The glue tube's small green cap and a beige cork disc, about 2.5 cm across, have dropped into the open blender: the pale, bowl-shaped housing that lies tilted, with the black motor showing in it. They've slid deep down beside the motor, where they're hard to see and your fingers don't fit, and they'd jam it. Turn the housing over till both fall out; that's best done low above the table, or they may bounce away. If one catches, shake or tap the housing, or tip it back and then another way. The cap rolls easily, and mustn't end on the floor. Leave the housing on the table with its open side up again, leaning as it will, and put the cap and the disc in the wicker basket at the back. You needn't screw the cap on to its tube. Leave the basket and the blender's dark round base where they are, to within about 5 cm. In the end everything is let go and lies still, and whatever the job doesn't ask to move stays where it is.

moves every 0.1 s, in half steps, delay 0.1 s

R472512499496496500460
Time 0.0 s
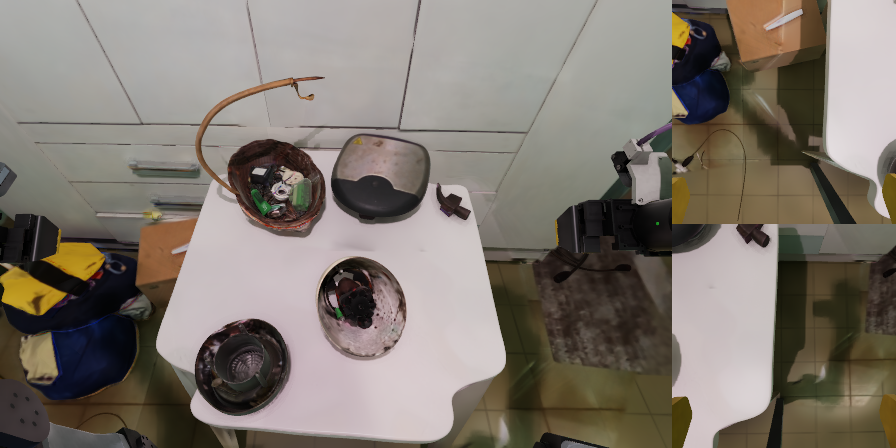C553 R594604326500586551600500499093 L386607324499589546600500502093

R444522497492492498460
R424530494490490497474
R426528492492494496494
R432524492494500494500
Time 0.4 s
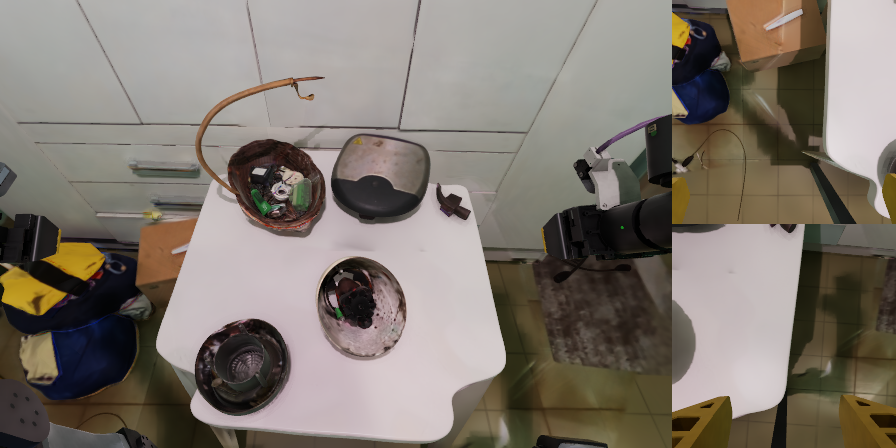C553 R582609325495590544600501509048 L386607324499589546600500502093

R436520493496502492500
R434520495498502494500
R436524497496502494500
R438526501494502494500
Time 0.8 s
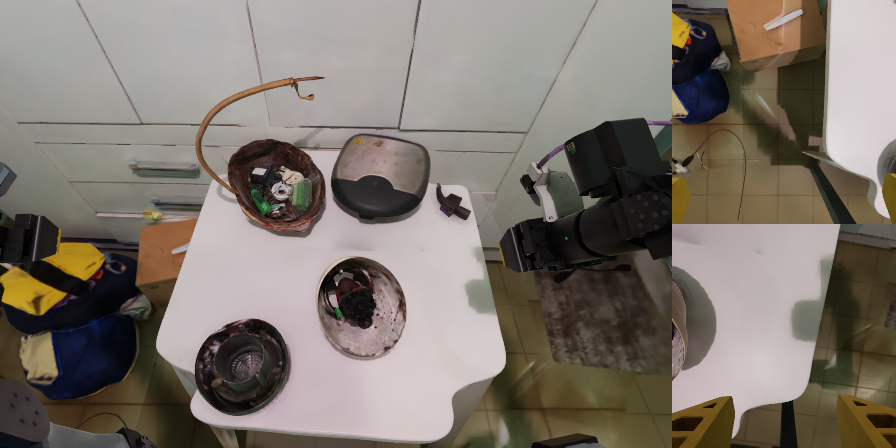C553 R570613323494592540599500516048 L386607324499589546600500502093

R436528505494502494500
R434534507492502492500
R434534505492500492500
R432534502492500492500
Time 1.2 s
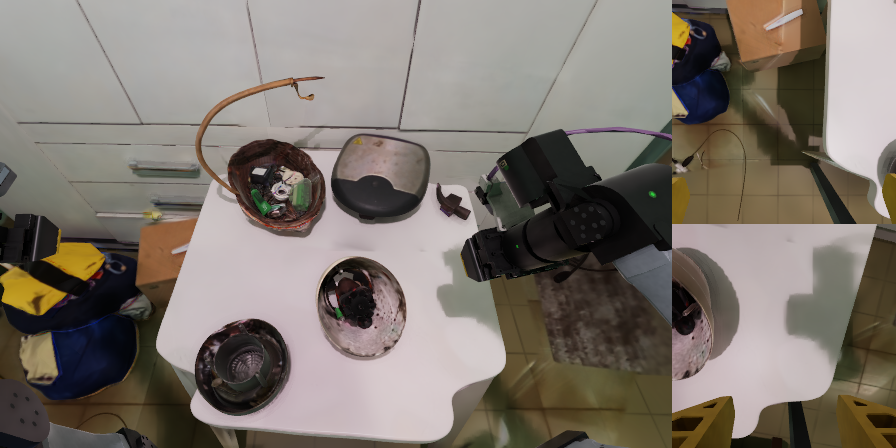C553 R555618322494594534597498522048 L386607324499589546600500502093

R432534502492500494500
R430530504494500494500
R428528506494500494500
R425524508496498494500
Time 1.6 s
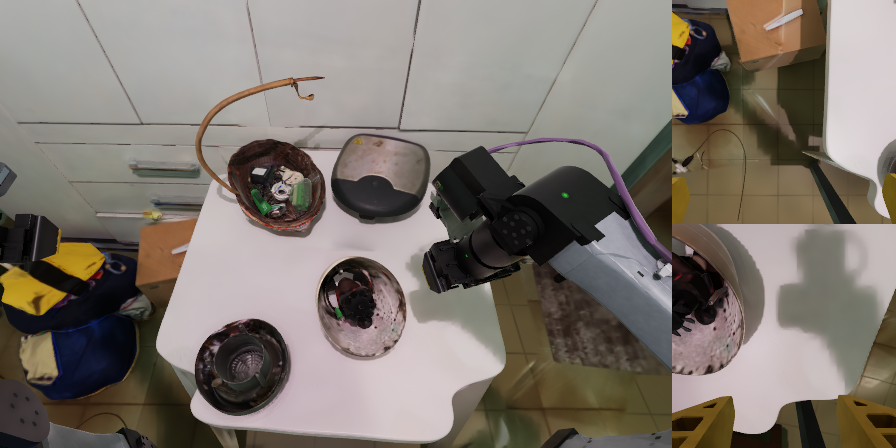C553 R543626321496596526596497528048 L386607324499589546600500502093

R425516510498498496500
R425516508498498496500
R423516508498496496500
R424520506496496496500
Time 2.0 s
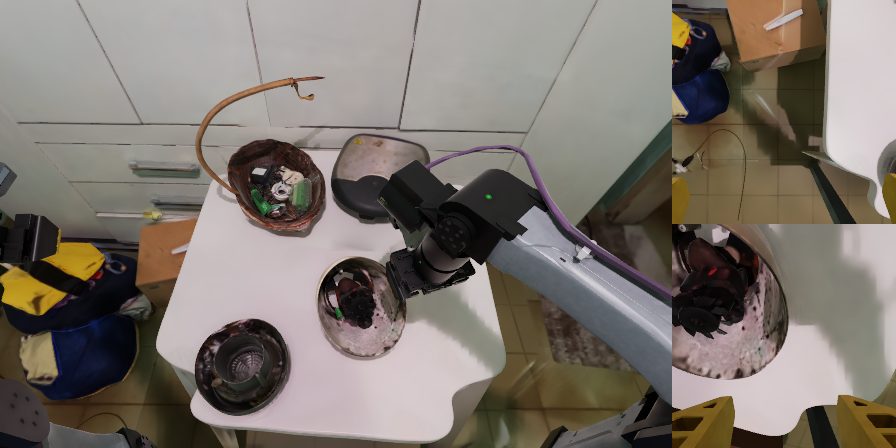C553 R531630321496598522595496532048 L386607324499589546600500502093

R422522504494496496500
R420522504494496496500
R422522500492494496500
R422526494490494495500
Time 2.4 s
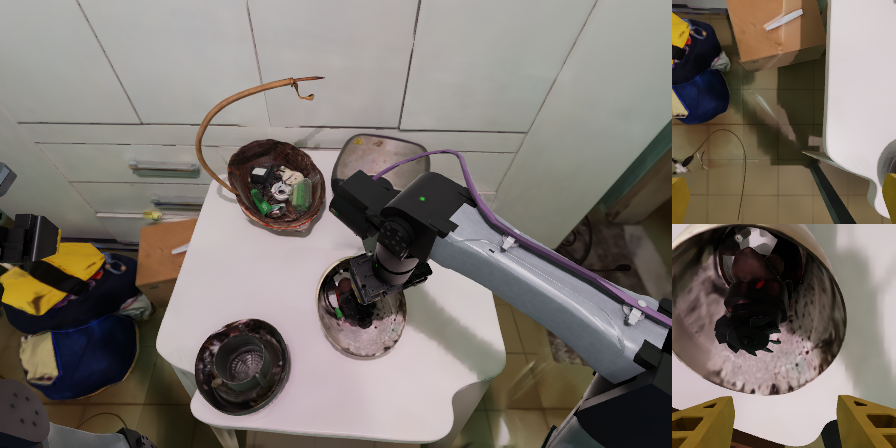C553 R516635322497598519592496538048 L386607324499589546600500502093

R424526490488492495500
R431526486486492495500
R455520484486496493500
R469518480486498491500
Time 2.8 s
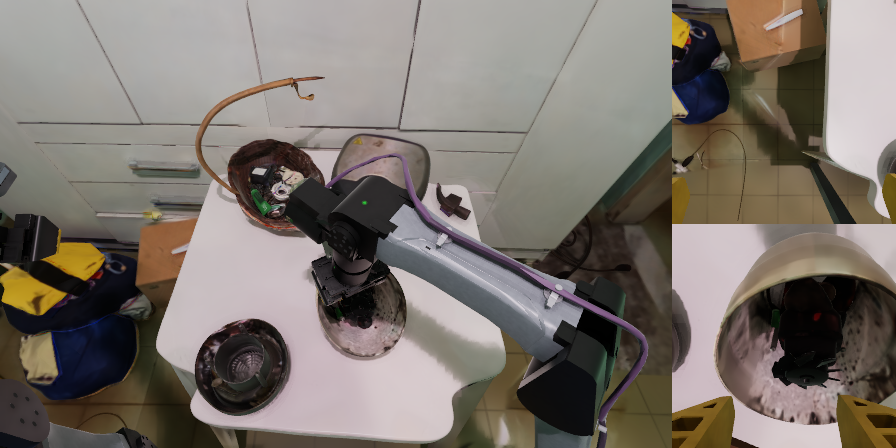C553 R504639323495598518590497543048 L386607324499589546600500502093

R477514479486498491500
R477514479486496491500
R481516477487496489500
R487516477487498489500
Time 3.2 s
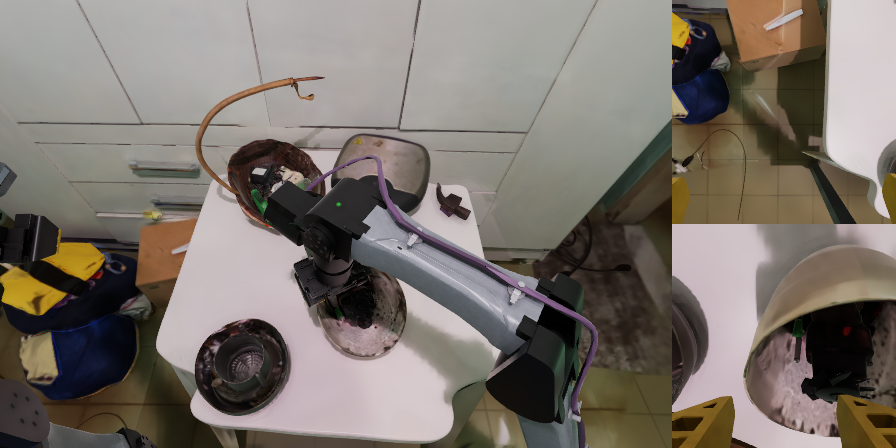C553 R497641324495599515589497545048 L386607324499589546600500502093

R493514478487498489500
R497514478487500489500
R497512478487500489500
R495514478487498489500
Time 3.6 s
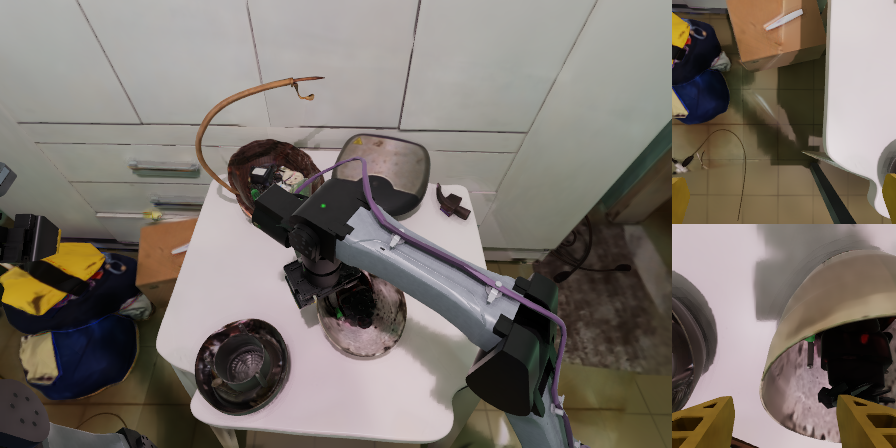C553 R494642323496599514589497546048 L386607324499589546600500502093

R497514476487498489500
R503512476489500489500
R509510476489500489500
R511506479490500491500
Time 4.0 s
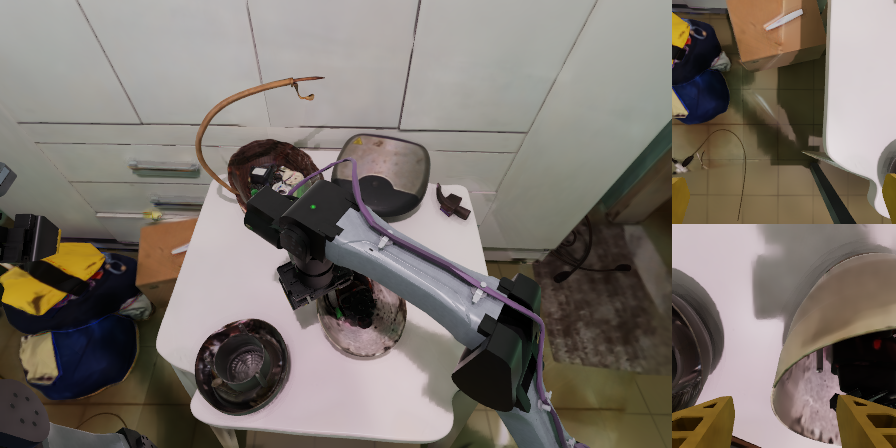C553 R492643323496599513588498547048 L386607324499589546600500502093

R511506481490500491500
R511508481490500491500
R511506481490500491500
R511506483490502491500
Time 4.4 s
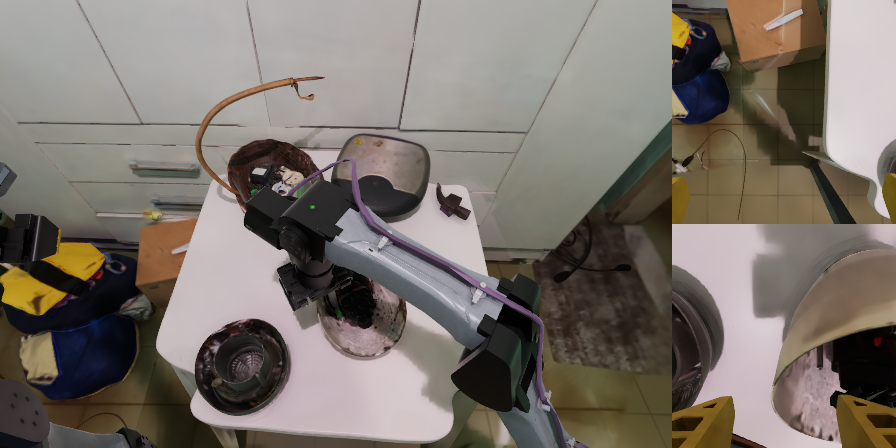C553 R492643322497599512588497547048 L386607324499589546600500502093

R509506488494502494500
R508504492
R506502496
R504502498
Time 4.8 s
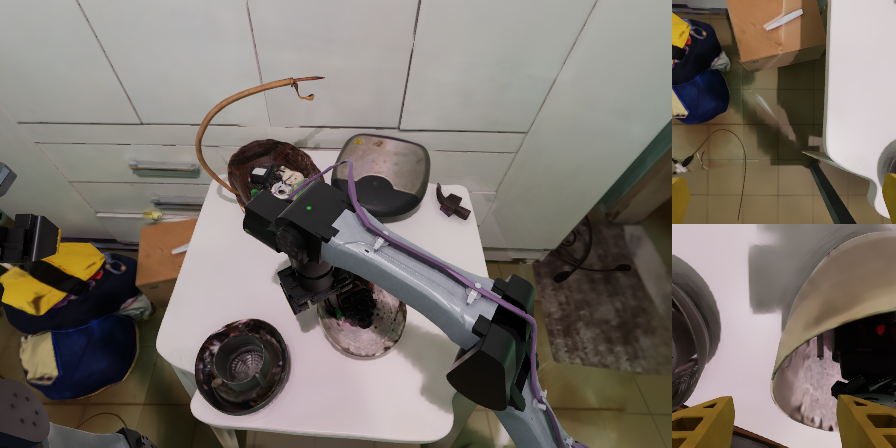C553 R493644321500600509588496547048 L386607324499589546600500502093

hold
hold
R504520494494502494500
R507540488491506489500
R509558488491508487500
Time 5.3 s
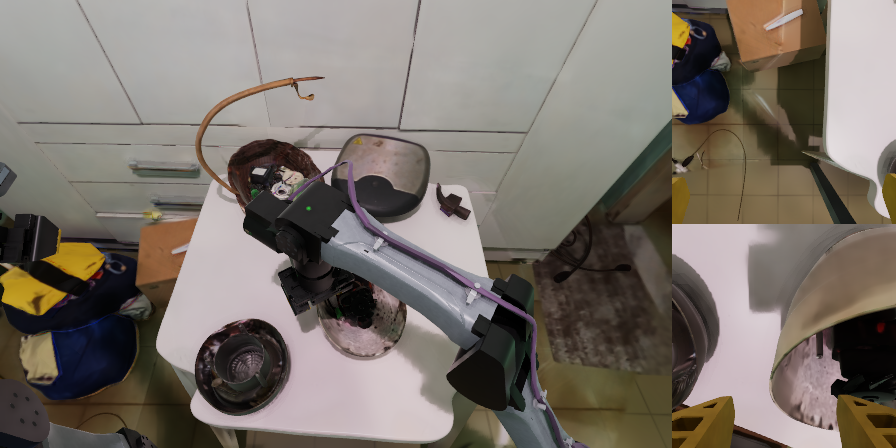C553 R493645320501600508589496546048 L386607324499589546600500502093

R511572491489506487500
R504574498493504490500
R493568510
R487550515
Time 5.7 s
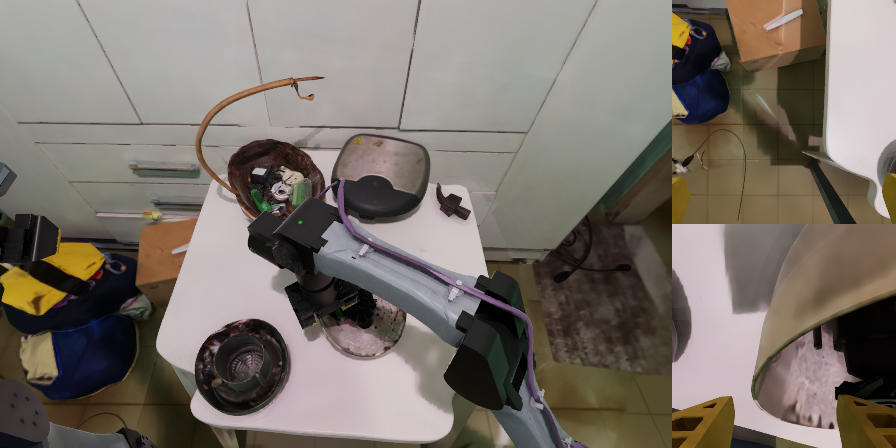C553 R497654317510599501589491545048 L386607324499589546600500502093

R485544517504502506494
R489540521506502504494
R493540524506502504500
R497538522506502502500
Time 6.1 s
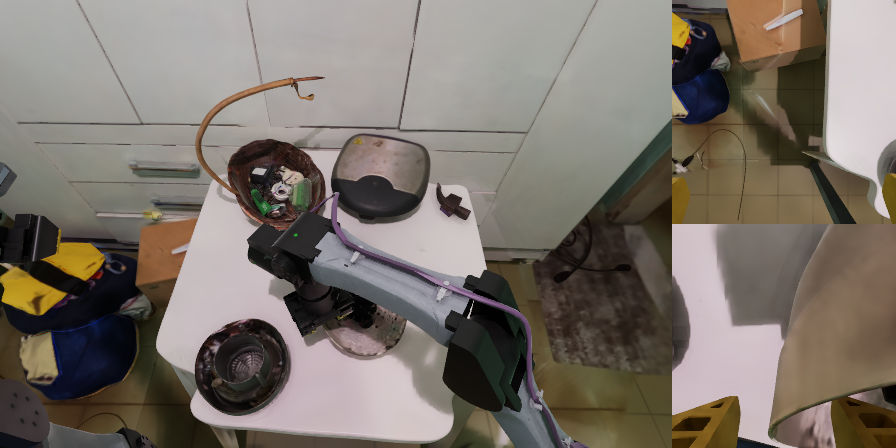C553 R495659316509600499589493545042 L386607324499589546600500502093

R501536522506502500489
R501530524508502500489
R495526526508502502494
R493526526508502502500
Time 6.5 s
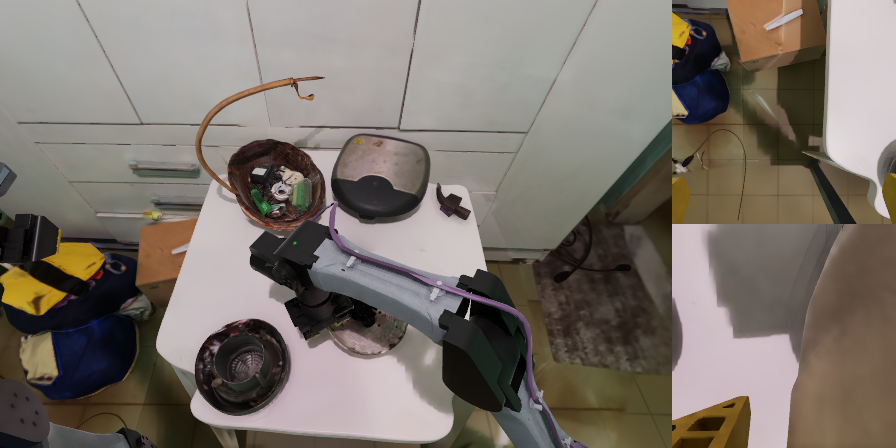C553 R495664315510600497589493545032 L386607324499589546600500502093

R493526526508502502500
R495524524508502502500
R497520522508502502500
R497516522508502502500
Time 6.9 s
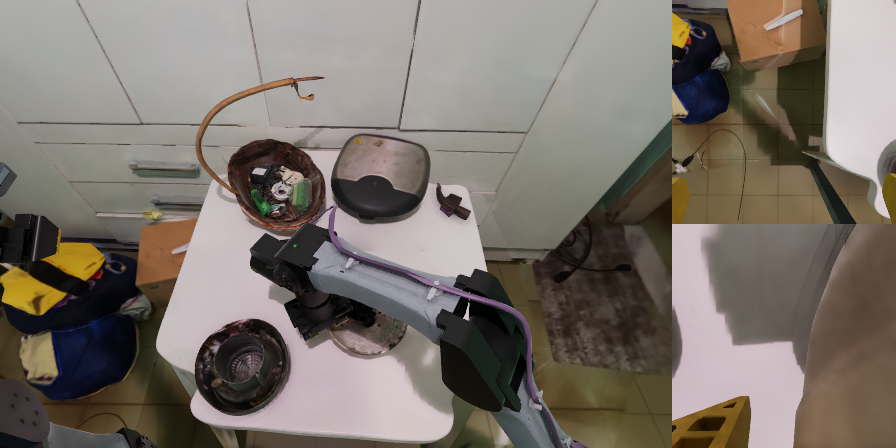C553 R495665315509600498589493545031 L386607324499589546600500502093

R497512524508502502500
R495508524508502502500
R495508524508502502500
R495508522508502502500
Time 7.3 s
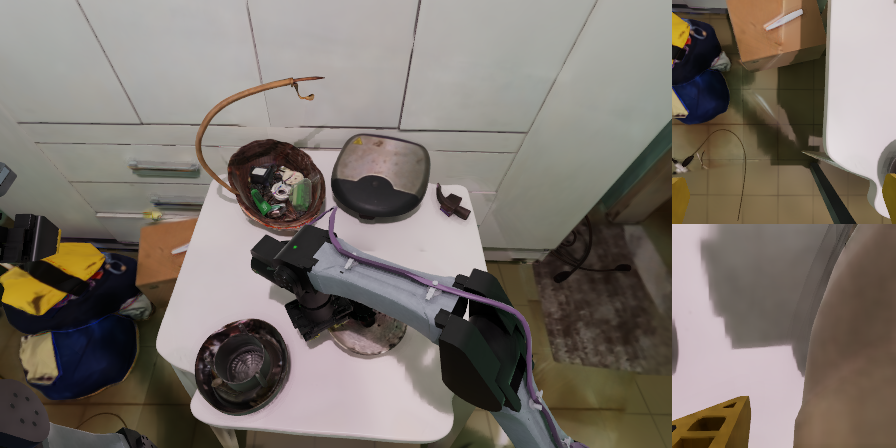C553 R495666316509600498589493545031 L386607324499589546600500502093

R497508518506500500500
R501508512
R504506504
hold
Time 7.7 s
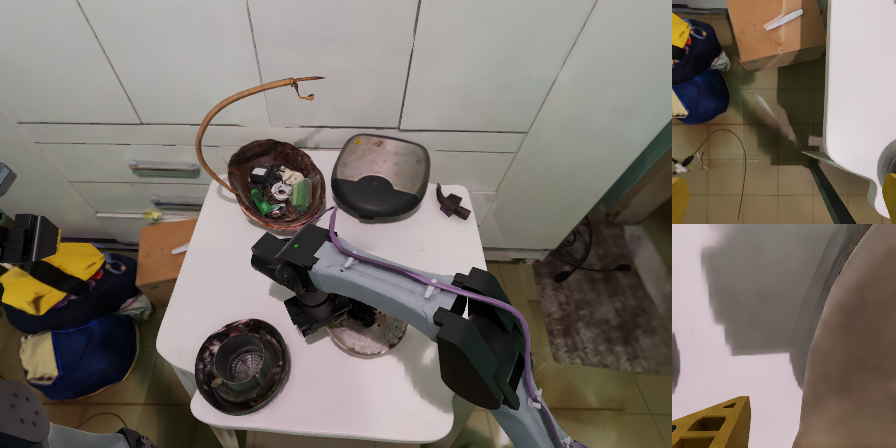C553 R494667318508600501590493544031 L386607324499589546600500502093

hold
hold
hold
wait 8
R502498498500500500469
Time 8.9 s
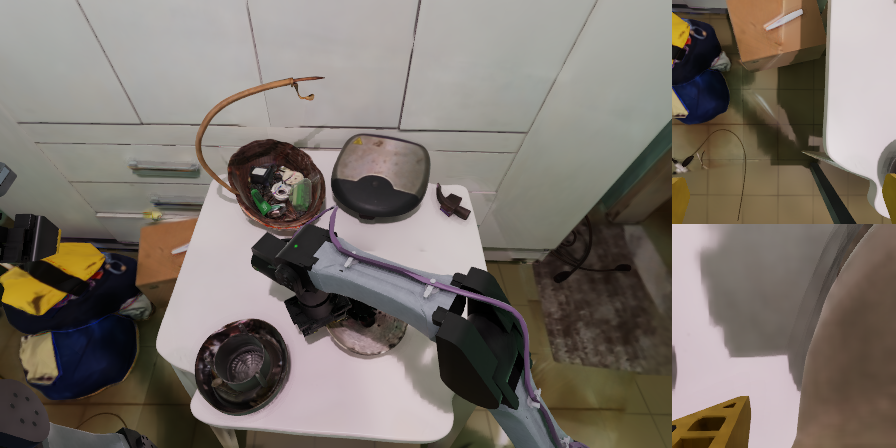C553 R494667318508600501590492544031 L386607324499589546600500502093

R502498498500500500469
R496498494498500502486
R496498494498500502486
R496498494496500502486
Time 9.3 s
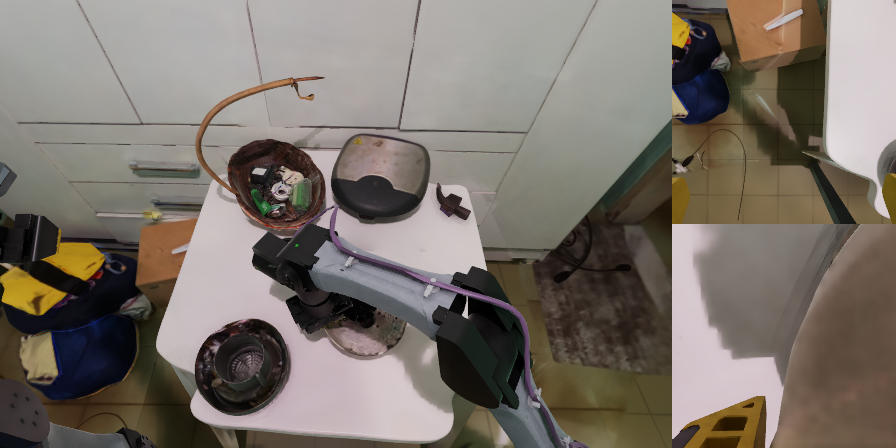C553 R495667319509600502589491544015 L386607324499589546600500502093

R492462494500500504490
R490426493504500504490
R479420511515496511490
R470414531533494514490
R462416546547488518490
R449410561559482525490
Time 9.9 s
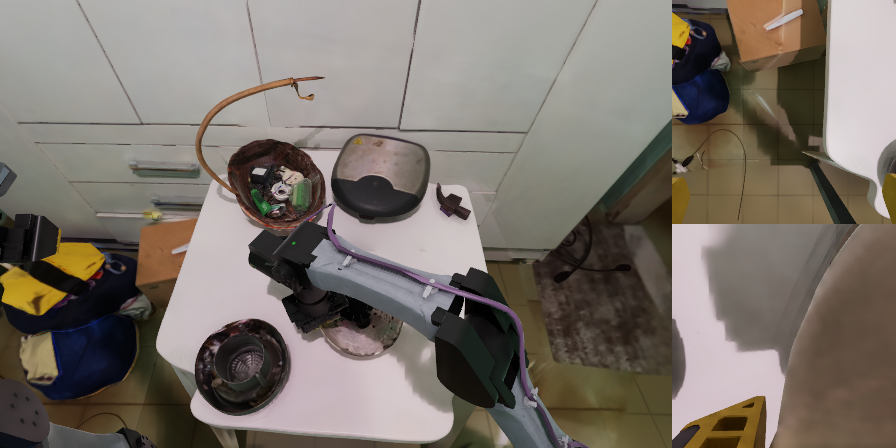C553 R492666318507600503589493545015 L386607324499589546600500502093

R436404571566476531490
R430394574570472536490
R420386578570468542490
R428386572562476539490
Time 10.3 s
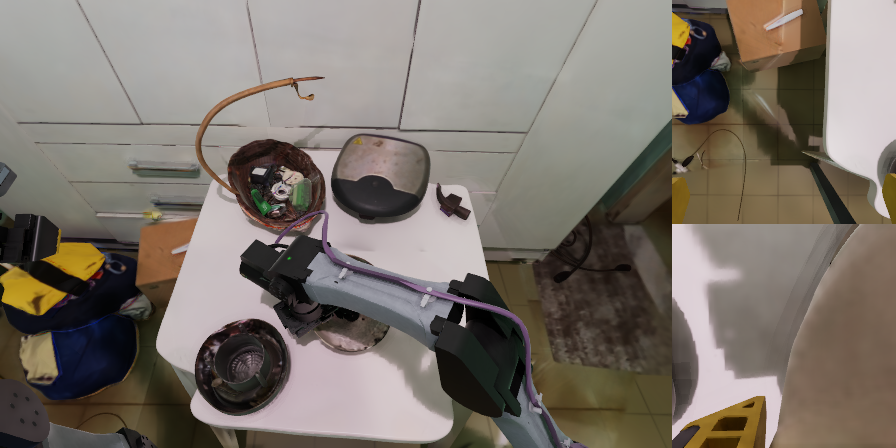C553 R488668321502599515584490554015 L386607324499589546600500502093

R441384565552484535490
R435380565554482537490
R427380564560474541490
R431380560556478539490
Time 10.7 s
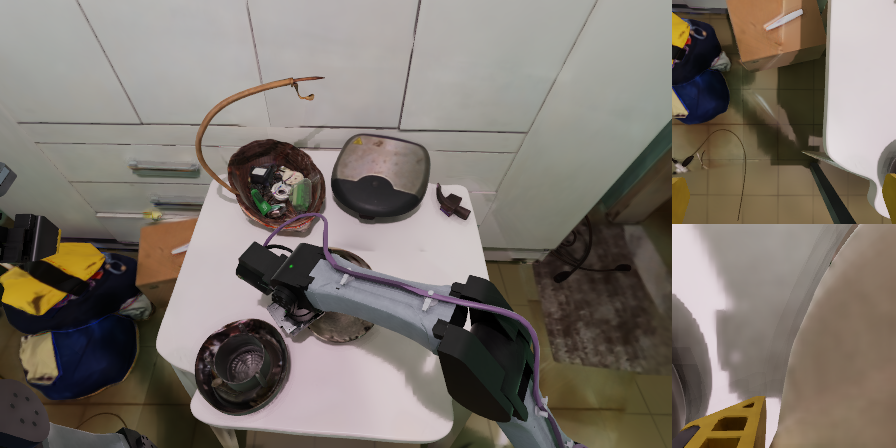C553 R483668324493597524578490562015 L386607324499589546600500502093

R435378557550484539490
R441376555544492536490
R447374551540496534490
R435374555546486538490
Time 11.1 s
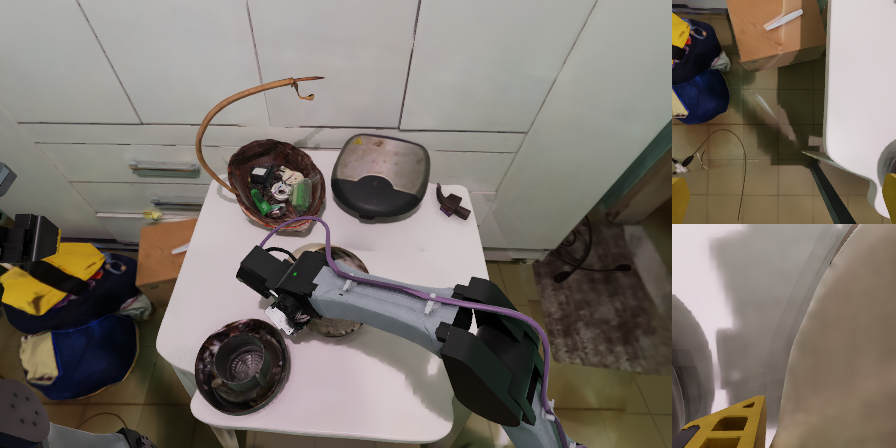C553 R481669325488595529574489567015 L386607324499589546600500502093

R437374553546488538490
R441374551544490538490
R435374553546486542490
R441374549542488540490
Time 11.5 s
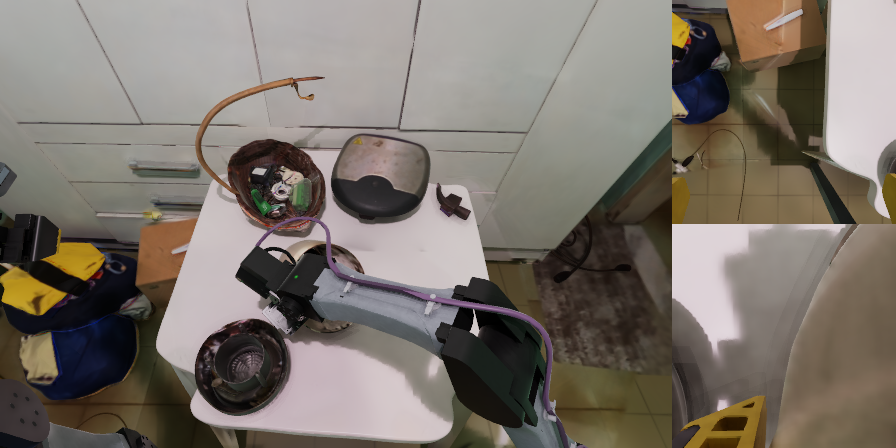C553 R478669327482593533569488571015 L386607324499589546600500502093

R445374547540492538490
R448374545536496538490
R437372551542488544490
R439372549542488544490
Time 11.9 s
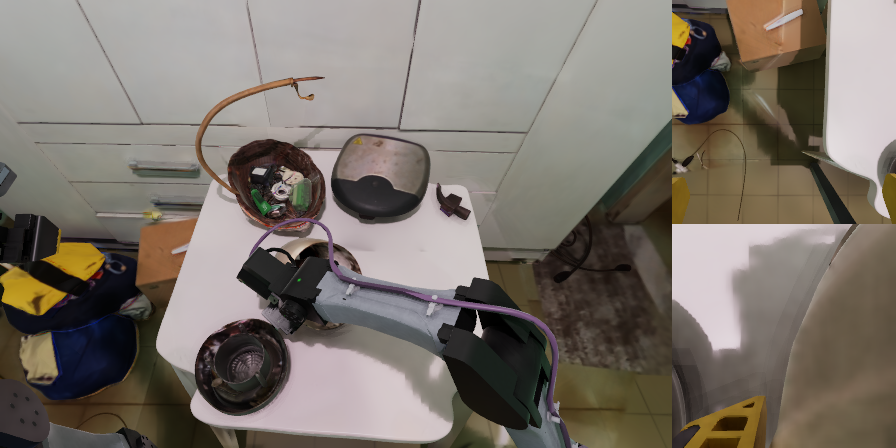C553 R477669328479591535566487574015 L386607324499589546600500502093

R439372547540490542490
R440370545536494542490
R442370543532498540490
R446372543532500540490
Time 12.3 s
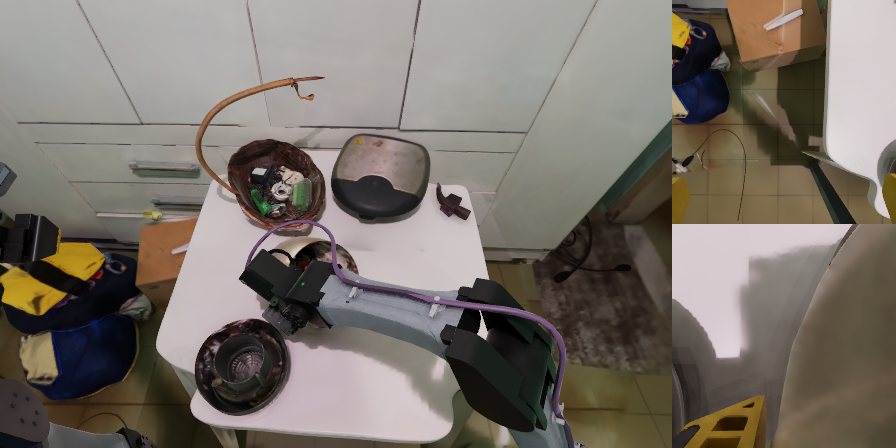C553 R476669328476590537563486576015 L386607324499589546600500502093

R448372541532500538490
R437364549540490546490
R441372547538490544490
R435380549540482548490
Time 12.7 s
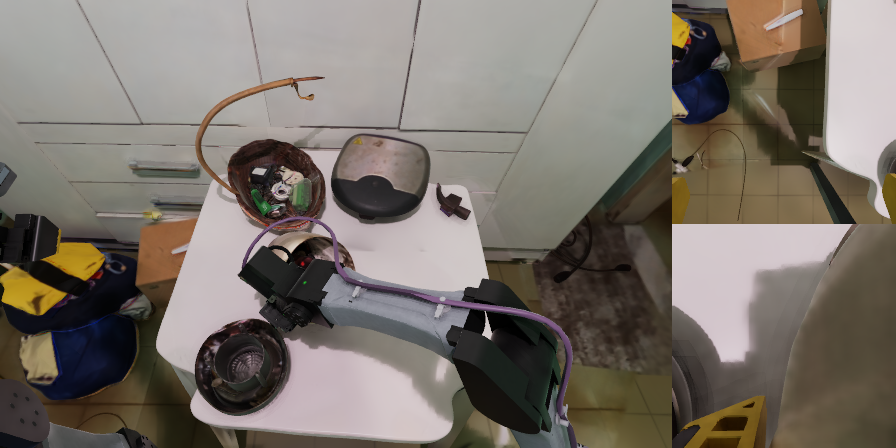C553 R474664330470587540562486577015 L386607324499589546600500502093

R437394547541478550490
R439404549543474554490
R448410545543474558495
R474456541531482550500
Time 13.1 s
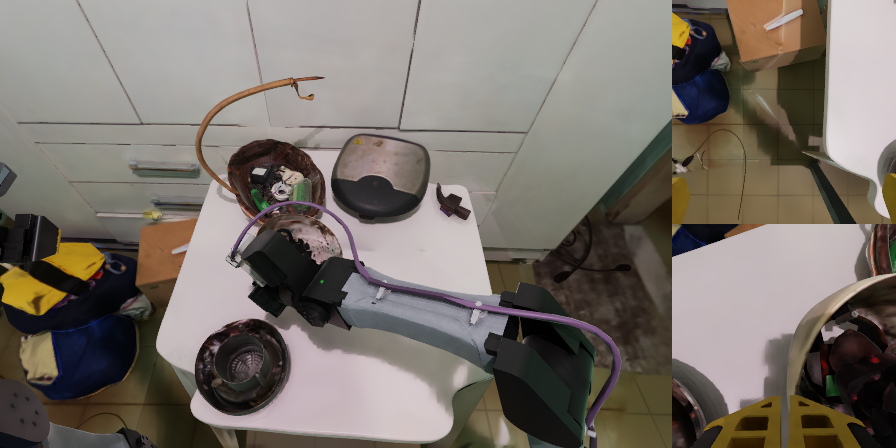C553 R466646336447566553557482580000 L386607324499589546600500502093

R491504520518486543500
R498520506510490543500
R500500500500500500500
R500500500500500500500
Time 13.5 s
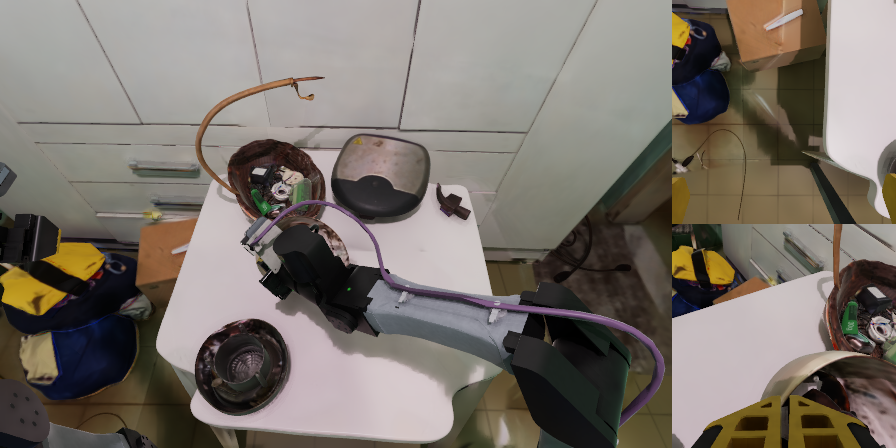C553 R468640342437546563561479576000 L386607324499589546600500502093

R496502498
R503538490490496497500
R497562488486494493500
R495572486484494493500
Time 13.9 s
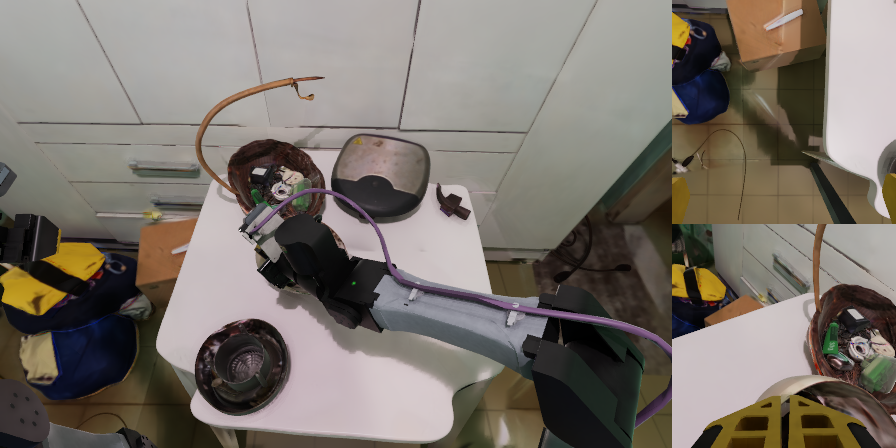C553 R468631344437540567563477574000 L386607324499589546600500502093

R493570486484494493500
R499580476479492479540
R506586470476490465540
R512590465471488450533
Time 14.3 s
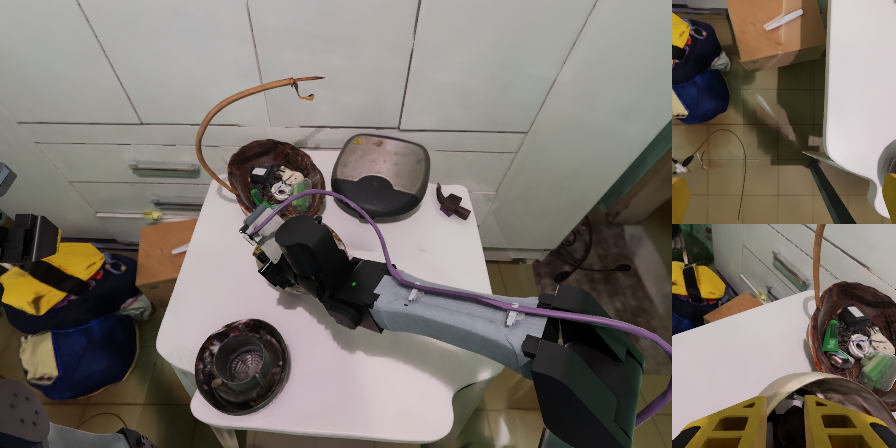C553 R469633343438542566563476574027 L386607324499589546600500502093

R512584461469486442509
R510580458469486440500
R516596455467486434500
R527616451466486430500
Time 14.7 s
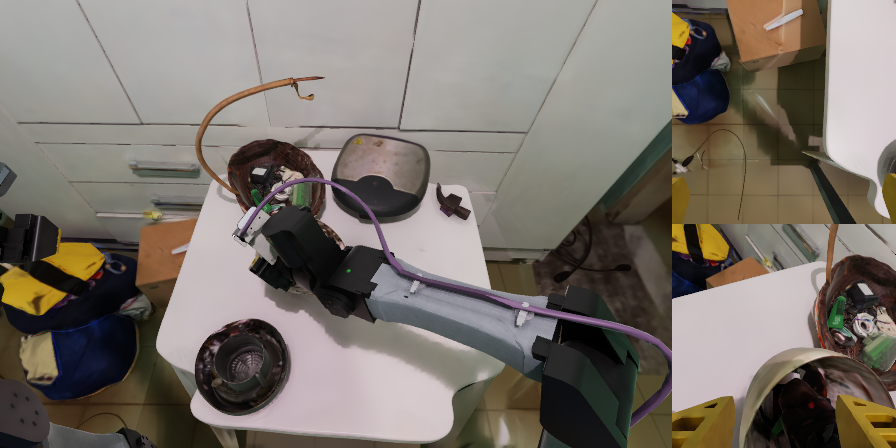C553 R469634340446559560554470579047 L386607324499589546600500502093

R535620452466488426500
R541614452466490426500
R541602452468490428500
R545596452468492430500
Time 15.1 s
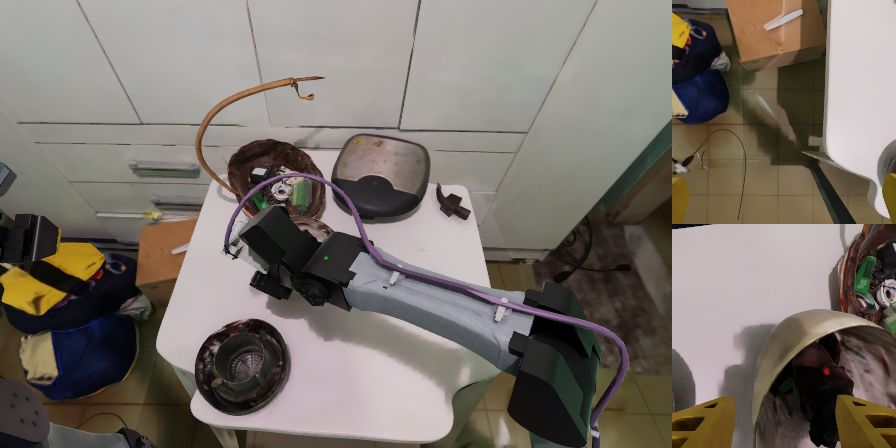C553 R471640336459575552543466584047 L386607324499589546600500502093

R546592454469492434500
R546588456471494440500
R544580462477496451500
R542574464478496455500
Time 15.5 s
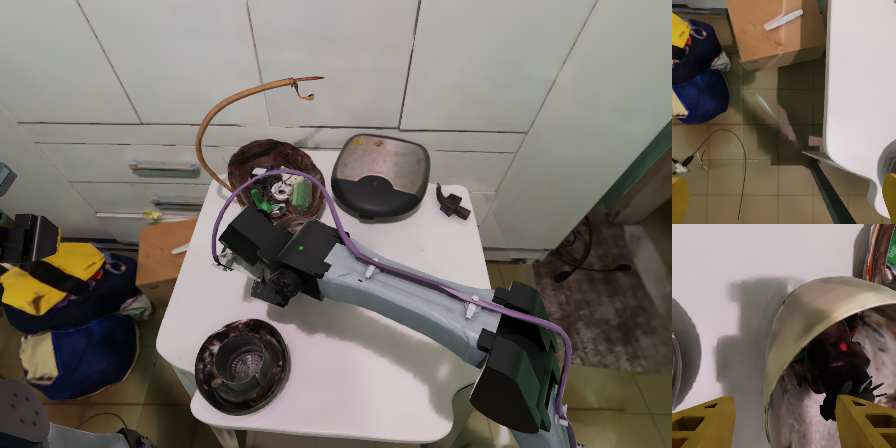C553 R473645333475586544532465588047 L386607324499589546600500502093

R538570466478496457500
R532568468478496457500
R534570466478496455500
R536570466480498457500
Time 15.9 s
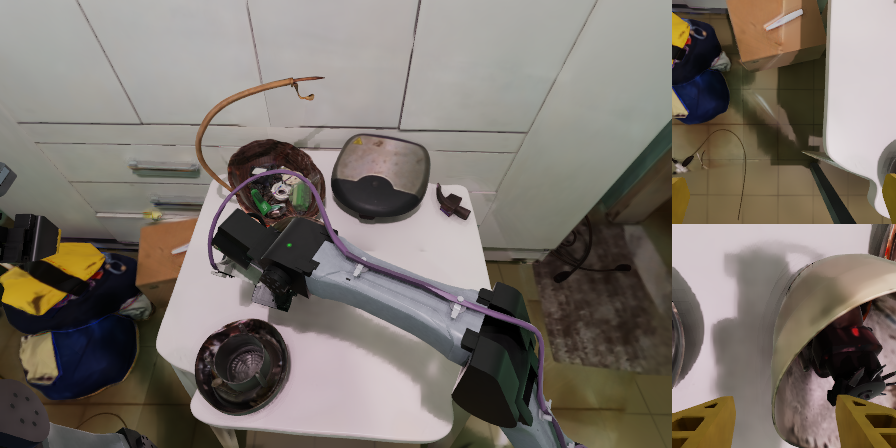C553 R474646331482589541527464589047 L386607324499589546600500502093

R536566468482498463500
R533558474484500469500
R529552477485500475500
R525550481485500477500
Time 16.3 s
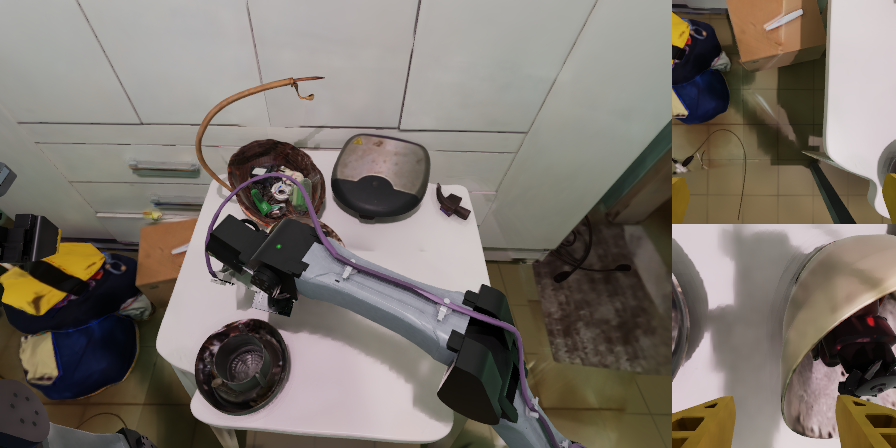C553 R475648330488591539524465590047 L386607324499589546600500502093

R523552481485500477500
R521548483487500479500
R521534483489500485500
R515514487492500492500
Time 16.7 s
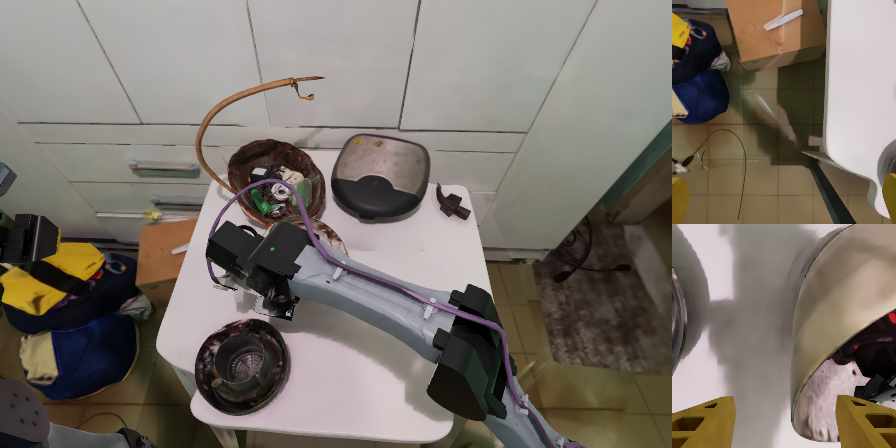C553 R477653329494593535521466592047 L386607324499589546600500502093

R509502490
R504500494
R500500496
hold
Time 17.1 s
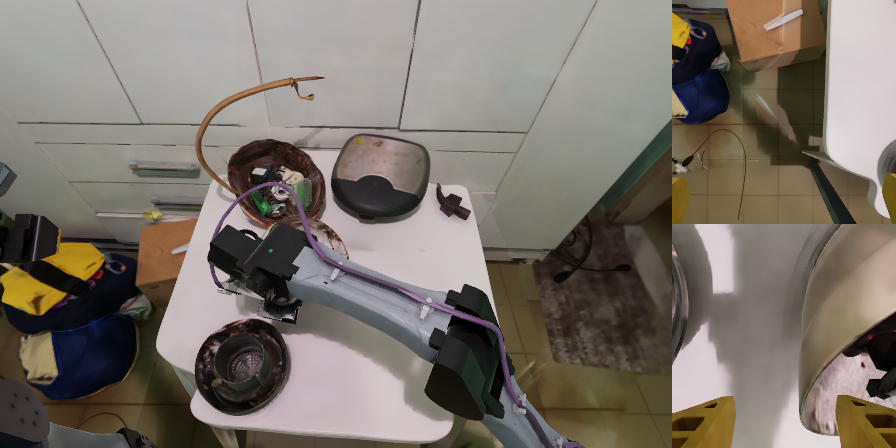C553 R478655328498594534520468592047 L386607324499589546600500502093

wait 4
R503502518498500500500
R508506538498500496500
R506524544
R508546546
R512550533496502494500
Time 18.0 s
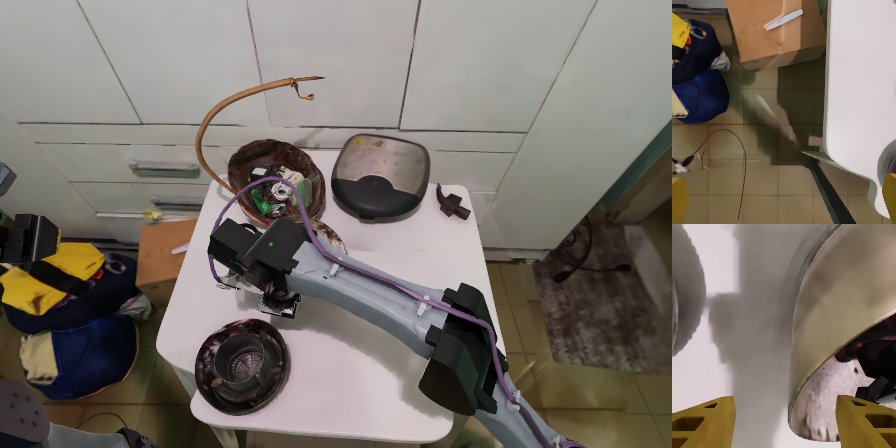C553 R478655331497594533520468593047 L386607324499589546600500502093

R505552526498500496491
R497552524500500500491
R495552526500500500495
R493548528
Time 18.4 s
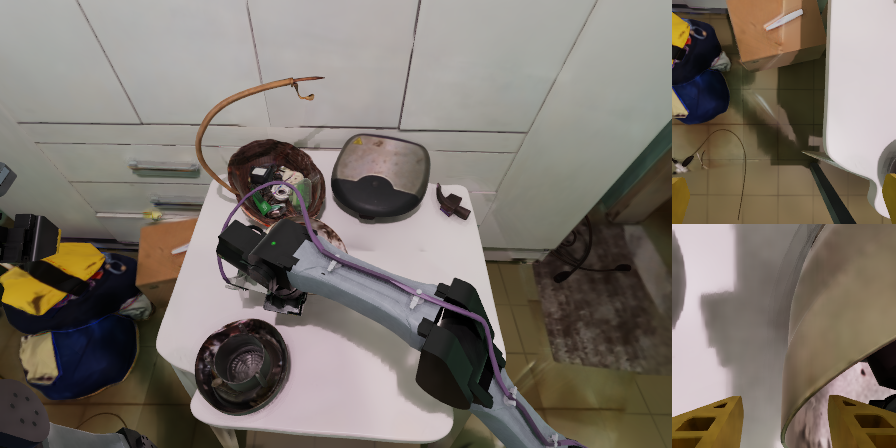C553 R480661332501595531519469593039 L386607324499589546600500502093

R493536528
R493534524504500504490
R493534522502500504490
R495534520502500504495
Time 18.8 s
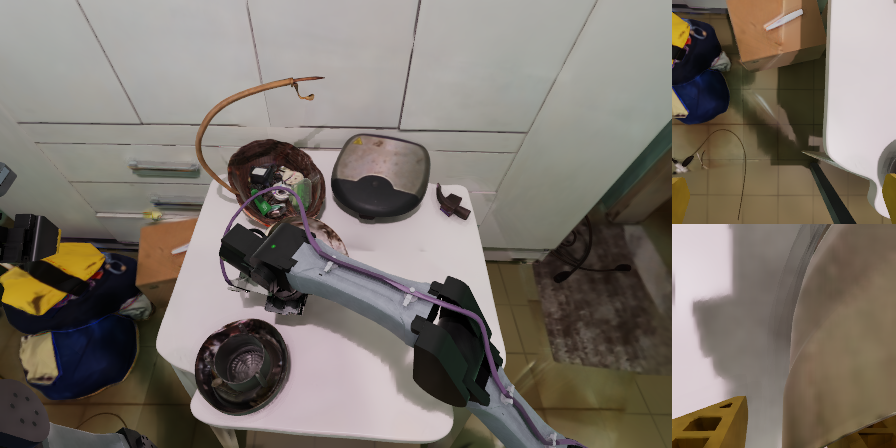C553 R480664333502595531519469593032 L386607324499589546600500502093

R491528522504500504500
R493532522
R493524522
R495522520
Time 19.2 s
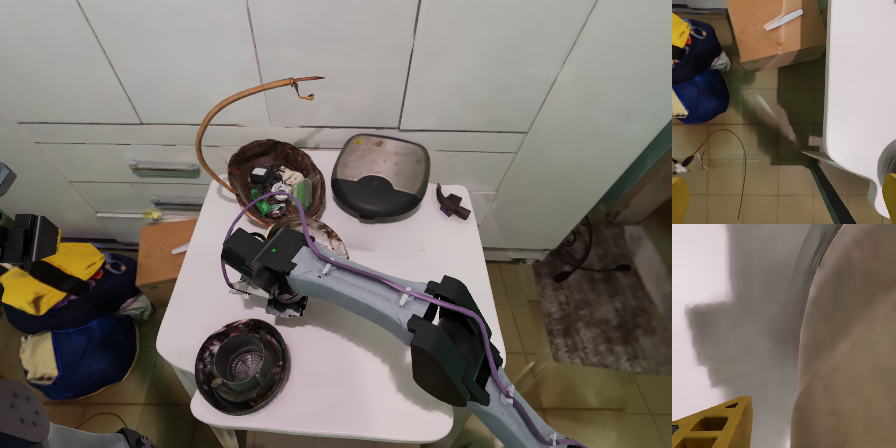C553 R480666334501595531519469593030 L386607324499589546600500502093

R497522518
R497522518
R497520516
R497520518
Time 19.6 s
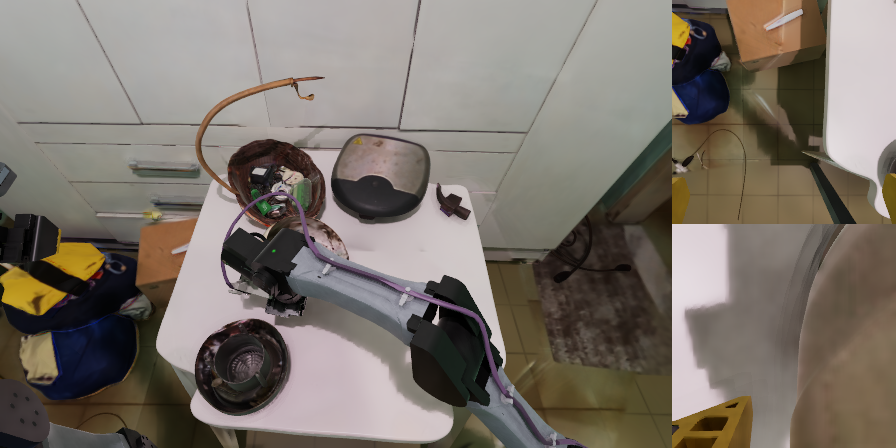C553 R479667334500595532519469593030 L386607324499589546600500502093

R499518516
R499514510
R500508504
hold
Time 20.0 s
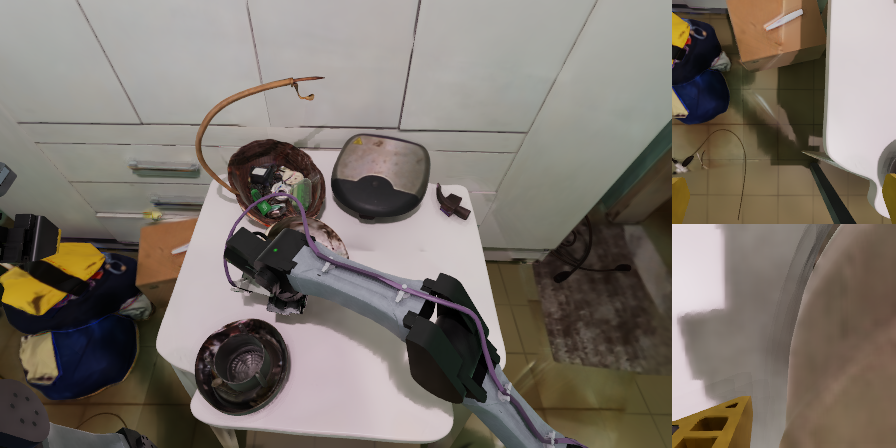C553 R479669336500595532519469593030 L386607324499589546600500502093

hold
hold
hold
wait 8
R500498500500500500470
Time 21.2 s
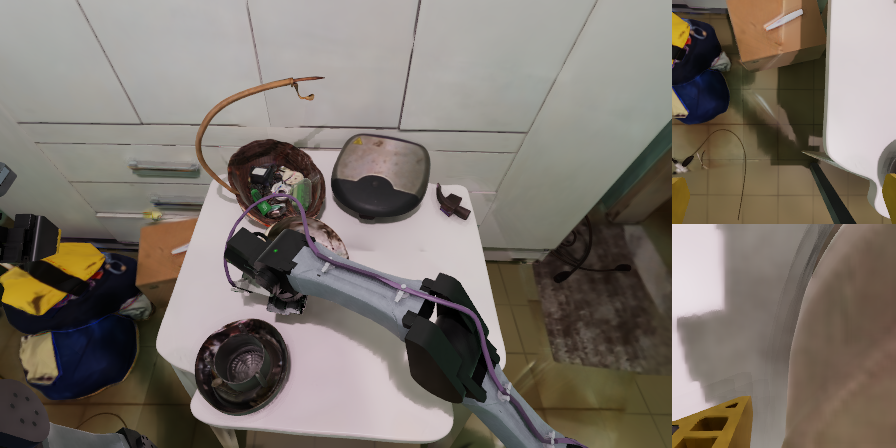C553 R479670336500595532519469593030 L386607324499589546600500502093

R500498500500500500470
R502498498500502500489
R504498498500500500489
R504498498500500500489
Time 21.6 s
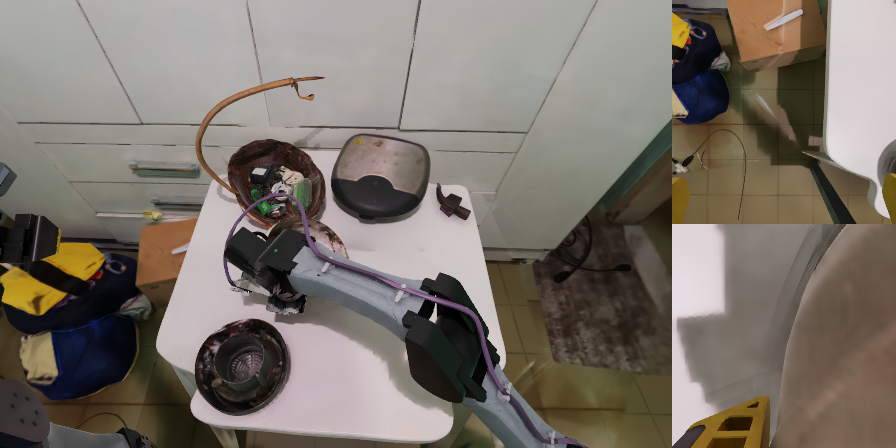C553 R479670336499595532520469593011 L386607324499589546600500502093

R504478498
R504460498
R502442498
R500422500
R494422508513500517490
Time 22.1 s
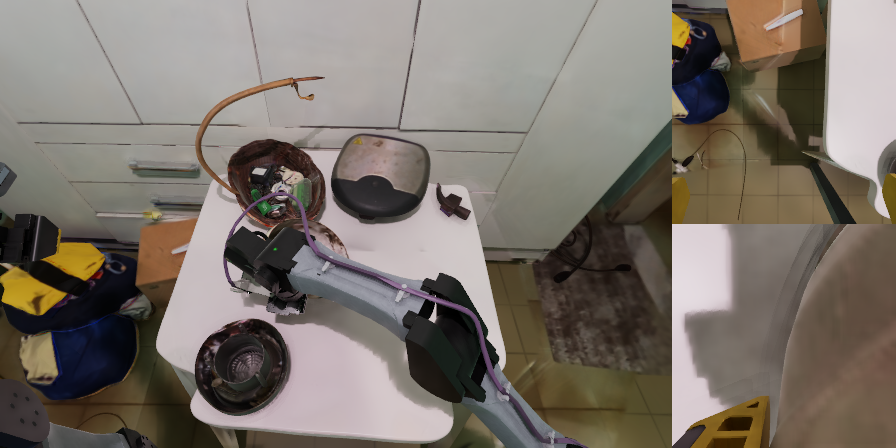C553 R479669334501596527518473595012 L386607324499589546600500502093

R491424516525498529490
R489426519527500529490
R481422523525500525490
R472422529521502523490
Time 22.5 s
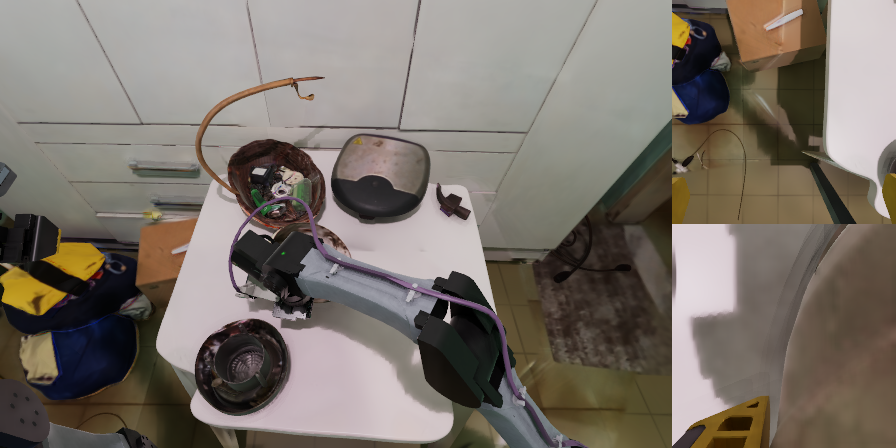C553 R482669332498596528517473595012 L386607324499589546600500502093

R472422529523504523490
R472422529523504523490
R472422529523502523490
R472422531521504521490
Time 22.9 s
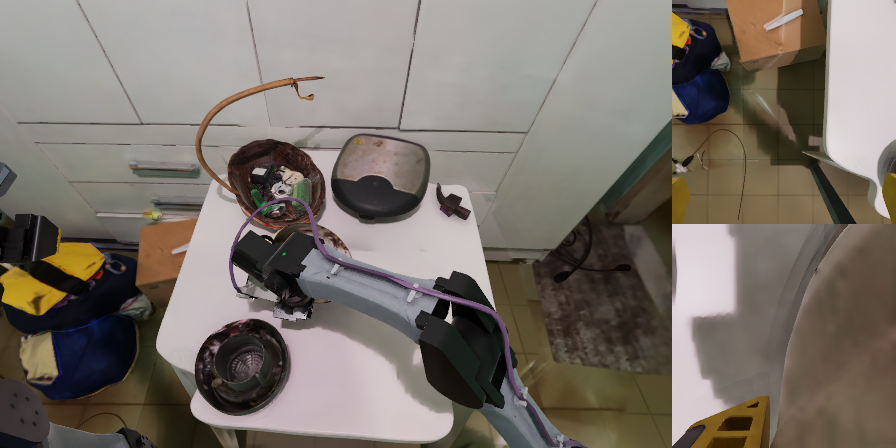C553 R482669332497596528517472595012 L386607324499589546600500502093

R474424531521504521490
R474424529521504521490
R477428527519504519490
R483440523517502515490
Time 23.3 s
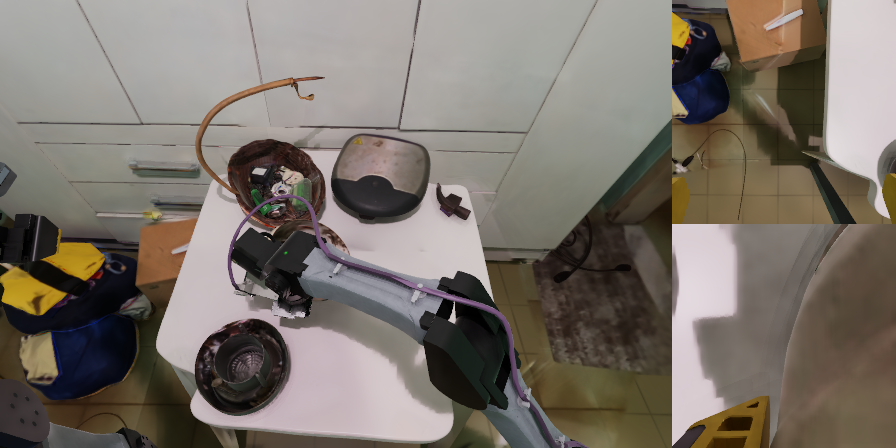C553 R480664334492594532519470593012 L386607324499589546600500502093

R489464519512502507490
R495490514508502500490
R497506510
R502514504
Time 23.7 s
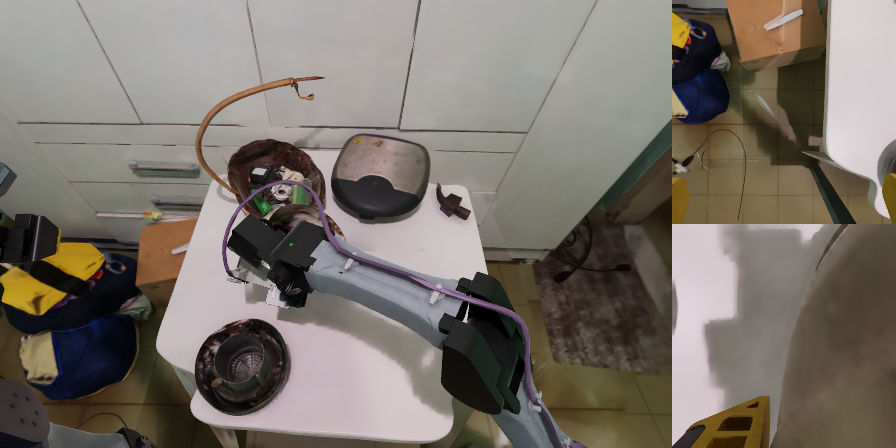C553 R478658336487592537522466592012 L386607324499589546600500502093

R502516502
R502516502
R500516500
R500516500
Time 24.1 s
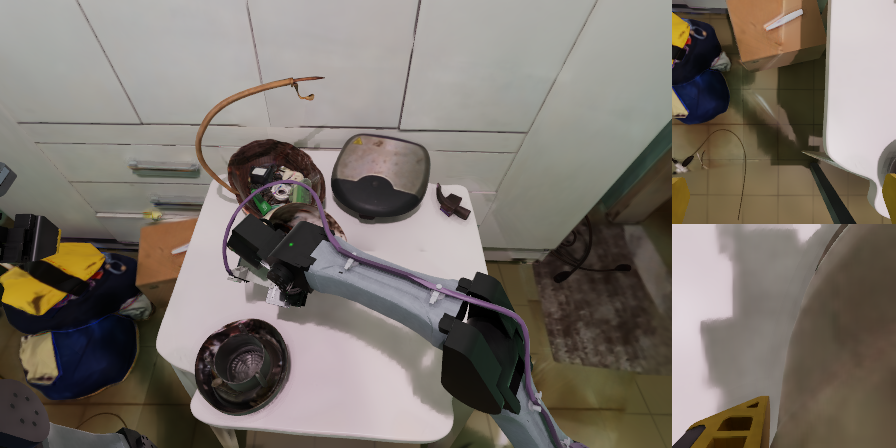C553 R478657336488592538522465591012 L386607324499589546600500502093

R500516500
R502518500
R502520498
R504520498
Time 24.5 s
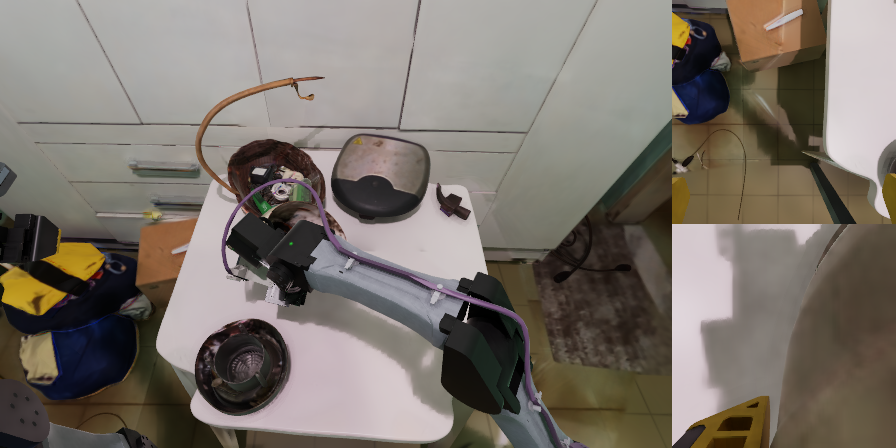C553 R478657336488592538522465591012 L386607324499589546600500502093

R504518496
R504510498
R502504496
R502502498
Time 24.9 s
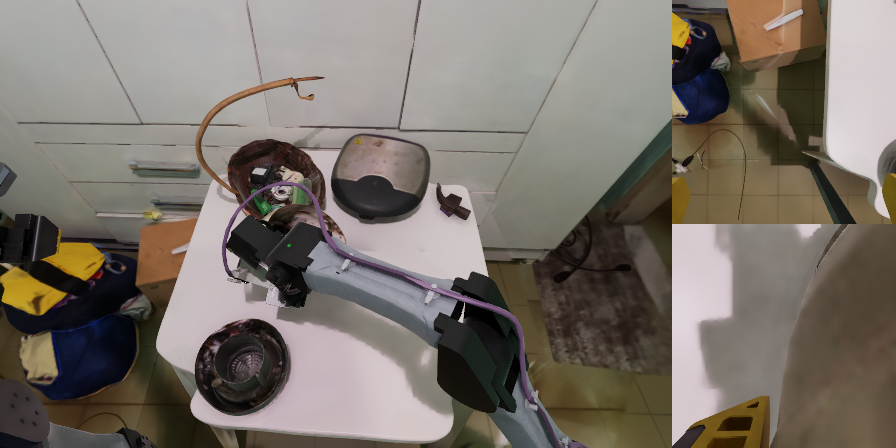C553 R478659336489592538522465591012 L386607324499589546600500502093

R502502496
R496504498503496510490
R490508497509492518490
R476500503514488531490
R458464508522484545490
R425410520531480562490
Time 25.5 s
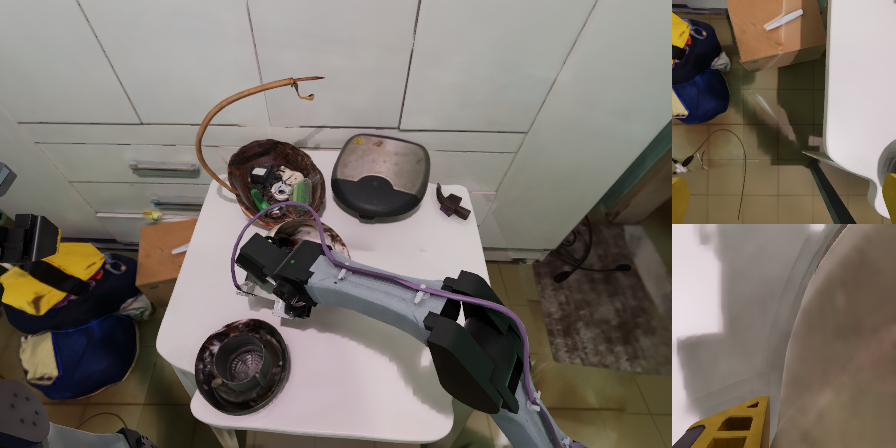C553 R480670335488592538520465592012 L386607324499589546600500502093

R406386529534476572490
R400380527534474574490
R403376521534470576490
R421388508528468572490
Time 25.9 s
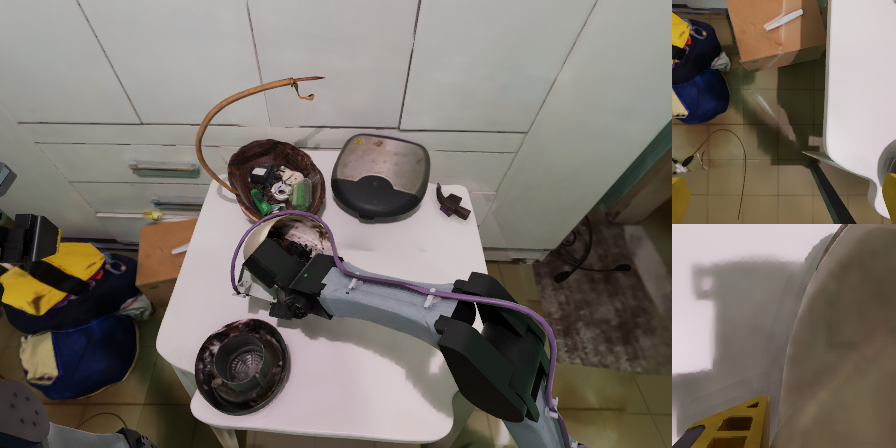C553 R473668337469584545521460589012 L386607324499589546600500502093

R436398499527466567490
R446394495525466565490
R448386495525466567490
R444370499526466573490
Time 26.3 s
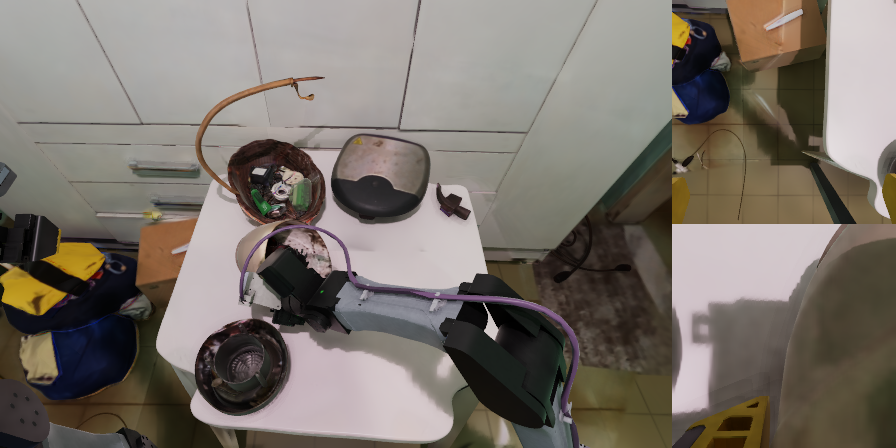C553 R471671335453577544519461590012 L386607324499589546600500502093

R442360503527470567490
R440354505527474561490
R442356505527478553490
R446362503526478547490
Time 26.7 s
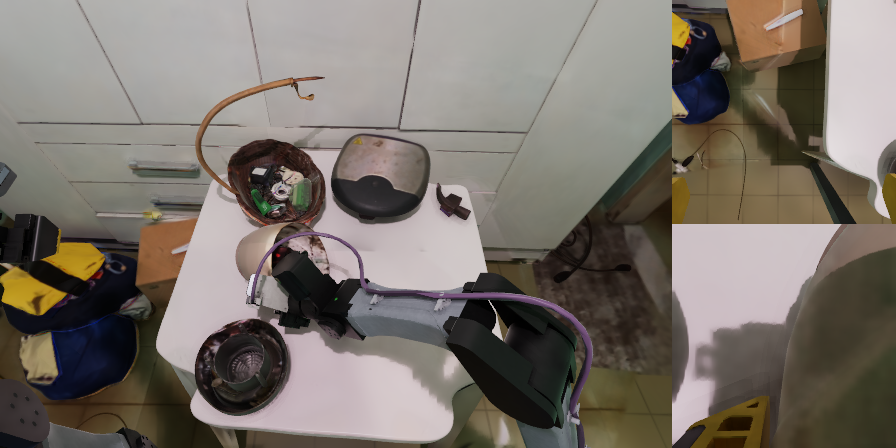C553 R470671335445571543520461590012 L386607324499589546600500502093

R452362498525474553490
R456356494527470563490
R458352494528470572490
R456358500529474566490
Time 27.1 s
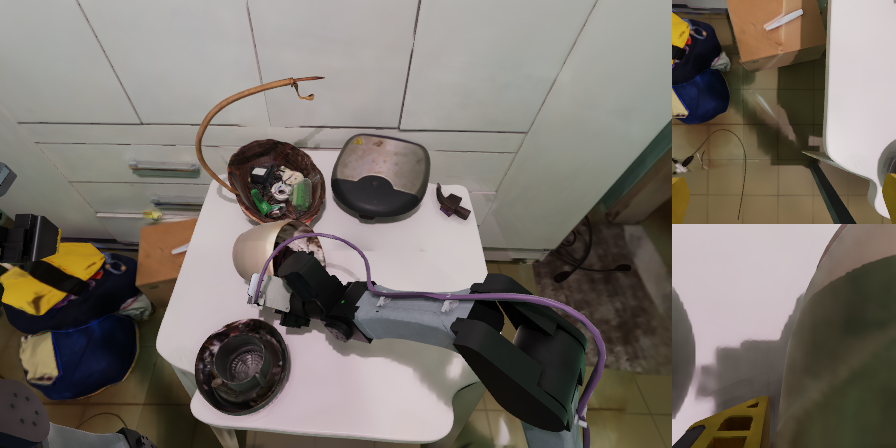C553 R470668334437565542520461590012 L386607324499589546600500502093

R458354502528476570490
R458358500527478561490
R458360498525480555490
R462354498525480561490
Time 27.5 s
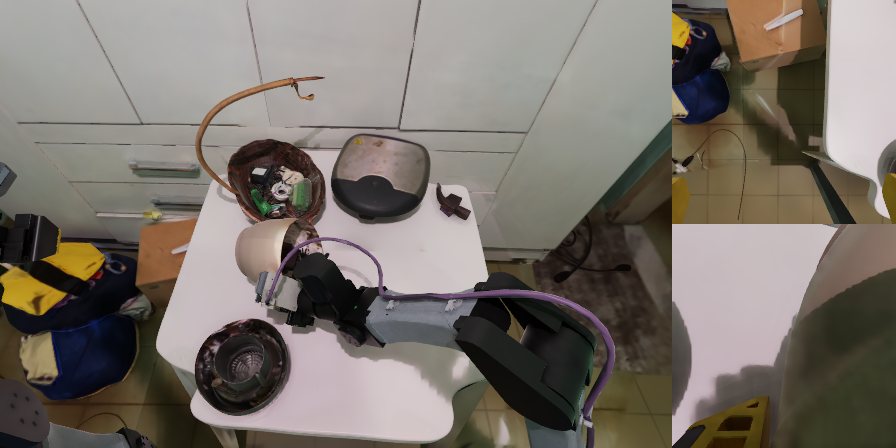C553 R470667335430557543523461589012 L386607324499589546600500502093

R462356496525480559490
R474362495521484565490
R484366495516486569490
R490366491512488573490
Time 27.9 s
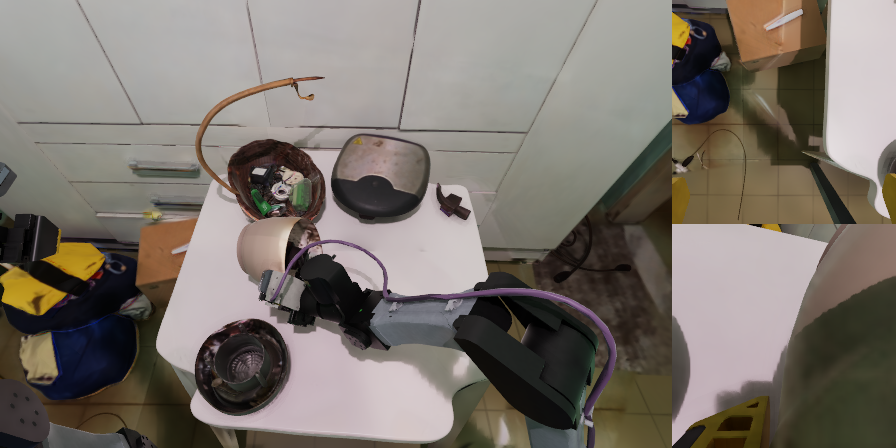C553 R471666335426551543526463589012 L386607324499589546600500502093

R490362491510490575490
R487352489508490579490
R487356485506488576490
R489358479504486576490
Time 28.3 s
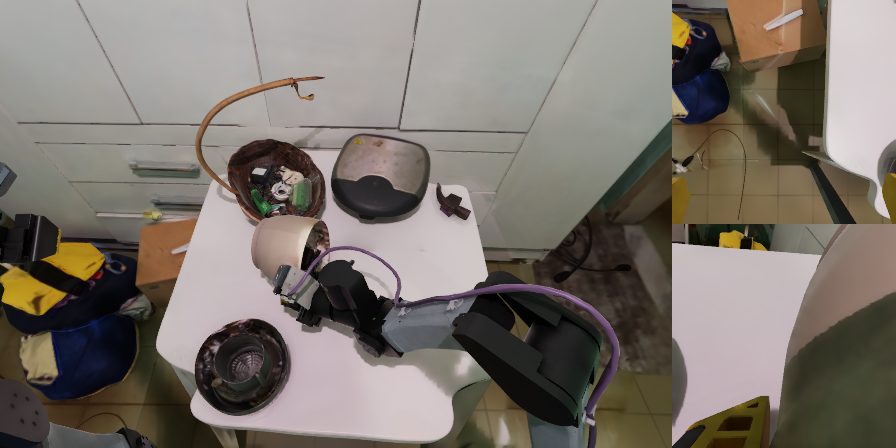C553 R474663337421539547540475588012 L386607324499589546600500502093

R489362473502484574490
R492364470500482572490
R494368468500480570490
R498372466500478568490
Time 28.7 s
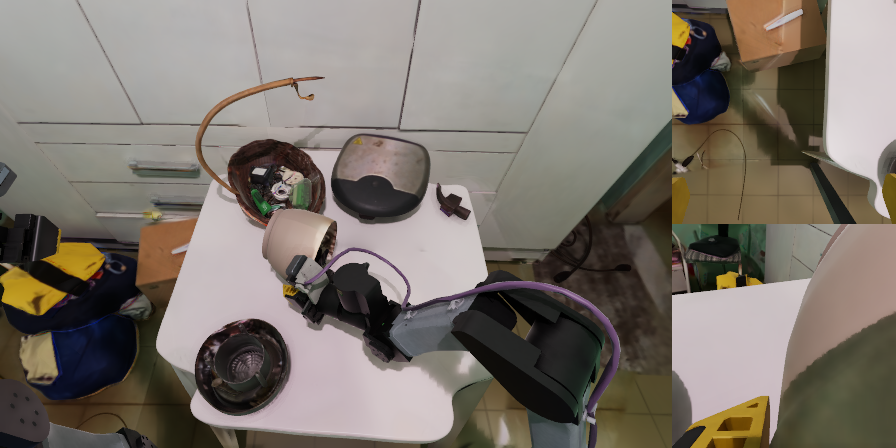C553 R476659337418528549548489587012 L386607324499589546600500502093

R500374466500478568490
R504380464499478566490
R506384464501478564490
R510388464501476564490
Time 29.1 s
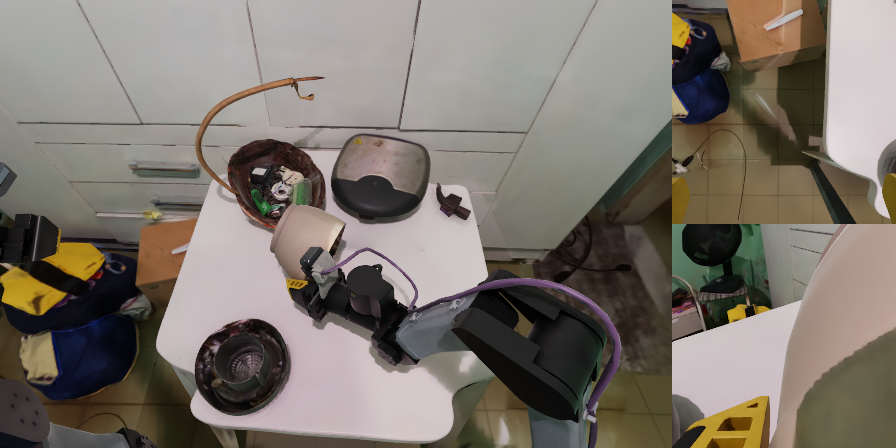C553 R478655338415516550552511585012 L386607324499589546600500502093

R512392465501476562490
R514398465503476558490
R512404465505476554490
R510410464509476549490
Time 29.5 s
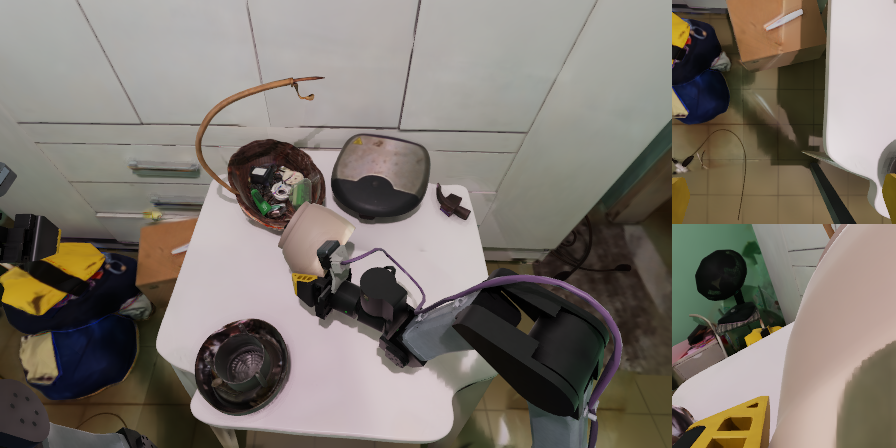C553 R481651338414509551551529581012 L386607324499589546600500502093

R508418466516476541490
R510424468520478535490
R512430471522480531490
R508434468525480527490
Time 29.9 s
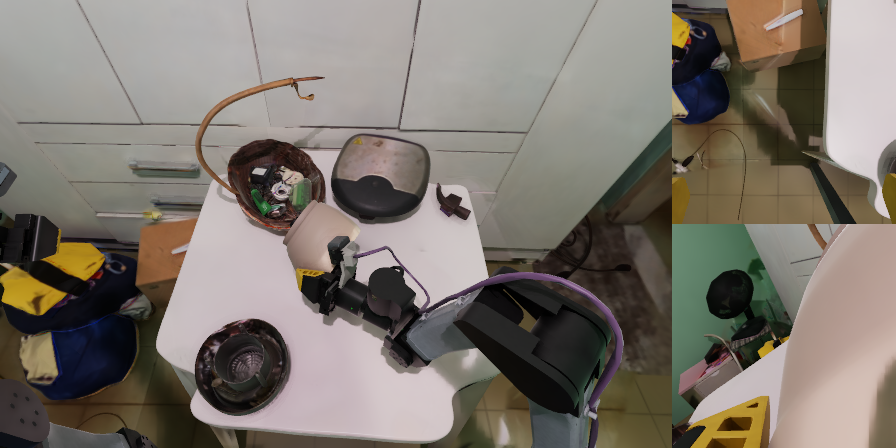C553 R483649339414504551548541578012 L386607324499589546600500502093

R504436466527480525490
R498436464529478524490
R496436462531478522490
R496438462533478522490
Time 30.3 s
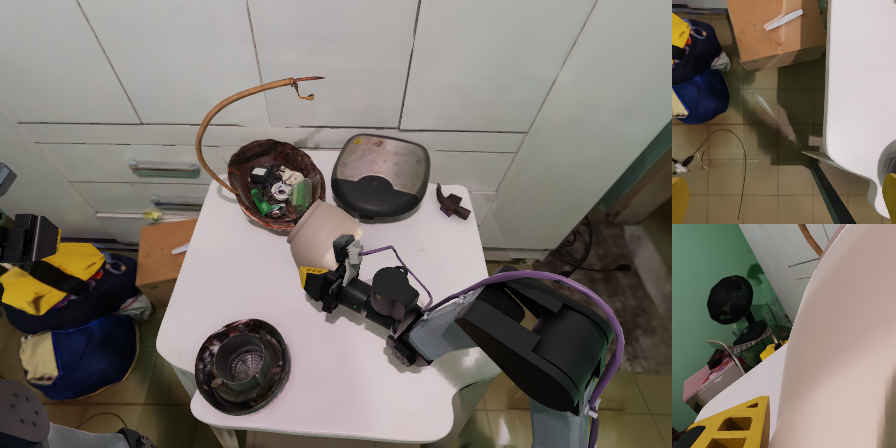C553 R484649339415503552548544576012 L386607324499589546600500502093

R496438462533478520490
R496438464531480520490
R496438470529482520490
R495434476529486520490
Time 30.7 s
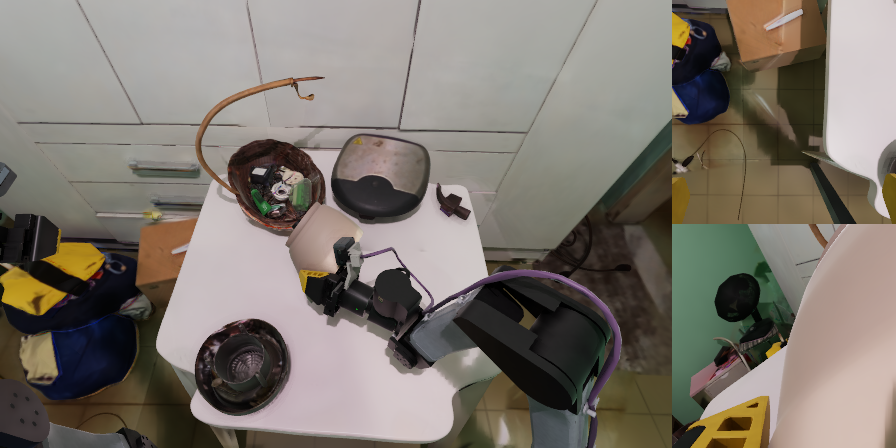C553 R484649337412502548544543579012 L386607324499589546600500502093

R497434482529490520490
R499432486527494521490
R502432492525498521490
R504432494525500523490
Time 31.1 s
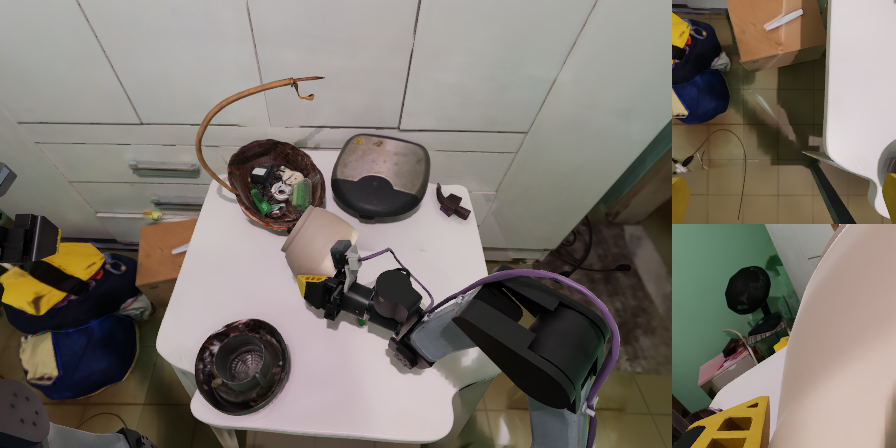C553 R483650335410502543540541582012 L386607324499589546600500502093

R504430496523500523490
R504430498523500523490
R504430498523502523490
R504430498523502523490
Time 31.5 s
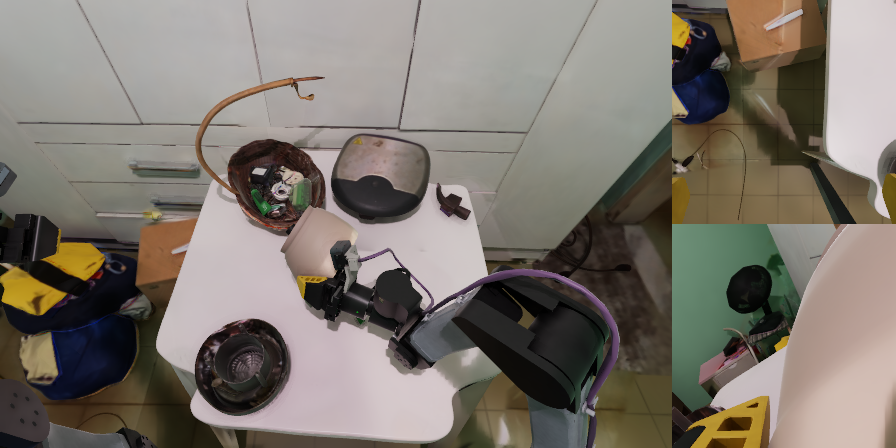C553 R483650335410502543540541582012 L386607324499589546600500502093

R504430498523502523490
R504430498523502523490
R504430498523502523490
R504430498523502523490
R504432498523502523490
R494436496534502510490
R486440491544502498490
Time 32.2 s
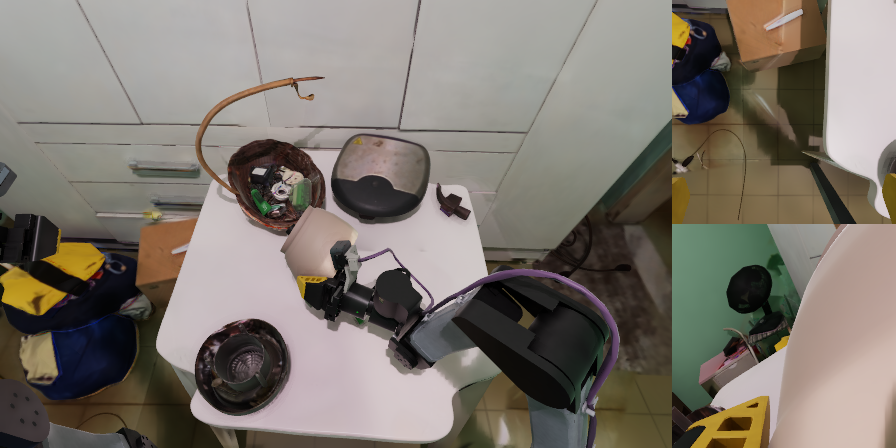C553 R483650335410502543540540583012 L386607324499589546600500502093

R482448493551504485490
R480454493551504477490
R484460497548506468490
R490458503546508464490
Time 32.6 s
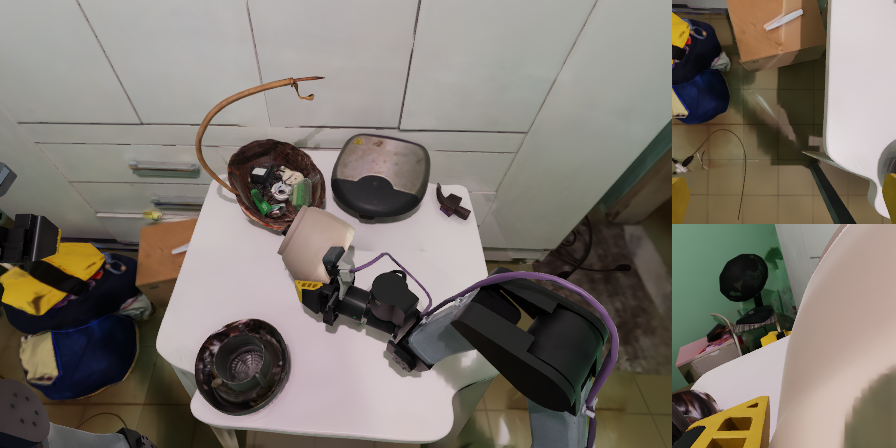C553 R481652333410506542543521588012 L386607324499589546600500502093

R499454510546512464490
R507452514548512464490
R515458517544514462490
R523468517540514460490
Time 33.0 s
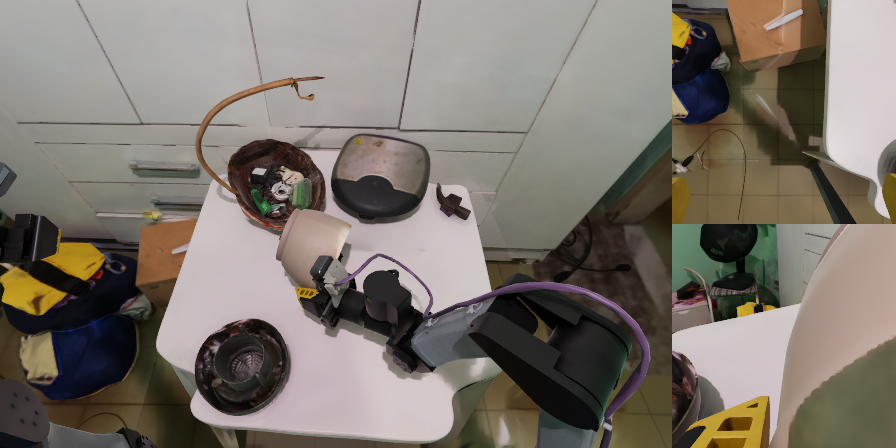C553 R482654333413518546546497589012 L386607324499589546600500502093

R533476518534516458490
R543482516530518456490
R557488515522522453490
R569494514516524453490
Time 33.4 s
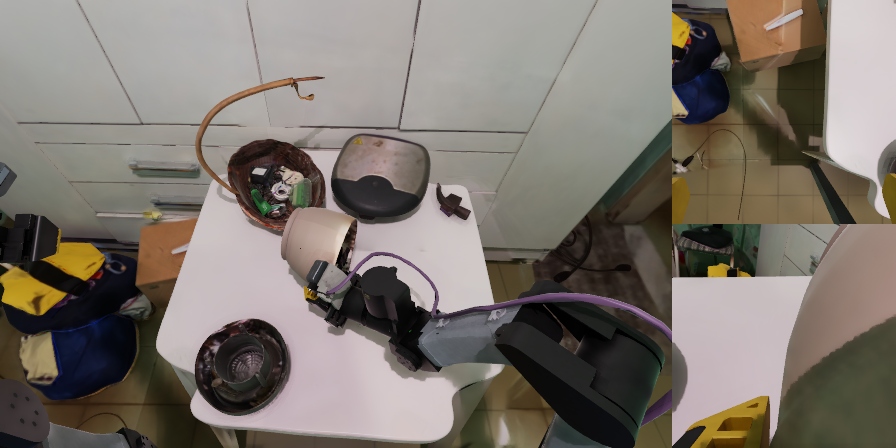C553 R487656335421531553546474585012 L386607324499589546600500502093

R581496514506530454490
R589500515496536458490
R599504515488540459490
R605506515484544461490
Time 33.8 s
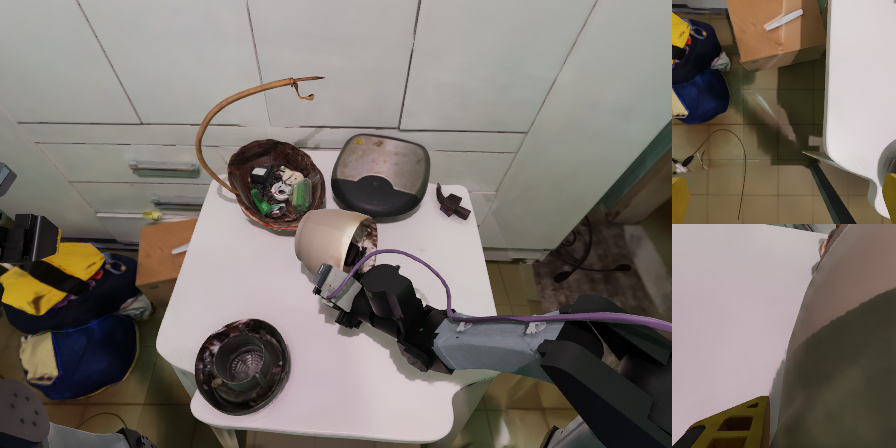C553 R497659335435547560546461580012 L386607324499589546600500502093

R613510518480548463490
R617512520480550465490
R589498519485542475490
R587488517485544479490
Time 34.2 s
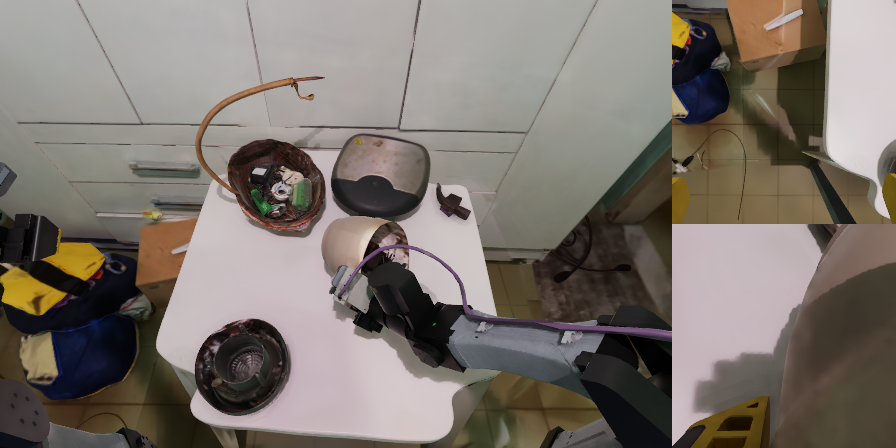C553 R511665335456564563549459577012 L386607324499589546600500502093

R587478517485546479490
R597462519481550477490
R609454520479554475490
R617452514475556471490
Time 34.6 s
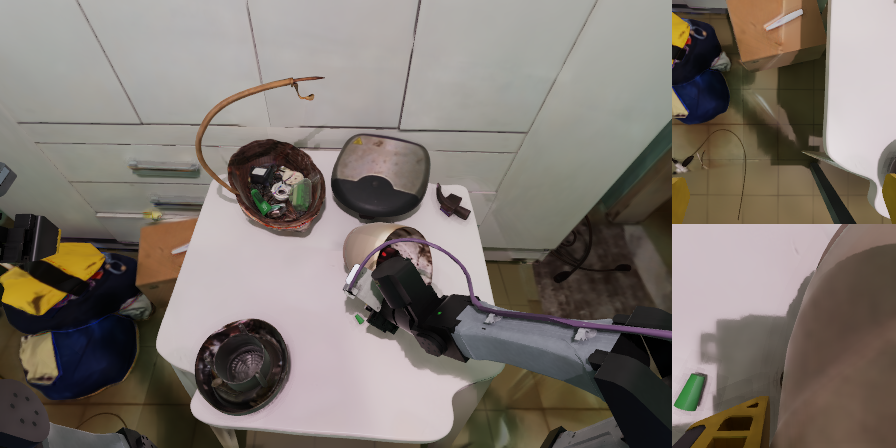C553 R521668335472576559553462576012 L386607324499589546600500502093

R622460500470554466490
R617472488464550462490
R615482476458546458490
R602494469452538453490
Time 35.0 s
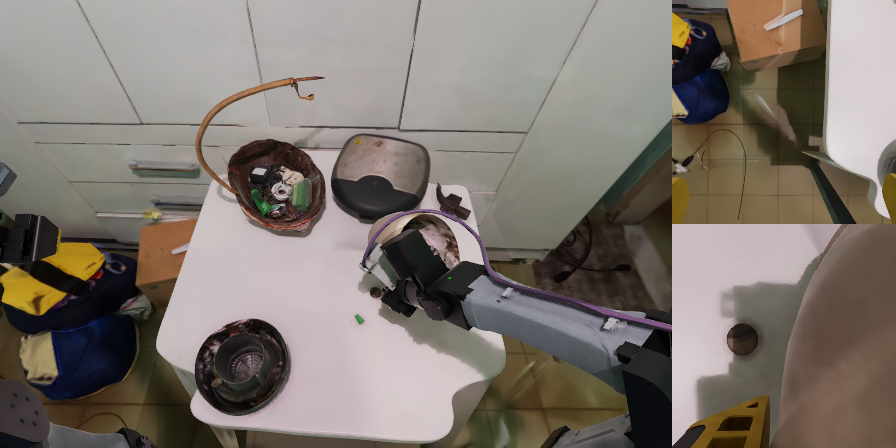C553 R533662339489586550562466571012 L386607324499589546600500502093

R592510465447532449490
R580530460452526453490
R575540452460524458490
R571530448470522464490
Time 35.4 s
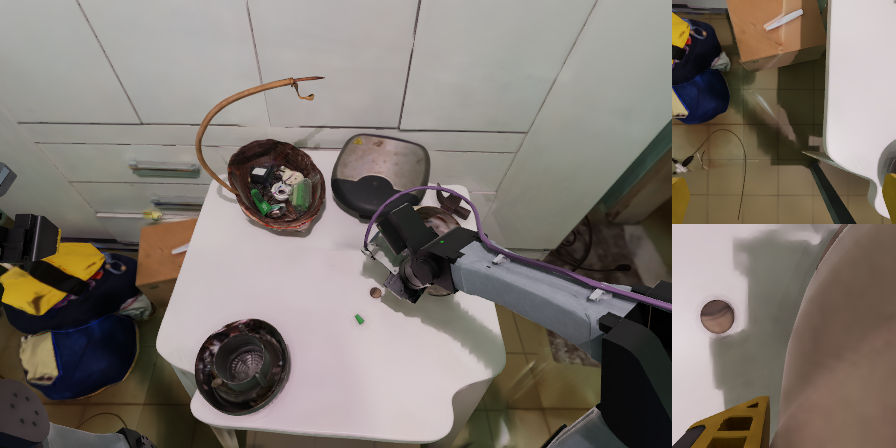C553 R536663340499592539562470572012 L386607324499589546600500502093

R564524455476520469490
R560518465481520473490
R558520467483520473490
R558520467483520473490
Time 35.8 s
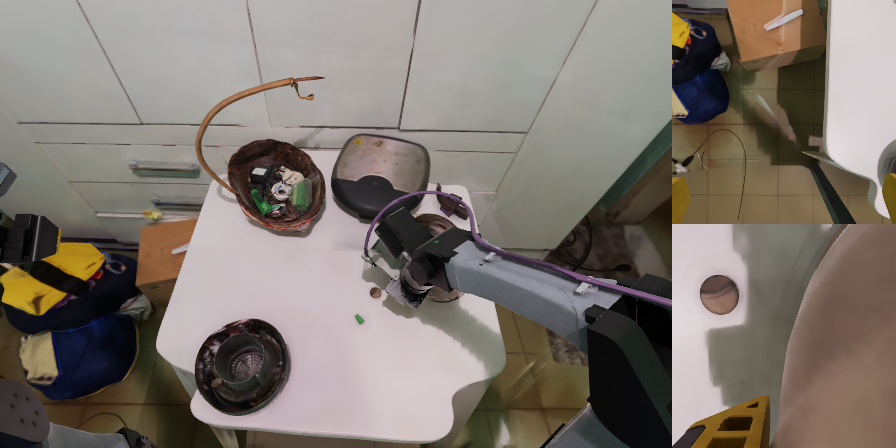C553 R537666338503594534562472574011 L386607324499589546600500502093

R556524467485520473490
R556526467485520475490
R556530467487520475490
R556532467485520475490
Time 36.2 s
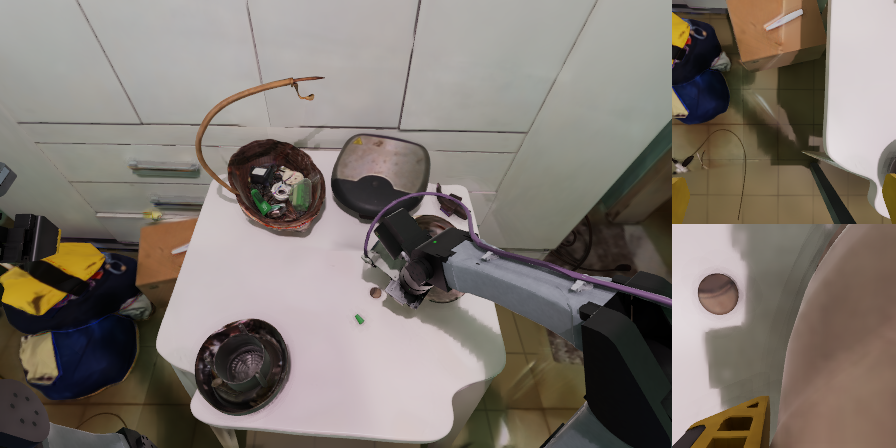C553 R537667339503594534561472574011 L386607324499589546600500502093

R558532463485520473490
R558528463483520473490
R558522463485520473490
R558520463485520475490
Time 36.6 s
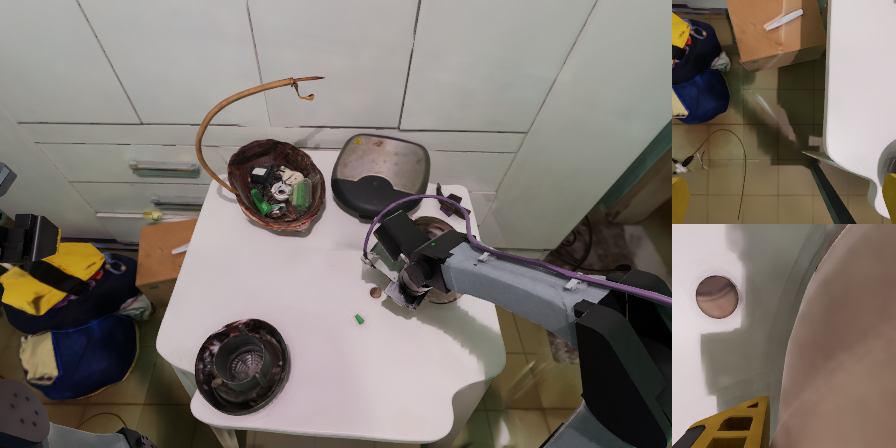C553 R537669339503594534561472574011 L386607324499589546600500502093

R558520463485520475490
R558520463485520473490
R558518465485520475490
R556514465485516475490
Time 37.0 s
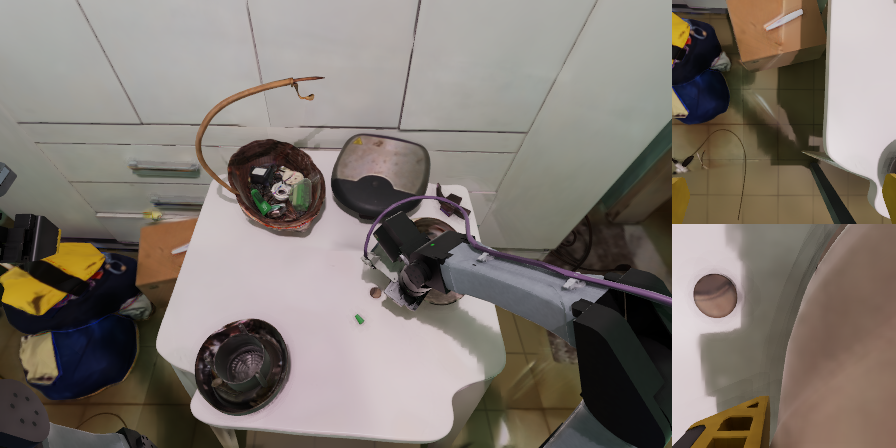C553 R537669339504594534563472572011 L386607324499589546600500502093

R552514463485512477490
R546512462483508477490
R538512464483506481490
R530510467485502485490
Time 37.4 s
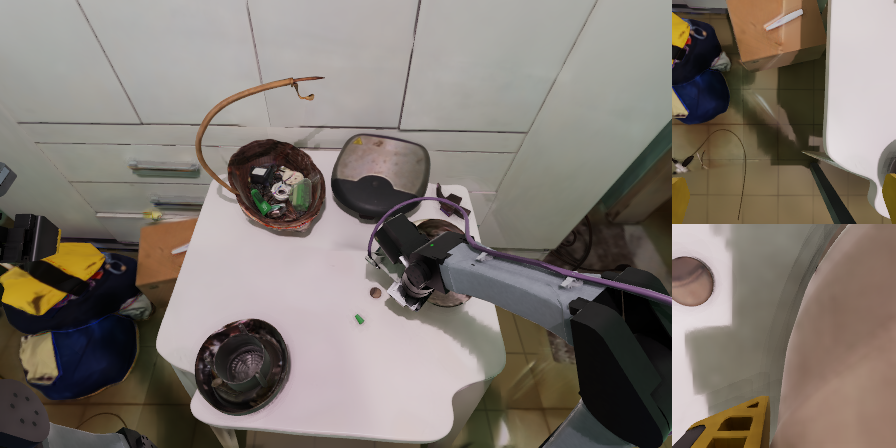C553 R541670338511594533566468568011 L386607324499589546600500502093

R522508469485500489490
R518508471486500491490
R515508473486498491490
R513506477488498493490
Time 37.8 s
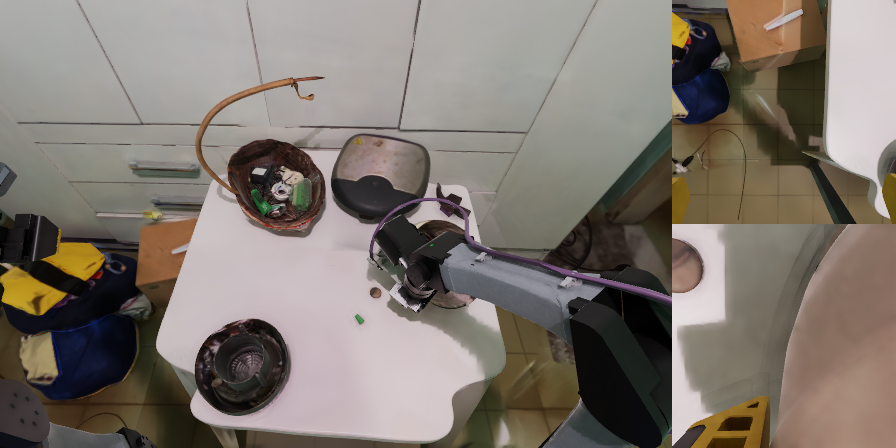C553 R542670338513594533566467568011 L386607324499589546600500502093

R511506479488498495490
R509506480490498495490
R507506482490498497490
R505506482490498497490
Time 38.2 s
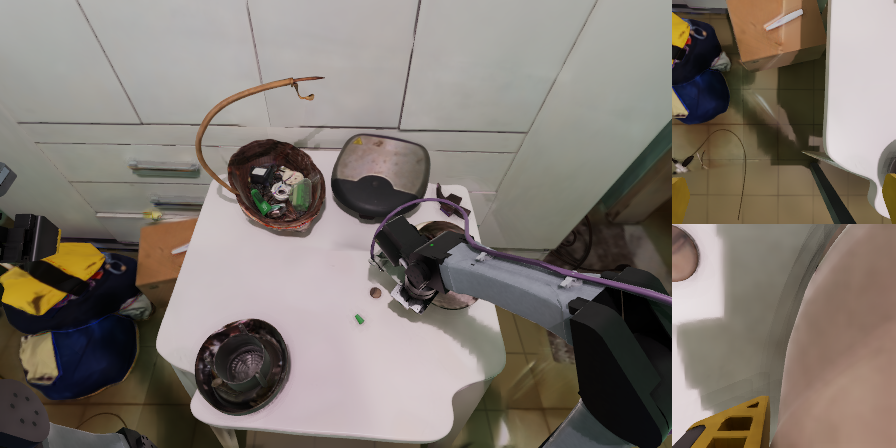C553 R543670337515594531565467568011 L386607324499589546600500502093

R503506484492498500490
R503506486492498500490
R501506486492498500490
R503506486492498500490
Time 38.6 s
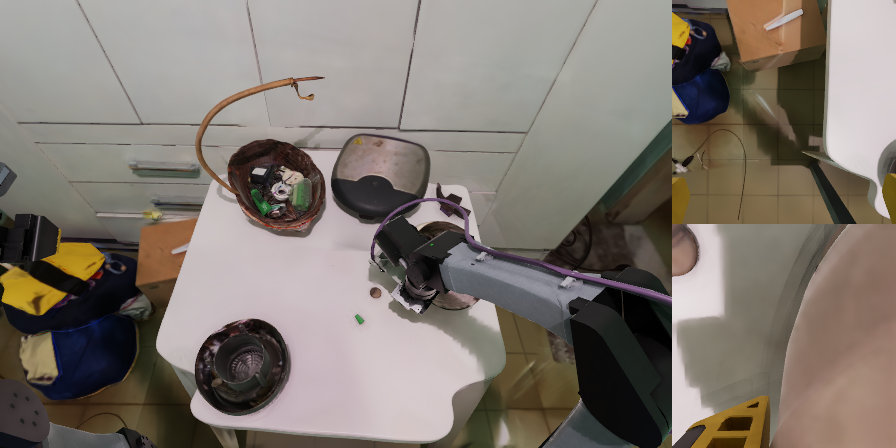C553 R543670336516594531565467568011 L386607324499589546600500502093

R501506488494500500490
R501508490
R501506490
R500504494498500502490
R498500498500500502490
R498500498500500502520 L526514499498498500460
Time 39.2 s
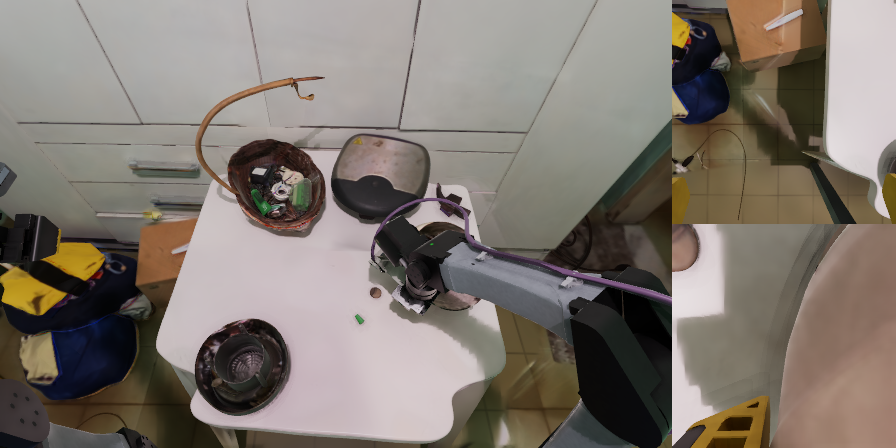C553 R544670336516594530565467569011 L386607324499589546600500502093

R498500498500500502520 L554526501494496500460
R498500500500500502516 L576536500492494500471
R487498513508500506500 L556516499498492502490
R483480511510500507500 L548514498500486504495
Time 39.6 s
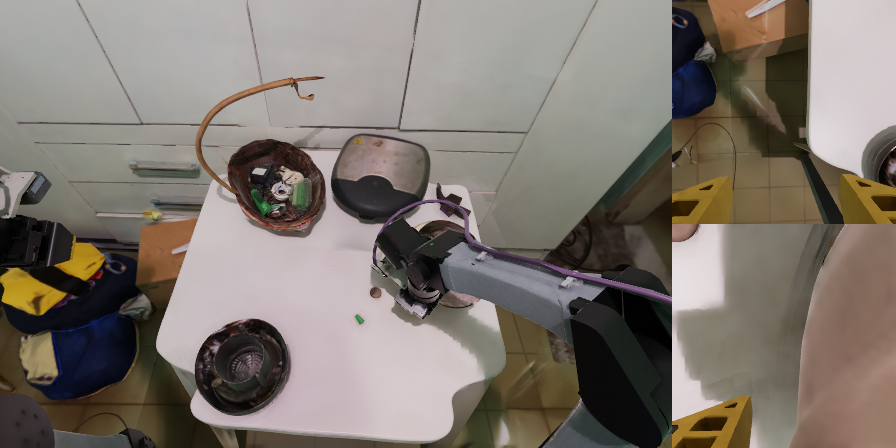C553 R545670334519595526564468570030 L397613325503592540600497499044

R480464505508500506500 L550520501498484506500
R478446499508500506500 L566532501494486504500
R480446501510502509500 L546520502498486504500
R478424501512502509510 L540520502500484504500
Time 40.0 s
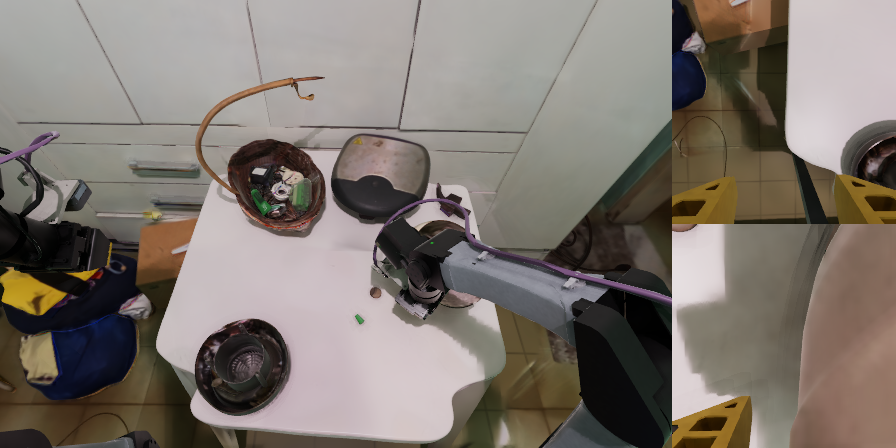C553 R546668333519595525563468571030 L406617324502593537600497501044

R480410501512504509510 L546524502498482506500
R480396499512504509505 L564532501496484504500
R482414499510504509500 L546520500500486504500
R510428509508510506500 L540520502500482504500
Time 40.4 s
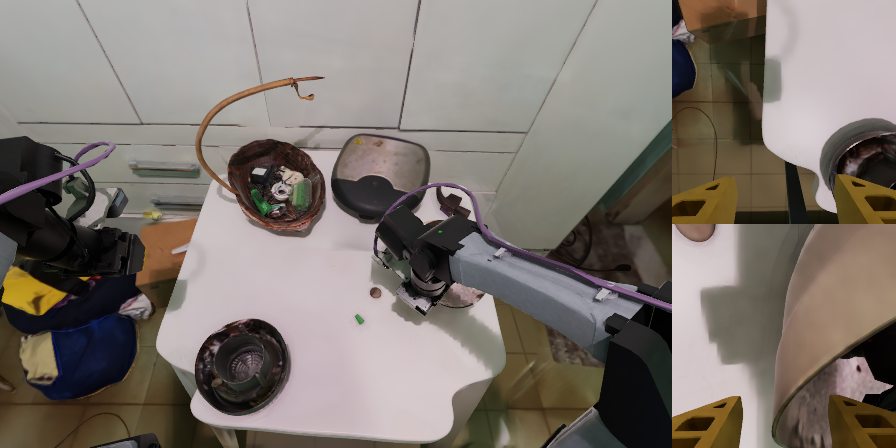C553 R544658332518595527565468569040 L417623325502595533600497503044

R533440520506516504500 L546522502500482506500
R550436533506522504500 L564530503498484504500
R538444532508518506500 L546522500500484504500
R536442534510516507500 L540522502500482504500
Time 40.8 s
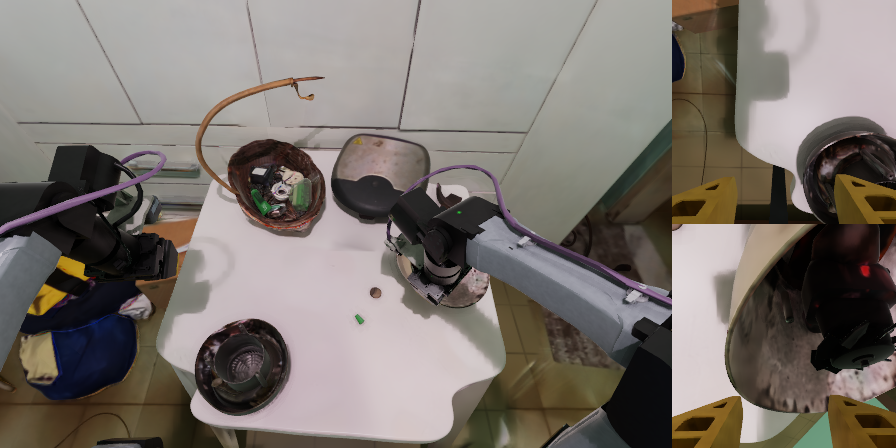C553 R552650334521595524571468563040 L429628324501596529600497506044

R540444532508516506500 L546526504500480504500
R550436539508518506500 L562534505496482504500
R538446536508514506500 L546530506496484504500
R536452532506512504500 L544536508496482504500
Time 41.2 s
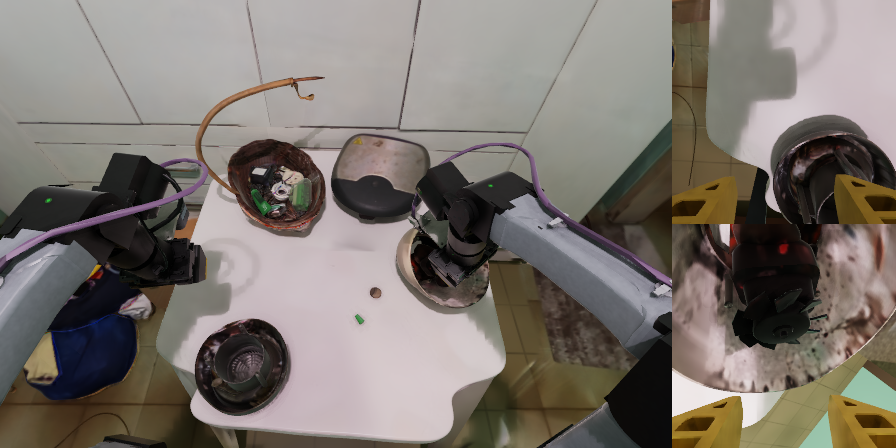C553 R560643338523595523577468555040 L438631324501596527600497509044

R538456532504512504500 L548540508494482504500
R550452541502514504500 L564546505494484504500
R536466536502510502500 L548538506496486504500
R534474534498510502500 L546538506496484506500
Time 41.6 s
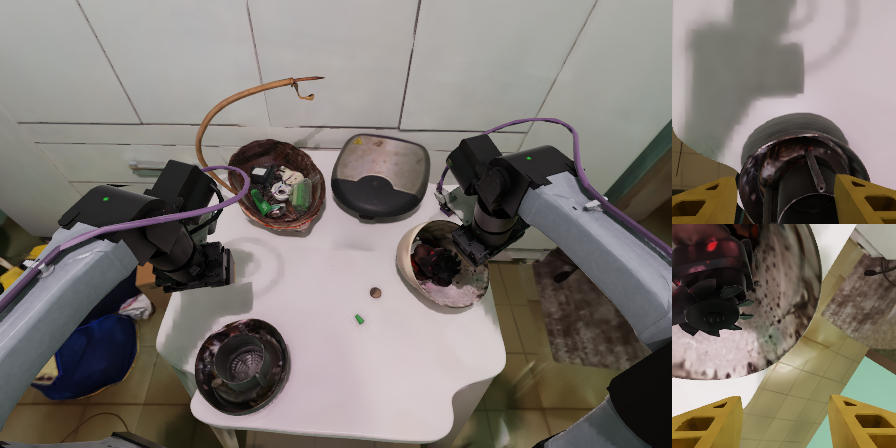C553 R569635342524594523583467546040 L448636324500597523599496513044

R538474534498510502500 L550538509496484506500
R550462545500514504500 L566544507494486506500
R540472536502512504500 L548534508496488504500
R515488523 L548528510498486504500
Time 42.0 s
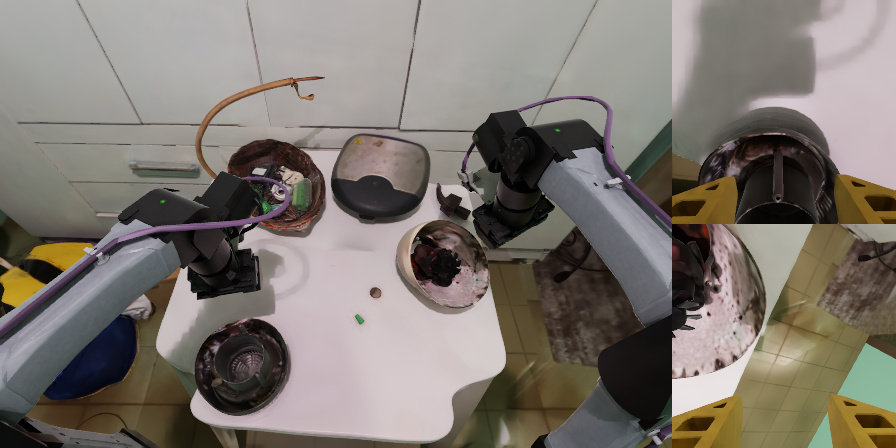C553 R577629346527594520586467538040 L458643324499598518599498516044

R491502512 L555526513498484502500
R485504515500494504500 L573532514498486502500
R483504519502494504500 L557524513500488502500
R483502519502496504500 L555524513500488502500
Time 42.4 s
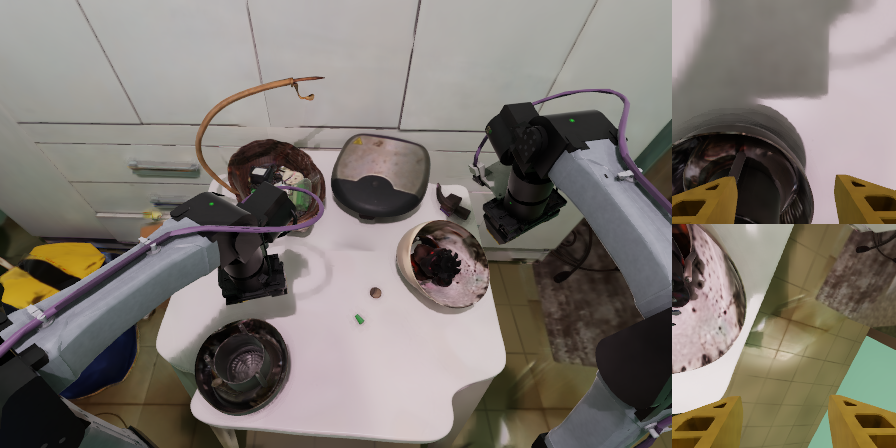C553 R580628346528595518587468537040 L468648324498599513598499520044

R485500513 L559522513498488500500
R489498509 L575530512496488500500
R496500504 L558526509498490500500
R498500504 L560528505496490500500
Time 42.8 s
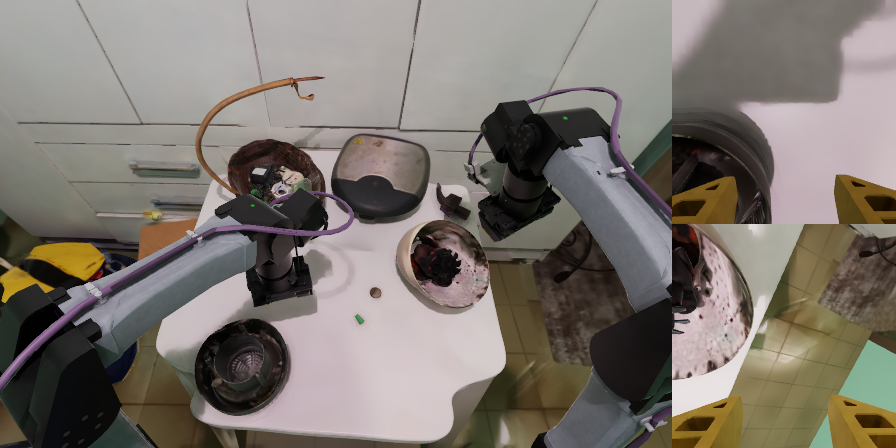C553 R578629348526595518587469539040 L477653325498599511597500523044

R500498504 L566528505494488500500
R500498504 L580534506492488500500
R500498504 L560530501492490500500
R500498504 L558532497492490500500
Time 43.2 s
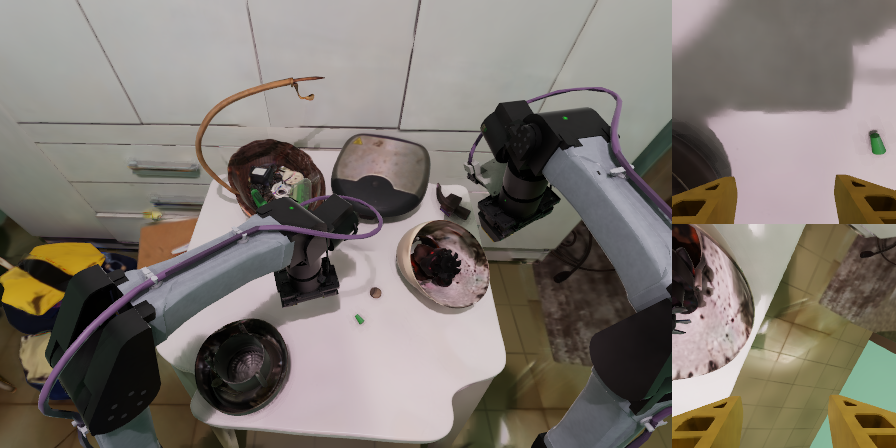C553 R578629348526595518587469539040 L488658327498600509596499526044

L562530497492490500500
L576534500492490500500
L560534493490492501500
L547532490490492503500
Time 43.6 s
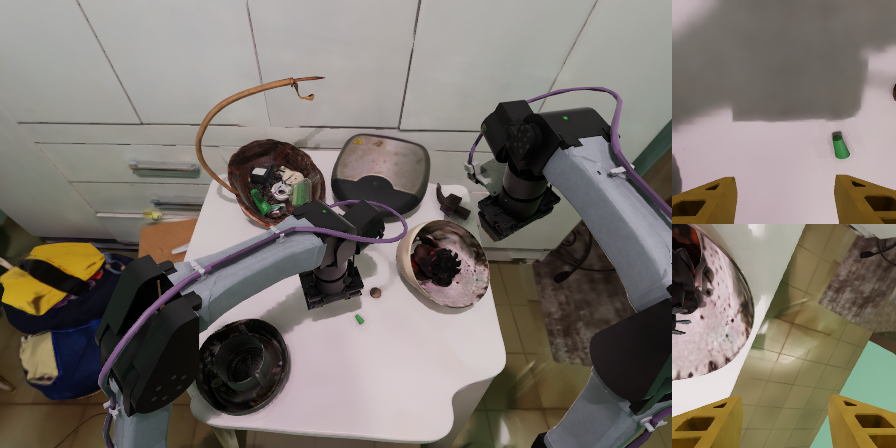C553 R578629348526595518587469539040 L501663327500600506596498529044

L536524492490492503500
L534522494492494504500
L527522487490494505500
L517522483490496507500
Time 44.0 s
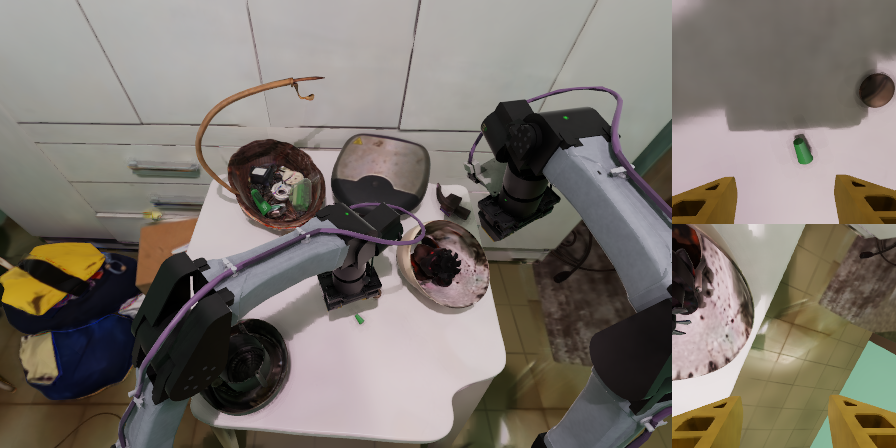C553 R578629348526595518587469539040 L507666329502600506595496532044

L511520483490496507500
L509518482489496509500
L507518484489496509500
L507518484489498509500
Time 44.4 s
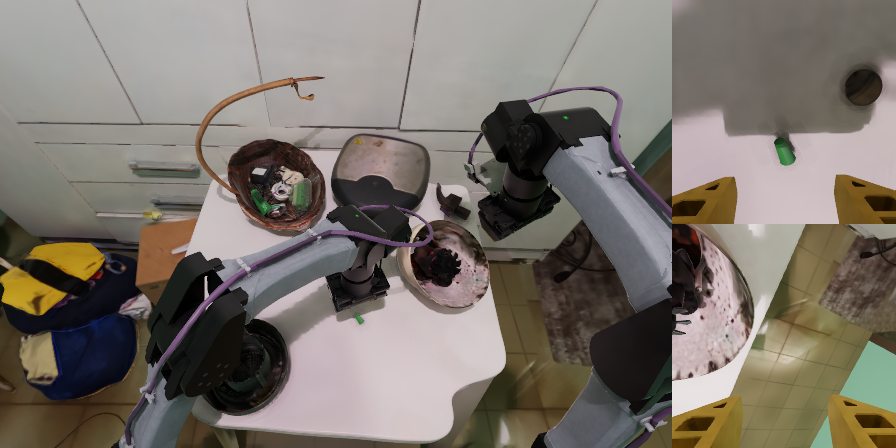C553 R578629348526595518587469539040 L511667329503600504594496533044

L505520482489498509500
L501518480489498509500
L495514482491498510500
L491512482491498510500
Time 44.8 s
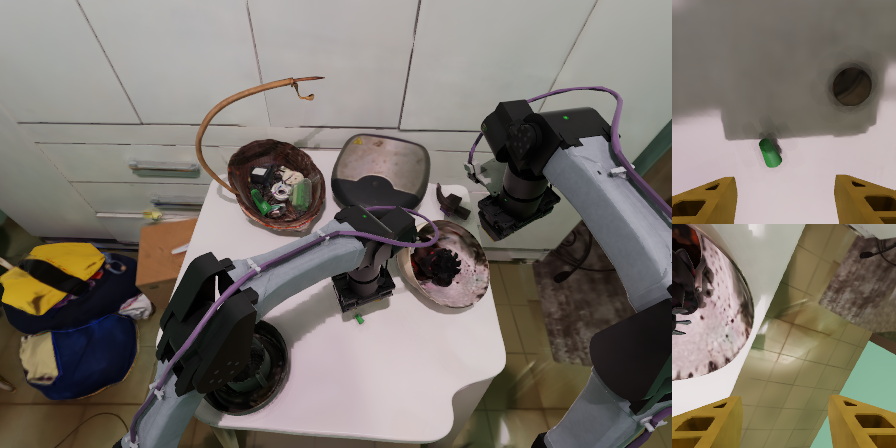C553 R578629348526595518587469539040 L513669329503600503594496534044

L491510484491498510500
L491512484491500510500
L491512484491500510500
L491512484494500508500
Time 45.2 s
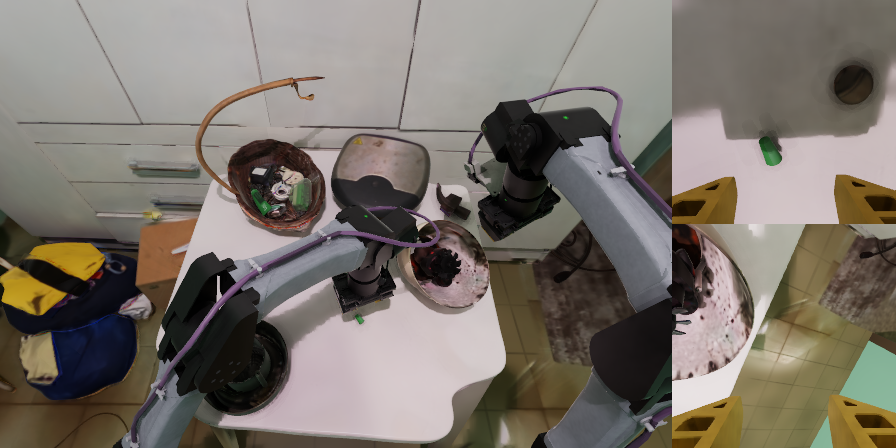C553 R578629348526595518587469539040 L513669328502600502594497534044

L493508488496500506500
L494502494
L496502498
hold
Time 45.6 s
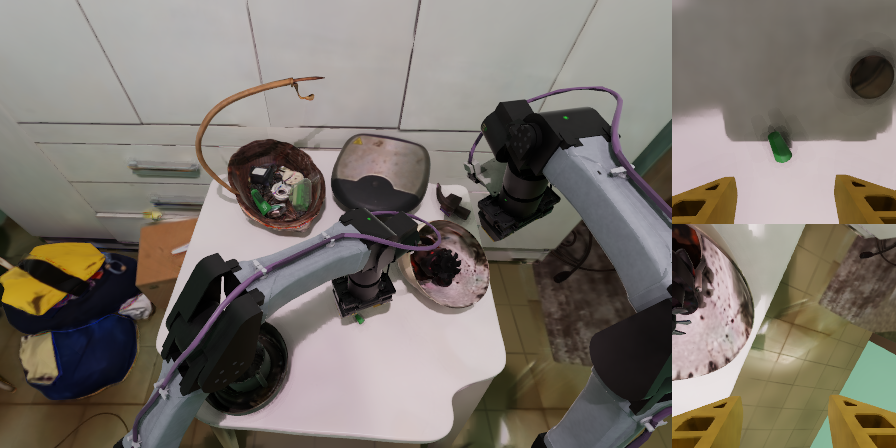C553 R578629348526595518587469539040 L512670326499600500594501534044

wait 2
L498512494
L497522488
L497528486
L505524490
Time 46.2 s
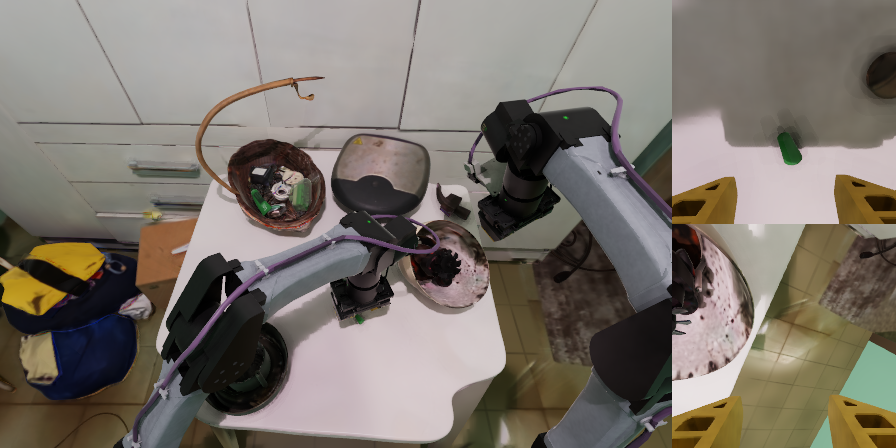C553 R578629348526595518587469539040 L510672325497600498594504534044

L512514501506500494500
L514510505506500492500
L512506507506500492500
L510510507506500492500
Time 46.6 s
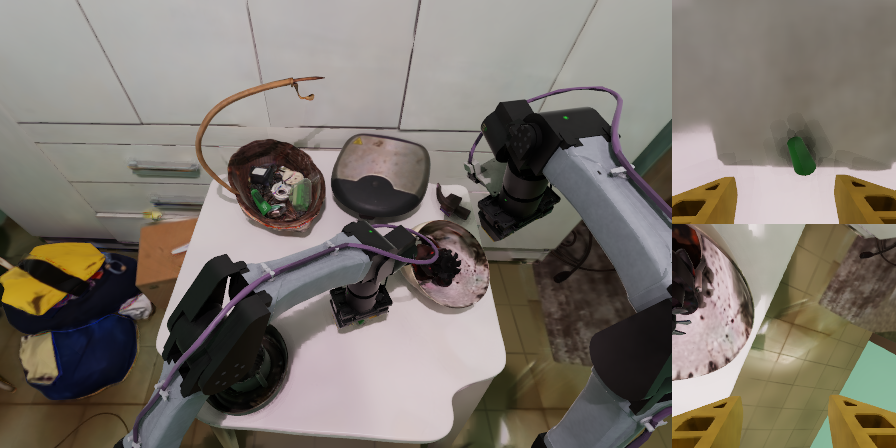C553 R578629348526595518587469539040 L510676323496600497594505534044

L510512507506500494500
L510512507506500494500
L512506507506500494500
L510504507504500494500
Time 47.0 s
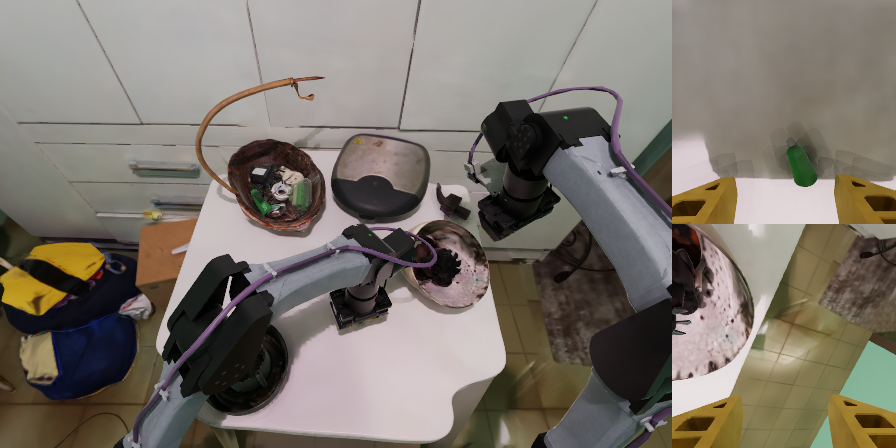C553 R578629348526595518587469539040 L510678323496600498594504534044

L510502505504500494500
L508502504504500494500
L508502504504500496500
L506502504
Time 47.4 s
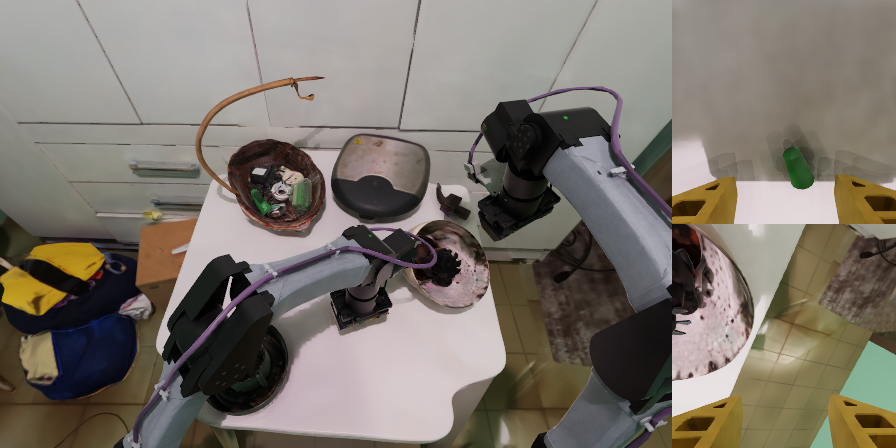C553 R578629348526595518587469539040 L511678323497600498594504535044

L508498504
L506498504
L504496502
L502496502
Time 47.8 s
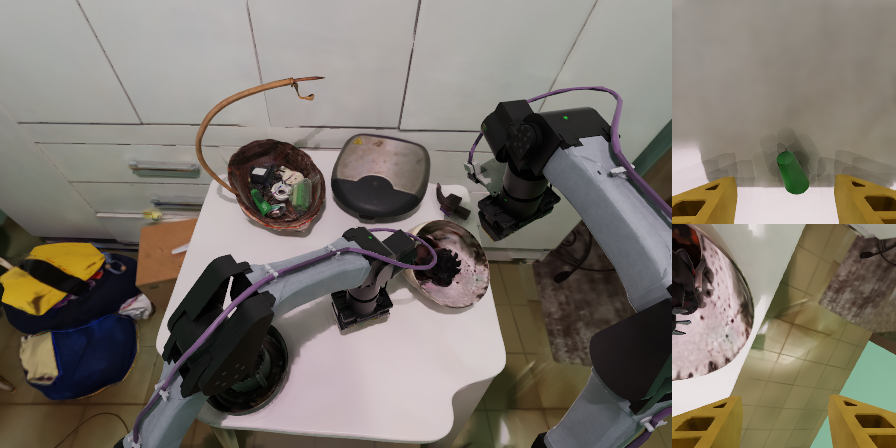C553 R578629348526595518587469539040 L512679324498600499594502535044

L500496502
L500496500
L500494500
L500496500
L500496500
L500496500
L500496500
L500496500
L500496500
L500496500
L500496500
L500496500
L500496500
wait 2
L500502500
L500506500
L500512500
L500516500
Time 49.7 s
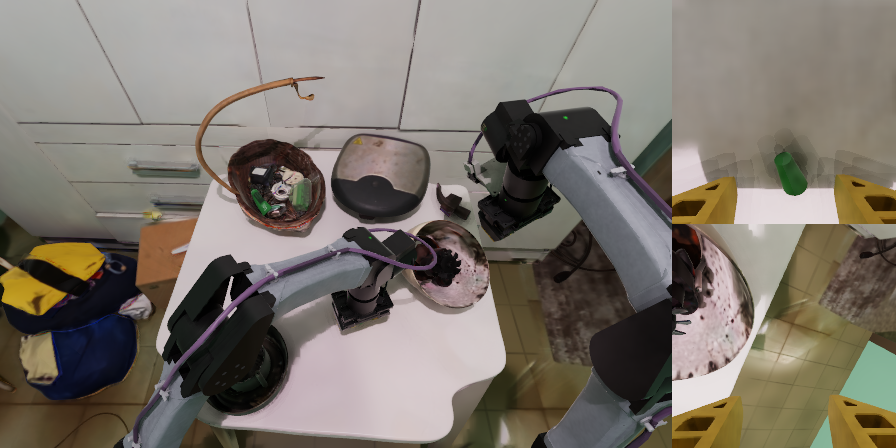C553 R578629348526595518587469539040 L511679324498600499594502535044

L502518502
L504520502
L504522504
L504524504
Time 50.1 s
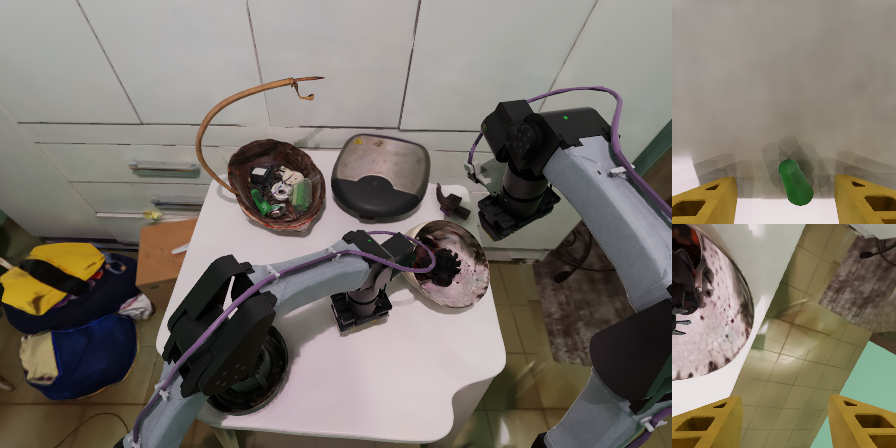C553 R578629348526595518587469539040 L511681323498600499594502535044

L504526502
L504528502
L500500500
hold
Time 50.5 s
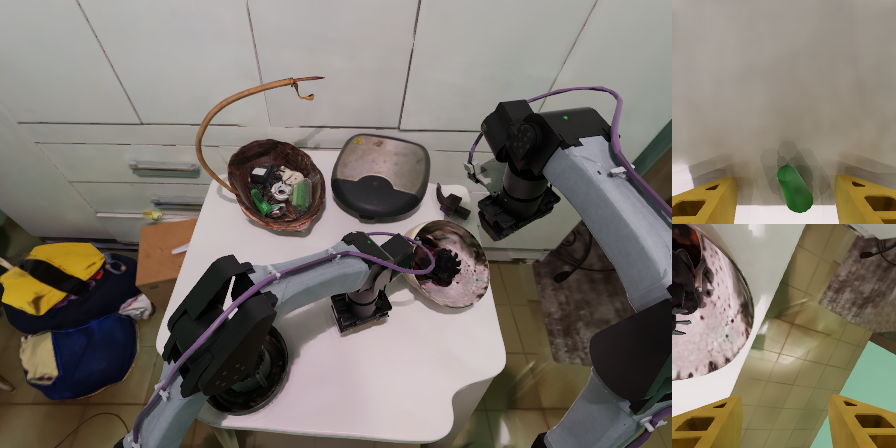C553 R578629348526595518587469539040 L511681323498600499594502535044

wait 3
L500498500
L500498500500500500460
L500498500500500500460
L500498500500500500478
L500498500500500500485
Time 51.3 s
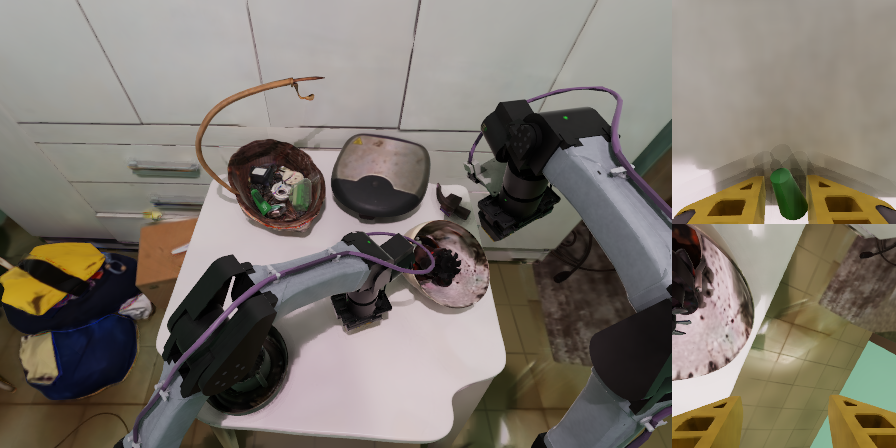C553 R578629348526595518587469539040 L511681323499600499594502535016

L500498500500500500485
L500498500500500500485
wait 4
L487462521504504500490
L474424543510506501490
L463412564514510501490
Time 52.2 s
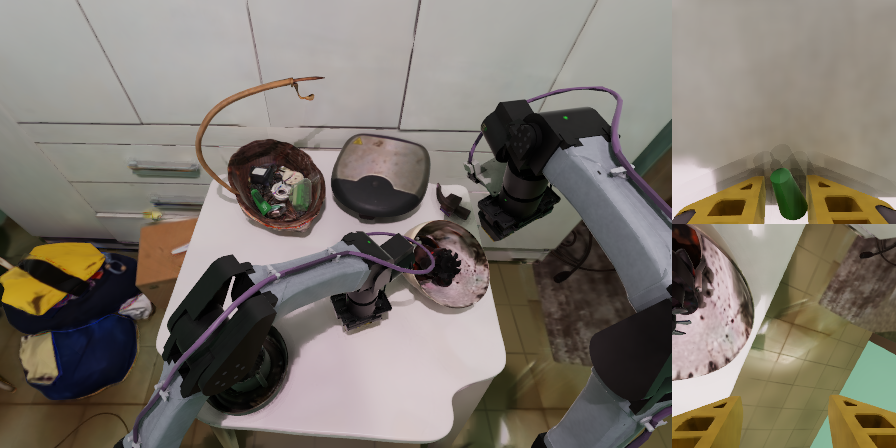C553 R578629348526595518587469539040 L511679323498600499594502533016

L452412582520512501490
L439432587520514505490
L447462565514512509490
L449470563515514511490
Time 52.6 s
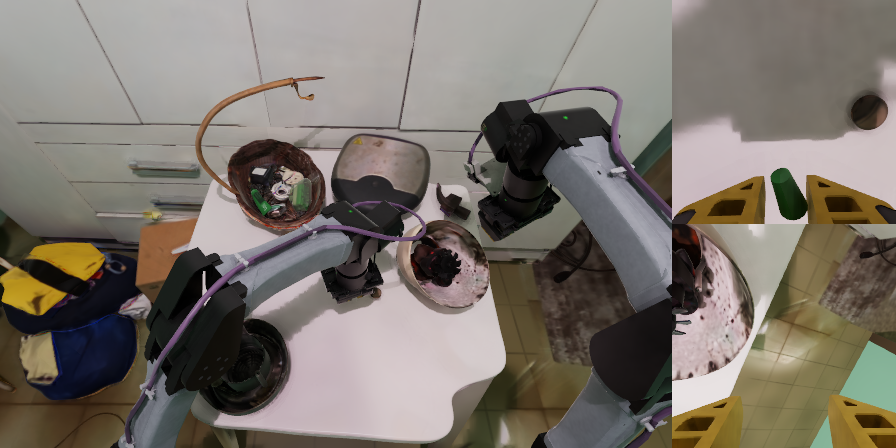C553 R578629348526595518587469539040 L505667335501600507595497530016

L450466570518516509490
L446458583522516507490
L454460574520512505490
L452462578520512505490
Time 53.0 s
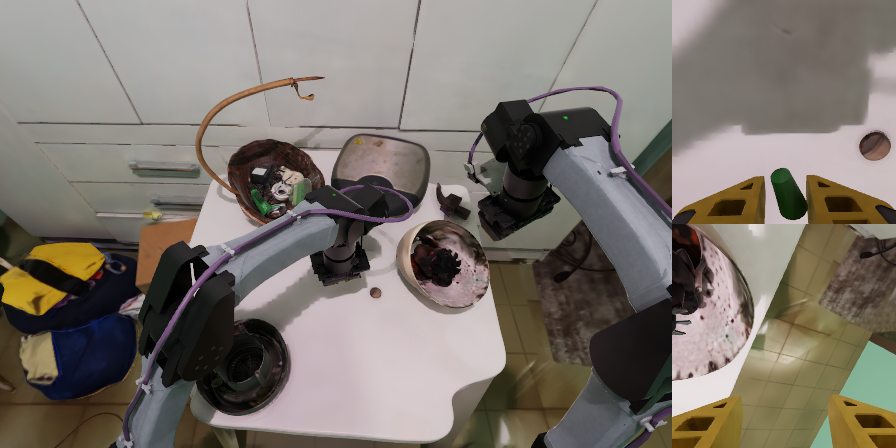C553 R578629348526595518587469539040 L499664343499599513597497525016

L452462580522516505490
L447460589524516505490
L454466580522512505490
L455468586524514505490
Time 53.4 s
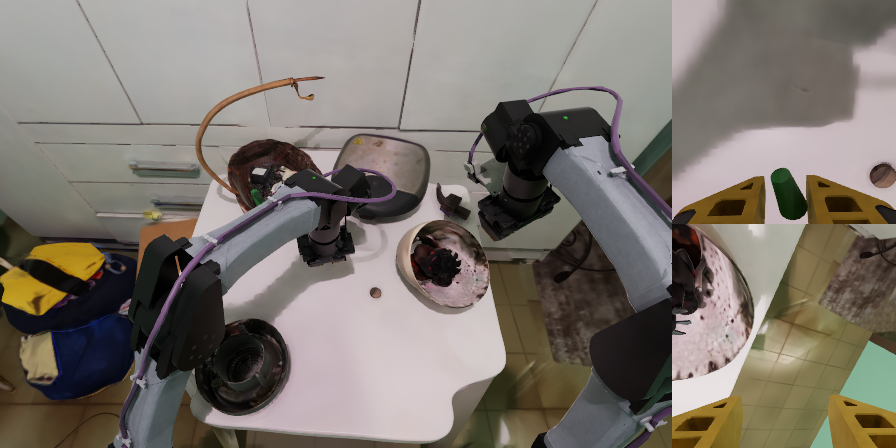C553 R578629348526595518587469539040 L493661351499599517598498520016

L457470590526516503490
L453472600528518503490
L457480590526512503490
L459482596528514503490
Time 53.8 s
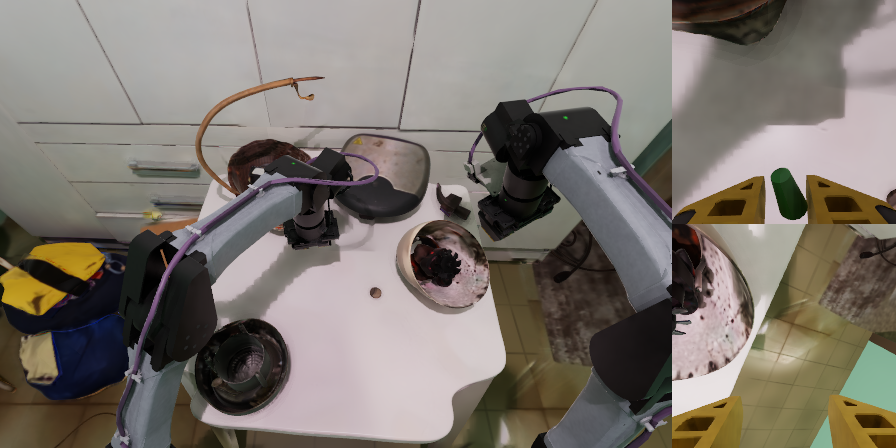C553 R578629348526595518587469539040 L487658359499597523599498514016

L461488600530516504490
L456488610532516504490
L461492598528512503490
L461500602528512503490
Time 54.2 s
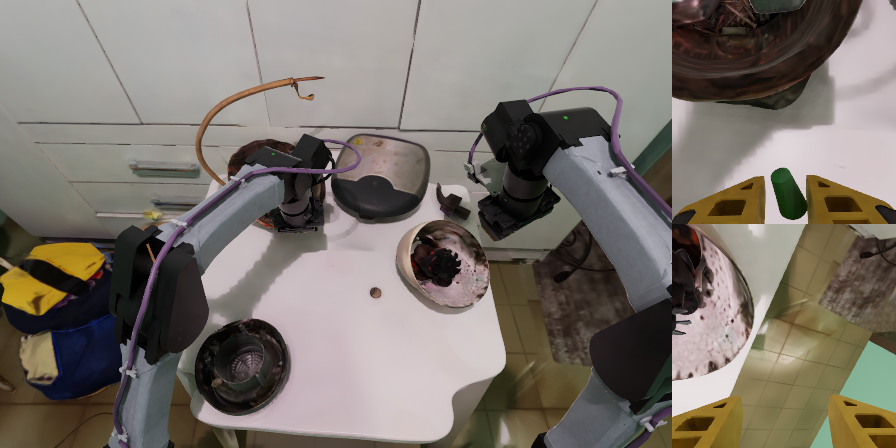C553 R578629348526595518587469539040 L480656369500595531600497508016

L460510606528514503490
L456520614528516505490
L463524600524512505490
L463532600522514505490
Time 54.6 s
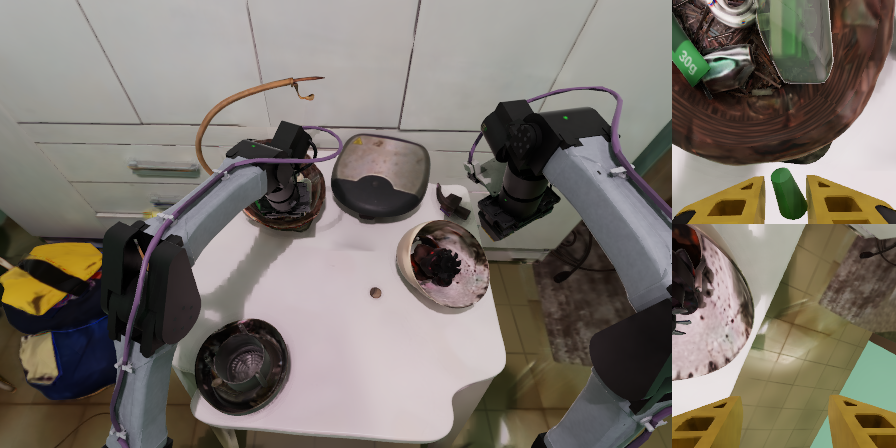C553 R578629348526595518587469539040 L472655381501591541600497502016

L465536602524516503490
L460536614526516501490
L465534598522512501490
L467538596522512501490
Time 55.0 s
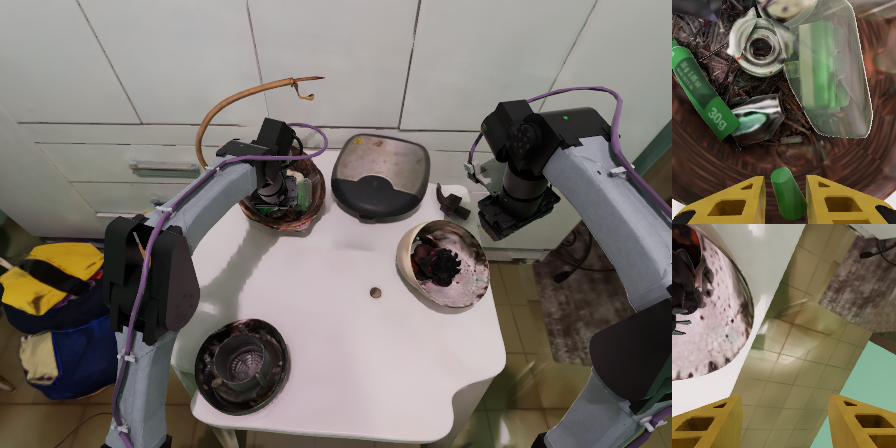C553 R578629348526595518587469539040 L467658389501589546600500497016

L475542591522514499490
L477544589522514499490
L476544583520512499490
L480542573516508499490
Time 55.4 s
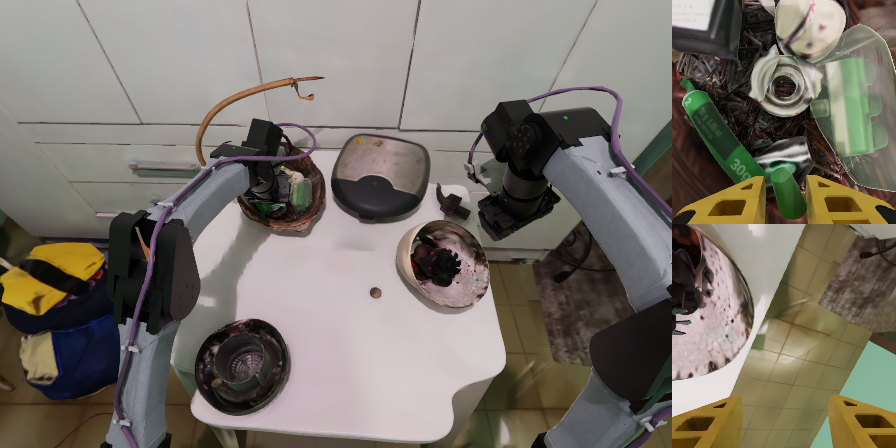C553 R578629348526595518587469539040 L462662397503586550600501493016

L487538565514506497490
L491536560514506497490
L491536552512504497490
L490536548510504499490
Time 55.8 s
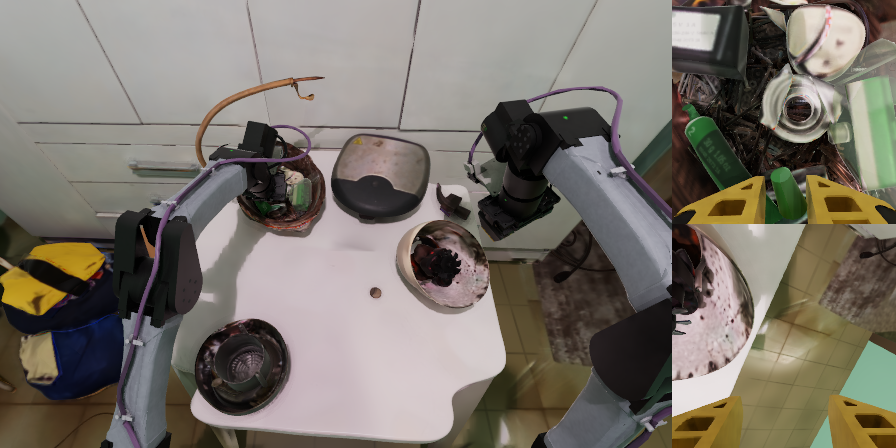C553 R578629348526595518587469539040 L461666402504585552600501491016

L490536548510502499490
L488536547510502499490
L488536545510502499490
L488532543510502499490
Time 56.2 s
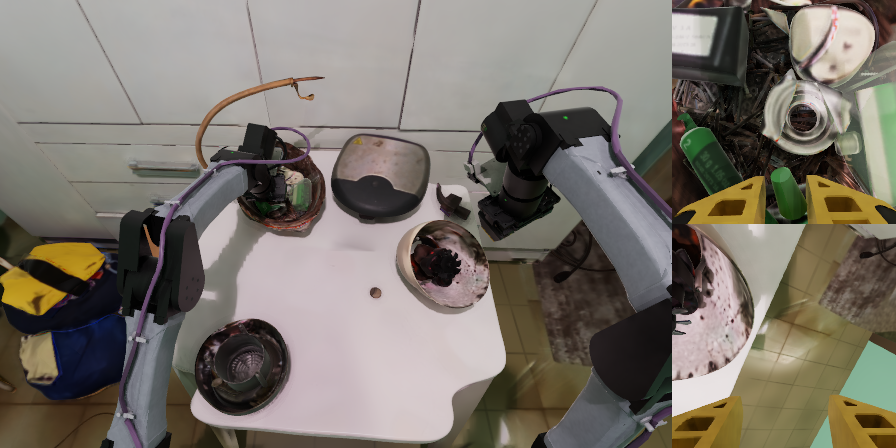C553 R578629348526595518587469539040 L460668403504585552600501490016

L490528540510502499490
L492522538510502497490
L492522538510502497490
L492522536510500497490
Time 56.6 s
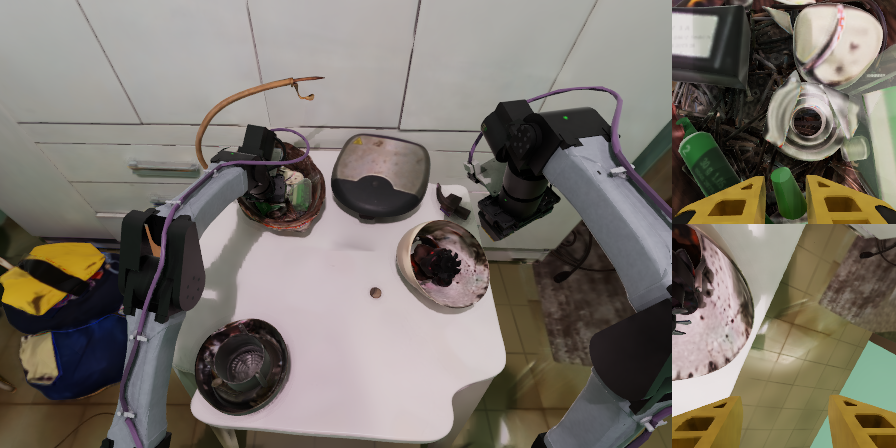C553 R578629348526595518587469539040 L460669404504585552599501490016

L490522536510500499490
L492520530508500498490
L497510522506500498490
L501498516
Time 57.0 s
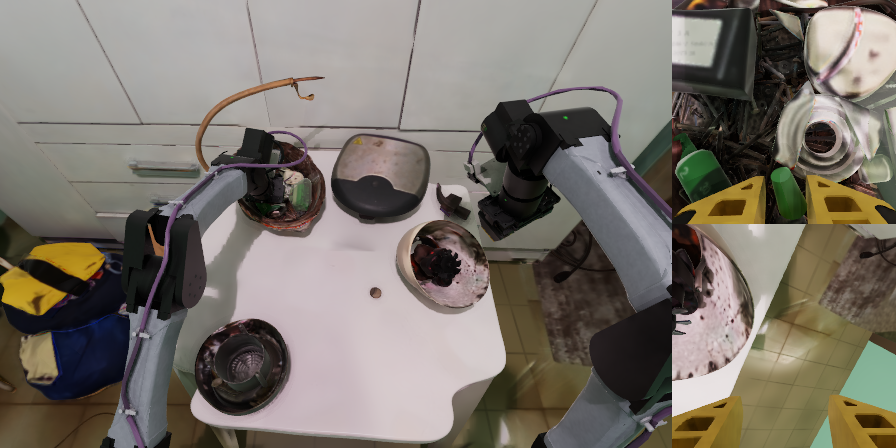C553 R578629348526595518587469539040 L458673407505584554600501490015

L504492508
L502494504
L502500498
hold
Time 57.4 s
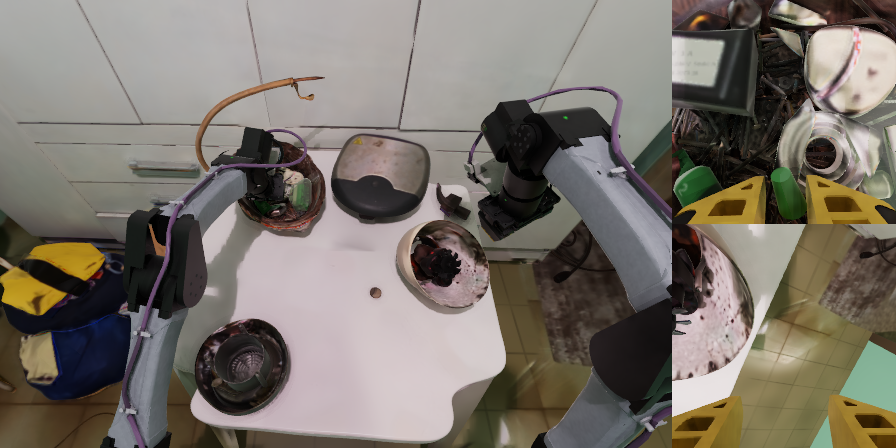C553 R578629348526595518587469539040 L459672409505583556600500490015

hold
L500502498498500500515
L500502498498500500515
L500502498498500500513
L500504496
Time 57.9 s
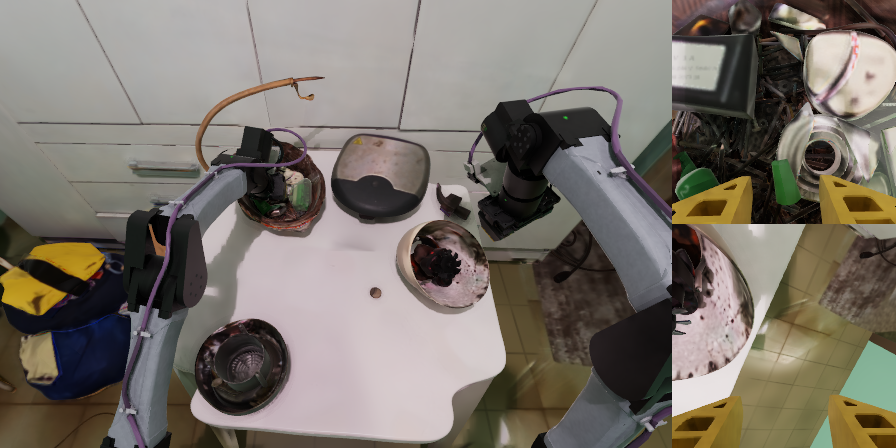C553 R578629348526595518587469539040 L459671409506582557600500490029

L500506494
L500506494
L505466490
L509424484494498498500
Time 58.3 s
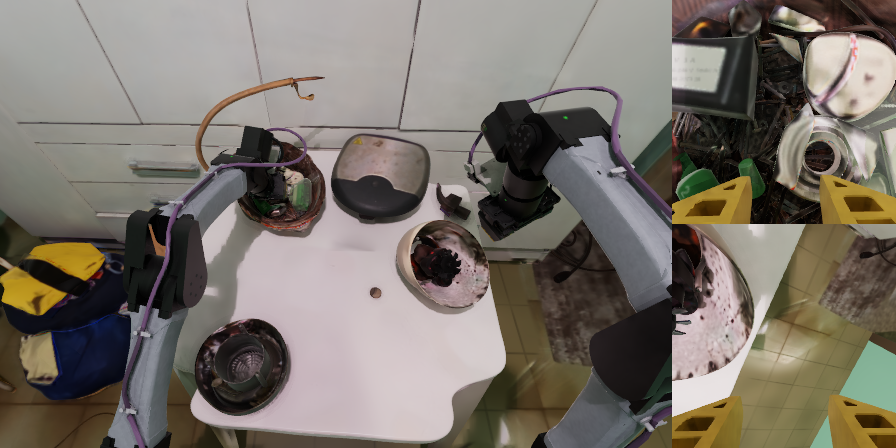C553 R578629348526595518587469539040 L459671409506582556599500490029

L528422463489490485500
L543440442481482473500
L556476415470476464523
L571470404468474460523
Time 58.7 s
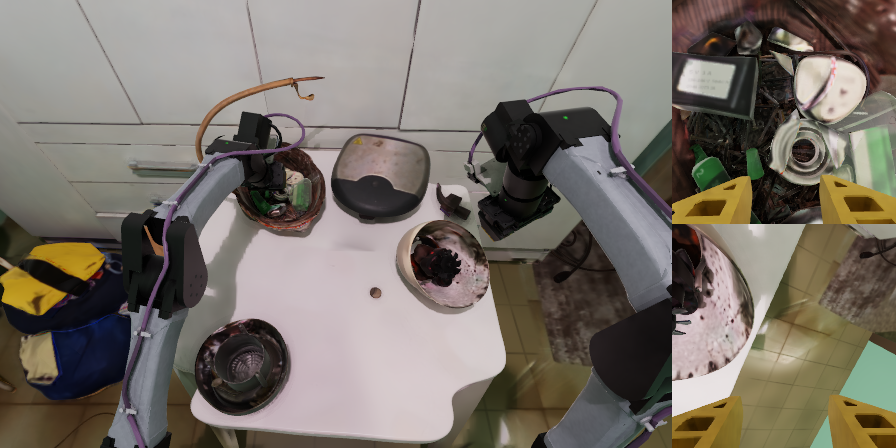C553 R578629348526595518587469539040 L461665406509585552600491497040

L577454402470470460511
L577440406474468461500
L571442408474464463500
L567450407470464464500
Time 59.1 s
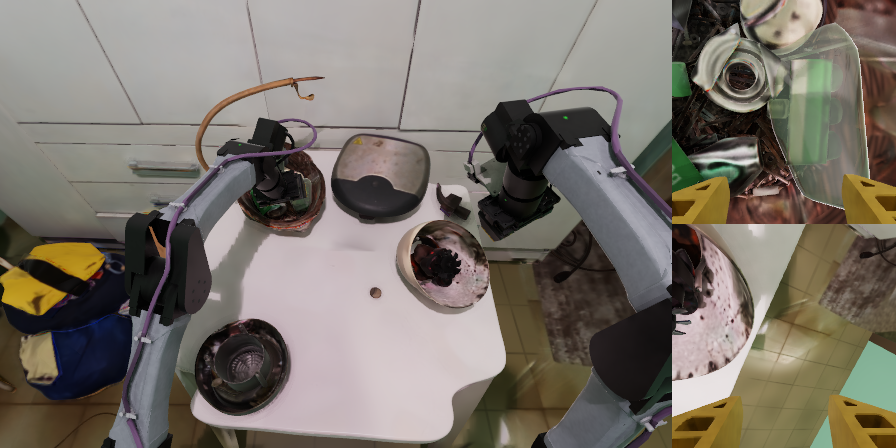C553 R578629348526595518587469539040 L472664395517589542597477510052

L565462407466462466500
L565468405464462468500
L563472401462462470500
L563472401461460472500
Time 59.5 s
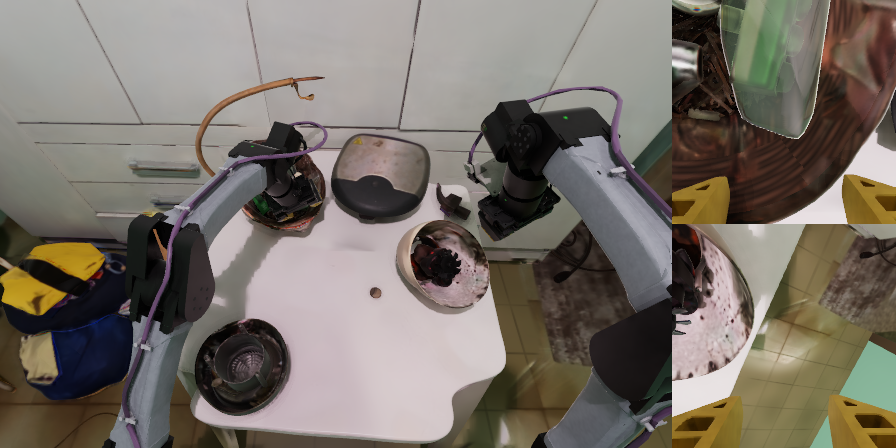C553 R578629348526595518587469539040 L482663386525591532589465530052

L568480393457462474500
L570492387453462478500
L566490395455462480500
L557486401455460482500
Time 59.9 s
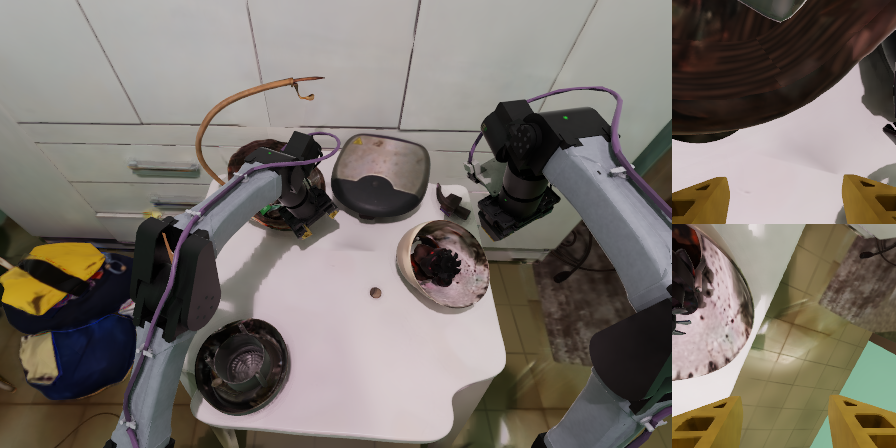C553 R578629348526595518587469539040 L492664374531593519578464552052

L553486403455458486500
L553488403455458488500
L555494401454458492500
L553500399452458494500
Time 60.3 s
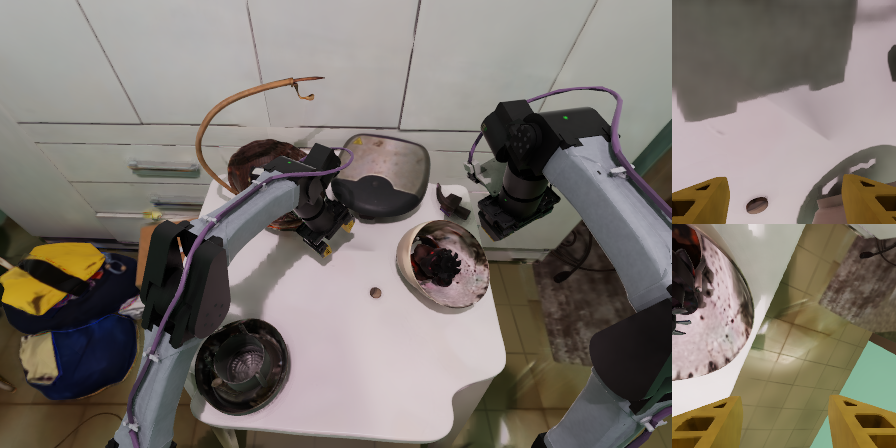C553 R578629348526595518587469539040 L502666364536593508564469571052

L549502404454460496500
L539506412456464500500
L530508423460470502500
L513508439468478502500
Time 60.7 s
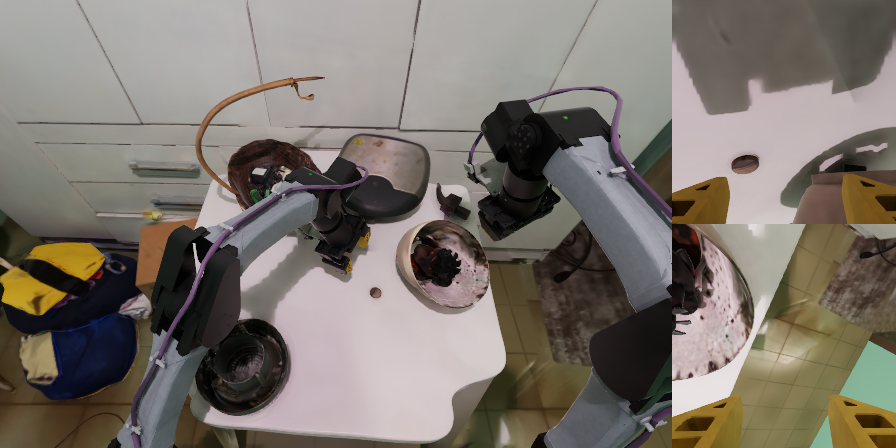C553 R578629348526595518587469539040 L513667353539592498548481586052

L509512444472482505500
L507516446474484507500
L507520446474486507500
L507524444474488509500
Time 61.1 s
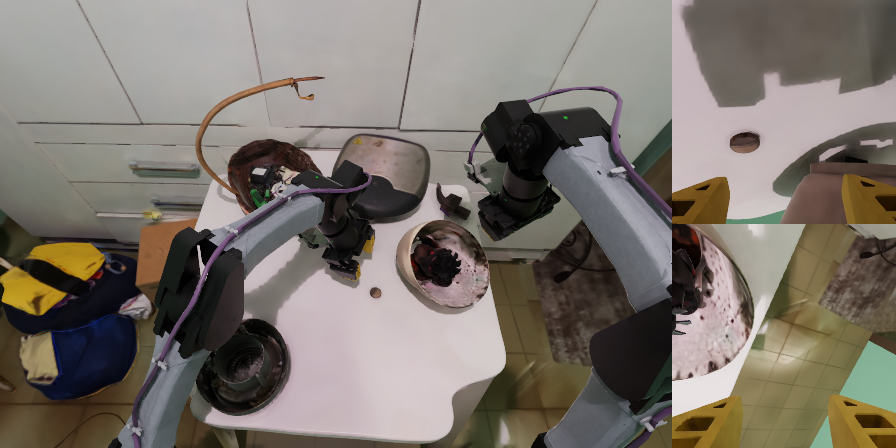C553 R578629348526595518587469539040 L515667350541591495542486590052

L505526446474490509500
L501528448474490509500
L501528450476492509500
L501524450476492509500
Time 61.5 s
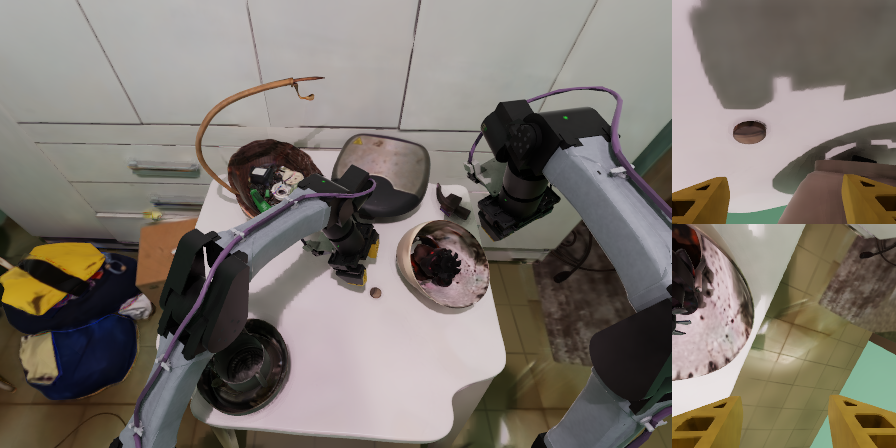C553 R578629348526595518587469539040 L518668348542591492537491593052

L498522452478494509500
L494522456480496509500
L492518460484498509500
L490516463484498509500
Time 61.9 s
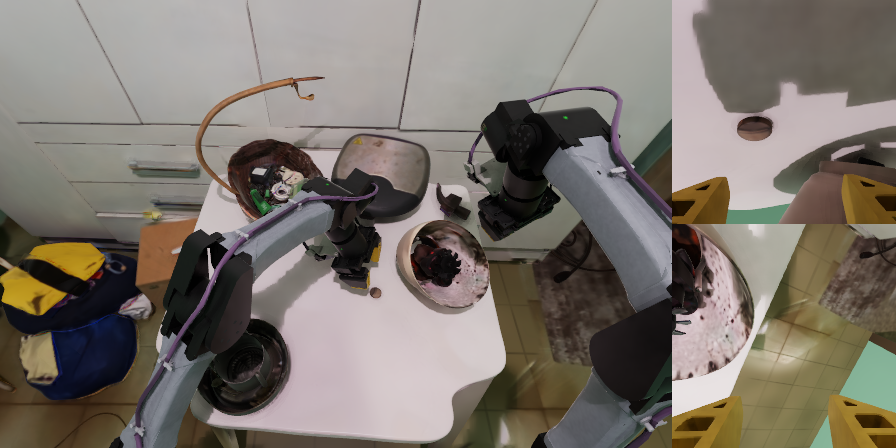C553 R578629348526595518587469539040 L519669346542590490535494593052

L488516463486498509500
L488516463486500509500
L490514467488500507500
L493508476490500505500
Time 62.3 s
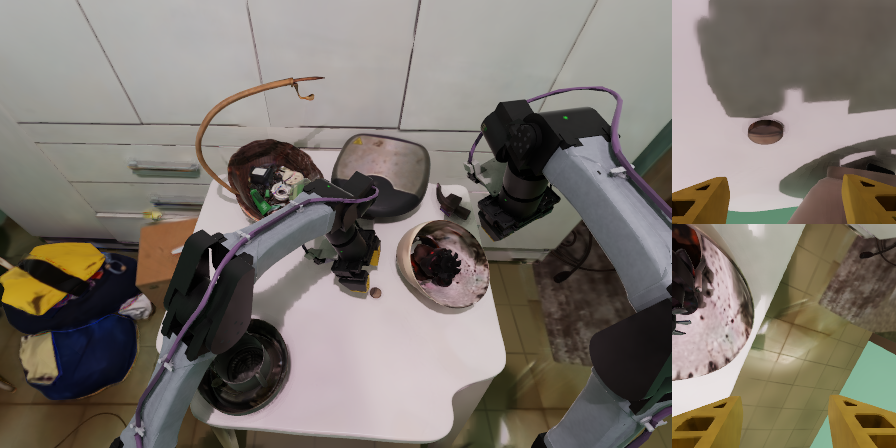C553 R578629348526595518587469539040 L518671343539591487535499594052

L495502488494500502500
L496500496
hold
hold
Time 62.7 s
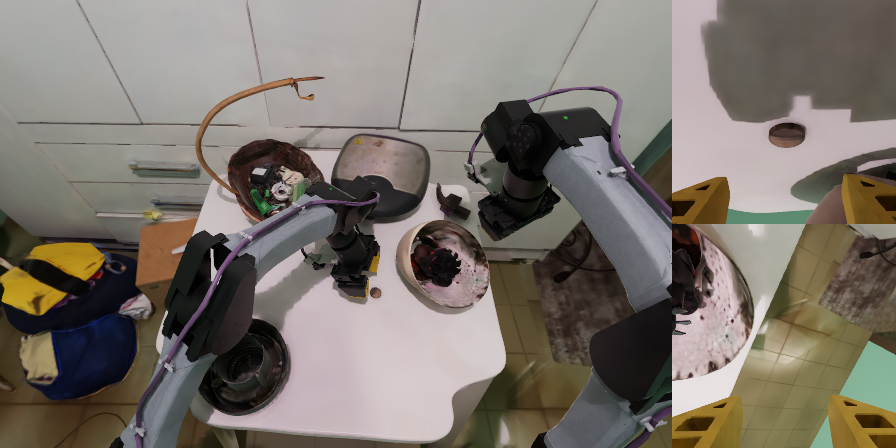C553 R578629348526595518587469539040 L517672341538591484535502594052

hold
L500498504
L500496504
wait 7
L510510501
L514520499
L518524499
L520532499
L522536499
L522536499
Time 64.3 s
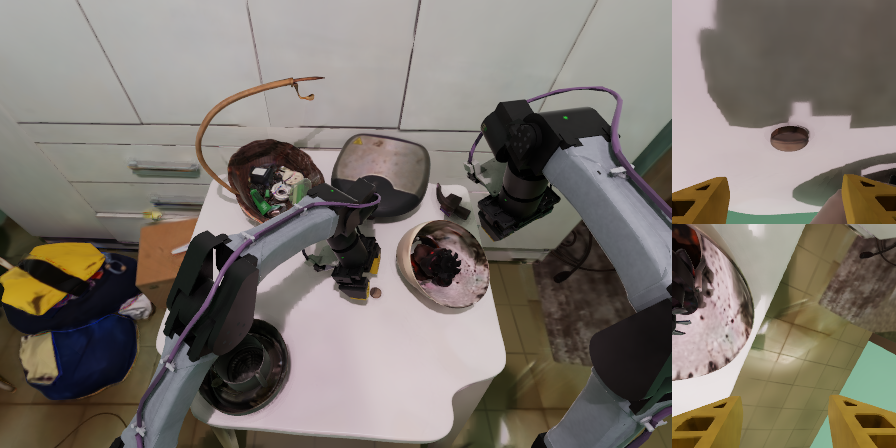C553 R578629348526595518587469539040 L519673341538591483535503594052

L518530501
L516530501
L516532501
L516534499
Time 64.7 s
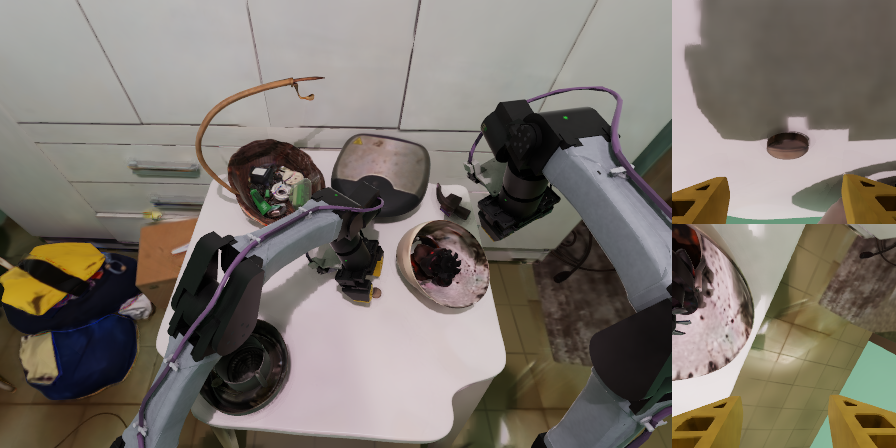C553 R578629348526595518587469539040 L520675341538591483535502594052

L514532499
L512526499
L510522501
L510520501
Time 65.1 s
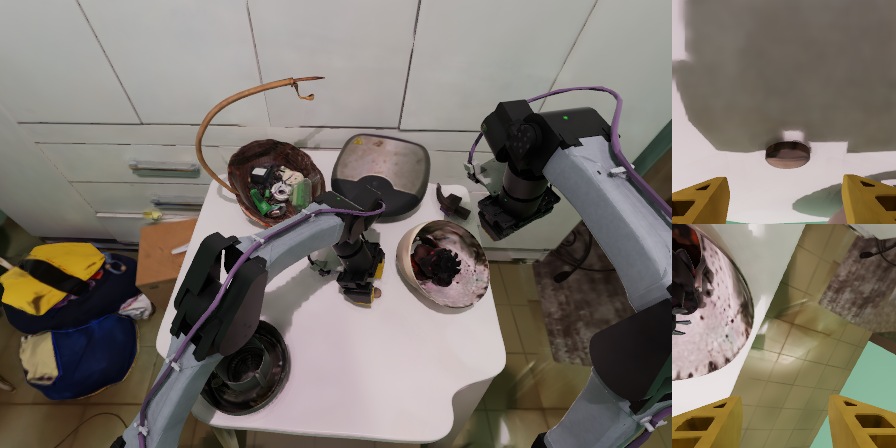C553 R578629348526595518587469539040 L520677340538591483535502594052

L508520500
L508518500
L508516500
L506512500
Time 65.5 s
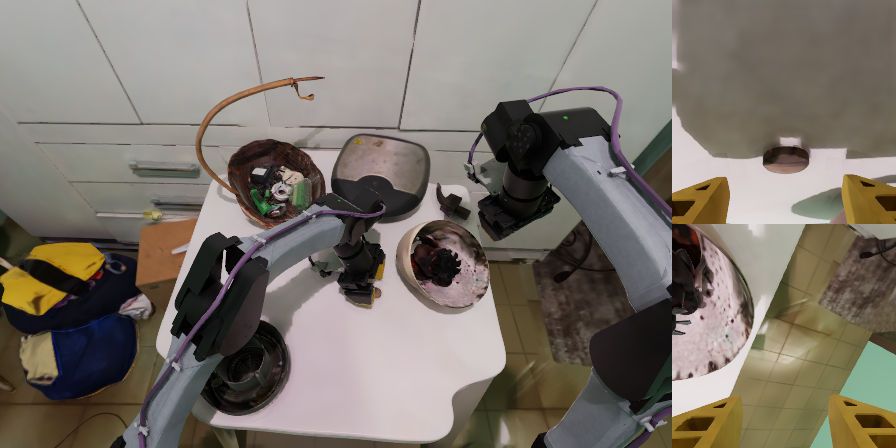C553 R578629348526595518587469539040 L521678340539591484535502594052

L502506502
hold
hold
hold
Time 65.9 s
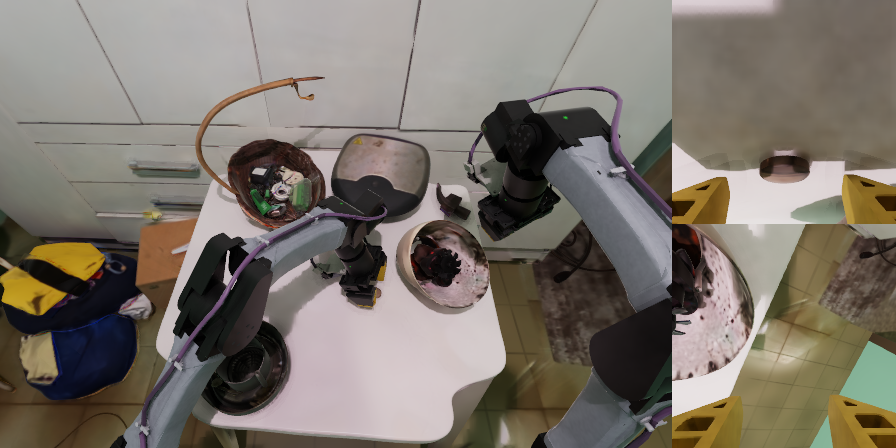C553 R578629348526595518587469539040 L522679340539591484535502594052

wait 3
L502500500
L506504498
L506506498
L506512498
L506514498
L504518498
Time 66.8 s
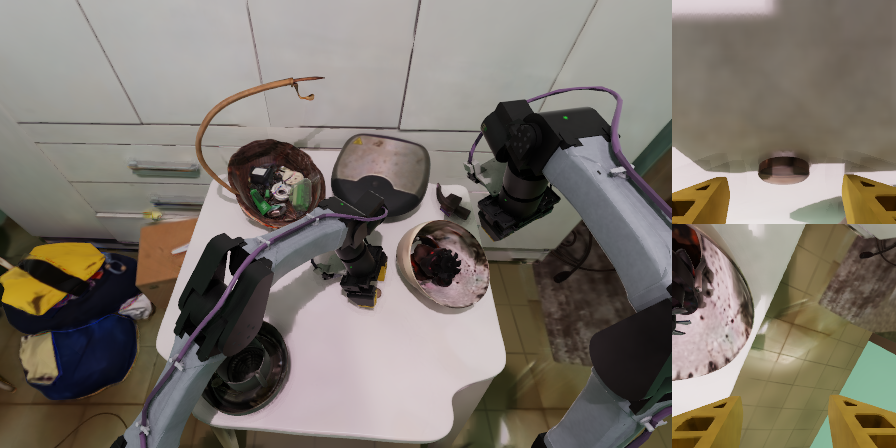C553 R578629348526595518587469539040 L522680340539591484535502594052

L502518498
L502518500
L500500500
L500500500500500500500
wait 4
L502500502500500500460
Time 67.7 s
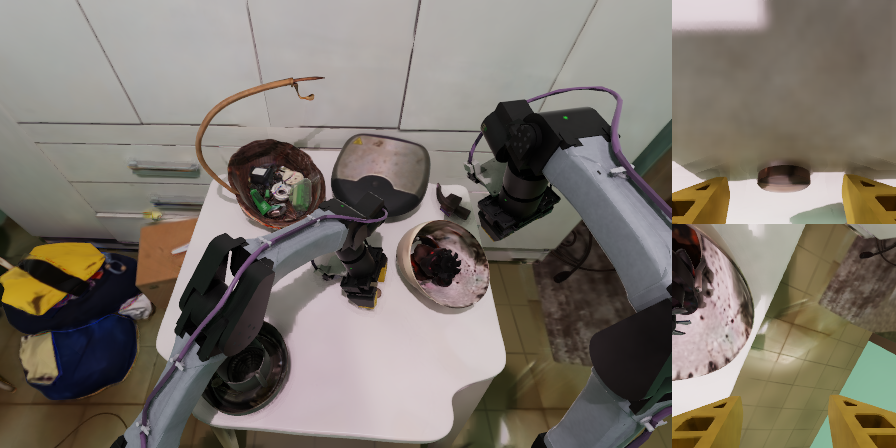C553 R578629348526595518587469539040 L522681340539591484535502594052

L502500502500500500460
L500500500500500500468
L500498500500500500478
L500498500500500500478
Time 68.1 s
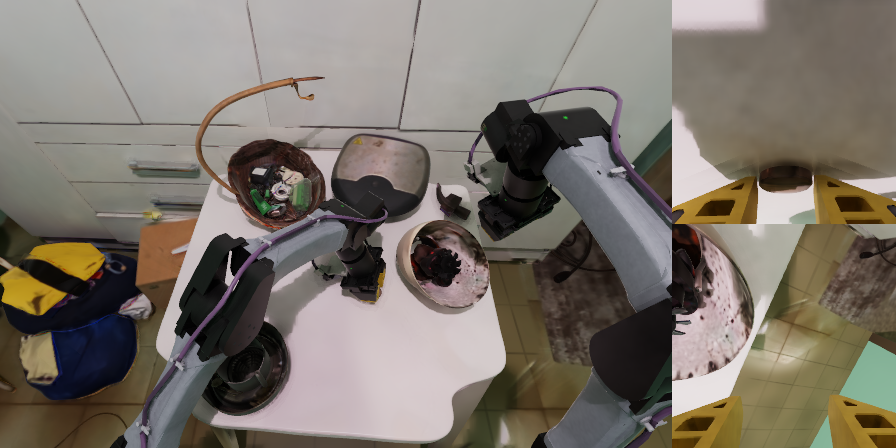C553 R578629348526595518587469539040 L523681340539591484535501594023

L500498500500500500478
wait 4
L491466514508506500490
L481432525516512499490
L464414544528522499490
L451406560540530500490
L434402573546532502490
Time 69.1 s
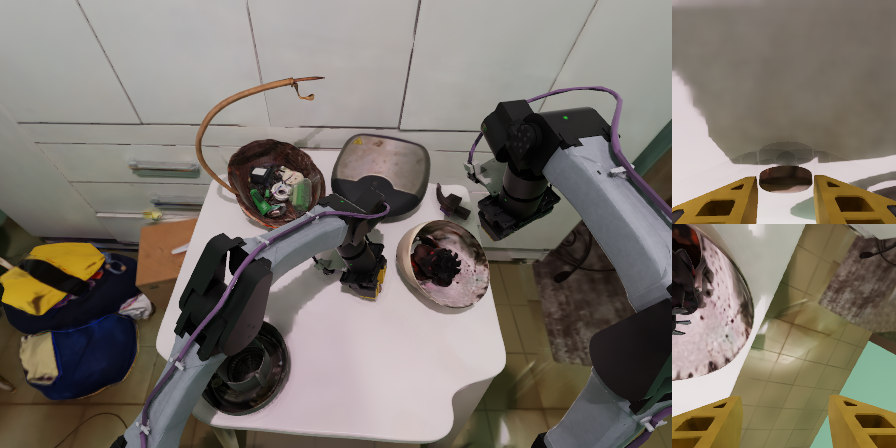C553 R578629348526595518587469539040 L522678342538591486540497591023

L430394578552534505490
L449402561544528502490
L453402560544532504490
L449406561546534506490
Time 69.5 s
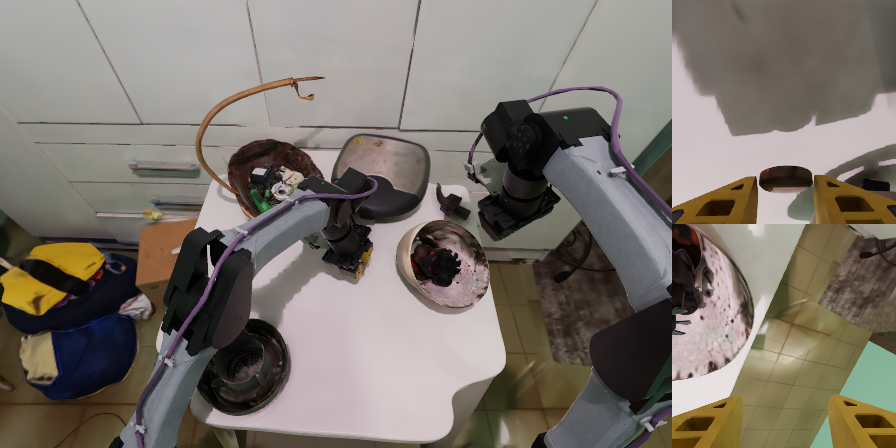C553 R578629348526595518587469539040 L513671352535594498553482583023

L455418552538526504490
L445420557542528508490
L441416565546530510490
L436412575551536515490
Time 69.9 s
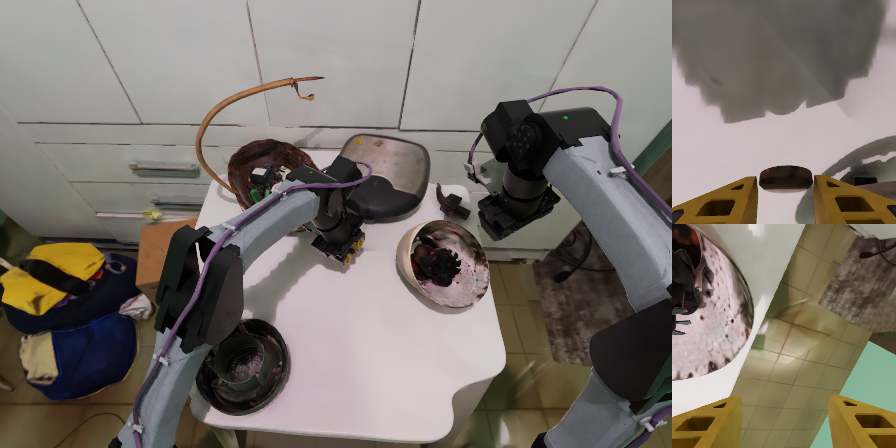C553 R578629348526595518587469539040 L507669359531595505565474572023

L432406585555538515490
L429406590557538519490
L429410590557540521490
L431416591557540525490
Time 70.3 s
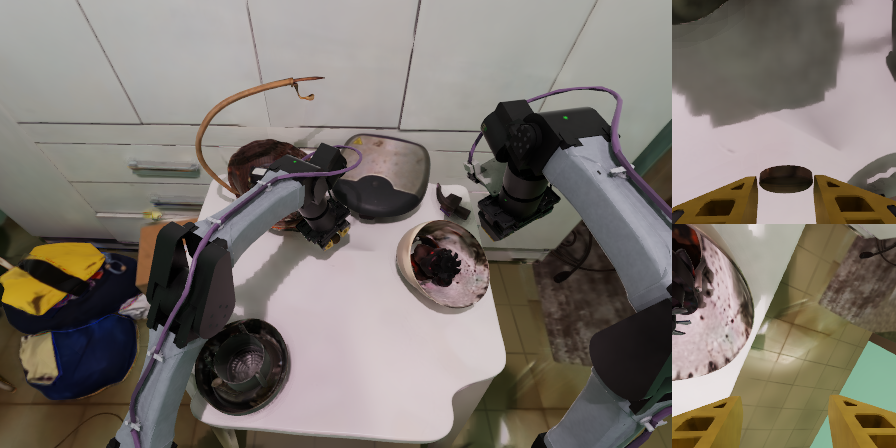C553 R578629348526595518587469539040 L498666368526595515576470557023

L433422593557540527490
L433428599557538529490
L433432603557538529490
L432442607554538533490
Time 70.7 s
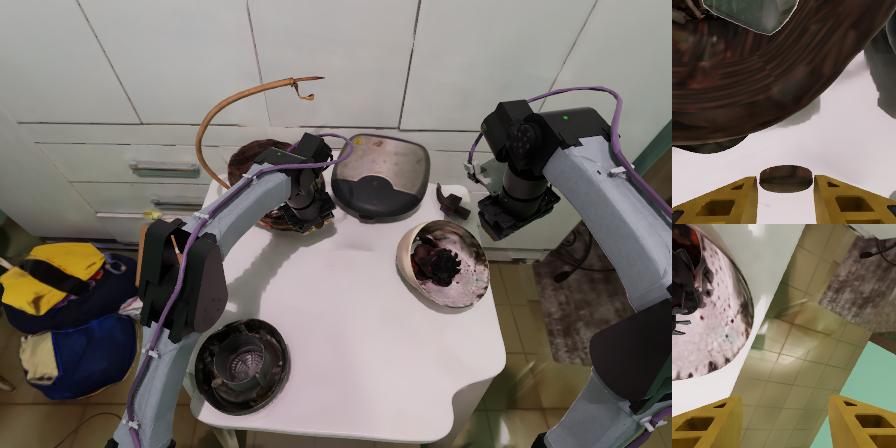C553 R578629348526595518587469539040 L488664378517594529590473534023

L432452607552536537490
L432466607550534539490
L430484609548532543490
L444492585536524534490
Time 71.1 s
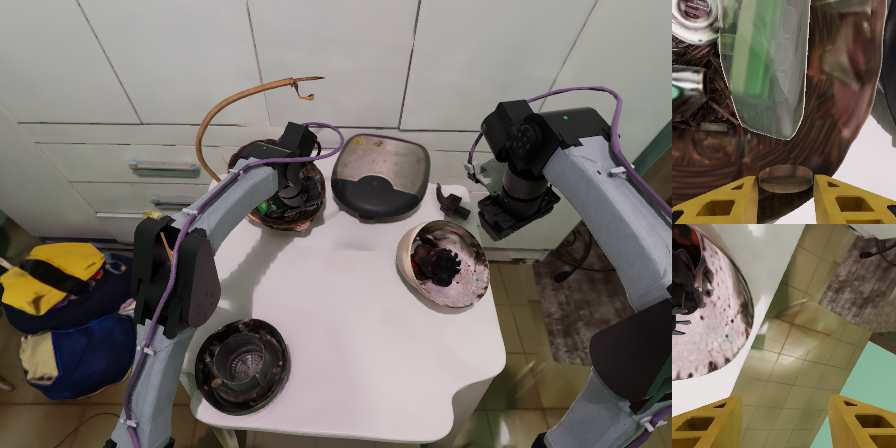C553 R578629348526595518587469539040 L480661388510590542597482516023

L450504578528518532490
L456506570527516527490
L458506568525514523490
L465494558523510517490
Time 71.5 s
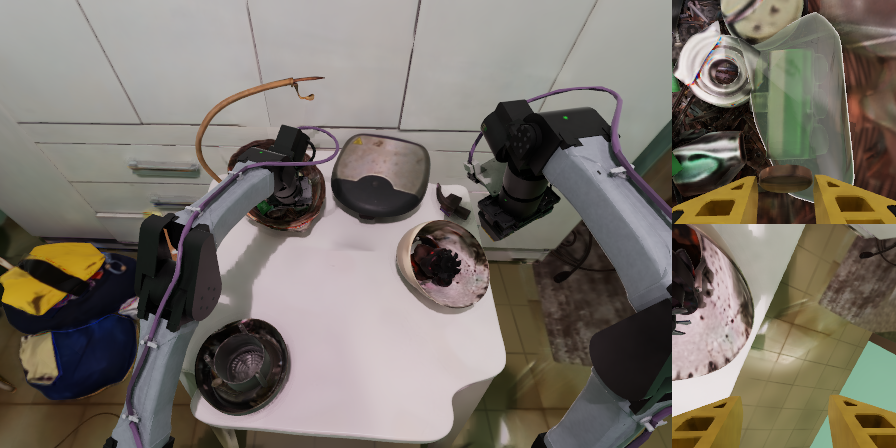C553 R578629348526595518587469539040 L474667397503587549600495503023

L467492552521504511490
L472496547518502509490
L476502543516500507490
L476508537512500505490
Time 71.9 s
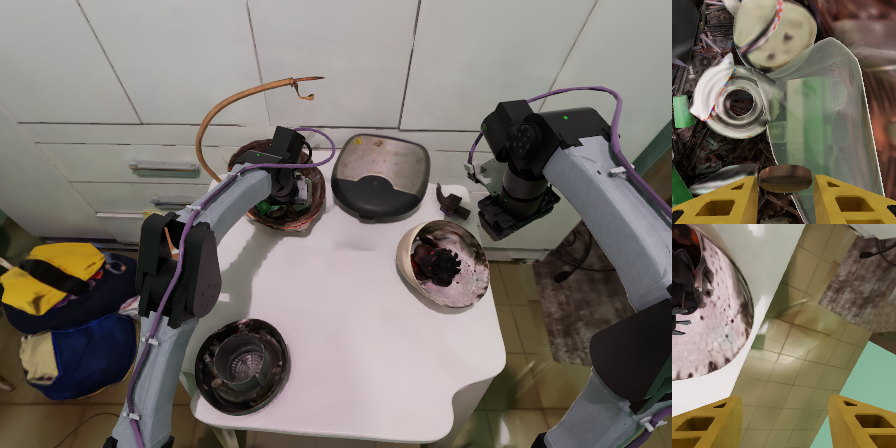C553 R578629348526595518587469539040 L471668400501586552600498501023

L476504537512498505490
L476500535512498505490
L478502535512500503490
L480504533510500503490
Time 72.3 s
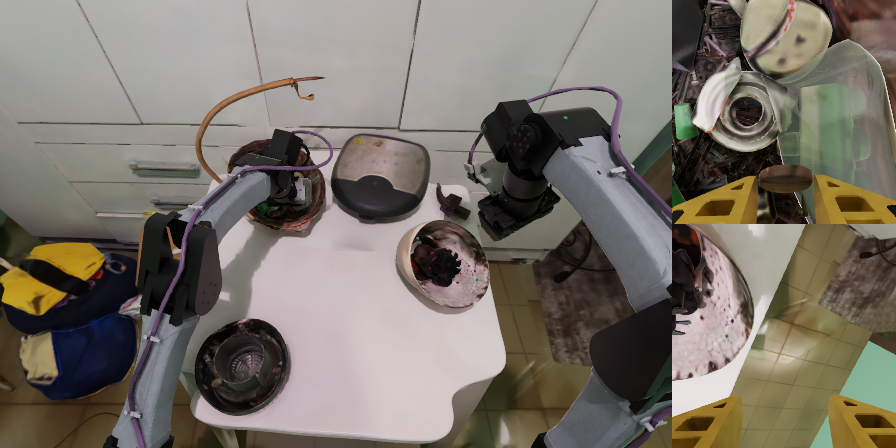C553 R578629348526595518587469539040 L469671402500585552600499501023

L482498531510500503490
L485498527510500503490
L485498525508500502490
L485498523508500502490
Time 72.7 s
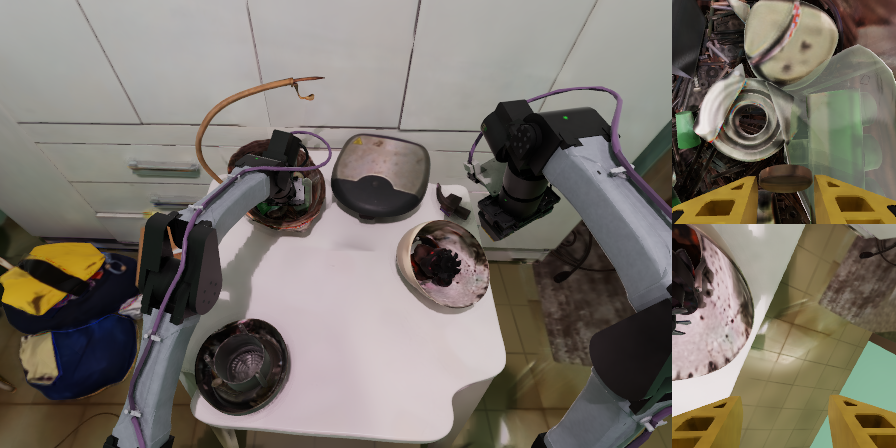C553 R578629348526595518587469539040 L469671403500585553600499501023

L485498523508500502490
L485498523508500502490
L487498519506500502490
L489498513
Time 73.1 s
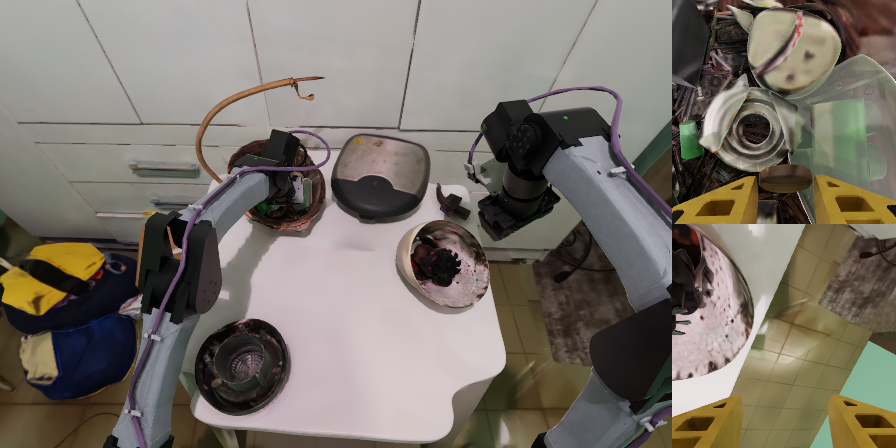C553 R578629348526595518587469539040 L468671405500583555600499501023

L496498506
L502494502
L508490500
L508490500
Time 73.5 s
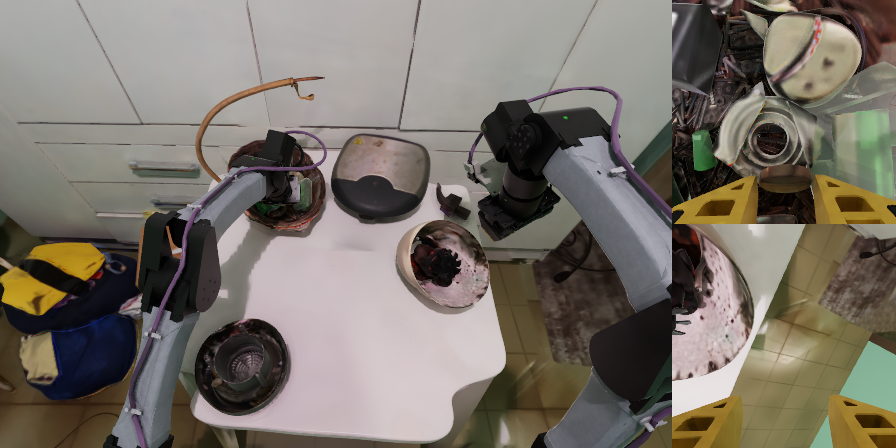C553 R578629348526595518587469539040 L466672406499583555600500501023

L506490500502500500515
L502490502502498500515
L502492502502498500513
L506496498
L506498496
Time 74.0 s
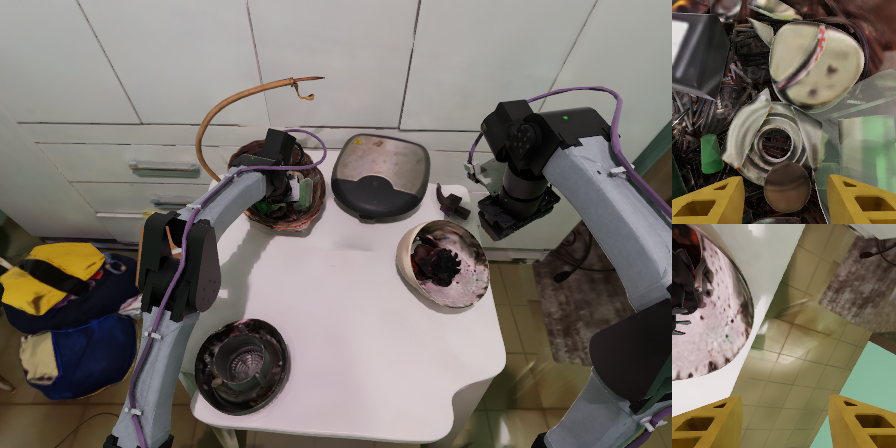C553 R578629348526595518587469539040 L466671406498583556600501502037

L506498496
L506460492
L505422486
L506398462500502498540
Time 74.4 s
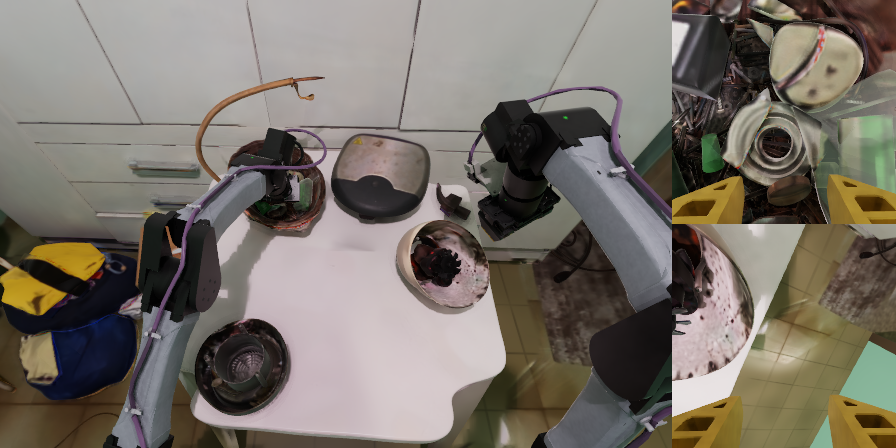C553 R578629348526595518587469539040 L466670406498583556600501502037

L503390438500500498540
L501398412498500498536
L499400410500500498516
L498412420502498498508
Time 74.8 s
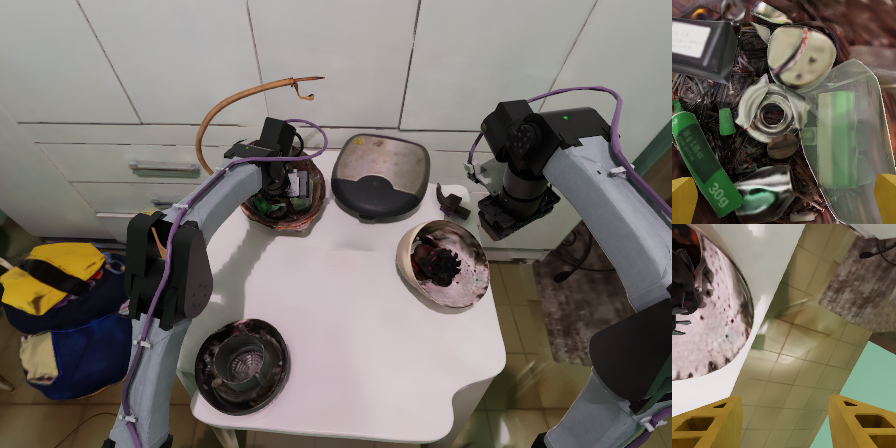C553 R578629348526595518587469539040 L467657398499583555600501500092

L495438446
L492456452
L488466453
L489464449
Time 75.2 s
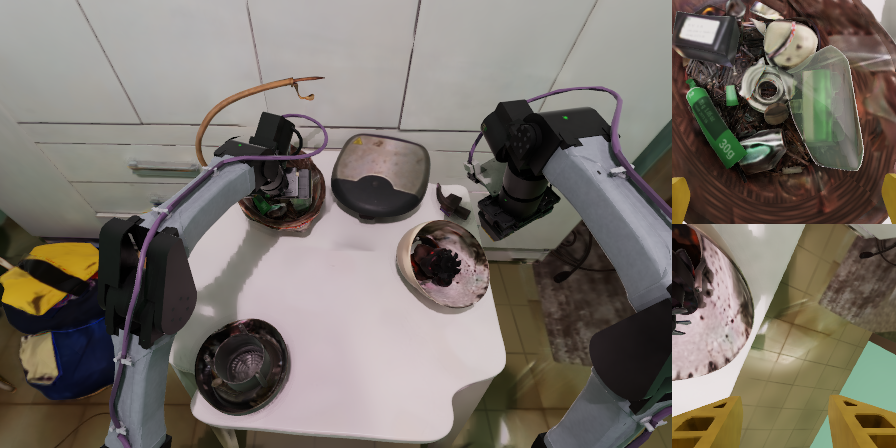C553 R578629348526595518587469539040 L468652392500583555600500500092

L490452455
L490446461506496500500
L490450465506496500500
L488458465
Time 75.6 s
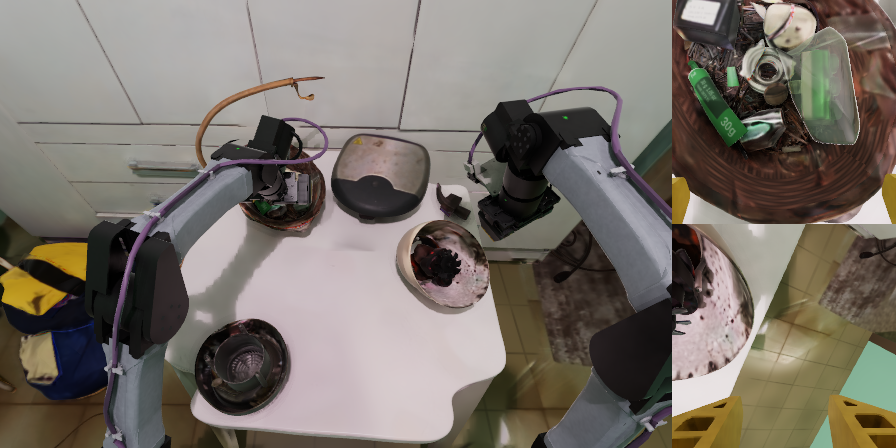C553 R578629348526595518587469539040 L468650388500584555600500500092

L488462467
L490462467
L489460473504496500500
L489462479504496500500
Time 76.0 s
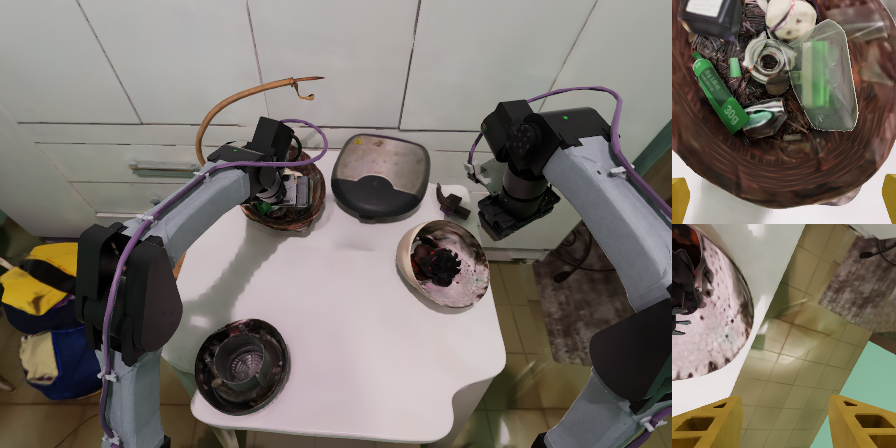C553 R578629348526595518587469539040 L468649385500584555600500500092

L489464481504496500500
L489468481
L489468481
L489468481
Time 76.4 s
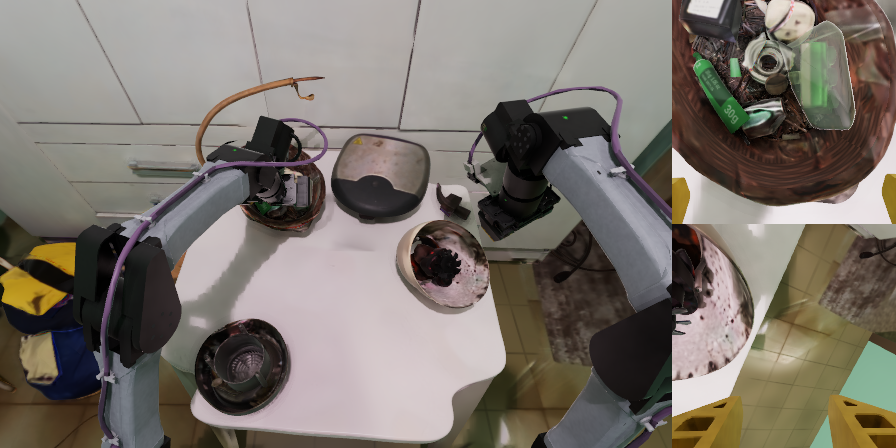C553 R578629348526595518587469539040 L468649385500584555600500500092

L491470484
L493480490
L496498494
L498512496
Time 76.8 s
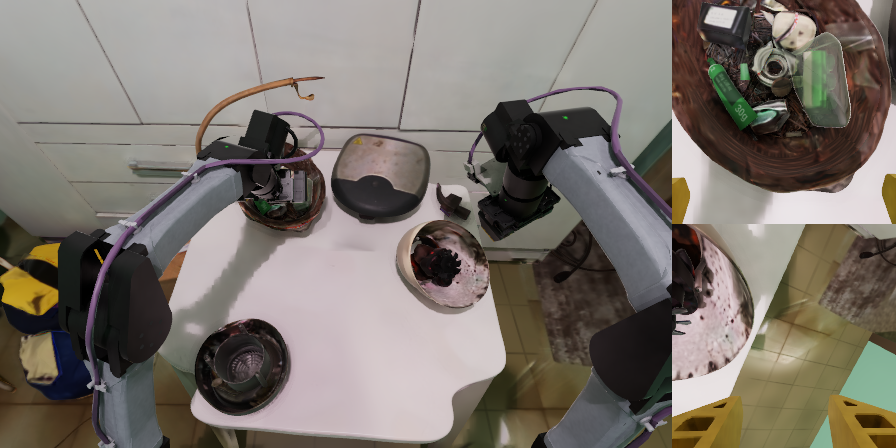C553 R578629348526595518587469539040 L467643383500582557600500501092

L498514496
L500508500
L502504502
L502502502
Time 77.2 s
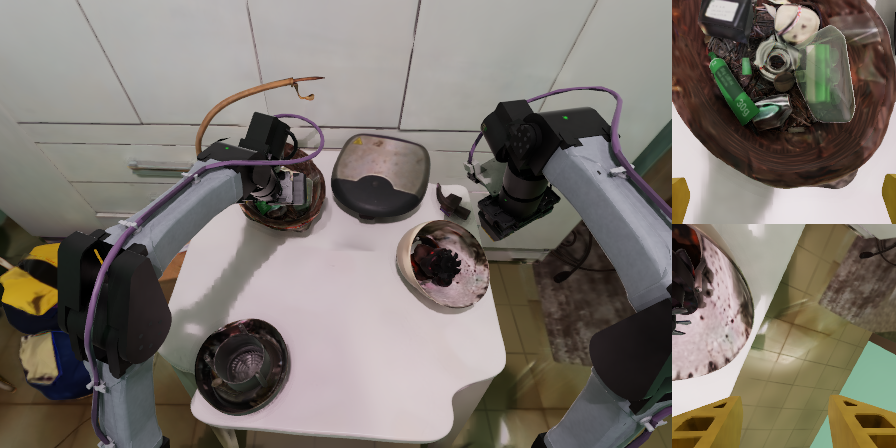C553 R578629348526595518587469539040 L466644382499583556600500502093

L502502502
L502502502
L502502502
hold
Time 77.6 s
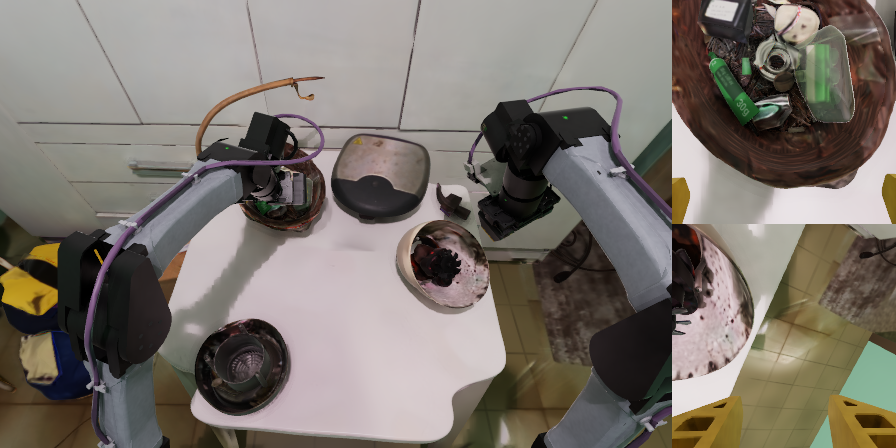C553 R578629348526595518587469539040 L467644382499583556600500502093

hold
hold
hold
hold
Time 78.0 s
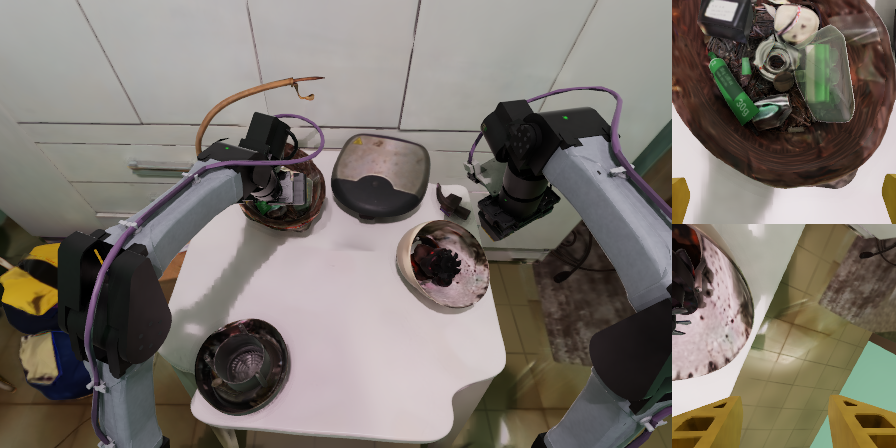C553 R578629348526595518587469539040 L467644382499583556600500501093

hold
hold
hold
hold
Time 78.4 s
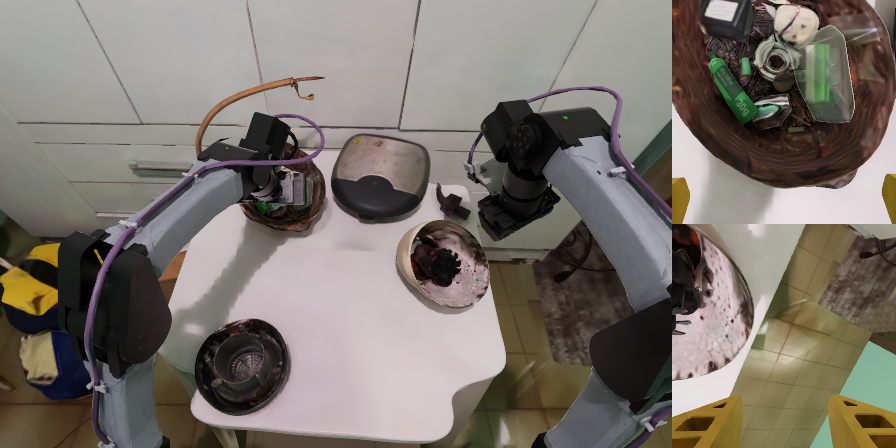C553 R578629348526595518587469539040 L467644382499583556600500501093

done
